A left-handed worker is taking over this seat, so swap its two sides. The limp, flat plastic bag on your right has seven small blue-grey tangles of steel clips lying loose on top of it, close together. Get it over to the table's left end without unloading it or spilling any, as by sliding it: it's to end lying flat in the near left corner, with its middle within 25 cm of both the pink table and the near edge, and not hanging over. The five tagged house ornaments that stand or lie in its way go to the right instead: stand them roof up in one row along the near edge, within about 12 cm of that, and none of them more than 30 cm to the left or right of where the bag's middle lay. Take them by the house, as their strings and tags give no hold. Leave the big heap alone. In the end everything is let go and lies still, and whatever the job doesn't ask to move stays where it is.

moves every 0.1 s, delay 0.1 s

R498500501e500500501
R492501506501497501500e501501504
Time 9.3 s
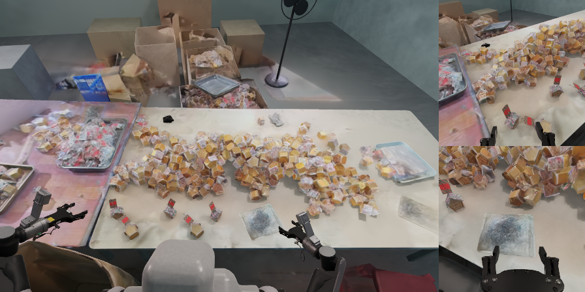C548 R588771363467561573592503539070e572751247 L350734364537559572588503452071e365716248

R482502512502494502500e502502509
R474503517502492503500e503503513
R465503521503489504500e504504517
R458503525504486504500e505504521
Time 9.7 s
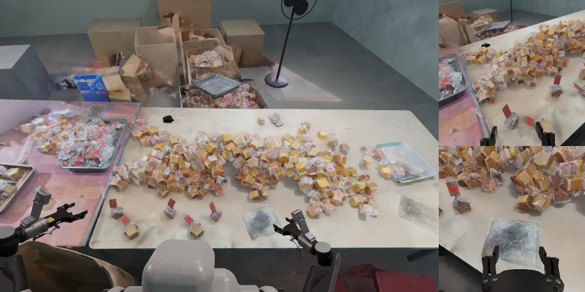C548 R580772367459558571588504547070e572752251 L350734364537559572588503452071e365716248

R451503527504484504500e505504525
R445502527505482504500e506503528
R441501525505481504500e506502530
R438502522504480503500e507501533
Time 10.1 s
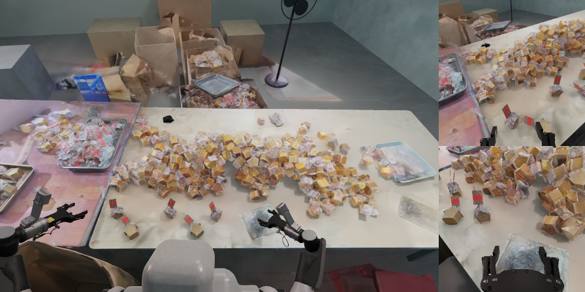C548 R559774377440551562574505567070e574753261 L350734364537559572588503452071e365716248

R437501519505478502500e507499535
R437502515505477501500e508496537
R440505510504477500500e508494537
R444508505503477499500e508491537
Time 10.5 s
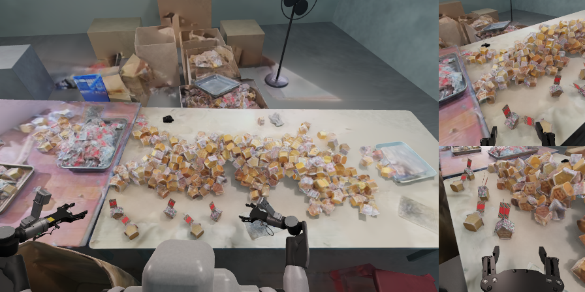C548 R533775382422545543549502587070e577752275 L350734364537559572588503452071e365716248

R451510501503478497500e508489537
R459513497503479495500e508486536
R468516494503479494500e508484535
R478520492502480493500e508481534
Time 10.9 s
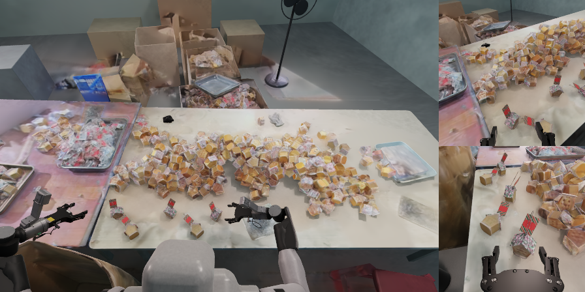C548 R513781381414547518518496598070e579748289 L350734364537559572588503452071e365716248

R489522492501482492500e508479532
R500523492501484490500e508478529
R510523494501485489500e508477527
R519523495501487489500e508476525
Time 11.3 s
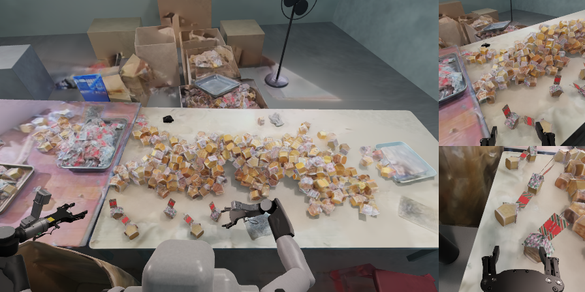C548 R510790376418557497492493599070e582740301 L350734364537559572588503452071e365716248

R527522496501489489500e508476521
R534519497501490488500e507476519
R538516499500492488500e507477517
R541512500500493489500e506478514
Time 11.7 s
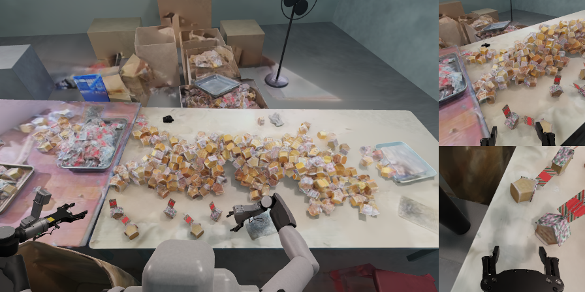C548 R521799374429569485474495596070e585731310 L350734364537559572588503452071e365716248

R542510501501494490500e506479512
R541507502501496491500e506481509
R539505501500497491500e505483507
R534502501500497493500e504486506
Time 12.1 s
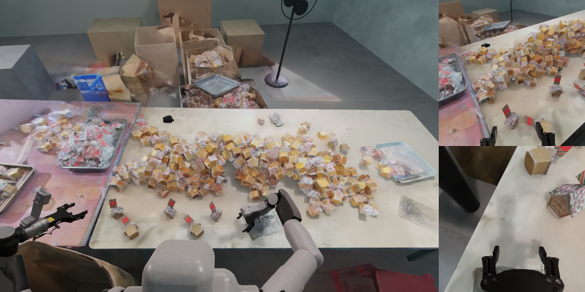C548 R537804374441578480466498594070e587723314 L350734364537559572588503452071e365716248

R527500501500498494500e503489504
R521500501500499495500e503492502
R512500501e502495501
R505500500e501499500
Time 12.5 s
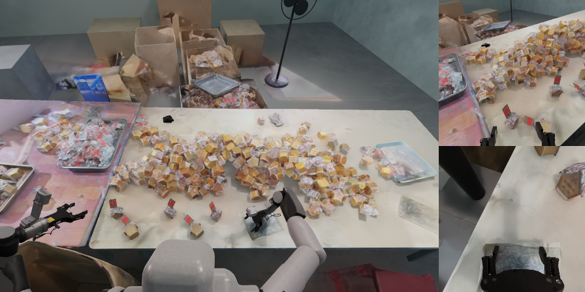C548 R547804375447582479463500593070e588719316 L350734364537559572588503452071e365716248

hold
hold
hold
hold
R500502500500500500490
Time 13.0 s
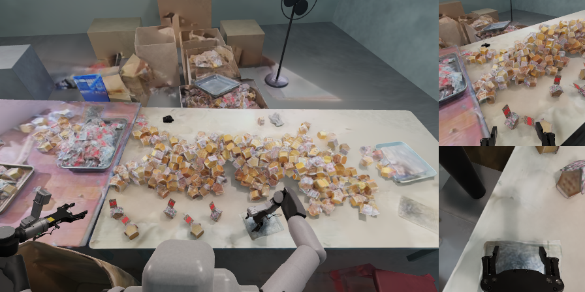C548 R548804375448583479463500593070e588718316 L350734364537559572588503452071e365716248

R500504500500500500490
R500506500500500500493
R499505500e499493505
R500505500e499491506
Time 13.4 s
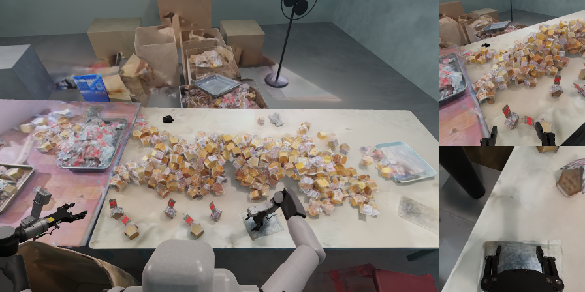C548 R547805375447582479463500593061e587718317 L350734364537559572588503452071e365716248

R503505501
R501505502
R499503501
R499504500
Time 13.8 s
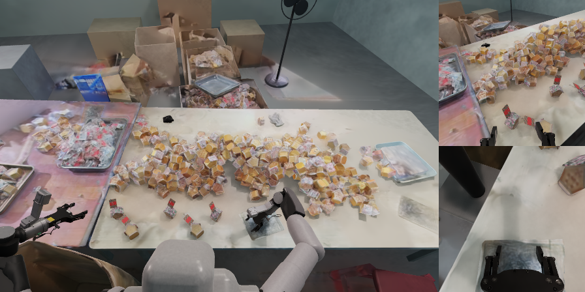C548 R548807375448583479463500593060e586717319 L350734364537559572588503452071e365716248

R499506500e498494505
R499507500e498493506
R502504500
R500503501
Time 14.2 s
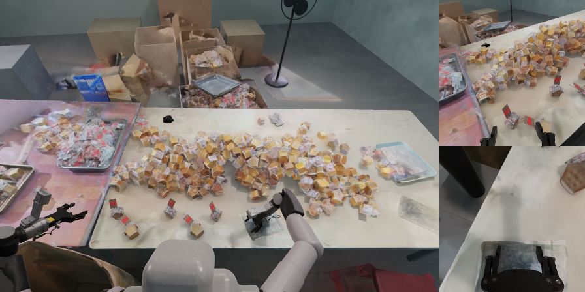C548 R548809375448583479463500593060e585716320 L350734364537559572588503452071e365716248

R500504501
R500504500
R499505499
R499506500e498495505
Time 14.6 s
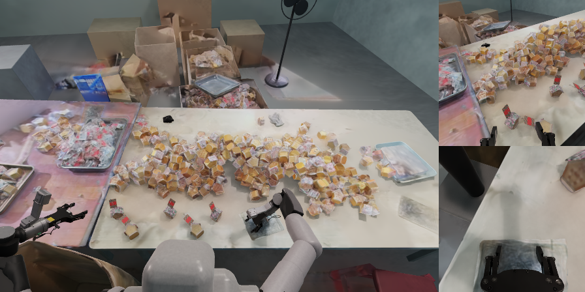C548 R548810375448583479463500593060e584716321 L350734364537559572588503452071e365716248

R499504500e498493505
R503504500
R502505500
R500500500
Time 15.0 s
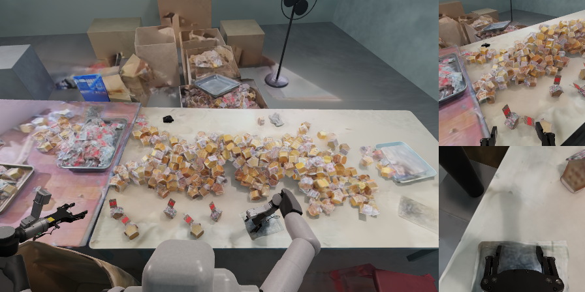C548 R547812375447582479463500593060e583715322 L350734364537559572588503452071e365716248

R500500500
hold
hold
hold
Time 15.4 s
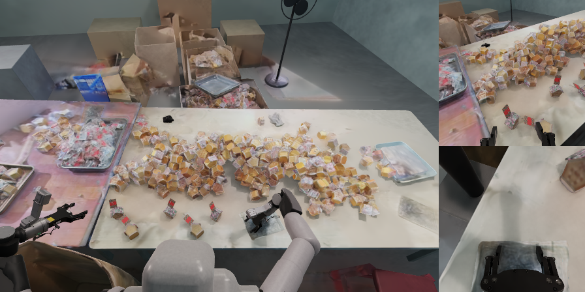C548 R547811376447582479463500593060e583715323 L350734364537559572588503452071e365716248

hold
hold
R501502500
R500504500
R498503501
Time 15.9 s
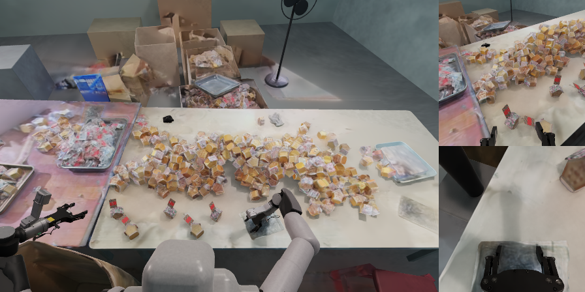C548 R547812376447583479463500593060e583715323 L350734364537559572588503452071e365716248

R496503501500502500500
R490502504500504501500
R485502506500505501500
R478502509500506500500e497494505
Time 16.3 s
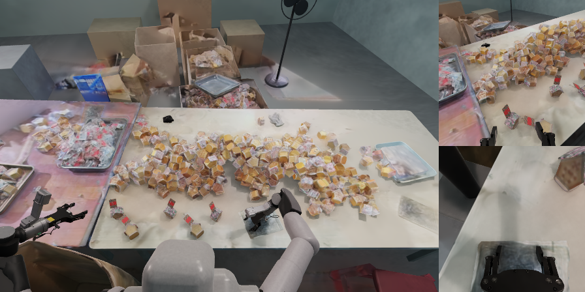C548 R545812378446583482467499594060e582715323 L350734364537559572588503452071e365716248

R474502510500507500500e496493507
R474503509499507499500
R474503510499508500500
R472502510499508500500
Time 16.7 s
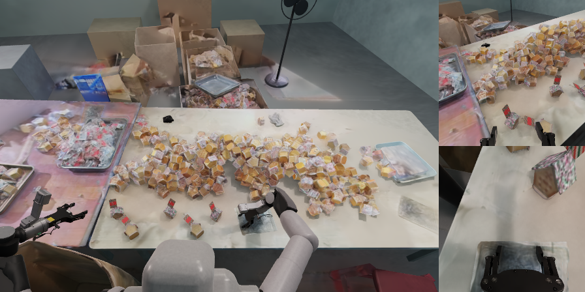C548 R536812383444582489479499598060e581713325 L350734364537559572588503452071e365716248

R472502510499508500500
R472502510500507500500
R473503510500507500500
R476503507499506500500
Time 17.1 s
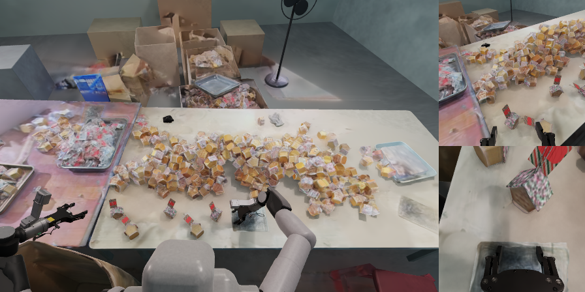C548 R526812389444583497492499600060e579713326 L350734364537559572588503452071e365716248

R480503505499505500500
R486503502500503501500
R490503500500502501500
R495500498
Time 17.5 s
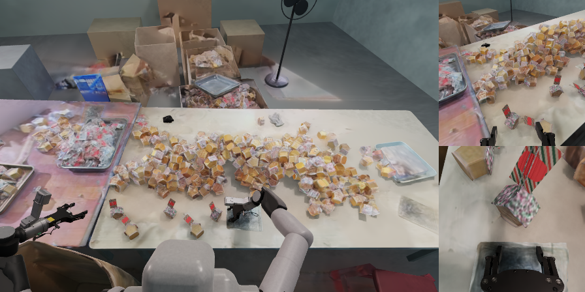C548 R519812392443582501499498600060e578714327 L350734364537559572588503452071e365716248

R497496497
R498485497
R499475499
R500480502
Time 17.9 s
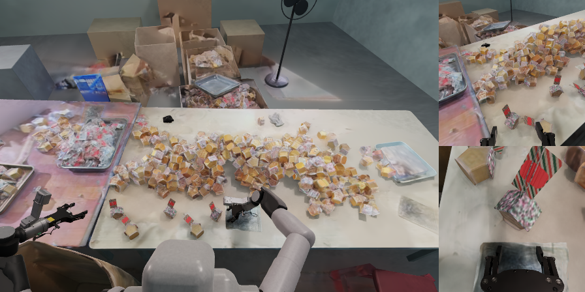C548 R518809391443583500500500600060e579713327 L350734364537559572588503452071e365716248

R499491502
R499498500
R499498500
R499498501
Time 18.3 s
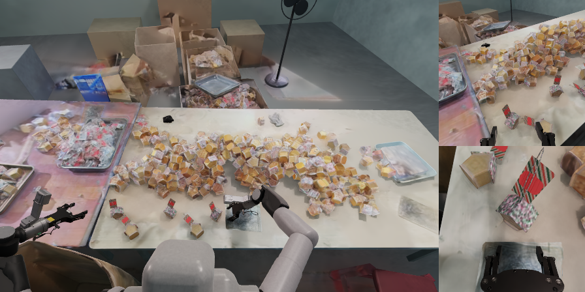C548 R518805391443582500500499600060e581710326 L350734364537559572588503452071e365716248

R499498501
R499498501
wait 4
R498494500499505499500
R497489500499509497500
R494481501500512497500
R493477500499516497500
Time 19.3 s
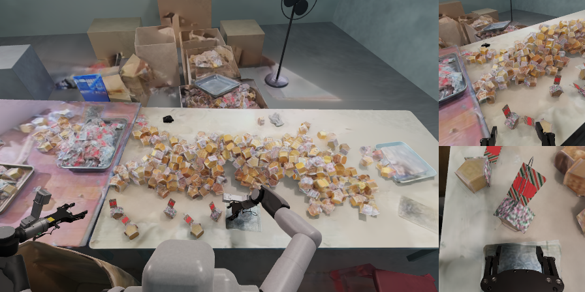C548 R517803391446584505510500600060e584708325 L350734364537559572588503452071e365716248

R491477499499516497500
R489479499499516496500
R488483500499516497500
R488486500500516498500
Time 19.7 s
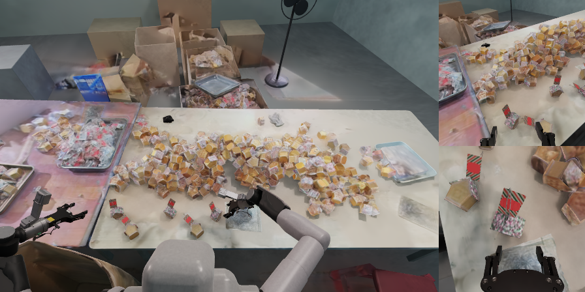C548 R514794392454587516535501594060e589705321 L350734364537559572588503452071e365716248

R492493499500517498500
R494497497500516500500
R495499497499516501500
R497500497499517500500
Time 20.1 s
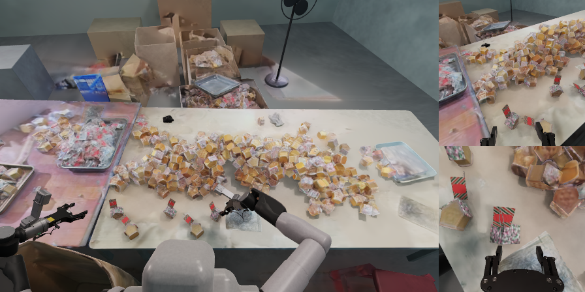C548 R511791393461588528558500582060e590707319 L350734364537559572588503452071e365716248

R495500497499517500500
R495500497499517500500
R494500498500517500500
R493501497500516501500
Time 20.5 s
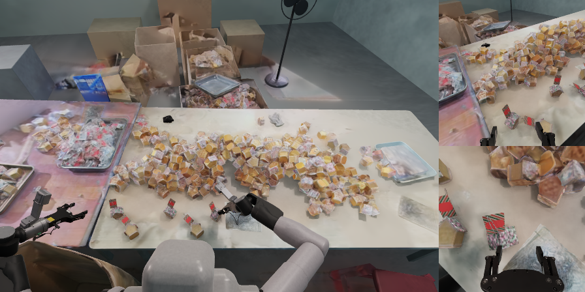C548 R511790393470588537578500563060e590712317 L350734364537559572588503452071e365716248

R493501497499516501500
R493501497499517500500
R492500498500517500500
R492500497499516501500
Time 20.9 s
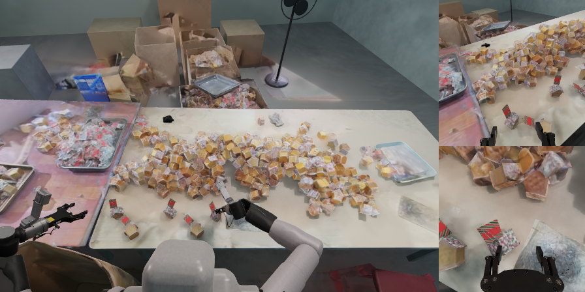C548 R510789393481588543592500540060e587718318 L350734364537559572588503452071e365716248

R493500498499516501500
R493500499500517500500
R491500498500517500500
R491500498499516500500
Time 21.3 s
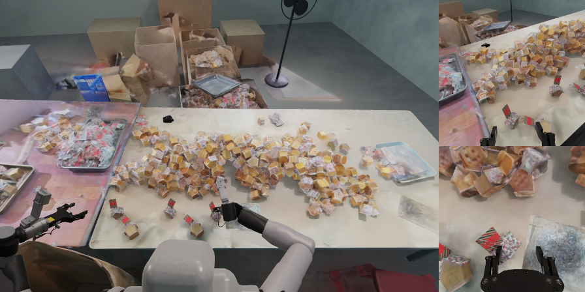C548 R508789393493588547599500515060e581722320 L350734364537559572588503452071e365716248

R492501498499517500500
R493501499500517500500
R492502498499517501500e483491518
R493501498499517501500e485466529
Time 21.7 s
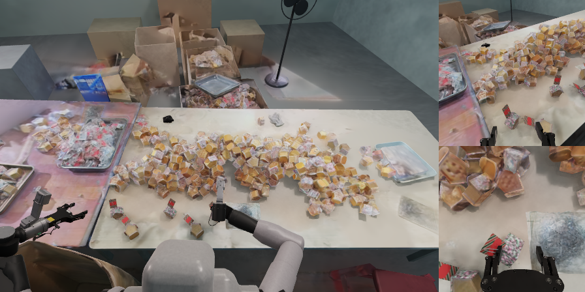C548 R506789392504589546599501488060e574724324 L350734364537559572588503452071e365716248

R497497503501516498500
R497495506502516497500
R496496504501516498500
R496496504501516498500
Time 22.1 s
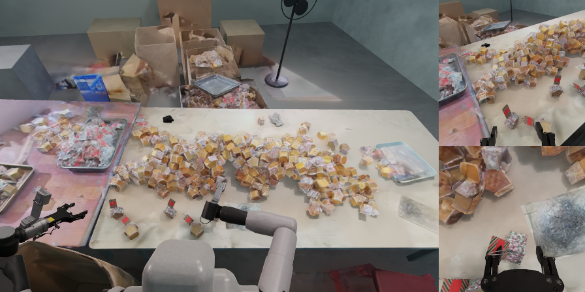C548 R504790391515590542593502462060e566712334 L350734364537559572588503452071e365716248

R497496504501514498500
R498497504501511498500
R500498503501506499500
hold
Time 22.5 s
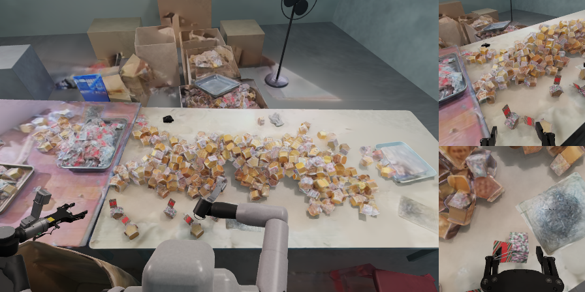C548 R502789392524589538584501446060e557703340 L350734364537559572588503452071e365716248

hold
hold
hold
hold
hold
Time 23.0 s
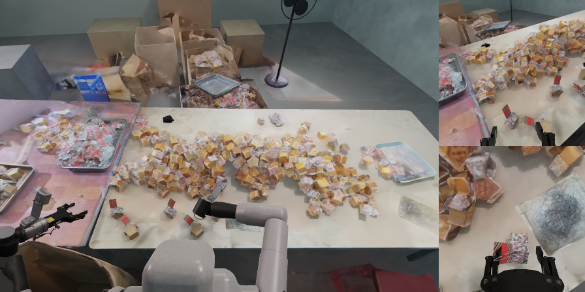C548 R503789392524589539584501445060e556703340 L350734364537559572588503452071e365716248

hold
R500504499500499499500
R500508499501499498500
R500514498
R499518497501500499500
R500519498
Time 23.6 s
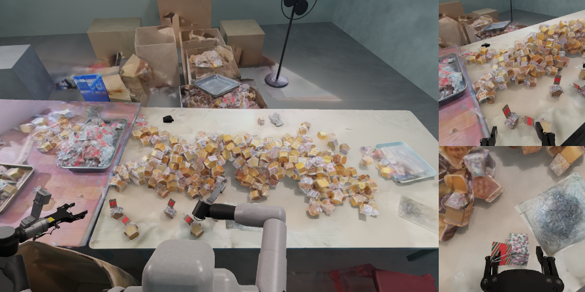C548 R503792392526588540584500445060e555705340 L350734364537559572588503452071e365716248

R499518499e499521495
R500515499e501521494
R499514496
R500507499499500500473
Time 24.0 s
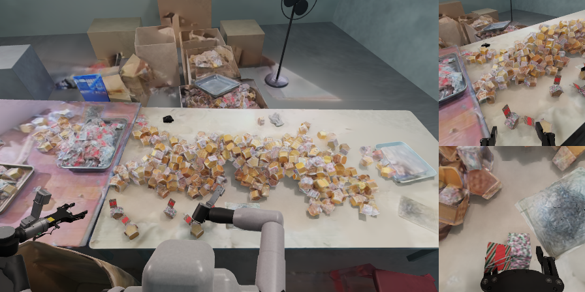C548 R503799391527588540584500445060e554711339 L350734364537559572588503452071e365716248

R500502501500499500473
R499500500500499500484
R499500500500500500490
R499500500500500500490
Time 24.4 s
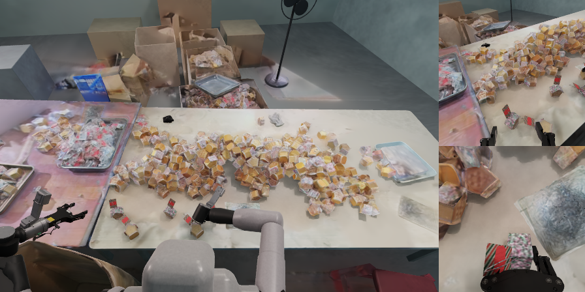C548 R503800391527588540584499446044e554711338 L350734364537559572588503452071e365716248

R499500500500500500490
R500495500
R500491500
R499483501
R500477501
R501484503
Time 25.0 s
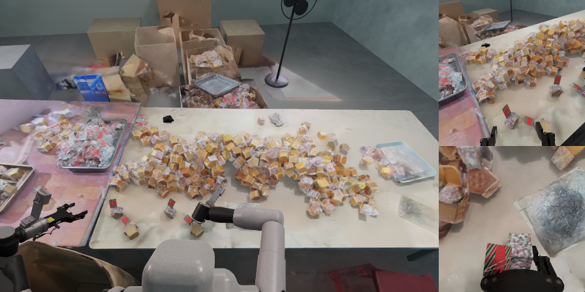C548 R502796390526588539584499446044e554709339 L350734364537559572588503452071e365716248

R501493503
hold
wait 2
R507500489500498500490
R513500479500496501490
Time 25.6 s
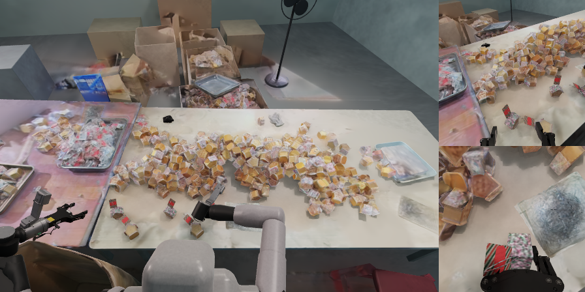C548 R503793390526588540584499446044e556705339 L350734364537559572588503452071e365716248

R519500473499494500490
R521499471499493500490
R521499470499493501490
R515500481499496500490e522500489
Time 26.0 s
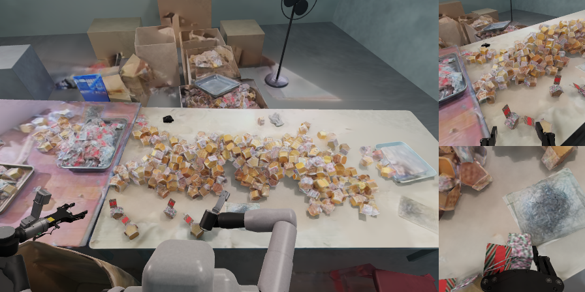C548 R510793379522588541589499454044e566703336 L350734364537559572588503452071e365716248

R517500484500496500490
R521500479499494501490
R528501474498494500490
R519499485500496500490
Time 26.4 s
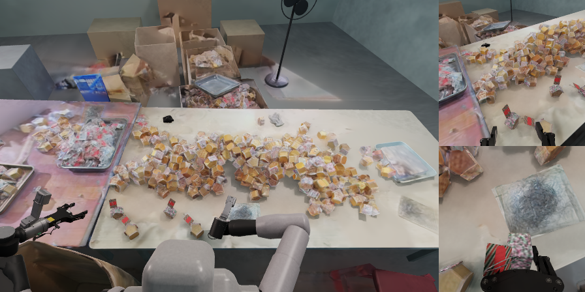C548 R518793371519589542592499461044e577702331 L350734364537559572588503452071e365716248

R521499487500496500490
R527499486499494501490
R534500483499494500490
R523499490500496500490
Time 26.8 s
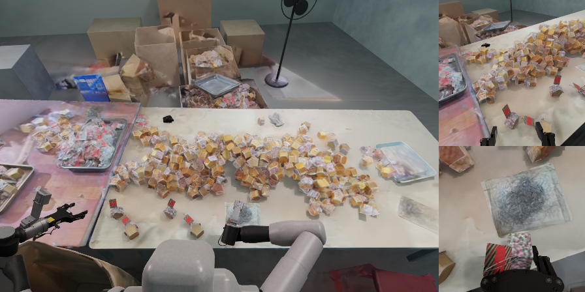C548 R528793365515589542595499469044e588699323 L350734364537559572588503452071e365716248

R524500492499496500490
R531499494499494501490e524486469
R539500492499495500490e526485461
R526498496
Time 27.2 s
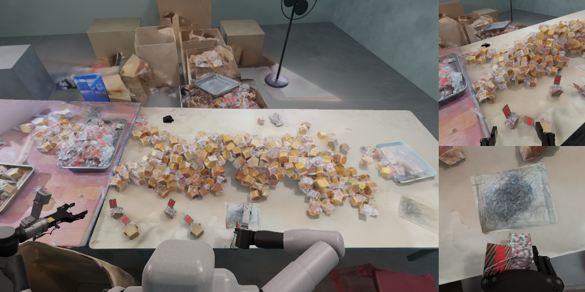C548 R539793362510590542597500477044e598695311 L350734364537559572588503452071e365716248

R525499498500498500490
R530499499500494501490
R540499498499495500490
R528499499
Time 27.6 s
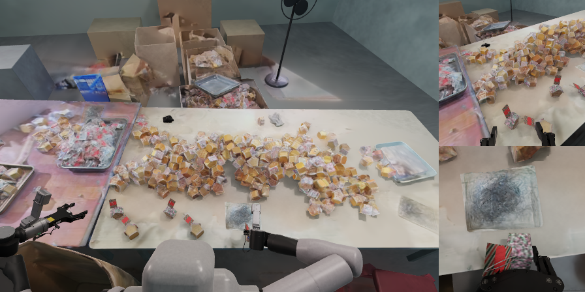C548 R550793361506591542599500485044e605692298 L350734364537559572588503452071e365716248

R527499500500498500490
R531499499500495500490
R541500499500496500490
R527499500
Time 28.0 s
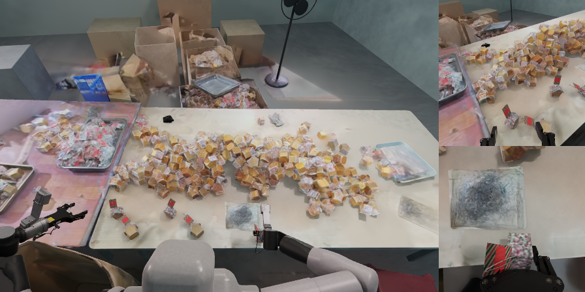C548 R562793361503591542600500492044e610692285 L350734364537559572588503452071e365716248

R528500499500498500490
R529500499499495500490
R533500499499498500490
R525499501501498500490
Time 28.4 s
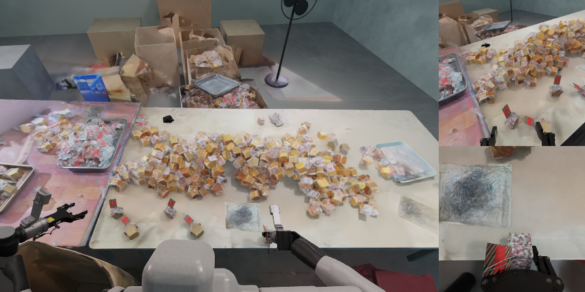C548 R573793360500592540600500498044e611693274 L350734364537559572588503452071e365716248

R515499501
R510504501500499500490
R508507502
R510508500
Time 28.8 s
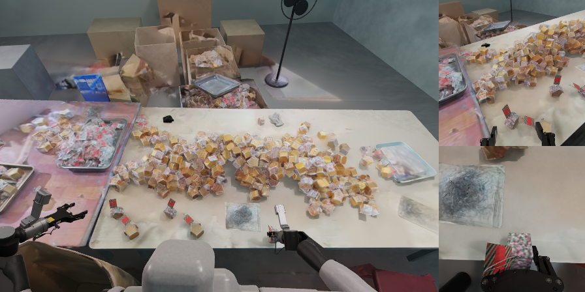C548 R579794360499591541600501501044e611693270 L350734364537559572588503452071e365716248

R506507498
R504507499
R502507500
R501507500
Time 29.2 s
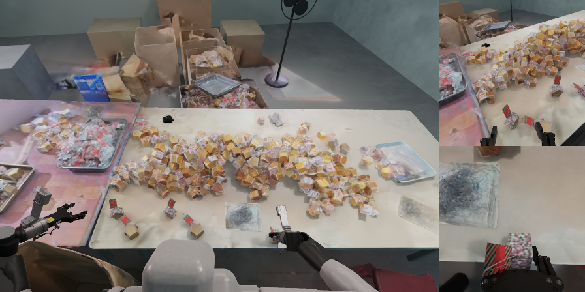C548 R581797360499591541600501501044e611693271 L350734364537559572588503452071e365716248

R500506499
R500506499
R501506499
R501504500500499500514
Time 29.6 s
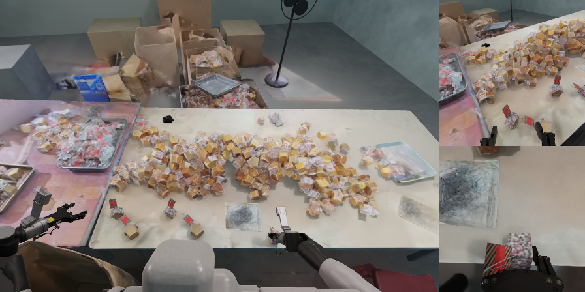C548 R581799360499591541600501501044e611693273 L350734364537559572588503452071e365716248

R501502500500499500513
R501500500500500500509
hold
hold
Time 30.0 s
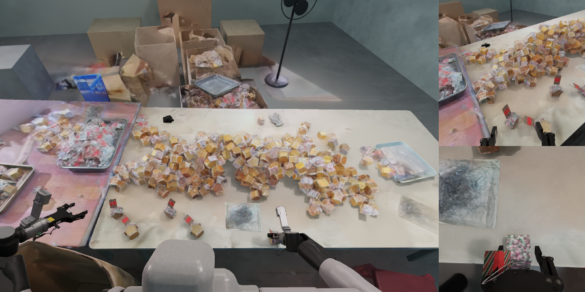C548 R581799360499591541600501501056e611693273 L350734364537559572588503452071e365716248

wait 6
R500488500
R500475500
R486472507501497500500
R473477511501494500500
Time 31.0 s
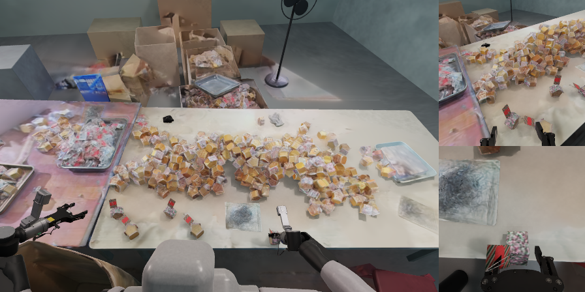C548 R581794359499592540600500502056e611693270 L350734364537559572588503452071e365716248

R475485509501495500500
R474492510501495500500
R468497510501493501500
R462499510501491501500
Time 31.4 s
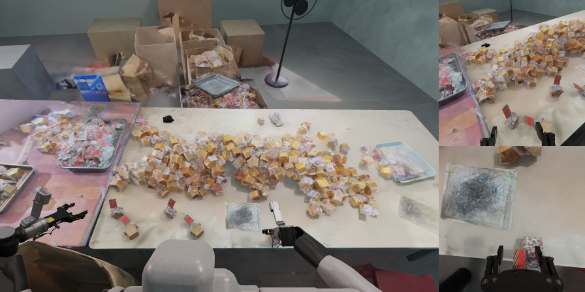C548 R570789363496591540600500509056e611693274 L350734364537559572588503452071e365716248

R477500505500495500500
R476501504500495500500
R469501507500493500500
R462501508500491500500
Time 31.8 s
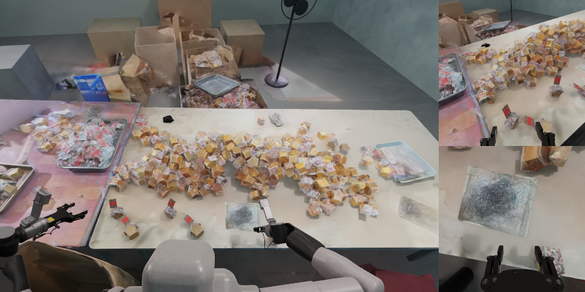C548 R559789366492591541598500517056e610691283 L350734364537559572588503452071e365716248

R477500505500495500500
R477500505500495500500
R470499509500494500500
R462499510500492500500
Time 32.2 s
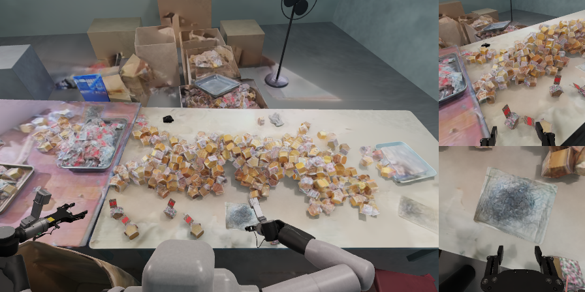C548 R548789368489591539597500526056e608690293 L350734364537559572588503452071e365716248

R477499507501495500500e494505517
R477500506500495500500e494506516
R471501507500494500500
R462500509500492500500
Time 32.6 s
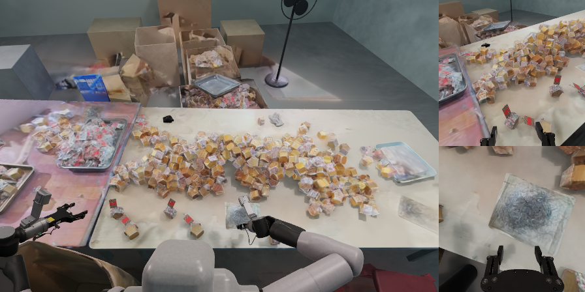C548 R537789370486591539594500533056e604691302 L350734364537559572588503452071e365716248

R477500506500495500500
R477499507501495500500
R470500508500494500500
R462499509500492501500
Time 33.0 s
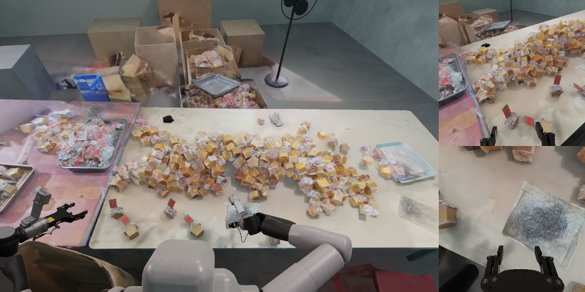C548 R526789373483591538591500541056e599692311 L350734364537559572588503452071e365716248

R478499506501495500500
R478500506500495500500
R469500508500494500500
R462498510501492501500
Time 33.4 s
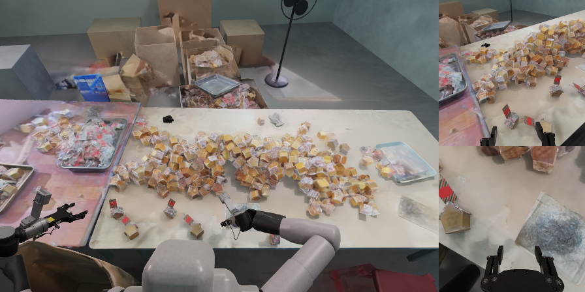C548 R515789375480591536588500548056e593692319 L350734364537559572588503452071e365716248

R477499505500495501500
R478500506500495500500
R469500508500494500500
R461499509501492500500
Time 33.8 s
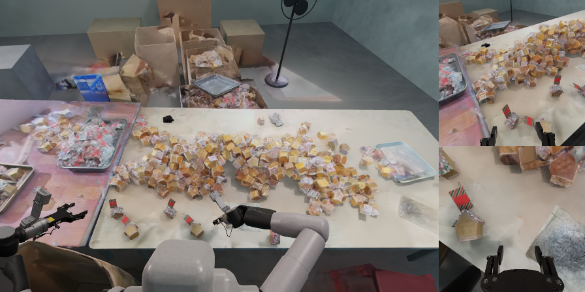C548 R504789378477591534583500555056e586692325 L350734364537559572588503452071e365716248

R477499506501495500500
R477499506500495500500
R470500508500494500500
R461499509501492501500
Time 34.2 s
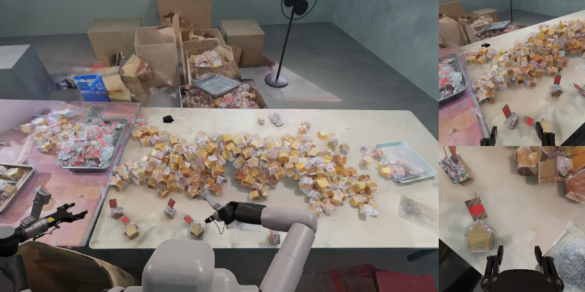C548 R493789380474591533578500562056e577693332 L350734364537559572588503452071e365716248

R477500505500495500500
R478499506500496500500
R470499508500494500500
R461498509501492501500
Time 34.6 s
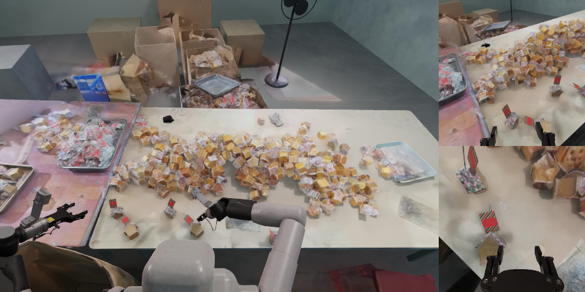C548 R482789383472591530573500568056e569694336 L350734364537559572588503452071e365716248

R476499506501495501500
R477500506500496500500
R470500508500494500500
R462498509501492500500
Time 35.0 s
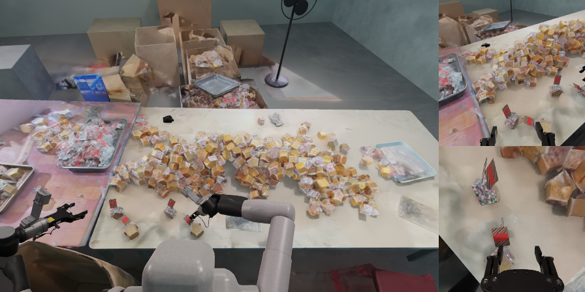C548 R470789385469591528567500574056e560695340 L350734364537559572588503452071e365716248

R477499505501495500500
R477499506501496500500
R470500508500494500500
R462499508500492500500
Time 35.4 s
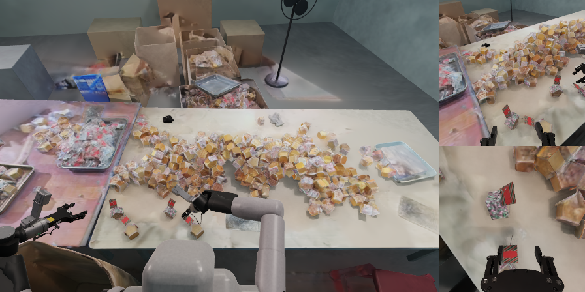C548 R459789388467591526561500579056e550695342 L350734364537559572588503452071e365716248

R477499505501496500500
R478500506501496500500e481508501
R474501507500494500500e476510500
R470499505500495501500
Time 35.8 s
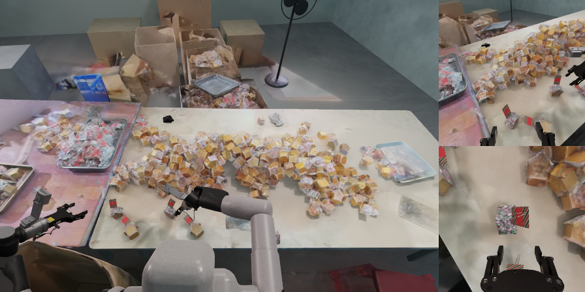C548 R449789390465591524554499584056e540697343 L350734364537559572588503452071e365716248

R476499504500496501500
R485499503
R489501503500498500500
R490501503500497499500
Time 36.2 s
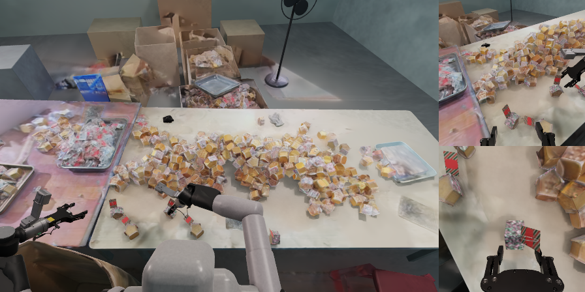C548 R440789392462590521550500587056e531699342 L350734364537559572588503452071e365716248

R490501502
R491500502501498500500e494509498
R493500501e496511498
R492500499
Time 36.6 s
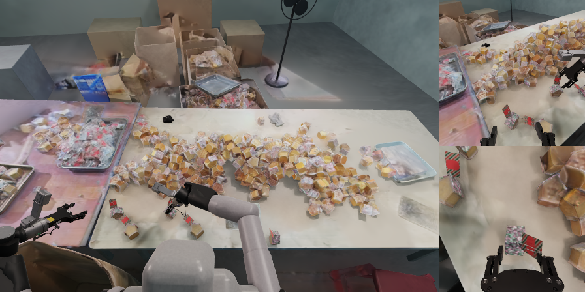C548 R437789393463590521547499588056e527700341 L350734364537559572588503452071e365716248

R493500501500499500500
R492499501
R494500501500498500500
R497500500
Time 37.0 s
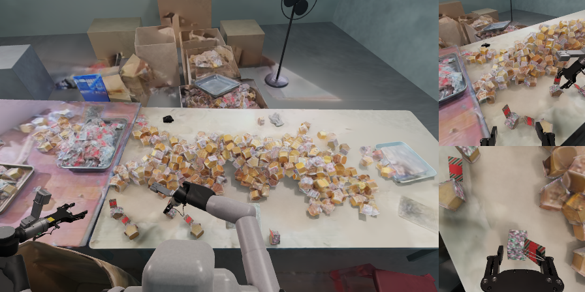C548 R434789393462590520546500589056e525701341 L350734364537559572588503452071e365716248

Re500505499
Re501505499
R498500499
hold
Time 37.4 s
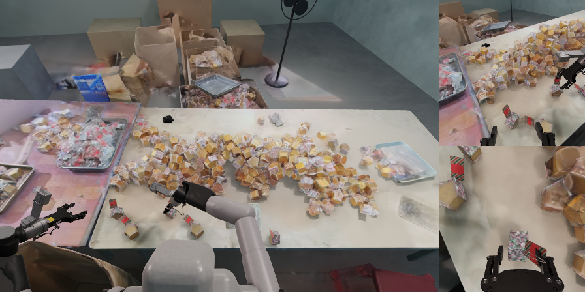C548 R434789393462590520545500589056e525702341 L350734364537559572588503452071e365716248

hold
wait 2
R500503500500502500500
R500507500499503499500
R499513498498503499500
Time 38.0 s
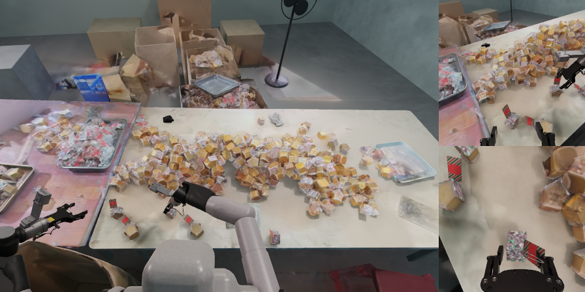C548 R434790394463590521547499588056e524703340 L350734364537559572588503452071e365716248

R499517498499503499500
R500519497
R500518497
R501515499
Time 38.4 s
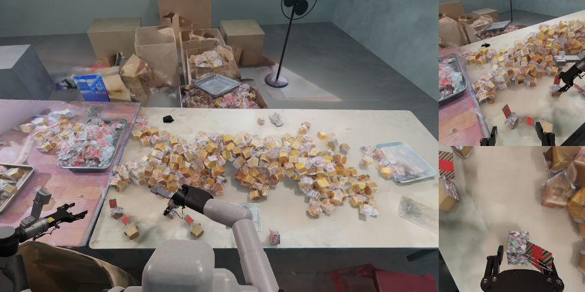C548 R434796393464591521550500587056e522707339 L350734364537559572588503452071e365716248

R501512499e499519495
R499507498499500500477
R498504496498500501477
R500501499499500501486
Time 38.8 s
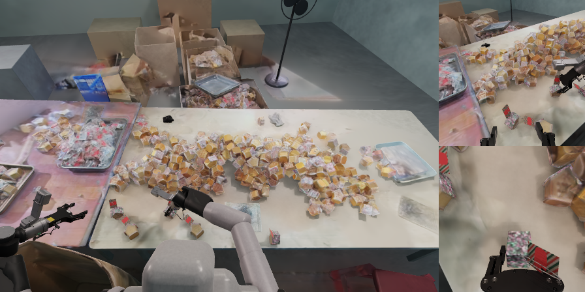C548 R434799393465591521549499587046e521712338 L350734364537559572588503452071e365716248

R500500500499500500490
R500500500500500500490
R499500499500501501490
R499496499
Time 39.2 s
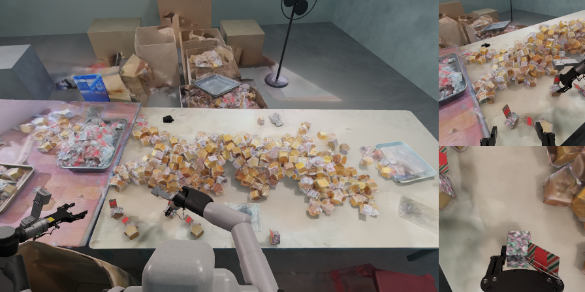C548 R434799393465591520549500587044e521712338 L350734364537559572588503452071e365716248

R500491501e502493502
R500483501
R502478503
R501485502
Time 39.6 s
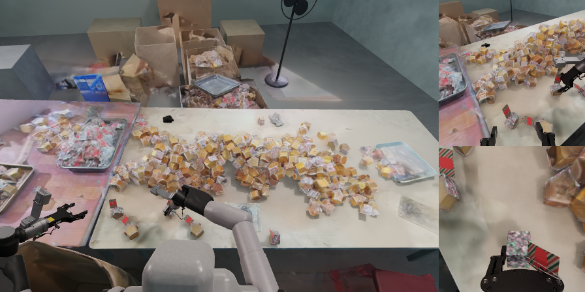C548 R434795392464591520549501587044e522710338 L350734364537559572588503452071e365716248

R500493502
hold
hold
hold
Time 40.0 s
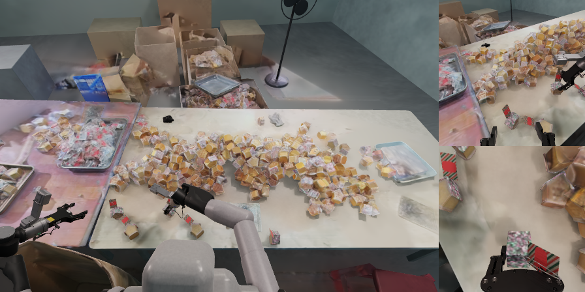C548 R434793393464591520549500587044e524709339 L350734364537559572588503452071e365716248

hold
hold
hold
hold
hold
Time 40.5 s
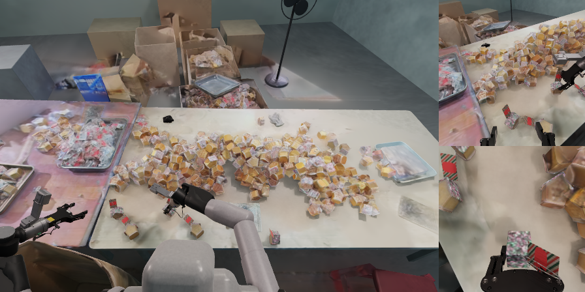C548 R434792393464591520549500587044e525709339 L350734364537559572588503452071e365716248

R513500501500502499490
R525500501500505500490
R534500502499507500490
R536501501499507500490
R535500502500507501490
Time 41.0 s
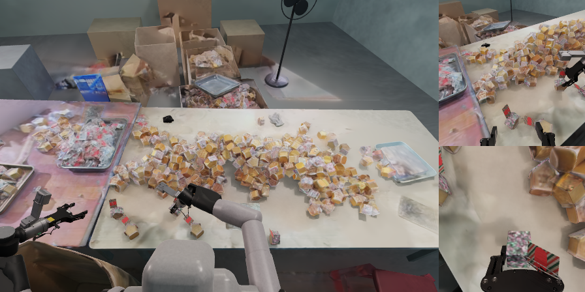C548 R444792394467591523556499583044e534710340 L350734364537559572588503452071e365716248

R524501500499505501490
R524500500499505500490
R529499500500506500490
R536500502500507500490
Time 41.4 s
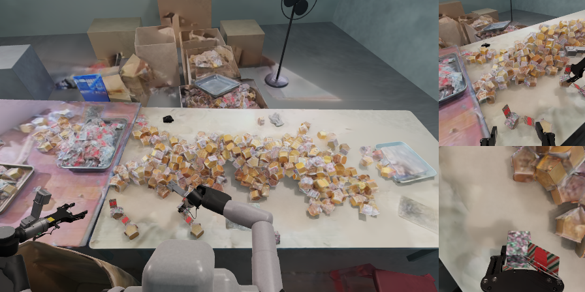C548 R456792395469591526562499578044e545711340 L350734364537559572588503452071e365716248

R525501501499505501490e520494498
R524500499499505501490e520493497
R532499499500506499490
R538500499500508500490
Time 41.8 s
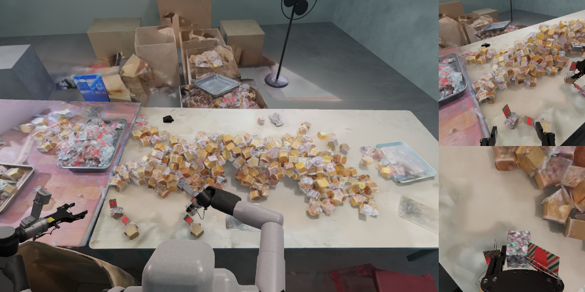C548 R468792396471591528569500572044e555711338 L350734364537559572588503452071e365716248

R524500498500505501490
R522501492500505500490
R526500486500507500490
R533501483499508500490
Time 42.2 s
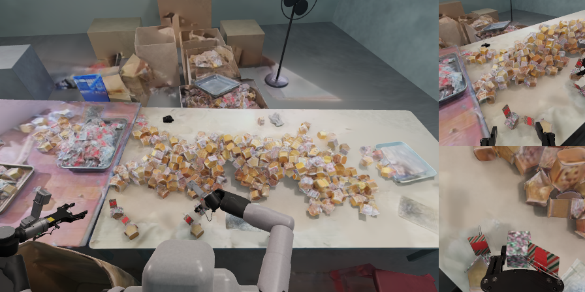C548 R480792394474591531575499566044e565711335 L350734364537559572588503452071e365716248

R522501489499505501490
R518500485500505501490
R521500478500507500490
R525501473499507500490
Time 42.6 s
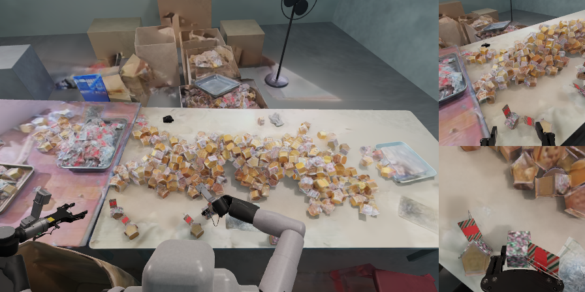C548 R490792389477591534581499558044e574712330 L350734364537559572588503452071e365716248

R516501482499505501490
R517501482500505501490
R521500477500506500490e520495484
R525501471499507500490e522494481
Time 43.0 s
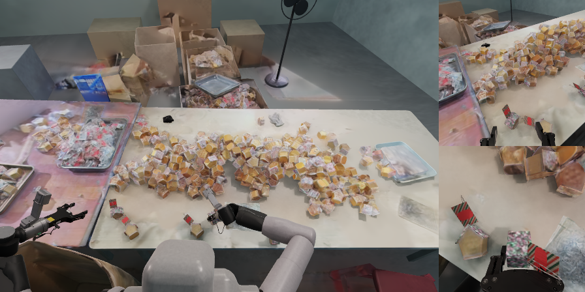C548 R498792381479591536586500551044e583712324 L350734364537559572588503452071e365716248

R517501481499505500490
R518502482499505500490
R524501478500506500490
R529502474499507500490
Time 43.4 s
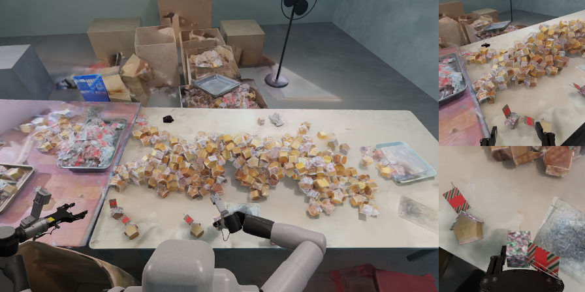C548 R507791373482591537590500543044e590710317 L350734364537559572588503452071e365716248

R519503482499505500490
R521502485499505500490
R528502484499507500490
R535502483499509499490
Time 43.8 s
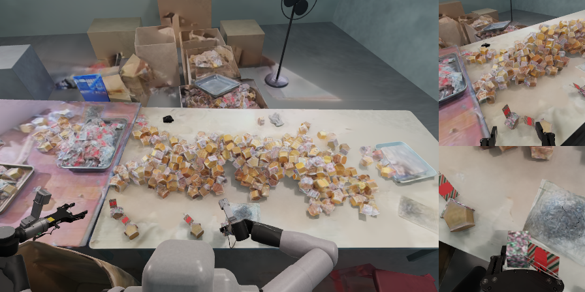C548 R517792366485591538594500535044e597709309 L350734364537559572588503452071e365716248

R523502487499505499490
R523502490500505500490
R530501492500507500490
R538502490499508500490
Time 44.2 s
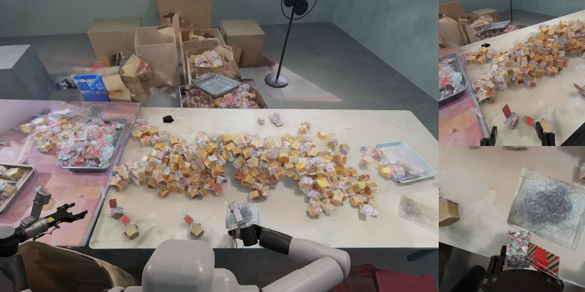C548 R528792363489591540596500526044e603705301 L350734364537559572588503452071e365716248

R524501493499505500490
R526502495499506499490
R530501496500507500490
R538501496500508500490
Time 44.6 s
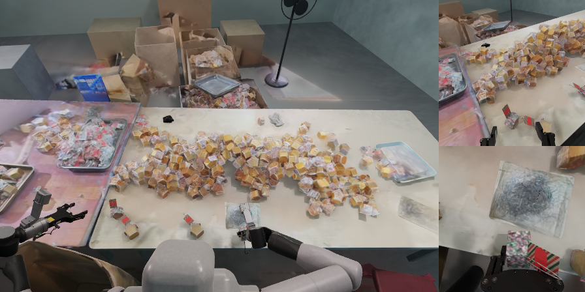C548 R540792361493591540598500518044e607702292 L350734364537559572588503452071e365716248

R526502496499505500490
R526502497499505500490
R529502497500506500490
R532502497500507499490
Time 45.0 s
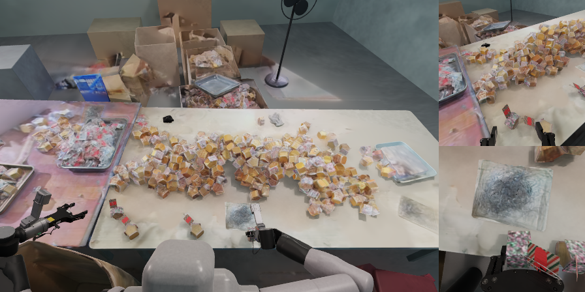C548 R551792360496591540600500510044e609698285 L350734364537559572588503452071e365716248

R525503496499506500490
R514502498500503500490
R509506498500502500490
R507510498
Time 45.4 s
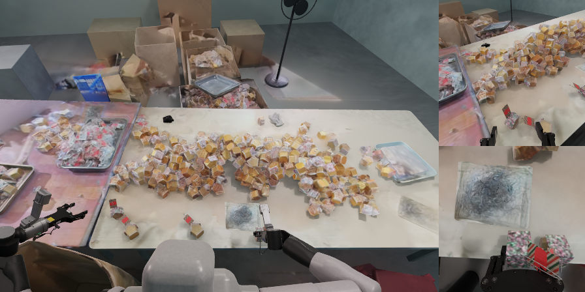C548 R560792360499591541600500503044e610696280 L350734364537559572588503452071e365716248

R509511498499502500490
R507509498
R503508498
R501507498
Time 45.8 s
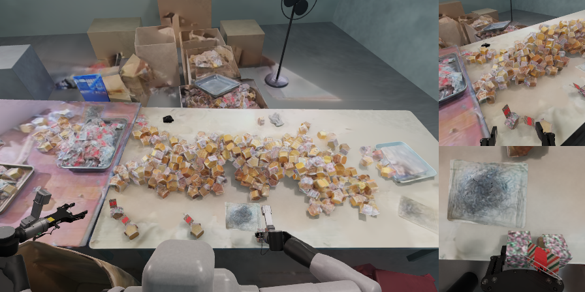C548 R563795360499591541600500501044e610696280 L350734364537559572588503452071e365716248

R500507499
R500507499
R500508499
R500507499
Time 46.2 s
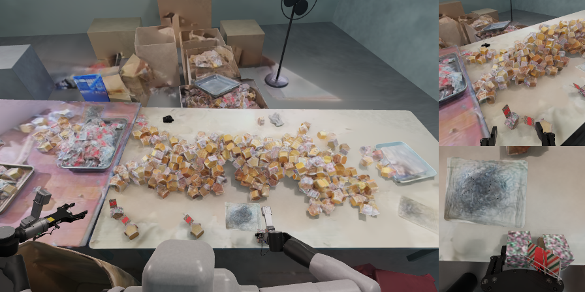C548 R563798360499591541600500501044e610696281 L350734364537559572588503452071e365716248

R500504499500500500514
R499502499500500500513
R499502499499500500509
R499502499
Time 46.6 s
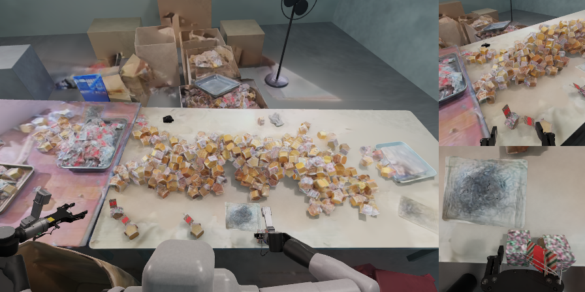C548 R563799360500591541600500501055e610697281 L350734364537559572588503452071e365716248

hold
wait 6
R500486500
R500473500
R487473505500497499500
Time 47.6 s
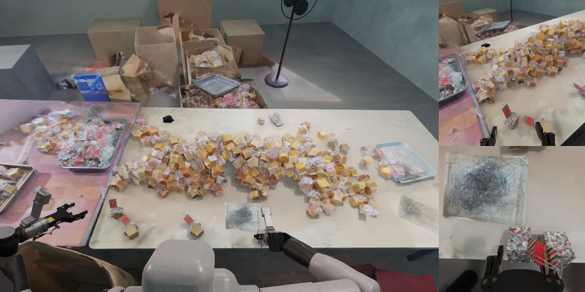C548 R563796359500592539600500502056e610697281 L350734364537559572588503452071e365716248

R473480506498493499500
R471487506498493500500
R471494507499493499500
R466499506497492499500
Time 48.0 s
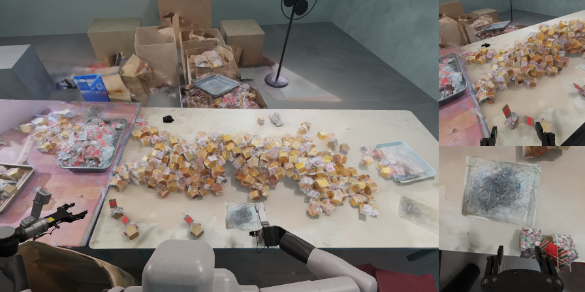C548 R554790360499593536600498509056e609697285 L350734364537559572588503452071e365716248

R461501506496491500500
R475499506499494500500
R475499505499494499505
R469501505497493498505
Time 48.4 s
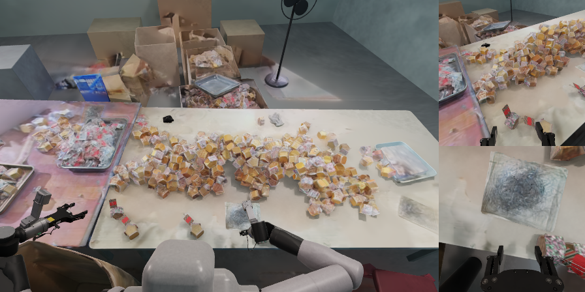C548 R542791360497595531598497519057e606701295 L350734364537559572588503452071e365716248

R460501506496491499500
R475500505498494500500
R475499506498494500500
R470501505497493499500
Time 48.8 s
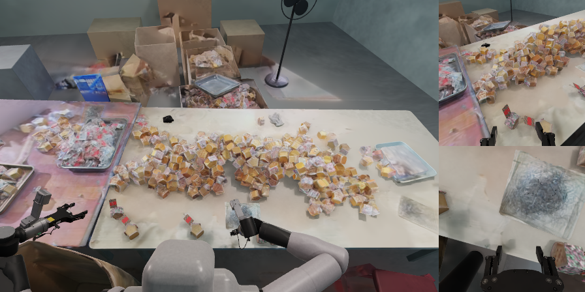C548 R531792361496597526596496529060e600705306 L350734364537559572588503452071e365716248

R461500506497491499500
R475500504498494499500
R475500505498495499505
R470502504496493499505
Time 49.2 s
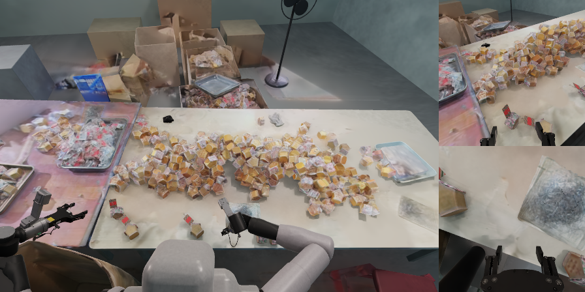C548 R519792362496598521593496538061e592707316 L350734364537559572588503452071e365716248

R461502505496491499500e471497532
R476501504498495499500e480493522
R476499505498494499500
R470501505497493499500
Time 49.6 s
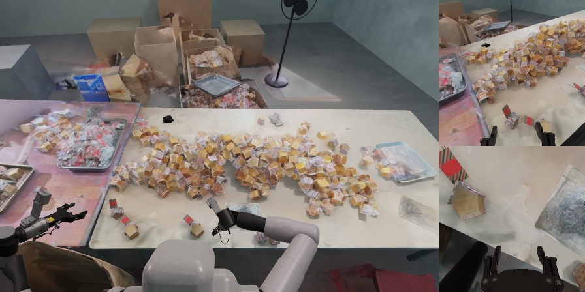C548 R507793363496599515588497547065e582707326 L350734364537559572588503452071e365716248

R462502505497491499500
R476501503497494499500e476493517
R476501503497495499500e475491517
R474501506498494498500
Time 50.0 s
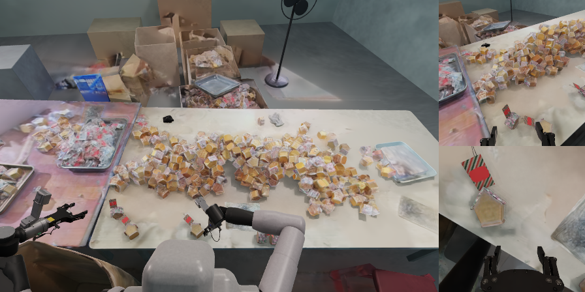C548 R495794363496599510583498555065e571707333 L350734364537559572588503452071e365716248

R470501504498493499500
R476501503497494499500
R485501502498497500500e483492508
R488500502499498500505e487491506
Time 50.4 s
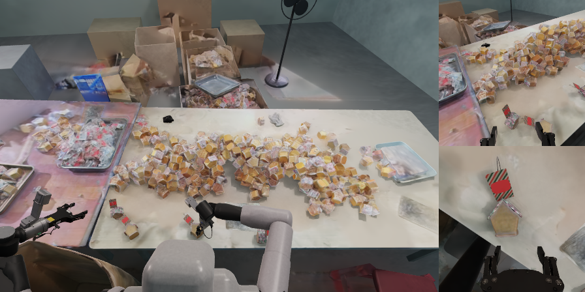C548 R485794364497600505578499562065e561706338 L350734364537559572588503452071e365716248

R490500503499497499505
R489500502
R491500501499498500500
R493500501
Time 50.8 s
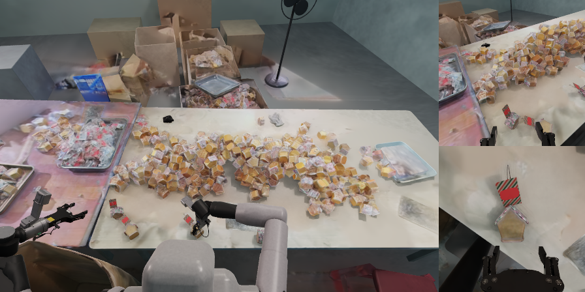C548 R481795365498600504576499565069e556704340 L350734364537559572588503452071e365716248

R493500501
R493500500500499500500
R493500500499498500500e491494503
R493500500e491493503
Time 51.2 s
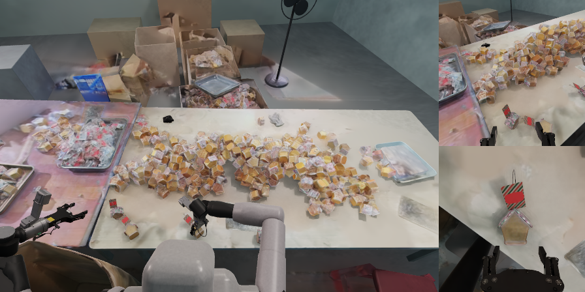C548 R479795365498600503575500566069e553704340 L350734364537559572588503452071e365716248

R497500502
hold
hold
hold
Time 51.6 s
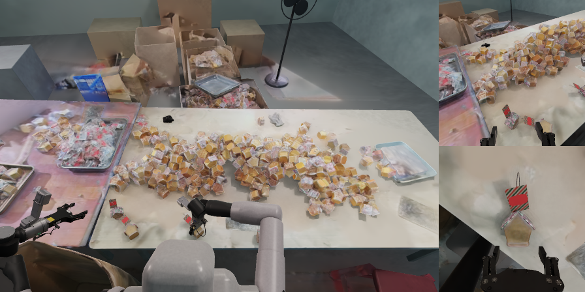C548 R477795365498600502575500567069e551702341 L350734364537559572588503452071e365716248

hold
R500503500499499499500
R501506499497499497500
R501513498494498495500
R501519497493498494500
R500520498495499495500
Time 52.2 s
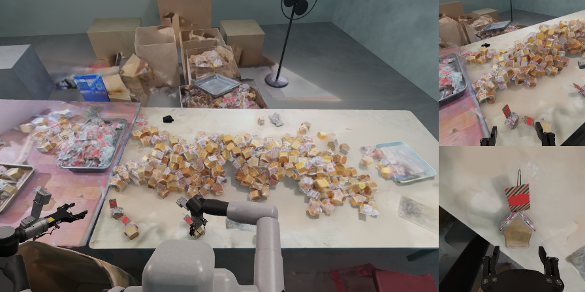C548 R478798365503600497573500568069e547703341 L350734364537559572588503452071e365716248

R499518498496499497500e482503501
R498518500e486504500
R499518504
R498516502
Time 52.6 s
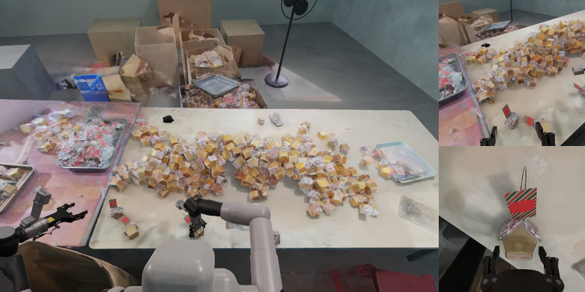C548 R477806365507599493572500569069e540706341 L350734364537559572588503452071e365716248

R498514500
R499508500500500500470
R500503499500500500470
R500501499500500500477
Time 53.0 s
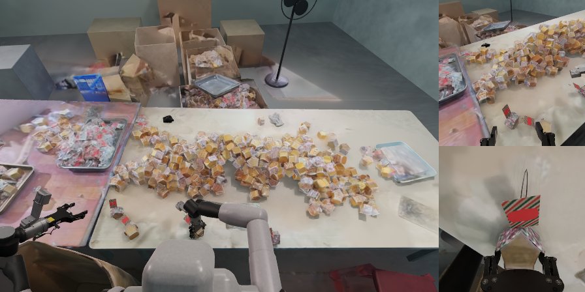C548 R477810365507599492572500569064e538709341 L350734364537559572588503452071e365716248

R500501499500500500477
R499500499500500500477
R499496499
R500492499
R500483500
R501477503
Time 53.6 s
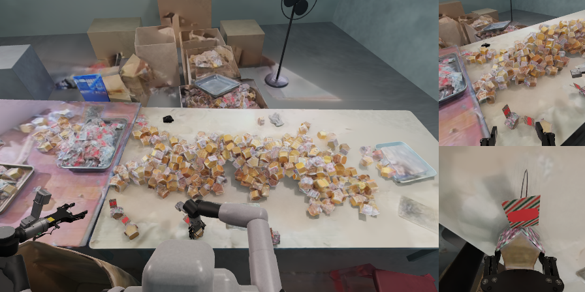C548 R477808364507599492572500569064e538708341 L350734364537559572588503452071e365716248

R501484504e501483503
R501494503e499490502
R502499502
hold
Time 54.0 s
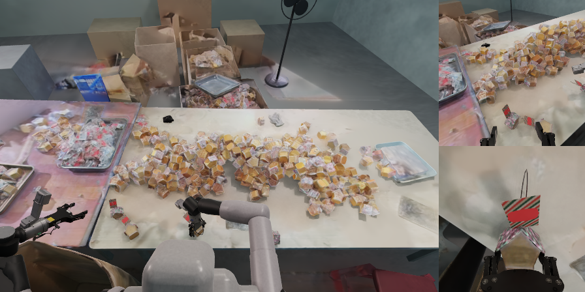C548 R477803365507599493572500569064e539703342 L350734364537559572588503452071e365716248

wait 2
R504499500503502501490
R509500499506503502490
R518500497510504504490
R524500497514505505490
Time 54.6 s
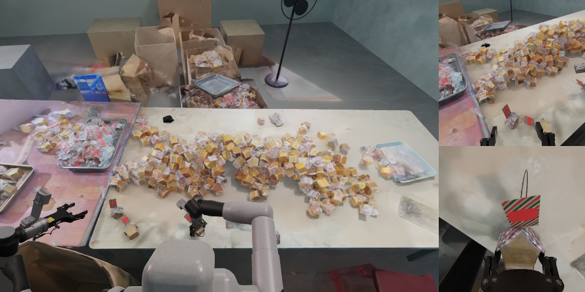C548 R479803365504600499575497566064e545703342 L350734364537559572588503452071e365716248

R527500495514505505490
R526501495514506506490
R525501494514506506490e542510482
R526502492513506505490e539512481
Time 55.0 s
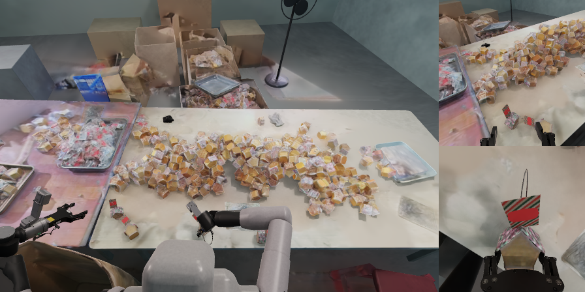C548 R488803366496597522581490558064e562703338 L350734364537559572588503452071e365716248

R524502491513506506490
R525502492514506506490
R526503491513506505490
R526503491513506505490
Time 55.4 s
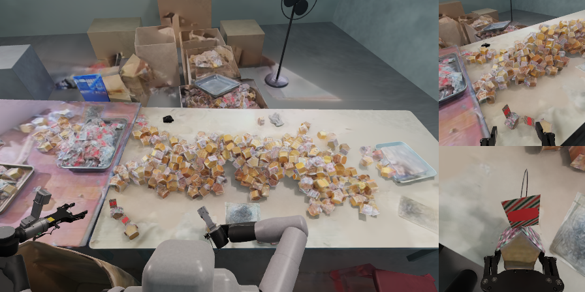C548 R498802366490589544586486548064e576707330 L350734364537559572588503452071e365716248

R526503492513506505490
R527505491513507505490
R526505492513507505490
R526505491512506505490
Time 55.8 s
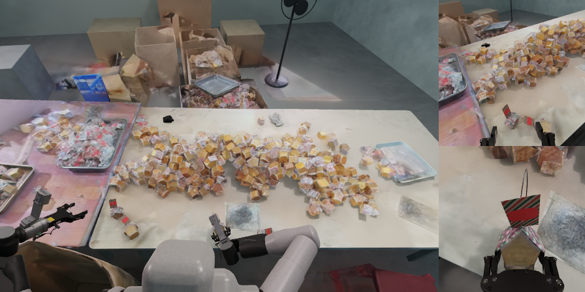C548 R508802365487576564592484537064e585711322 L350734364537559572588503452071e365716248

R526504491513506505490
R527505492513507505490
R527506491513507505490
R528506492513506504490e510520473
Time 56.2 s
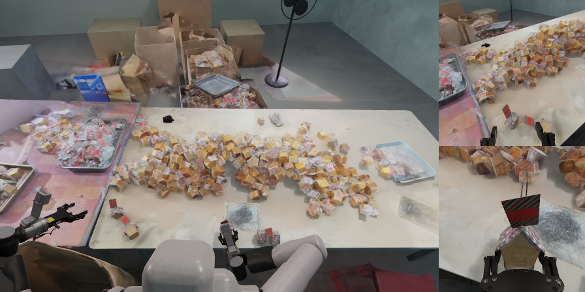C548 R517801364487559580596487525064e590716315 L350734364537559572588503452071e365716248

R527507492513506504490e510521471
R530506493513508505490
R527506493513507505490
R526504494514507505490
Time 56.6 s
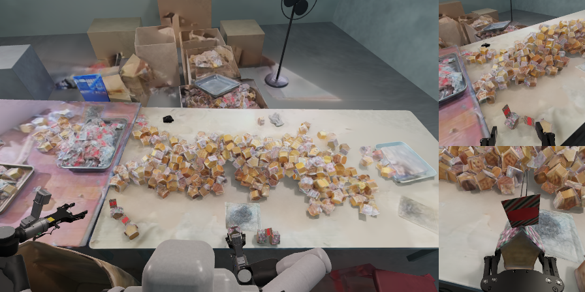C548 R528801363490539592599491514064e593723305 L350734364537559572588503452071e365716248

R524504494514506505490e500523471
R523505494513506505490e502526458
R520508493506505502490
R514510493504504501490
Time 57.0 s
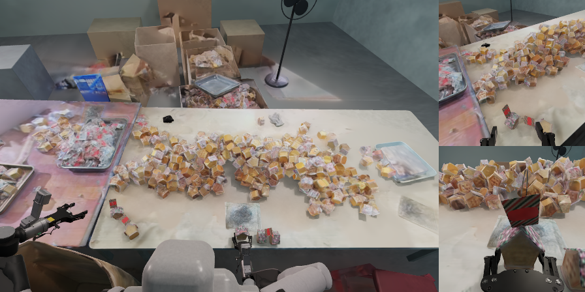C548 R536801362495519598600497505064e593732295 L350734364537559572588503452071e365716248

R511506498508504503490
R509511498505503502490
R507514497
R503509499e498508484
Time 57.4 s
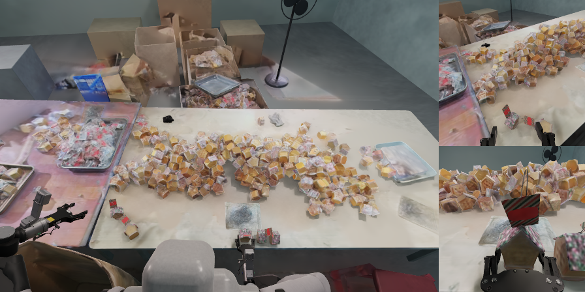C548 R540805361499512599600500501064e592737289 L350734364537559572588503452071e365716248

R502505500e500507480
R505506498
R503507498
R501506500
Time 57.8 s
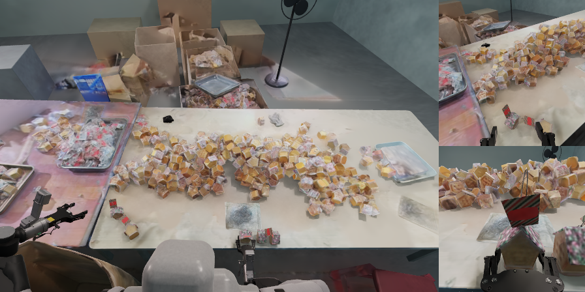C548 R541807361499512599600500501064e591739284 L350734364537559572588503452071e365716248

R500505500e497507485
R500505500e497507481
R504505498
R502503498
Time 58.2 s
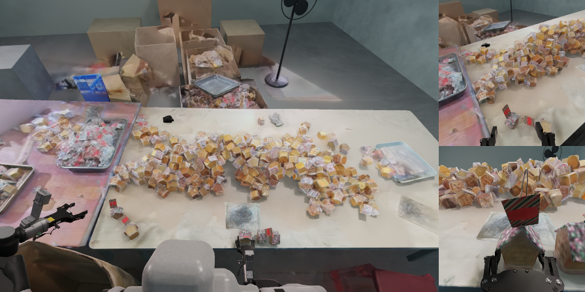C548 R541809361498512599600500502064e590741280 L350734364537559572588503452071e365716248

hold
hold
R501501500500500500514
R501501500500500500508
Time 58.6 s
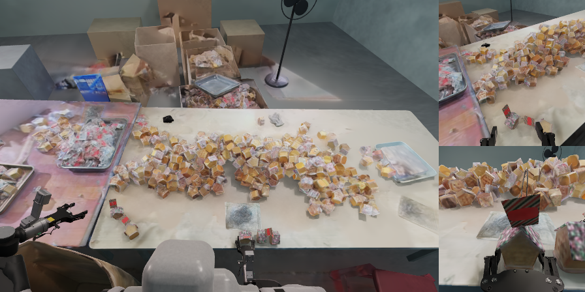C548 R541809361498512599600500502064e590741280 L350734364537559572588503452071e365716248

R501501500500500500506
hold
hold
hold
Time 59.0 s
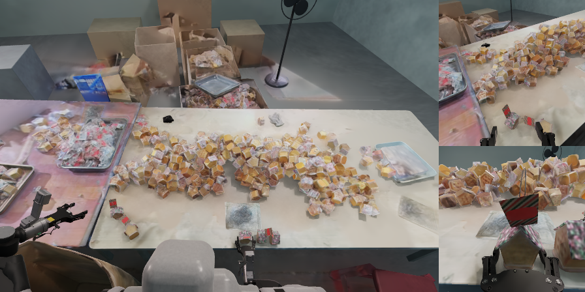C548 R541810361498512599600500502070e590742280 L350734364537559572588503452071e366717248

hold
L504507500497496500500
L509515500494492499500
R500499495 L516523499491489499500
R500499490e501501482 L519528498490487499500e505504490
R500499482e501501475 L522528498490487499500e505505493
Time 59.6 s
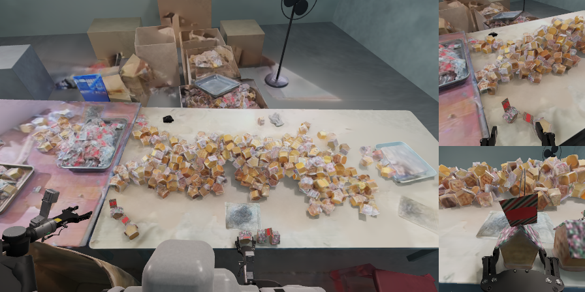C548 R541809360498511599600500502070e590742279 L353741365527565571594498466071e367719246

R502501476 L521530497488487499500
R501502474 L522528499489487499500
R500499476 L522526501490487499500
R506492479497500499500e510488477 L523526501490488498500
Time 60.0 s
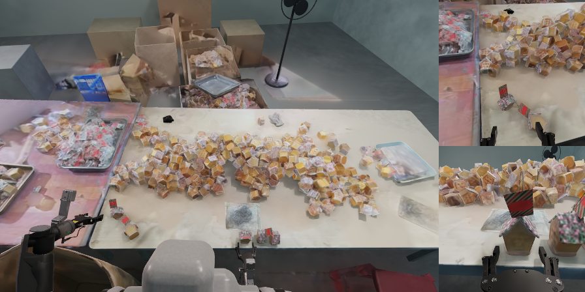C548 R541809351498511599600500502070e591741271 L360754364513577563599493488071e369723246

R512485483495499499500e518477477 L523526501490488498500
R520478486493498500500 L517530497488487500500
R522474488492497500500 L519532495487486500500
R517477493495497499500 L516526496489489500500e489484513
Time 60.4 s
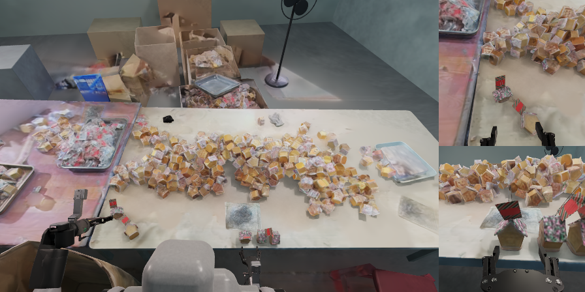C548 R547802345497519598600500503070e599731266 L367763364506583555599489506071e367721249

R516478492494497499500 L517524498490489500500e483472516
R518475490492497499500 L514524497490490501500
R517477492494497499500 L512520497492493501500
R517478492494497499500 L513521499491491500500
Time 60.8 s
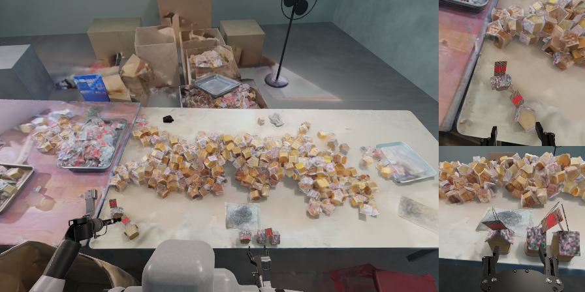C548 R554793343493528596600500507070e607714268 L373772364499590544597489524071e362712256

R519475491493497499500 L516525499490488500500e485444543
R513482494496498499500 L507516499493493502500e490455531
R507490496497499499500 L506517497492493502500
R505493496497499500500 L512522499491488500500
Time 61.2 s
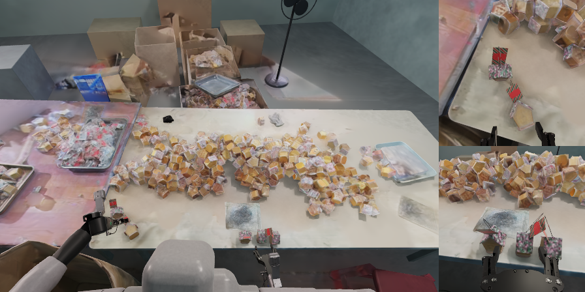C548 R560785341491534593600499510070e611698271 L380780364497594534592489538071e358696270

R504494497 L502518497492493504500e512455550
R502498497 L504519495492496503500e502515519
R500500498 L508518496493492500500
L510518497494492499500
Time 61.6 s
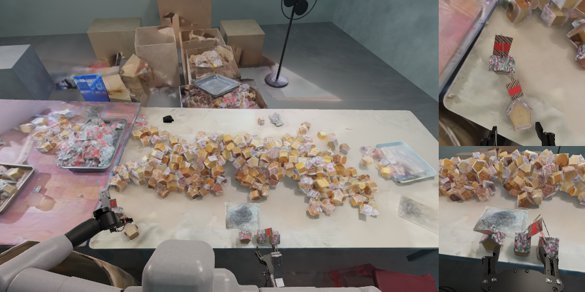C548 R561783340490536593599500511070e611694272 L383786364491597524587495549071e359682286

L508518494496494499500e500529504
L504514494497496499500e500515502
L500508495
hold
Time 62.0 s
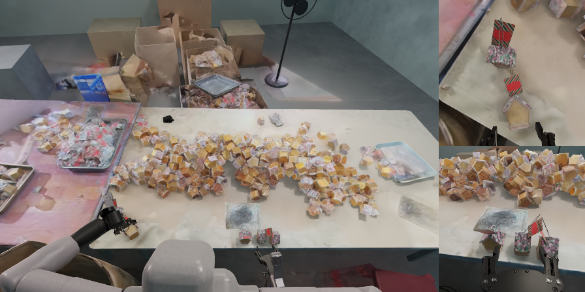C548 R561783340490536593599500511070e611694272 L385791363491598520584497555071e359691287

hold
hold
L502503500498498500500
L503505500500498501500
L503504499
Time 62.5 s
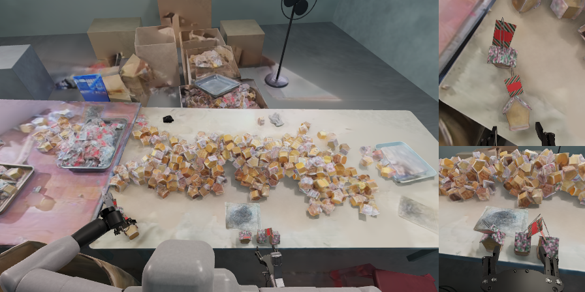C548 R561783340490536593599500511070e611694272 L385791364490598520583497556071e359691287

L501502498
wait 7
L499500500e500500500
L495498500500499501500e500499499
L490496499500498502500e499497497
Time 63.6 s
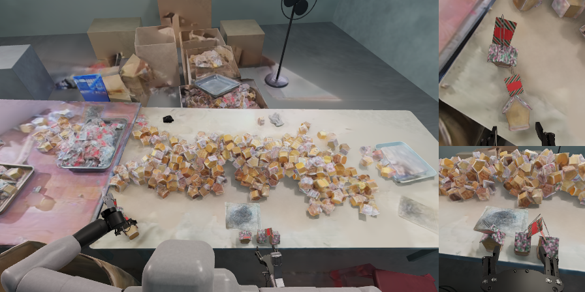C548 R561783340490536593599500511070e611694272 L385792363490598519583498556071e359691288

L484494499501498503500e498495495
L480492499501497503500e498493493
L476490499501496504500e498494491
L473489498501495504500e497495489
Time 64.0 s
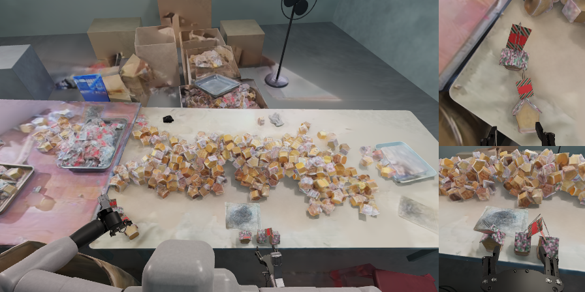C548 R561783340490536593599500511070e611694272 L379790362485597519581501559071e359689286

L472489495501495504500e497495487
L471489494501494504500e497496485
L472489493501494503500e497498484
L474491491501494502500e497501484
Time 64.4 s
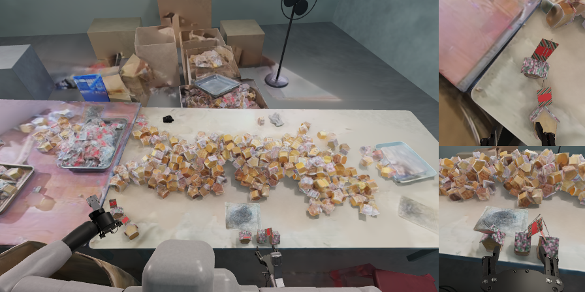C548 R561783340490536593599500511070e611694272 L368787358478596517575506565071e358688280

L477493490500494502500e498503484
L482495491500494501500e498506485
L487498491500494500500e499509486
L491502491500494499500e499511487
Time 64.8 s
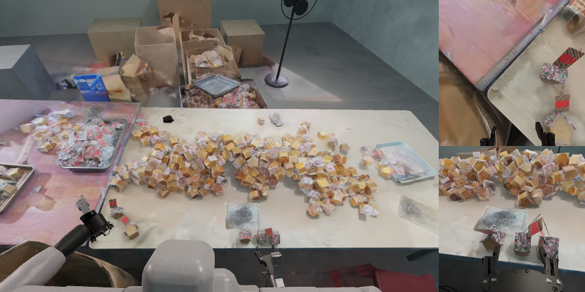C548 R561783340490536593599500511070e611694272 L359785353474596515569508572071e357690274

L497505492500496498500e500513489
L502507493500497497500e500517490
L508507497500497496500e501522492
L516507504500499495500e502526497
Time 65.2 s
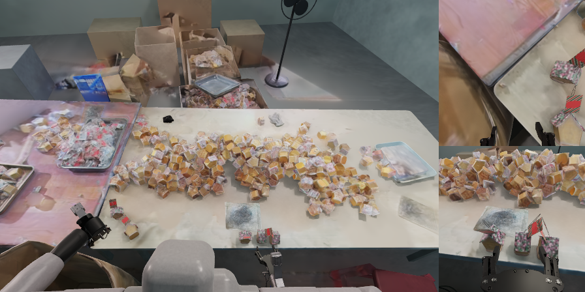C548 R561783340490536593599500511070e611694272 L358787349476596512565507575071e357694270

L521506509501501495500e503527500
L525505513502502495500e503522505
L524503512501503497500e503518509
L527503514500504497500e504517512
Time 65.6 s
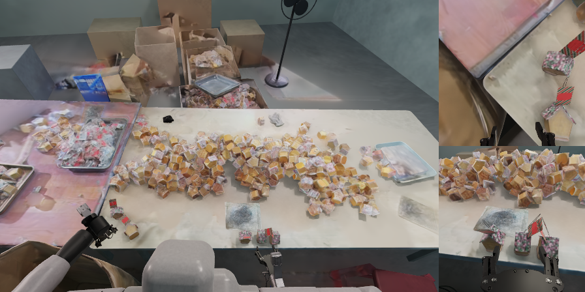C548 R561783340490536593599500511070e611694272 L366791350482598511566504575071e358702271

L528501516501505497500e504515514
L527499517501505497500e504512514
L525498516501506498500e504510515
L523497516501506499500e504508515
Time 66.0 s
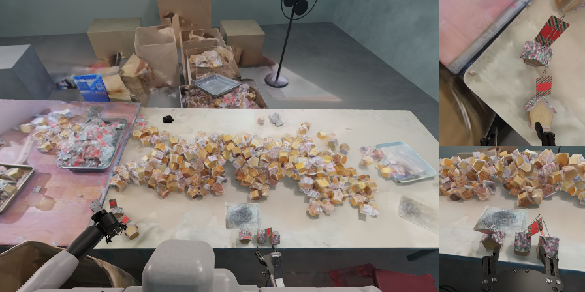C548 R561783340490536593599500511070e611694272 L377792356486598512571501570071e359708276

L520496515501505500500e504506515
L518495514502505500500e504504513
L515495512502505500500e503503511
L512495510501504500500e503502510
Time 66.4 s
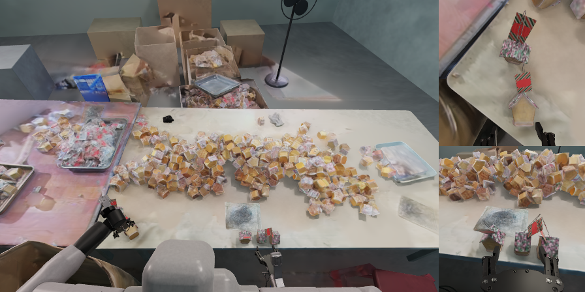C548 R561783340490536593599500511070e611694272 L385791361488598514576500565071e361710281

L509496508e502501509
L505497505500502501500e501500506
L501499503e501500502
L500499502
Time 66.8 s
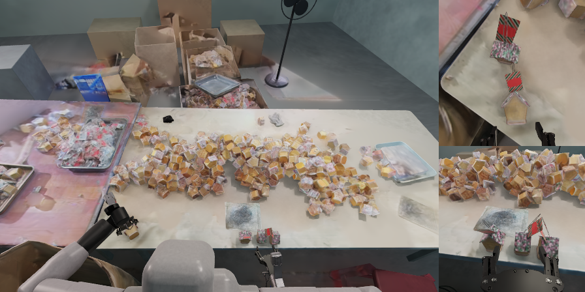C548 R561783340490536593599500511070e611694272 L388790363488598515578501562071e361711284

hold
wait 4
L500506500499500499500
L501512499498500498500
L502521497496499496500
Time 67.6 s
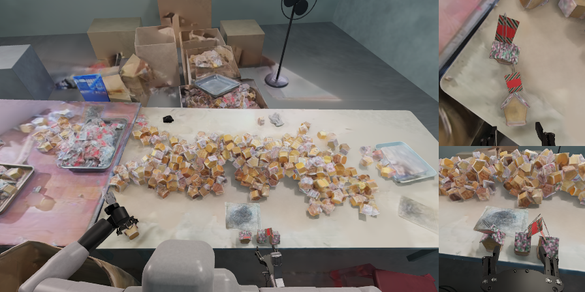C548 R561783340490536593599500511070e611694272 L388791363488598514579501562071e362712285

L503528496494499495500
L502528497495500496500
L502525499496500496500
L500523500496500497500
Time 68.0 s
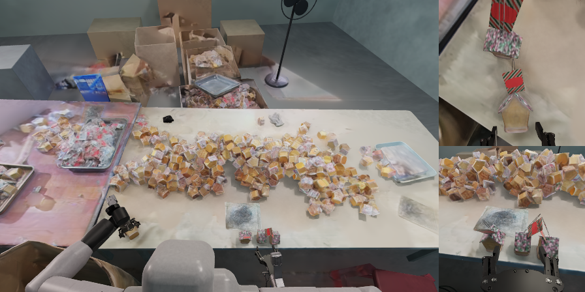C548 R561783340490536593599500511070e611694272 L389801363494599508579500562071e364716287

L499521501496500497500
L499517502497500498500
L499514503498499498500
L501508502499499499469
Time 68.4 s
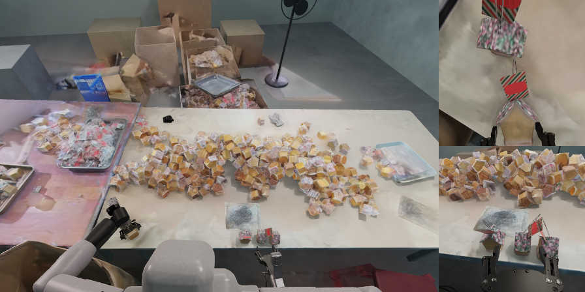C548 R561783340490536593599500511070e611694272 L388809363498600503579500562071e366719289

L500503500500500500469
L501500500500500500476
L501500500500500499476
L501501500500500499476
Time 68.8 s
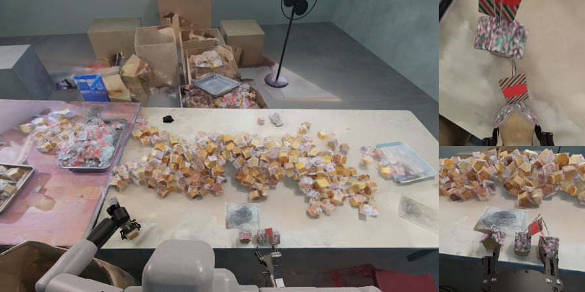C548 R561783340490536593599500511070e611694272 L388810363498600503578500562065e366720290

L501496500
L500491500
L500483501503500502490
L500477502506500504490
L500485501504500503490
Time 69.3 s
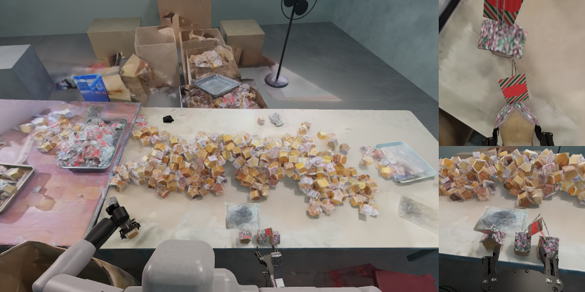C548 R561783340490536593599500511070e611694272 L388805363496600505578500562065e365718289

L500496499
hold
hold
hold
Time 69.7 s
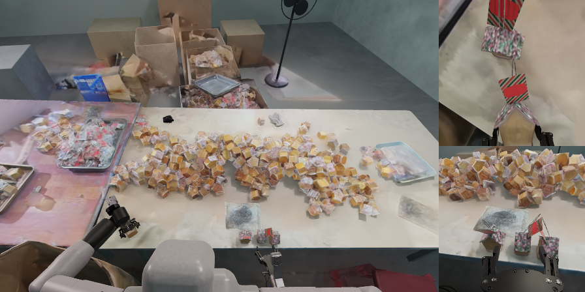C548 R561783340490536593599500511070e611694272 L388803363495600507578500562065e364717287

hold
L507499500502503499490
L514499500504506498490
L526500498507510496490
L533501497509513495490
L536501495509514494490
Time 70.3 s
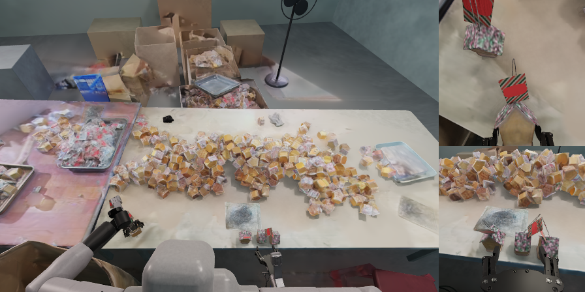C548 R561783340490536593599500511070e611694272 L395803364499599516584492553065e363716285

L536501494509514495490
L535501494509514495490
L537502494509514494490
L535502494509514495490
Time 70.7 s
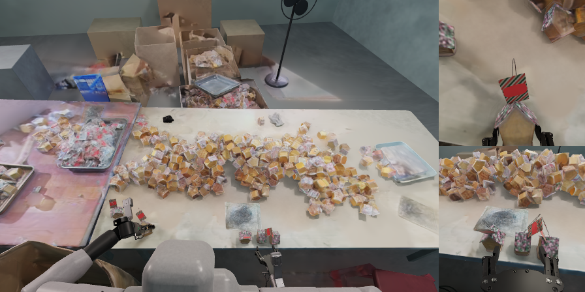C548 R561783340490536593599500511070e611694272 L410802364511595530592479532065e362714281

L536502493509514495490
L536501494509514494490
L536502494509514494490
L535502495509513495490
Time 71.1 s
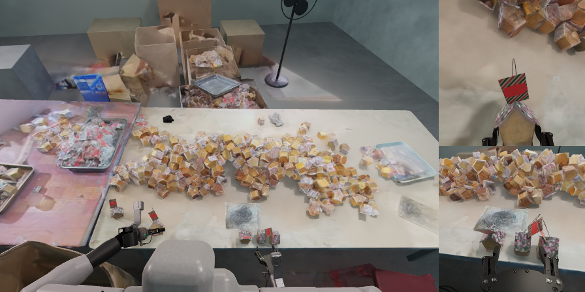C548 R561783340490536593599500511070e611694272 L425802364525588541595469508065e362714280

L537502494509513495490
L538501494509514494490
L537501494508514494490
L536502495509513494490
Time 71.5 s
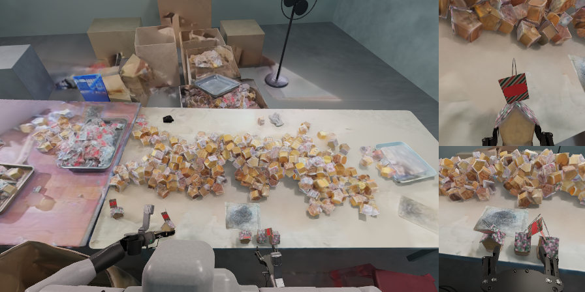C548 R561783340490536593599500511070e611694272 L440802363540579547592463483065e363717279

L536502496509513494490
L535503494508514495490
L535501496509513495490
L535501497509513494490
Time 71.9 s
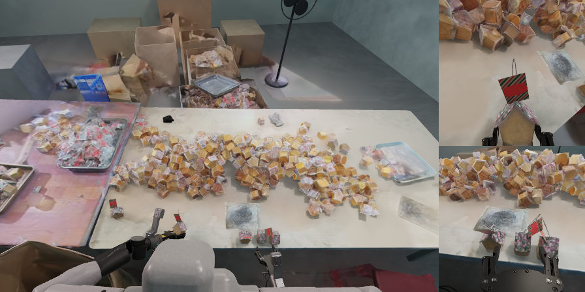C548 R561783340490536593599500511070e611694272 L455802362555568548583461460065e365722281

L536501497509514494490
L535501498510513495490
L535501498510513495490
L536501497509513495490
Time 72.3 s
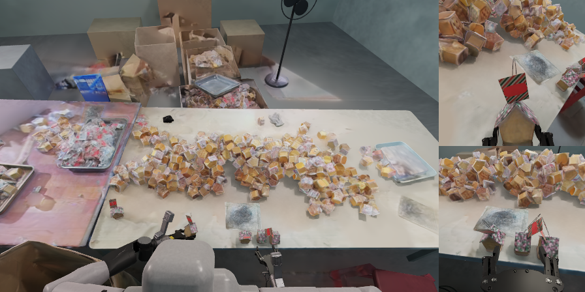C548 R561783340490536593599500511070e611694272 L470802361569557544569463438065e370729284

L535501498509513495490
L536500498509514494490
L535501498510514495490
L535501499510513495490
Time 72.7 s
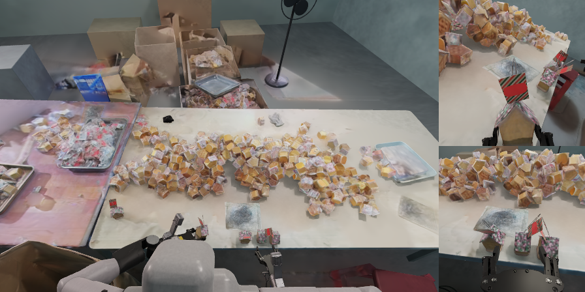C548 R561783340490536593599500511070e611694272 L485802360582545536552469420065e376735289

L536500498509513495490
L536500499510513495490
L536500499510514494490
L535501498509514495490
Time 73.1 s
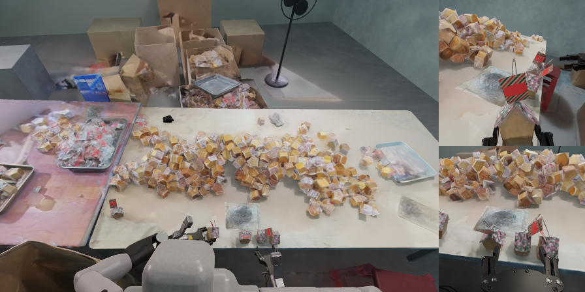C548 R561783340490536593599500511070e611694272 L500802359591534525533480408065e385741296

L535501499510513495490
L535500499510513495490
L532501499509512496490
L521500501506508497490
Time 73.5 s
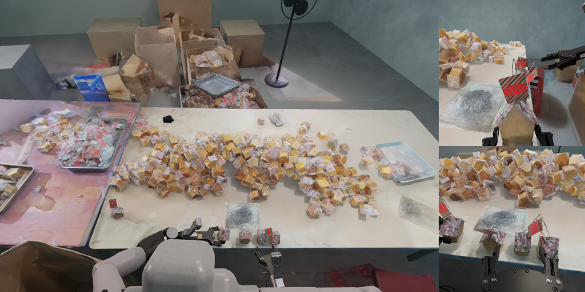C548 R561783340490536593599500511070e611694272 L514802358596525510512492401065e397746304

L517503501505507498490
L516506500506507498490
L512504500504505498490
L506507501
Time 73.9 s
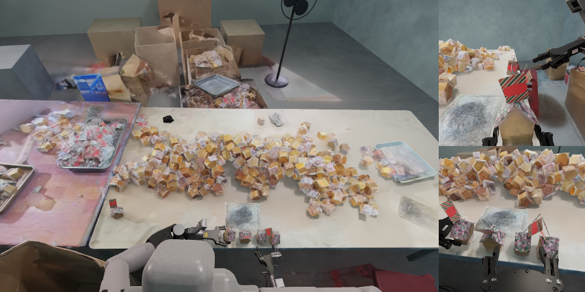C548 R561783340490536593599500511070e611694272 L521802358598520502502500400065e406747308

L503510501
L504510500
L503507499
L502506499
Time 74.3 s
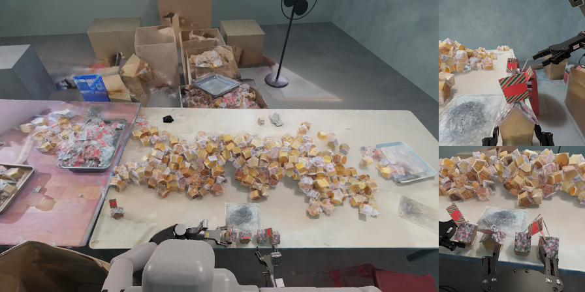C548 R561783340490536593599500511070e611694272 L522806359598520501501501400065e411748309

L501506499
L500507499
L500507499
L501506499
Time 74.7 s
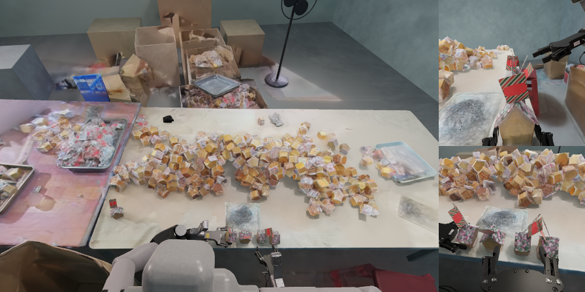C548 R561783340490536593599500511070e611694272 L522808359598520501501501400065e412749309

L501503499
L500503499
L499503499
L499503499
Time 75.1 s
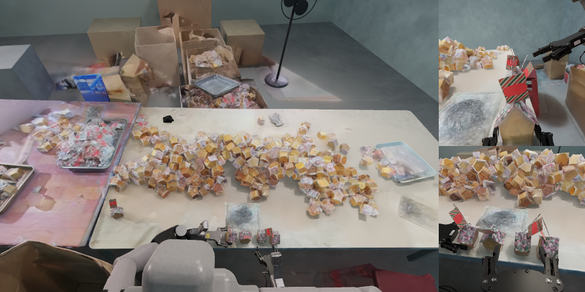C548 R561783340490536593599500511070e611694272 L523808359598520501501501400065e413749310

L499503499
L499502499
L500502499
L500502499
L500502499
L499502499
L499502499499500501514
L500501499499500501506
hold
L500498501
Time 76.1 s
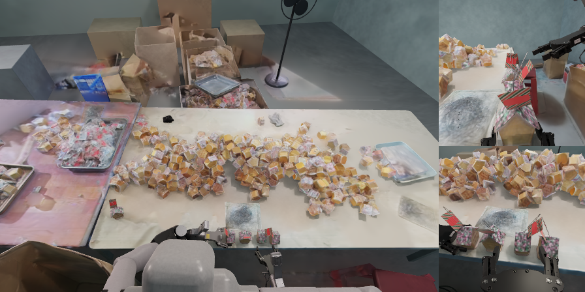C548 R561783340490536593599500511070e611694272 L522809358598521501501500400069e413749309

L500498501
L501498501
L500499501
L501500501
L501501501
hold
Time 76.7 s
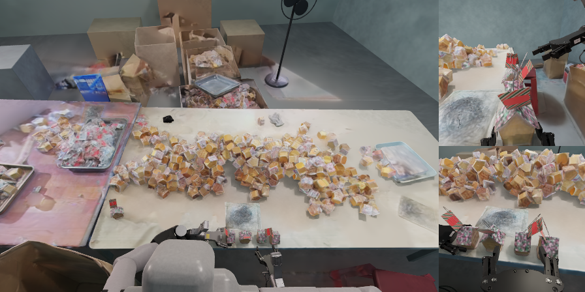C548 R561783340490536593599500511070e611694272 L522809358598521501501500400069e413749309

hold
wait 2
L497501500500500502500
L495501500500500504500
L490500500501500504500
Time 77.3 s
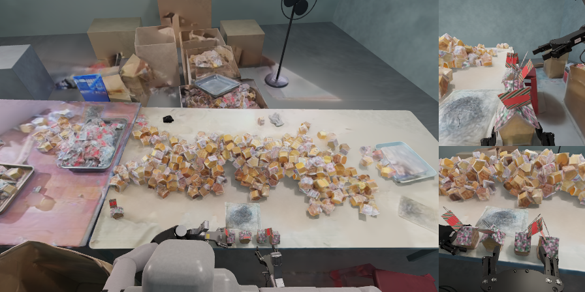C548 R561783340490536593599500511070e611694272 L522810358597522501501500400069e412749309

L486498501501500504500
L480500501500500505500
L477499502500500506500
L476498502501500506500
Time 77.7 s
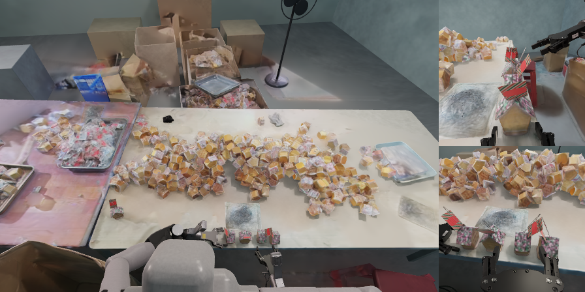C548 R561783340490536593599500511070e611694272 L515810358596529501501500400069e405746309

L477496502501500505500
L473493505500499506500
L469489509500498507500
L473489509500498506500
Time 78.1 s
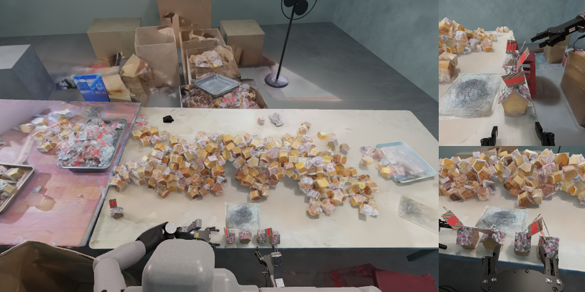C548 R561783340490536593599500511070e611694272 L505809359593538502502500400069e395741308

L473488509500498505500
L470487509500498506500
L467486511501498507500
L480489508501499504500
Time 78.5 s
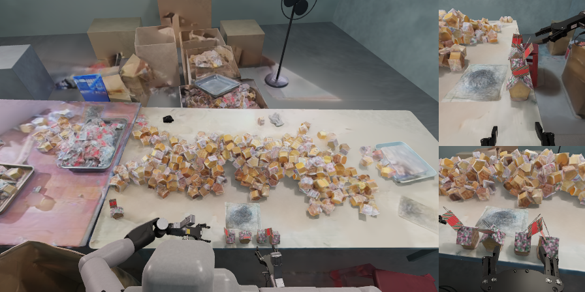C548 R561783340490536593599500511070e611694272 L492805362589546504505499400069e386735307

L480489508500498504500
L473488508500498506500
L466486511500498507500
L479490508500498504500
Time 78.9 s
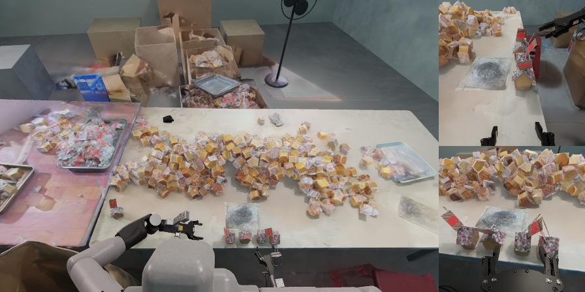C548 R561783340490536593599500511070e611694272 L481801364584553506508499400069e379728305

L480490508501498504500
L473489508500498506500
L466487512500497507500
L479490508501498504500
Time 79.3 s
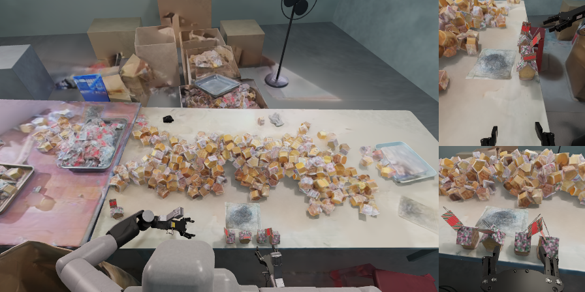C548 R561783340490536593599500511070e611694272 L471797367580560508511499401069e373723303

L479491507501499504500
L472491508500498506500
L465489512500497507500
L479492508500499504500
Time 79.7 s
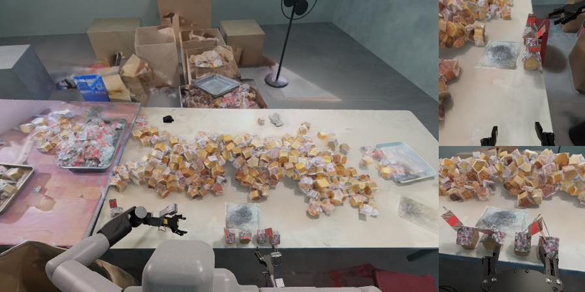C548 R561783340490536593599500511070e611694272 L459794369574566510514500401069e369717300

L479493508500498504500
L471494509499498505500
L464493512500497506500
L477495510500498504500
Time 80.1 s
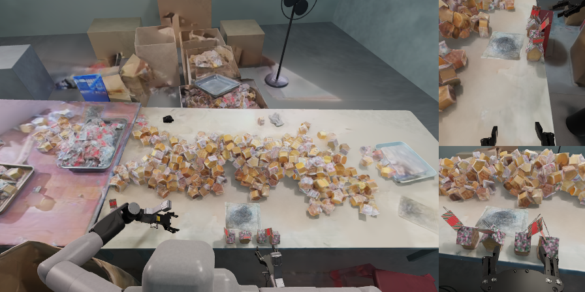C548 R561783340490536593599500511070e611694272 L449792371570571511516499401069e367713298

L477495508500498504495
L470496509499497505495
L463496512499497506500
L476497509500498504500
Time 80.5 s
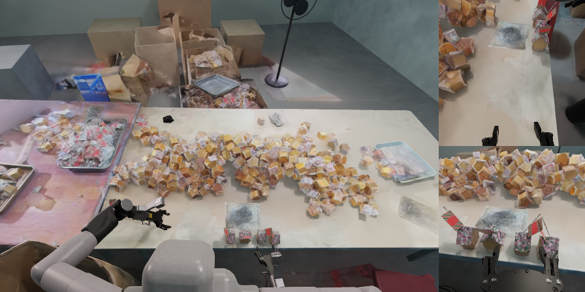C548 R561783340490536593599500511070e611694272 L438791374564576512519499402065e365710297

L477497509500497504500
L470498509499497505500
L463498511499497505500
L476498508499498503500
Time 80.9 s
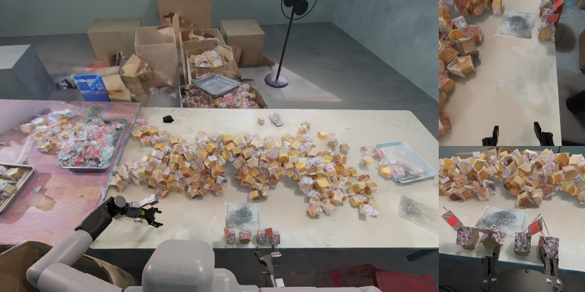C548 R561783340490536593599500511070e611694272 L426790377559580513522499403065e364707296

L476499508499498504500
L470499508499498505500
L464499511499497505500
L477499508500498503500
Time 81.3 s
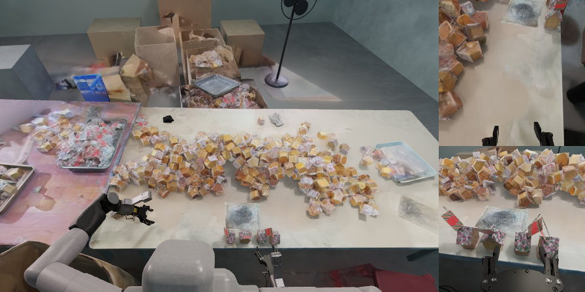C548 R561783340490536593599500511070e611694272 L414790379553584512525498403065e364706296

L477499508500498504500
L470499508499498505500
L464498511499496505500
L478498508499498503500
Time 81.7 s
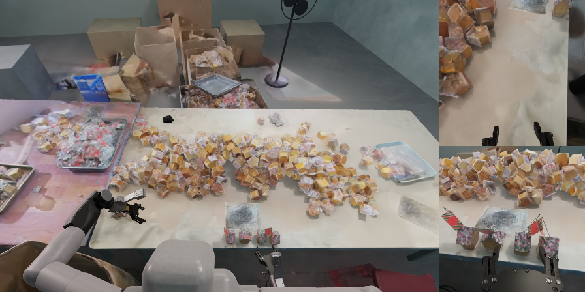C548 R561783340490536593599500511070e611694272 L402790382547587513529499404065e364705296

L479498507499498504500
L472499509499498505500
L465499511499497505500
L478499508500498503500
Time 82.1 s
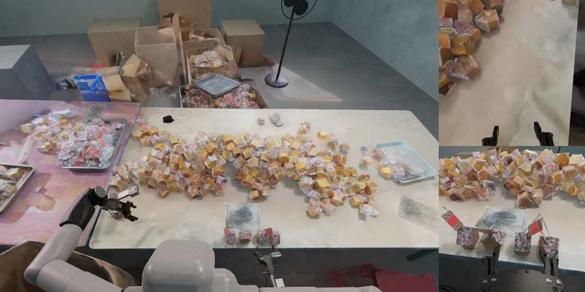C548 R561783340490536593599500511070e611694272 L391790384541590512532499405065e364704298

L479498507500498503500
L471499508499498505500
L464498511499497506500e506493514
L479498508499498503500e504493511
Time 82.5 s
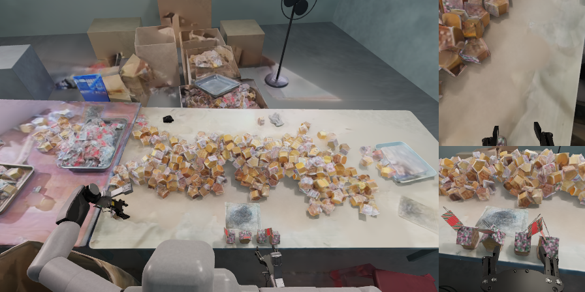C548 R561783340490536593599500511070e611694272 L379790387535593512535499406065e365704301

L480498507499499503495
L479499507499499503495
L478499507500498504500
L483498506500498503500
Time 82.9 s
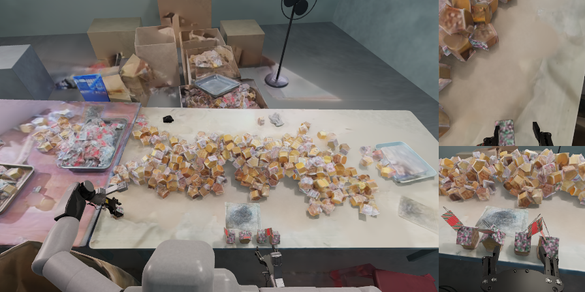C548 R561783340490536593599500511070e611694272 L370790389530595511537500407061e367703305

L487498505
L490499504500500501500
L492500503500499502500e504494507
L494499503e503493507
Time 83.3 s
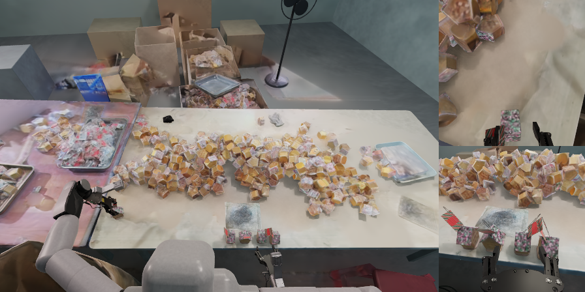C548 R561783340490536593599500511070e611694272 L365789390528595512538500408060e368703307

L492498502
L493499503499500501500
L495499503
L495499504500500501500
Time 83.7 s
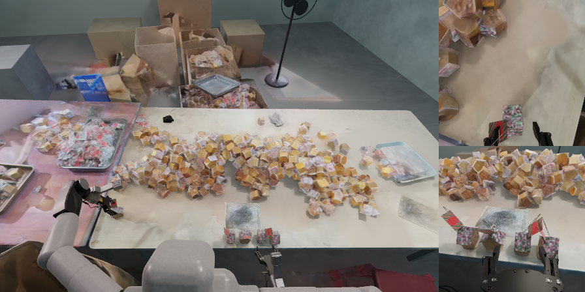C548 R561783340490536593599500511070e611694272 L362789390526596511539500408060e369701309

L496499502
hold
hold
hold
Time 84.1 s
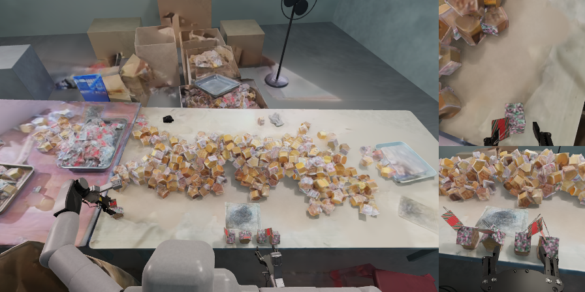C548 R561783340490536593599500511070e611694272 L361789391525596511539500408060e370702310

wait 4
L501504501500499500500
L502507501500497500500
L502513501500497500500
L503517500500498500500
L502518500
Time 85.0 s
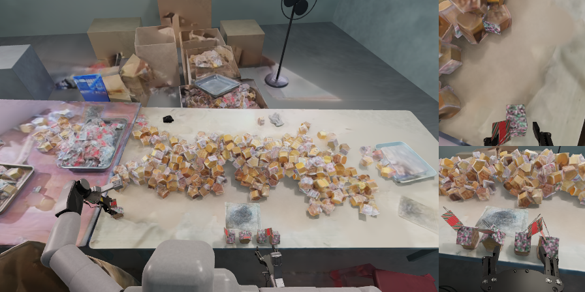C548 R561783340490536593599500511070e611694272 L361793392525596512542501409060e371703311

L501516499
L500513500
L500511500
L501506500500499500473
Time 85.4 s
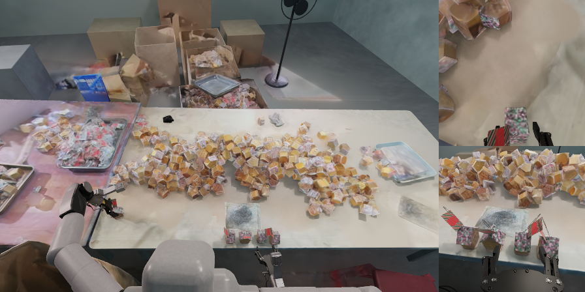C548 R561783340490536593599500511070e611694272 L361798391524596512542500409060e373705312

L501502500500499500473e500496502
L501501500500500500483e500496502
L498501499500501501489
L500500500500500500489
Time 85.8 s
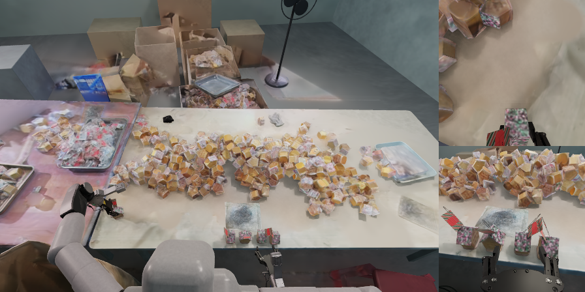C548 R561783340490536593599500511070e611694272 L361799392525596512543500410045e373705313

L500500500500500500489
L500496500
L500491500
L500483500
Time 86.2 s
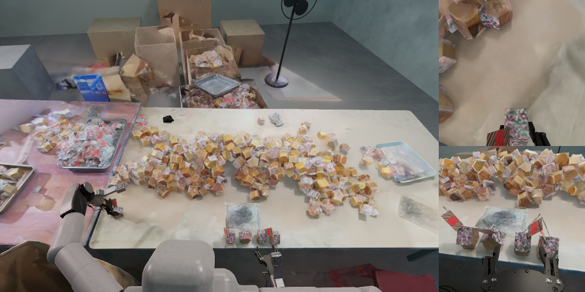C548 R561783340490536593599500511070e611694272 L362799392525596512542501409045e373704313

L499478500
L499485501
L500495501
hold
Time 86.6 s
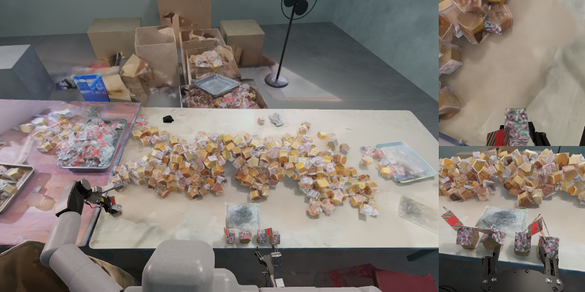C548 R561783340490536593599500511070e611694272 L361792392525596512542501409045e371701311

hold
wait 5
L511500497500497500490
L523500494500494500490
L533499491500494499490
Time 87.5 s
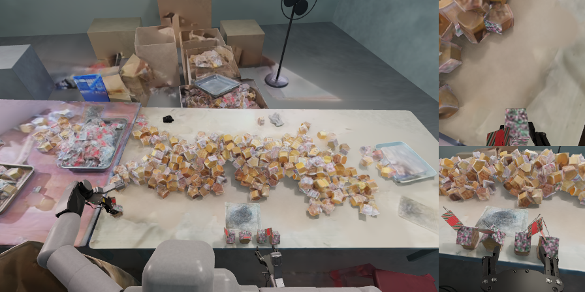C548 R561783340490536593599500511070e611694272 L364793391523596513546501411045e369701309

L536498491500494499490
L537498491500494500490
L524498494500497500490
L524499494501497499490
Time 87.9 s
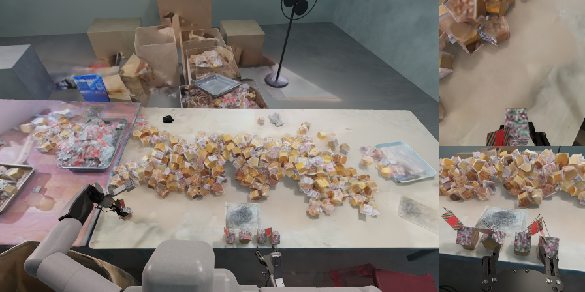C548 R561783340490536593599500511070e611694272 L377793388522597514554500416045e365698302

L529499494501493500490
L538500490500493499490
L525500493500497499490
L522500493500496500490
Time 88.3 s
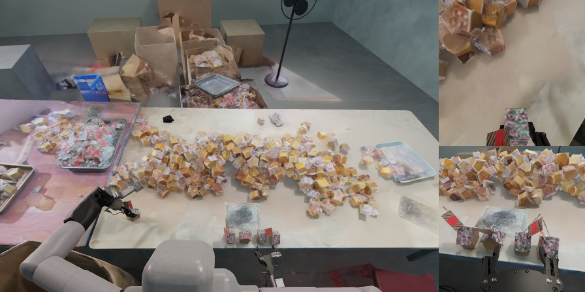C548 R561783340490536593599500511070e611694272 L389792386521596517561501421045e363698299

L528500492500493500490
L539500489500494499490
L524500493500496499490
L524500493500497499490
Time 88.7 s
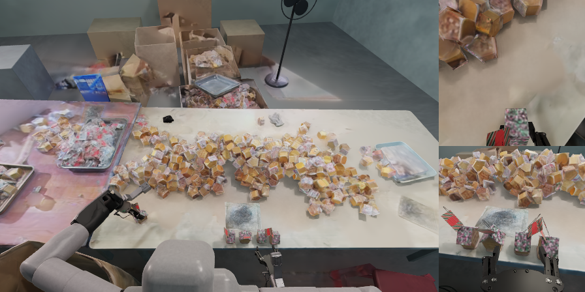C548 R561783340490536593599500511070e611694272 L400792383519596519569501427045e363699298

L529500493500493500490
L538500490499494500490
L525500493
L525500494500497499490
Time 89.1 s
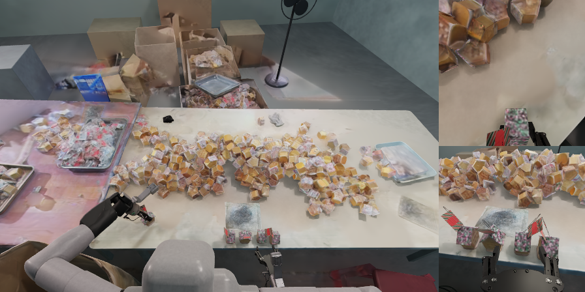C548 R561783340490536593599500511070e611694272 L410792380517596520575501433045e364702299

L530501493501492500490
L539501489500493499490e507506510
L525501492e504499509
L522499496501497500490
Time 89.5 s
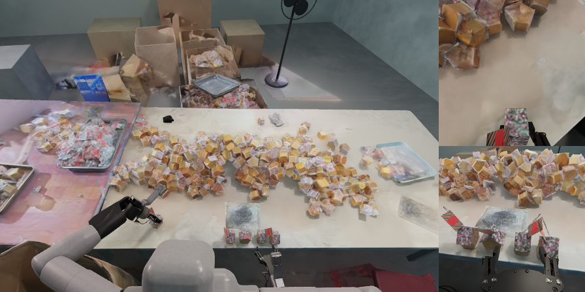C548 R561783340490536593599500511070e611694272 L422793377516596521581500441045e366705301

L530499495501493500490
L541500490500494499490
L526500494500497499490
L525500494500497499490e508500513
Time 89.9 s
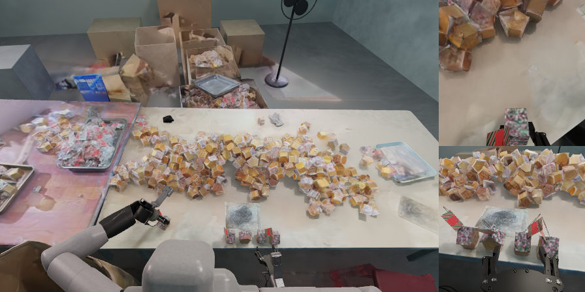C548 R561783340490536593599500511070e611694272 L433793375514596523585500448045e369708306

L530500493500493500490e512501517
L538499491501494500490
L525499495501496500490
L524500493500496499490
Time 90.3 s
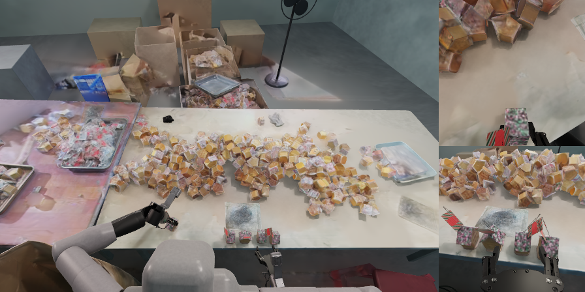C548 R561783340490536593599500511070e611694272 L444792373511596525590501456045e374710312

L530501492500493500490
L539501489499494499490
L526501492500497499490
L523500493500496500490
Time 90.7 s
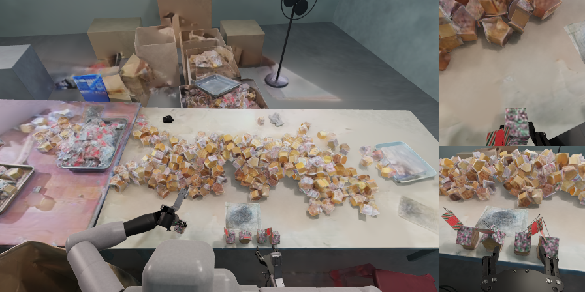C548 R561783340490536593599500511070e611694272 L455792370510596526593500464045e380713318

L530501492500493500490
L539501490500493499490
L524501493499496500490e519499515
L524501493499496500490e520496516
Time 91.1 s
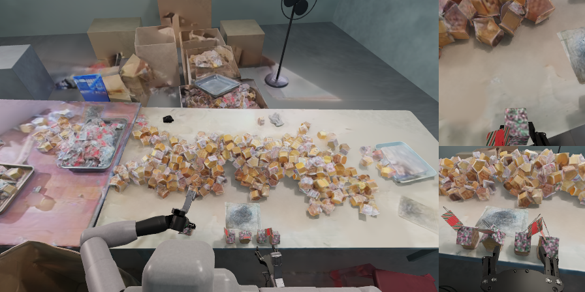C548 R561783340490536593599500511070e611694272 L467793367507596526596500472045e389717324

L528499495501493500490
L537499491501493499490
L524501493500496500490
L524501493499495500490e524496513
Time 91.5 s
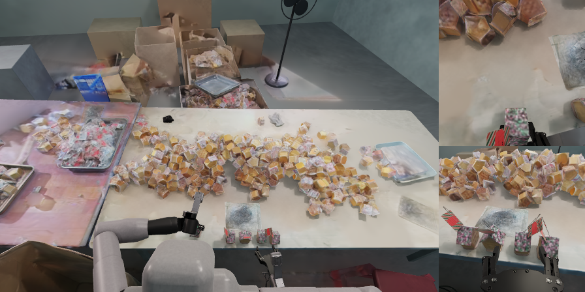C548 R561783340490536593599500511070e611694272 L478792365505596527598500481045e399718330

L529501493500492500490e532495515
L536499493501493500490
L523500495500496500490
L522500495500496500490
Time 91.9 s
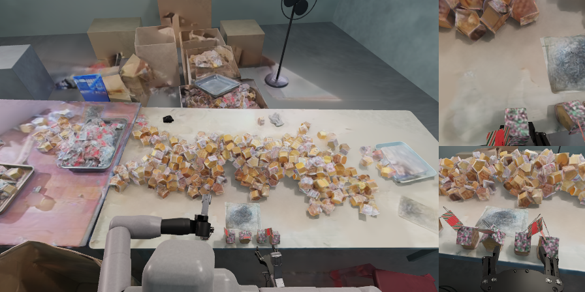C548 R561783340490536593599500511070e611694272 L489793362503596527599500490045e411717335

L525501494500493500490
L527500494501495500490
L521501496501496500490
L511500498
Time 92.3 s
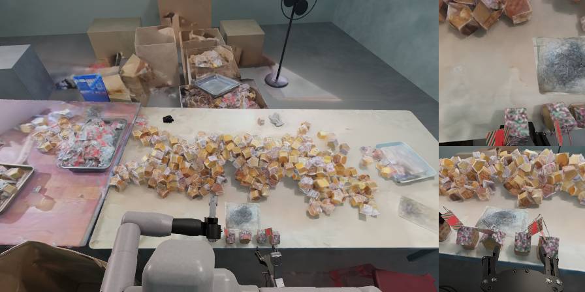C548 R561783340490536593599500511070e611694272 L498793359501596527600500498045e421715338

L507504499500498500490
L506508500
L507510498
L506508498500499500490
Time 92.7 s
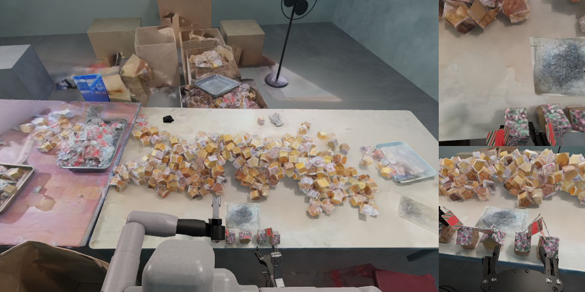C548 R561783340490536593599500511070e611694272 L502795359500596527600500500045e425715338

L503507499
L502507499
L501507499
L501507499e501510496
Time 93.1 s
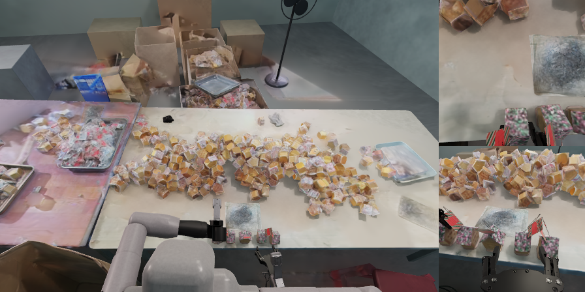C548 R561783340490536593599500511070e611694272 L503797359500596528600500500045e427717338

L501507500e501511495
L501505498499499500514
L500502500499499500512
L500501500499499500508
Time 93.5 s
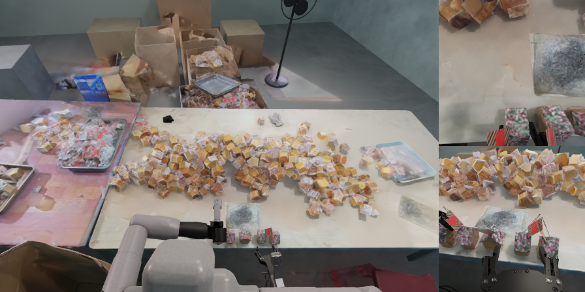C548 R561783340490536593599500511070e611694272 L503799359500596528600500501051e427719337

hold
hold
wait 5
L500494500
L500488500
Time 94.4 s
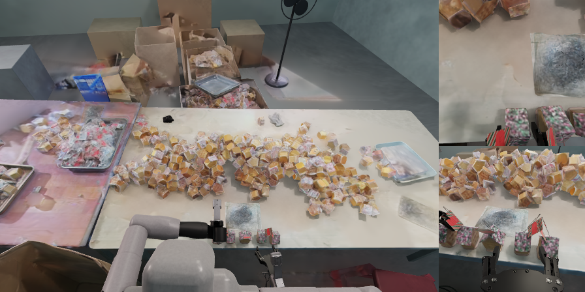C548 R561783340490536593599500511070e611694272 L503799359499596527600500502055e427719337

L502477503501502500500
L503468507502503500500
L508477516505509499490
L512491523507516498490
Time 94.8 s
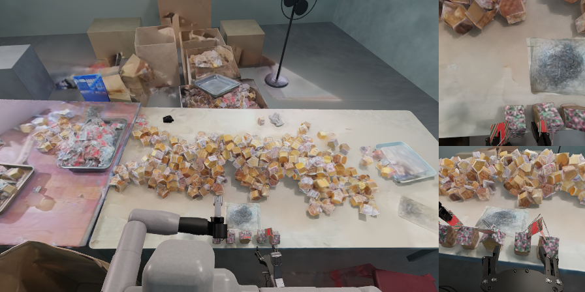C548 R561783340490536593599500511070e611694272 L504791360501596528600500498053e427712339

L512500524506517499485
L511501526506516499490e498503499
L512501526506517499486e497505498
L513504523505516499490
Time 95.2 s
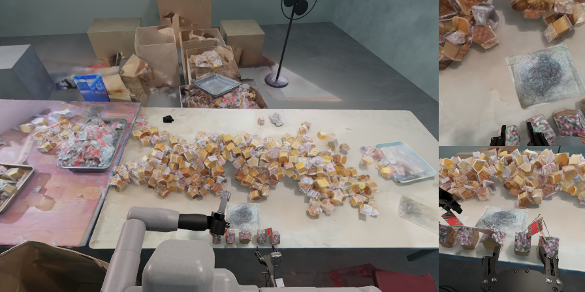C548 R561783340490536593599500511070e611694272 L510789370511593535596499471036e426709340

L512505524505515499486
L511507523505516499491
L511513524503509500486e508507498
L511519525501502501489e518514496
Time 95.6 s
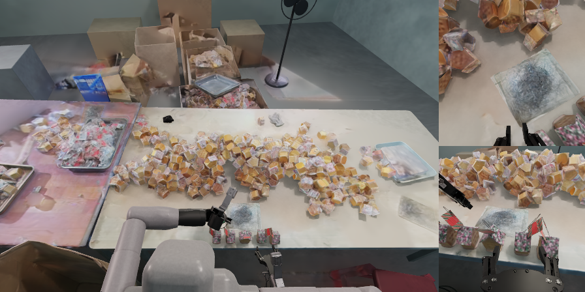C548 R561783340490536593599500511070e611694272 L516792380521590538587500451019e427709340

L513519520500499500494
L510516516500499500495
L508515513500500500495
L505514511
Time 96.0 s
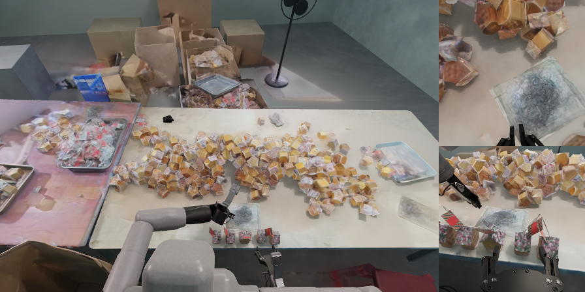C548 R561783340490536593599500511070e611694272 L520798389522590538587500451006e434713339

L504511508
L503508506
L503507505e506510495
L501504503e502510496
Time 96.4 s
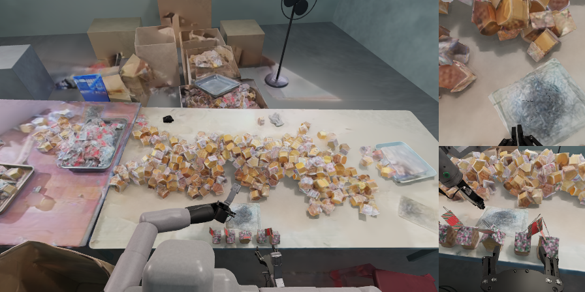C548 R561783340490536593599500511070e611694272 L522802392521590539587501450002e439715338

L502504501499500499496
L503504503
L502505504
L502505503
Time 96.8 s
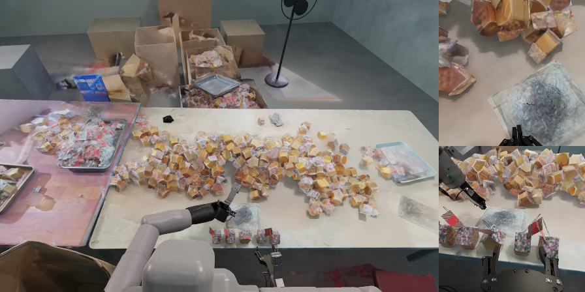C548 R561783340490536593599500511070e611694272 L523804394522590538587500450000e440717337

L501504503
L501503501
Le501505498
hold
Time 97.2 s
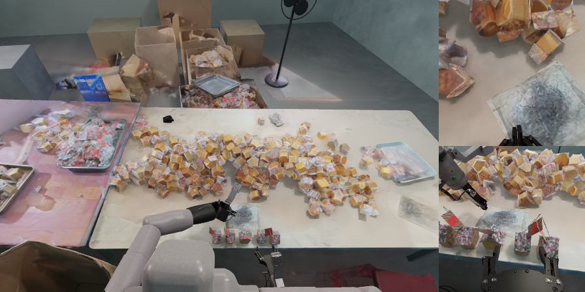C548 R561783340490536593599500511070e611694272 L523805394522590538587500450000e442718336

hold
hold
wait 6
L499502501
L499505501
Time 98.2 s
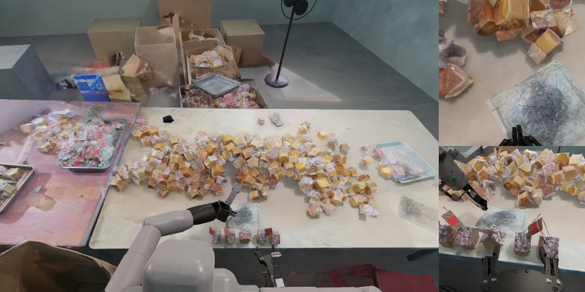C548 R561783340490536593599500511070e611694272 L523805394522590538587500450000e442719336

L500505500
L501506499
L502506499
L501506499
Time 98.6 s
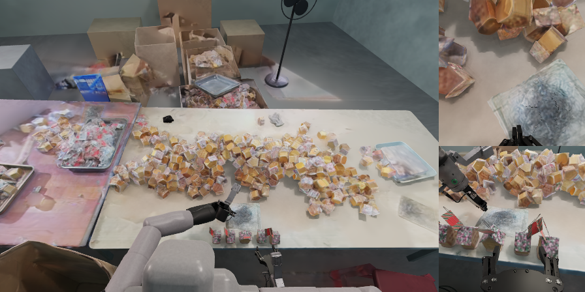C548 R561783340490536593599500511070e611694272 L522807395521590538587501450000e442719335

L501505499499500500500
L502506499
L502505499e502508495
L501506498e501509495
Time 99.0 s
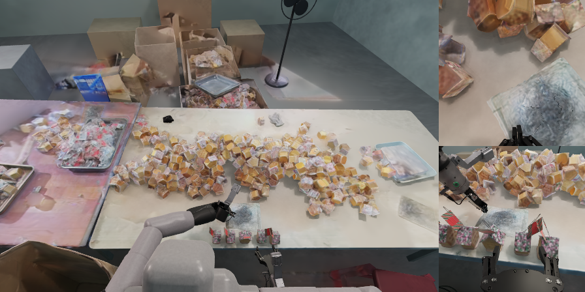C548 R561783340490536593599500511070e611694272 L522809395521590538587501450000e443720335

L501507497499500500500
L501505499
L502505499
L502506498
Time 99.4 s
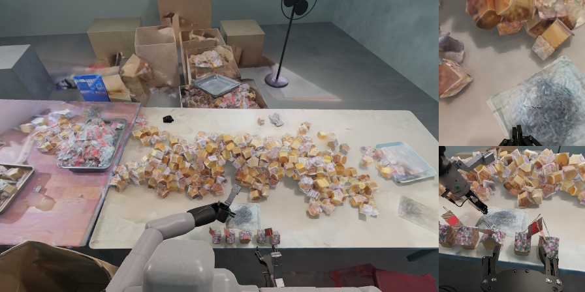C548 R561783340490536593599500511070e611694272 L522812395521590538587501450000e444723333

L501507498
L502506499
L502506499
L502507497
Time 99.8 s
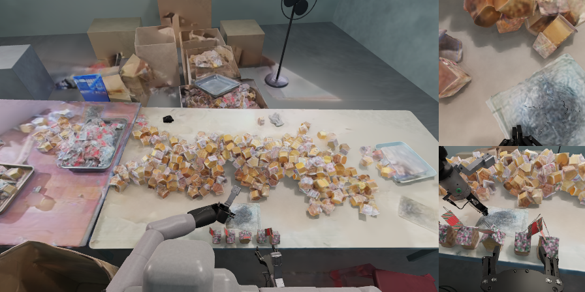C548 R561783340490536593599500511070e611694272 L522814396520590538586502450000e445724333

L500500500500500500500
L500500500
hold
hold
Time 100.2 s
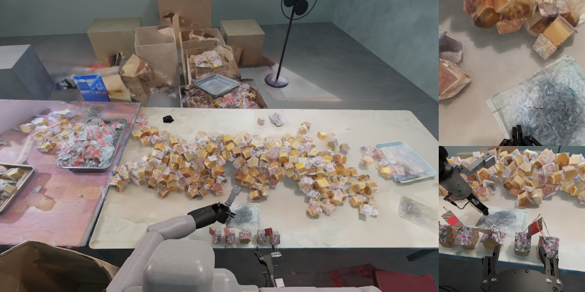C548 R561783340490536593599500511070e611694272 L522814396520590539586502450000e445726331

L501501499
L501501499
L501501498
L500501498e500496502
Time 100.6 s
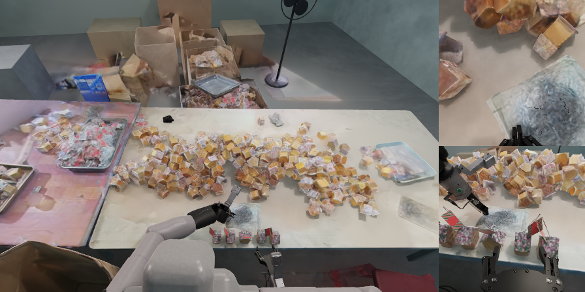C548 R561783340490536593599500511070e611694272 L522814396521590539586502450000e445726331

Le500496503
hold
hold
L501503499
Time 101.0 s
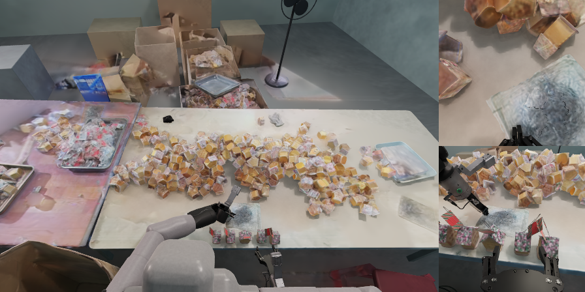C548 R561783340490536593599500511070e611694272 L522814396520590539587502450000e445726331

L501506499
L498505498
L495505497
L487504495
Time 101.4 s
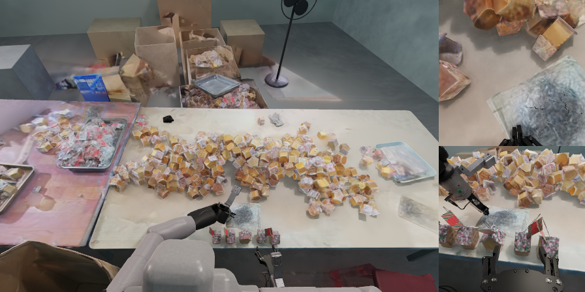C548 R561783340490536593599500511070e611694272 L523814397521589540586502449000e444727331

L481504494
L475505495
L470505495
L467505496
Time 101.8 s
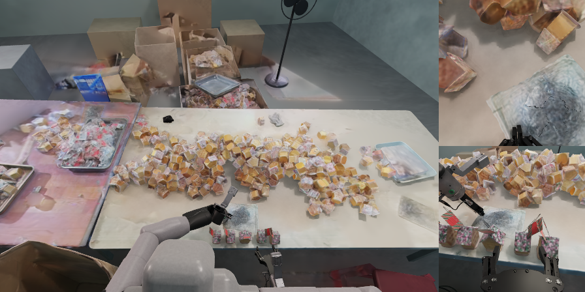C548 R561783340490536593599500511070e611694272 L517814395522589539586501449000e437728331

L466505497
L462505498
L458505499
L470505500
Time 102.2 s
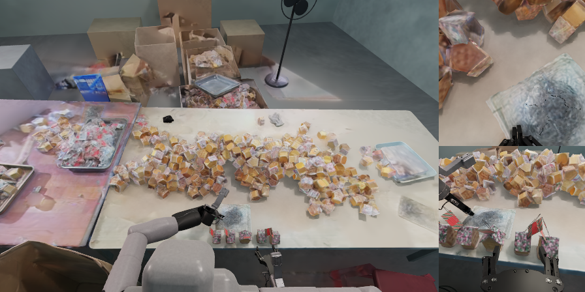C548 R561783340490536593599500511070e611694272 L505814393522589539586501449000e424729331

L470505501
L464505500
L469505501
L468505500
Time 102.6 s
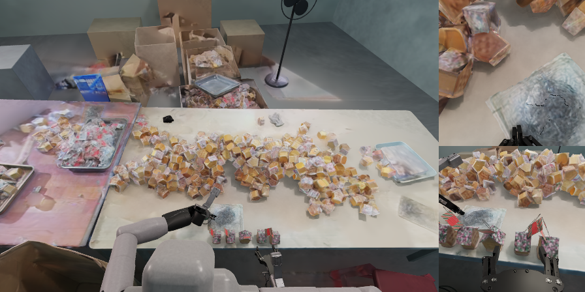C548 R561783340490536593599500511070e611694272 L494814393522589539586501449000e414728330

L463505499
L469505501
L469505500
L463505499
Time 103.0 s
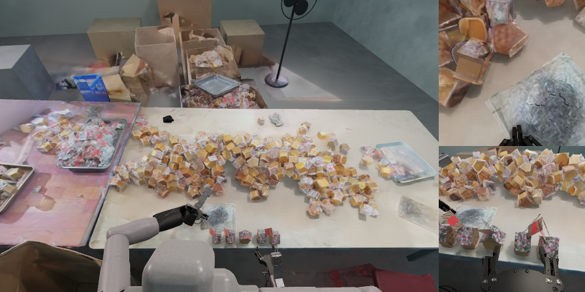C548 R561783340490536593599500511070e611694272 L484814393522589539586501449000e405726328

L469505500
L468505500
L464505498
L469505499
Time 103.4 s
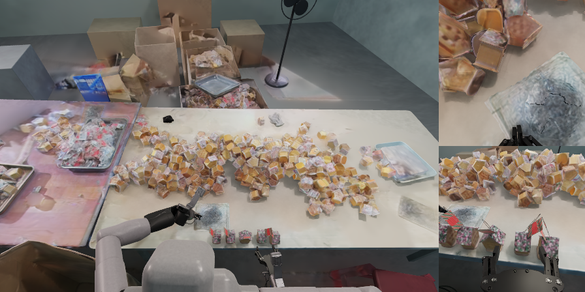C548 R561783340490536593599500511070e611694272 L473814393523589539586501449000e398724326

L469505499
L464505498
L469505499
L468505498
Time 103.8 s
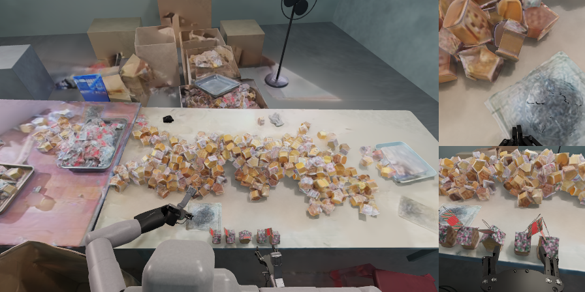C548 R561783340490536593599500511070e611694272 L462814394522589539586501449000e390721323

L464505497
L469505498
L468505497
L464505495
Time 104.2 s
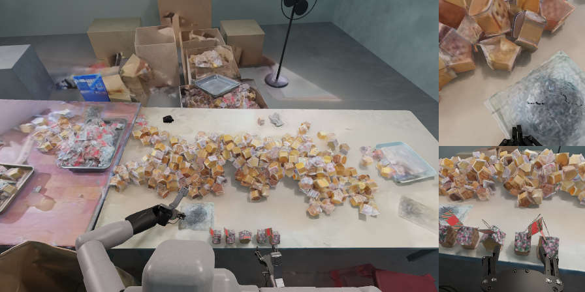C548 R561783340490536593599500511070e611694272 L452814393522589539586501449000e384718319

L467505497
L466505496
L462505495
L465505496
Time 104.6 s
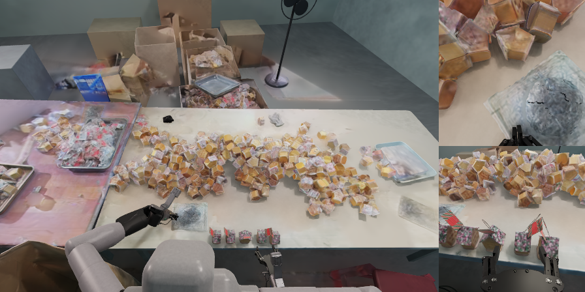C548 R561783340490536593599500511070e611694272 L441814393523589539586501449000e378715315

L465505495
L462505494
L465505495
L465505494
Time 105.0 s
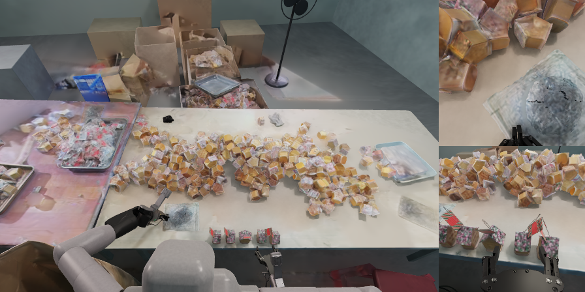C548 R561783340490536593599500511070e611694272 L429814391523589539586501449000e373712310

L460505494
L463505495
L463505496
L461505495
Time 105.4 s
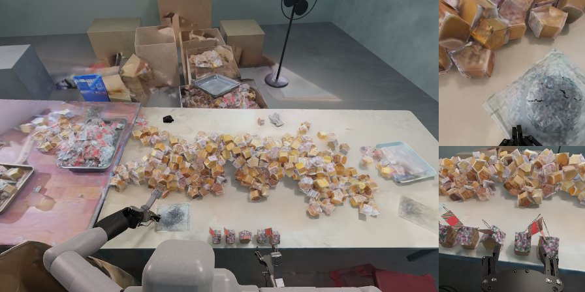C548 R561783340490536593599500511070e611694272 L418814390523589539586501449000e369709306

L464505495e492498487
L463505495e492498488
L461505494
L464505496
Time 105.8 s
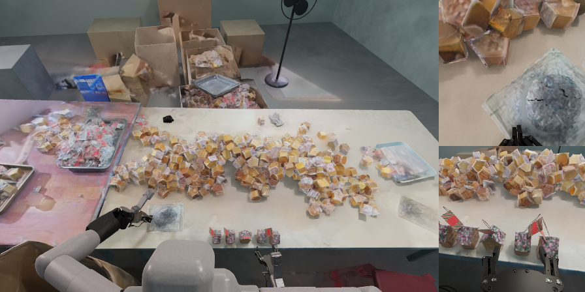C548 R561783340490536593599500511070e611694272 L406814389523589539586501448000e367708302

L463505496
L461505495
L463505496
L463505496
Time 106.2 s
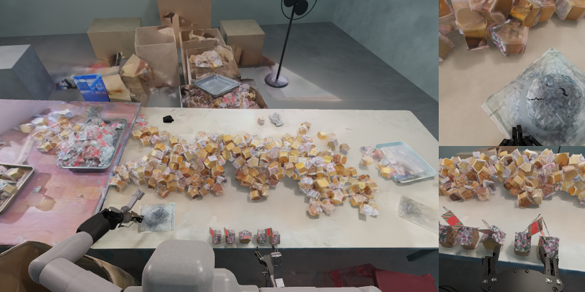C548 R561783340490536593599500511070e611694272 L394814389523589540586501449000e365706299

L460505495
L463505496
L463505495
L461505495
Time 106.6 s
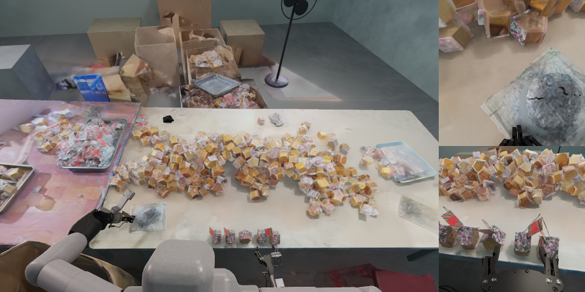C548 R561783340490536593599500511070e611694272 L382814389523589540586501449000e364705298

L464504496
L463505495
L464505495
L467505496
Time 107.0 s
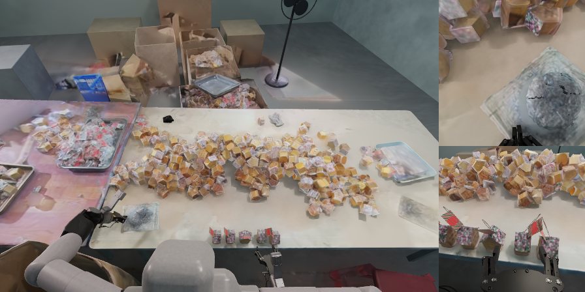C548 R561783340490536593599500511070e611694272 L369814388523589540586501449000e364705298

L474505496
L478505496
L479504495
L484504495
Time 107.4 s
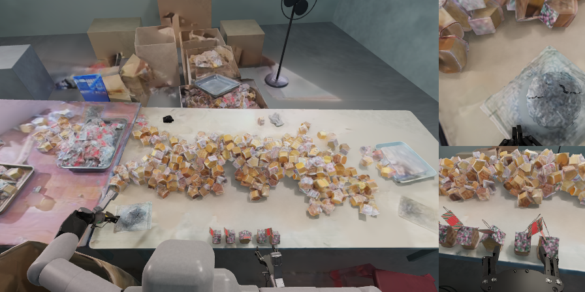C548 R561783340490536593599500511070e611694272 L360814388522589540586501450000e365706299

L487504496
L489504496
L489504496
L490504496
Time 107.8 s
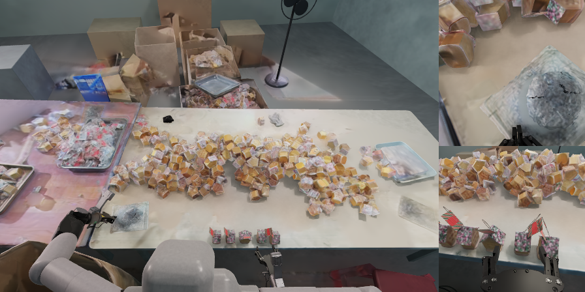C548 R561783340490536593599500511070e611694272 L356814388522589540586501450000e365707299

L491504496
L491504496
L491504496
L493504496
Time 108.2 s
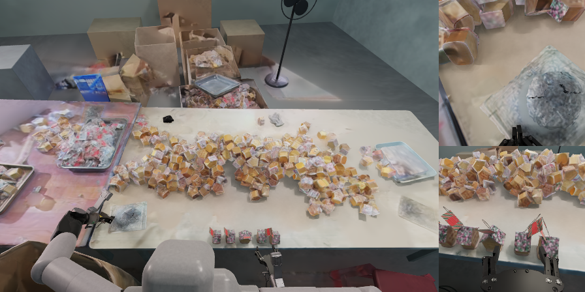C548 R561783340490536593599500511070e611694272 L353814388522589540586501450000e366708300

L496504496
L498504496
L498504496
L498504496
L498504496
L498504496
L498503496
L498499496
L498496496
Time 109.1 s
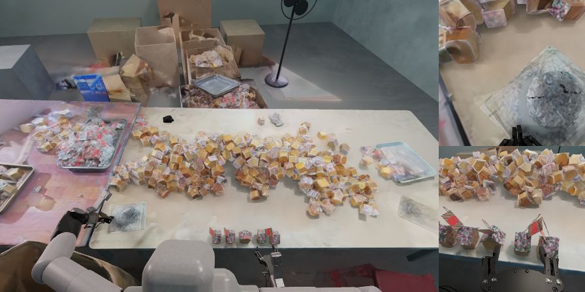C548 R561783340490536593599500511070e611694272 L352814387521589540586502450000e366708300

L498491497500500500514
L499486500500500500507
L498473501500500500512
L497462502501500500507
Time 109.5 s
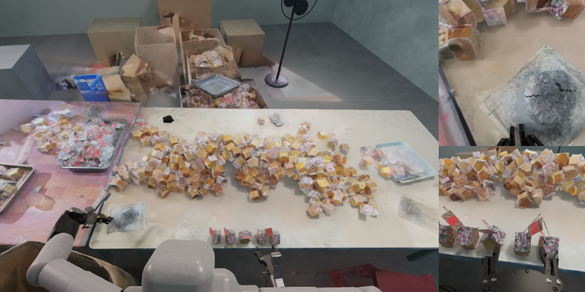C548 R561783340490536593599500511070e611694272 L351811385520590538587501450008e364705298

L489455502502500500531
L485453501502501499527
L482454501502500500538
L482457501502499500525
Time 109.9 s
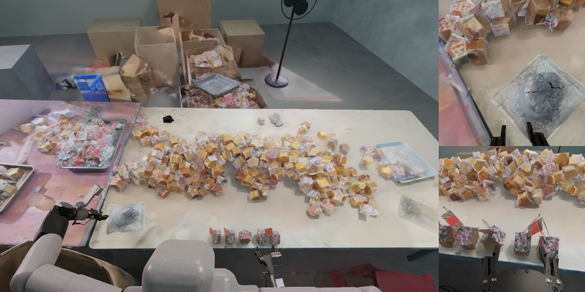C548 R561783340490536593599500511070e611694272 L346795384521590537586501449043e361698291

L488468502502500499521
L492478502502500500510
L496489502501500500505
L499494502
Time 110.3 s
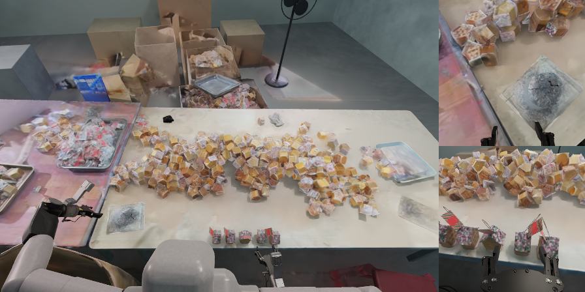C548 R561783340490536593599500511070e611694272 L342784383521590538586502450069e359695288

L500497503
L501497503
L501497502
L501498502
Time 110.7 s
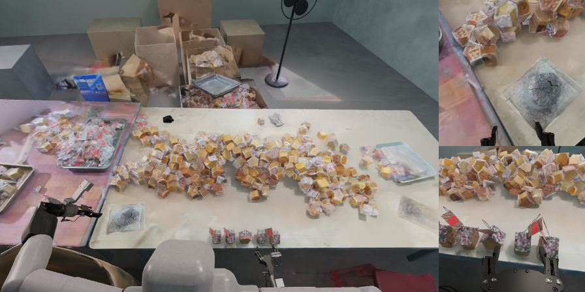C548 R561783340490536593599500511070e611694272 L341784383521590538587501450069e359695288

L501499502
hold
hold
hold
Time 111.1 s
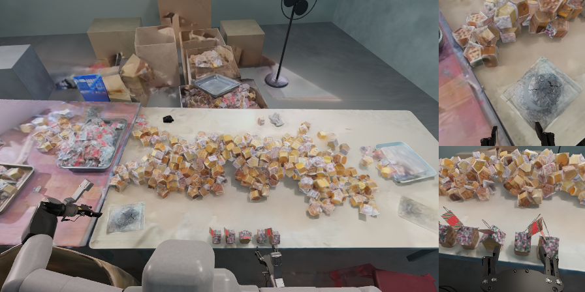C548 R561783340490536593599500511070e611694272 L342783383521590539586501450069e359695288

hold
hold
hold
hold
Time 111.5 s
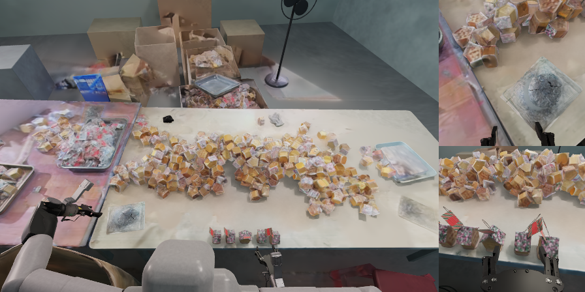C548 R561783340490536593599500511070e611694272 L342783383521590539586502450069e359695288

hold
hold
hold
hold
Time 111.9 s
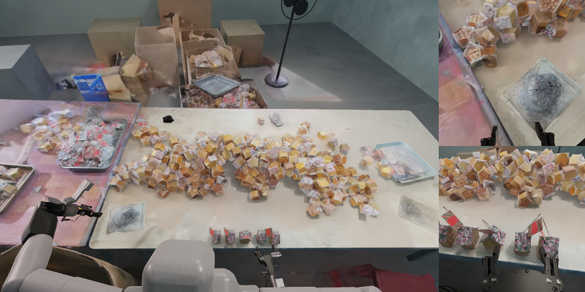C548 R561783340490536593599500511070e611694272 L342783383521590539586502450069e359695288

done
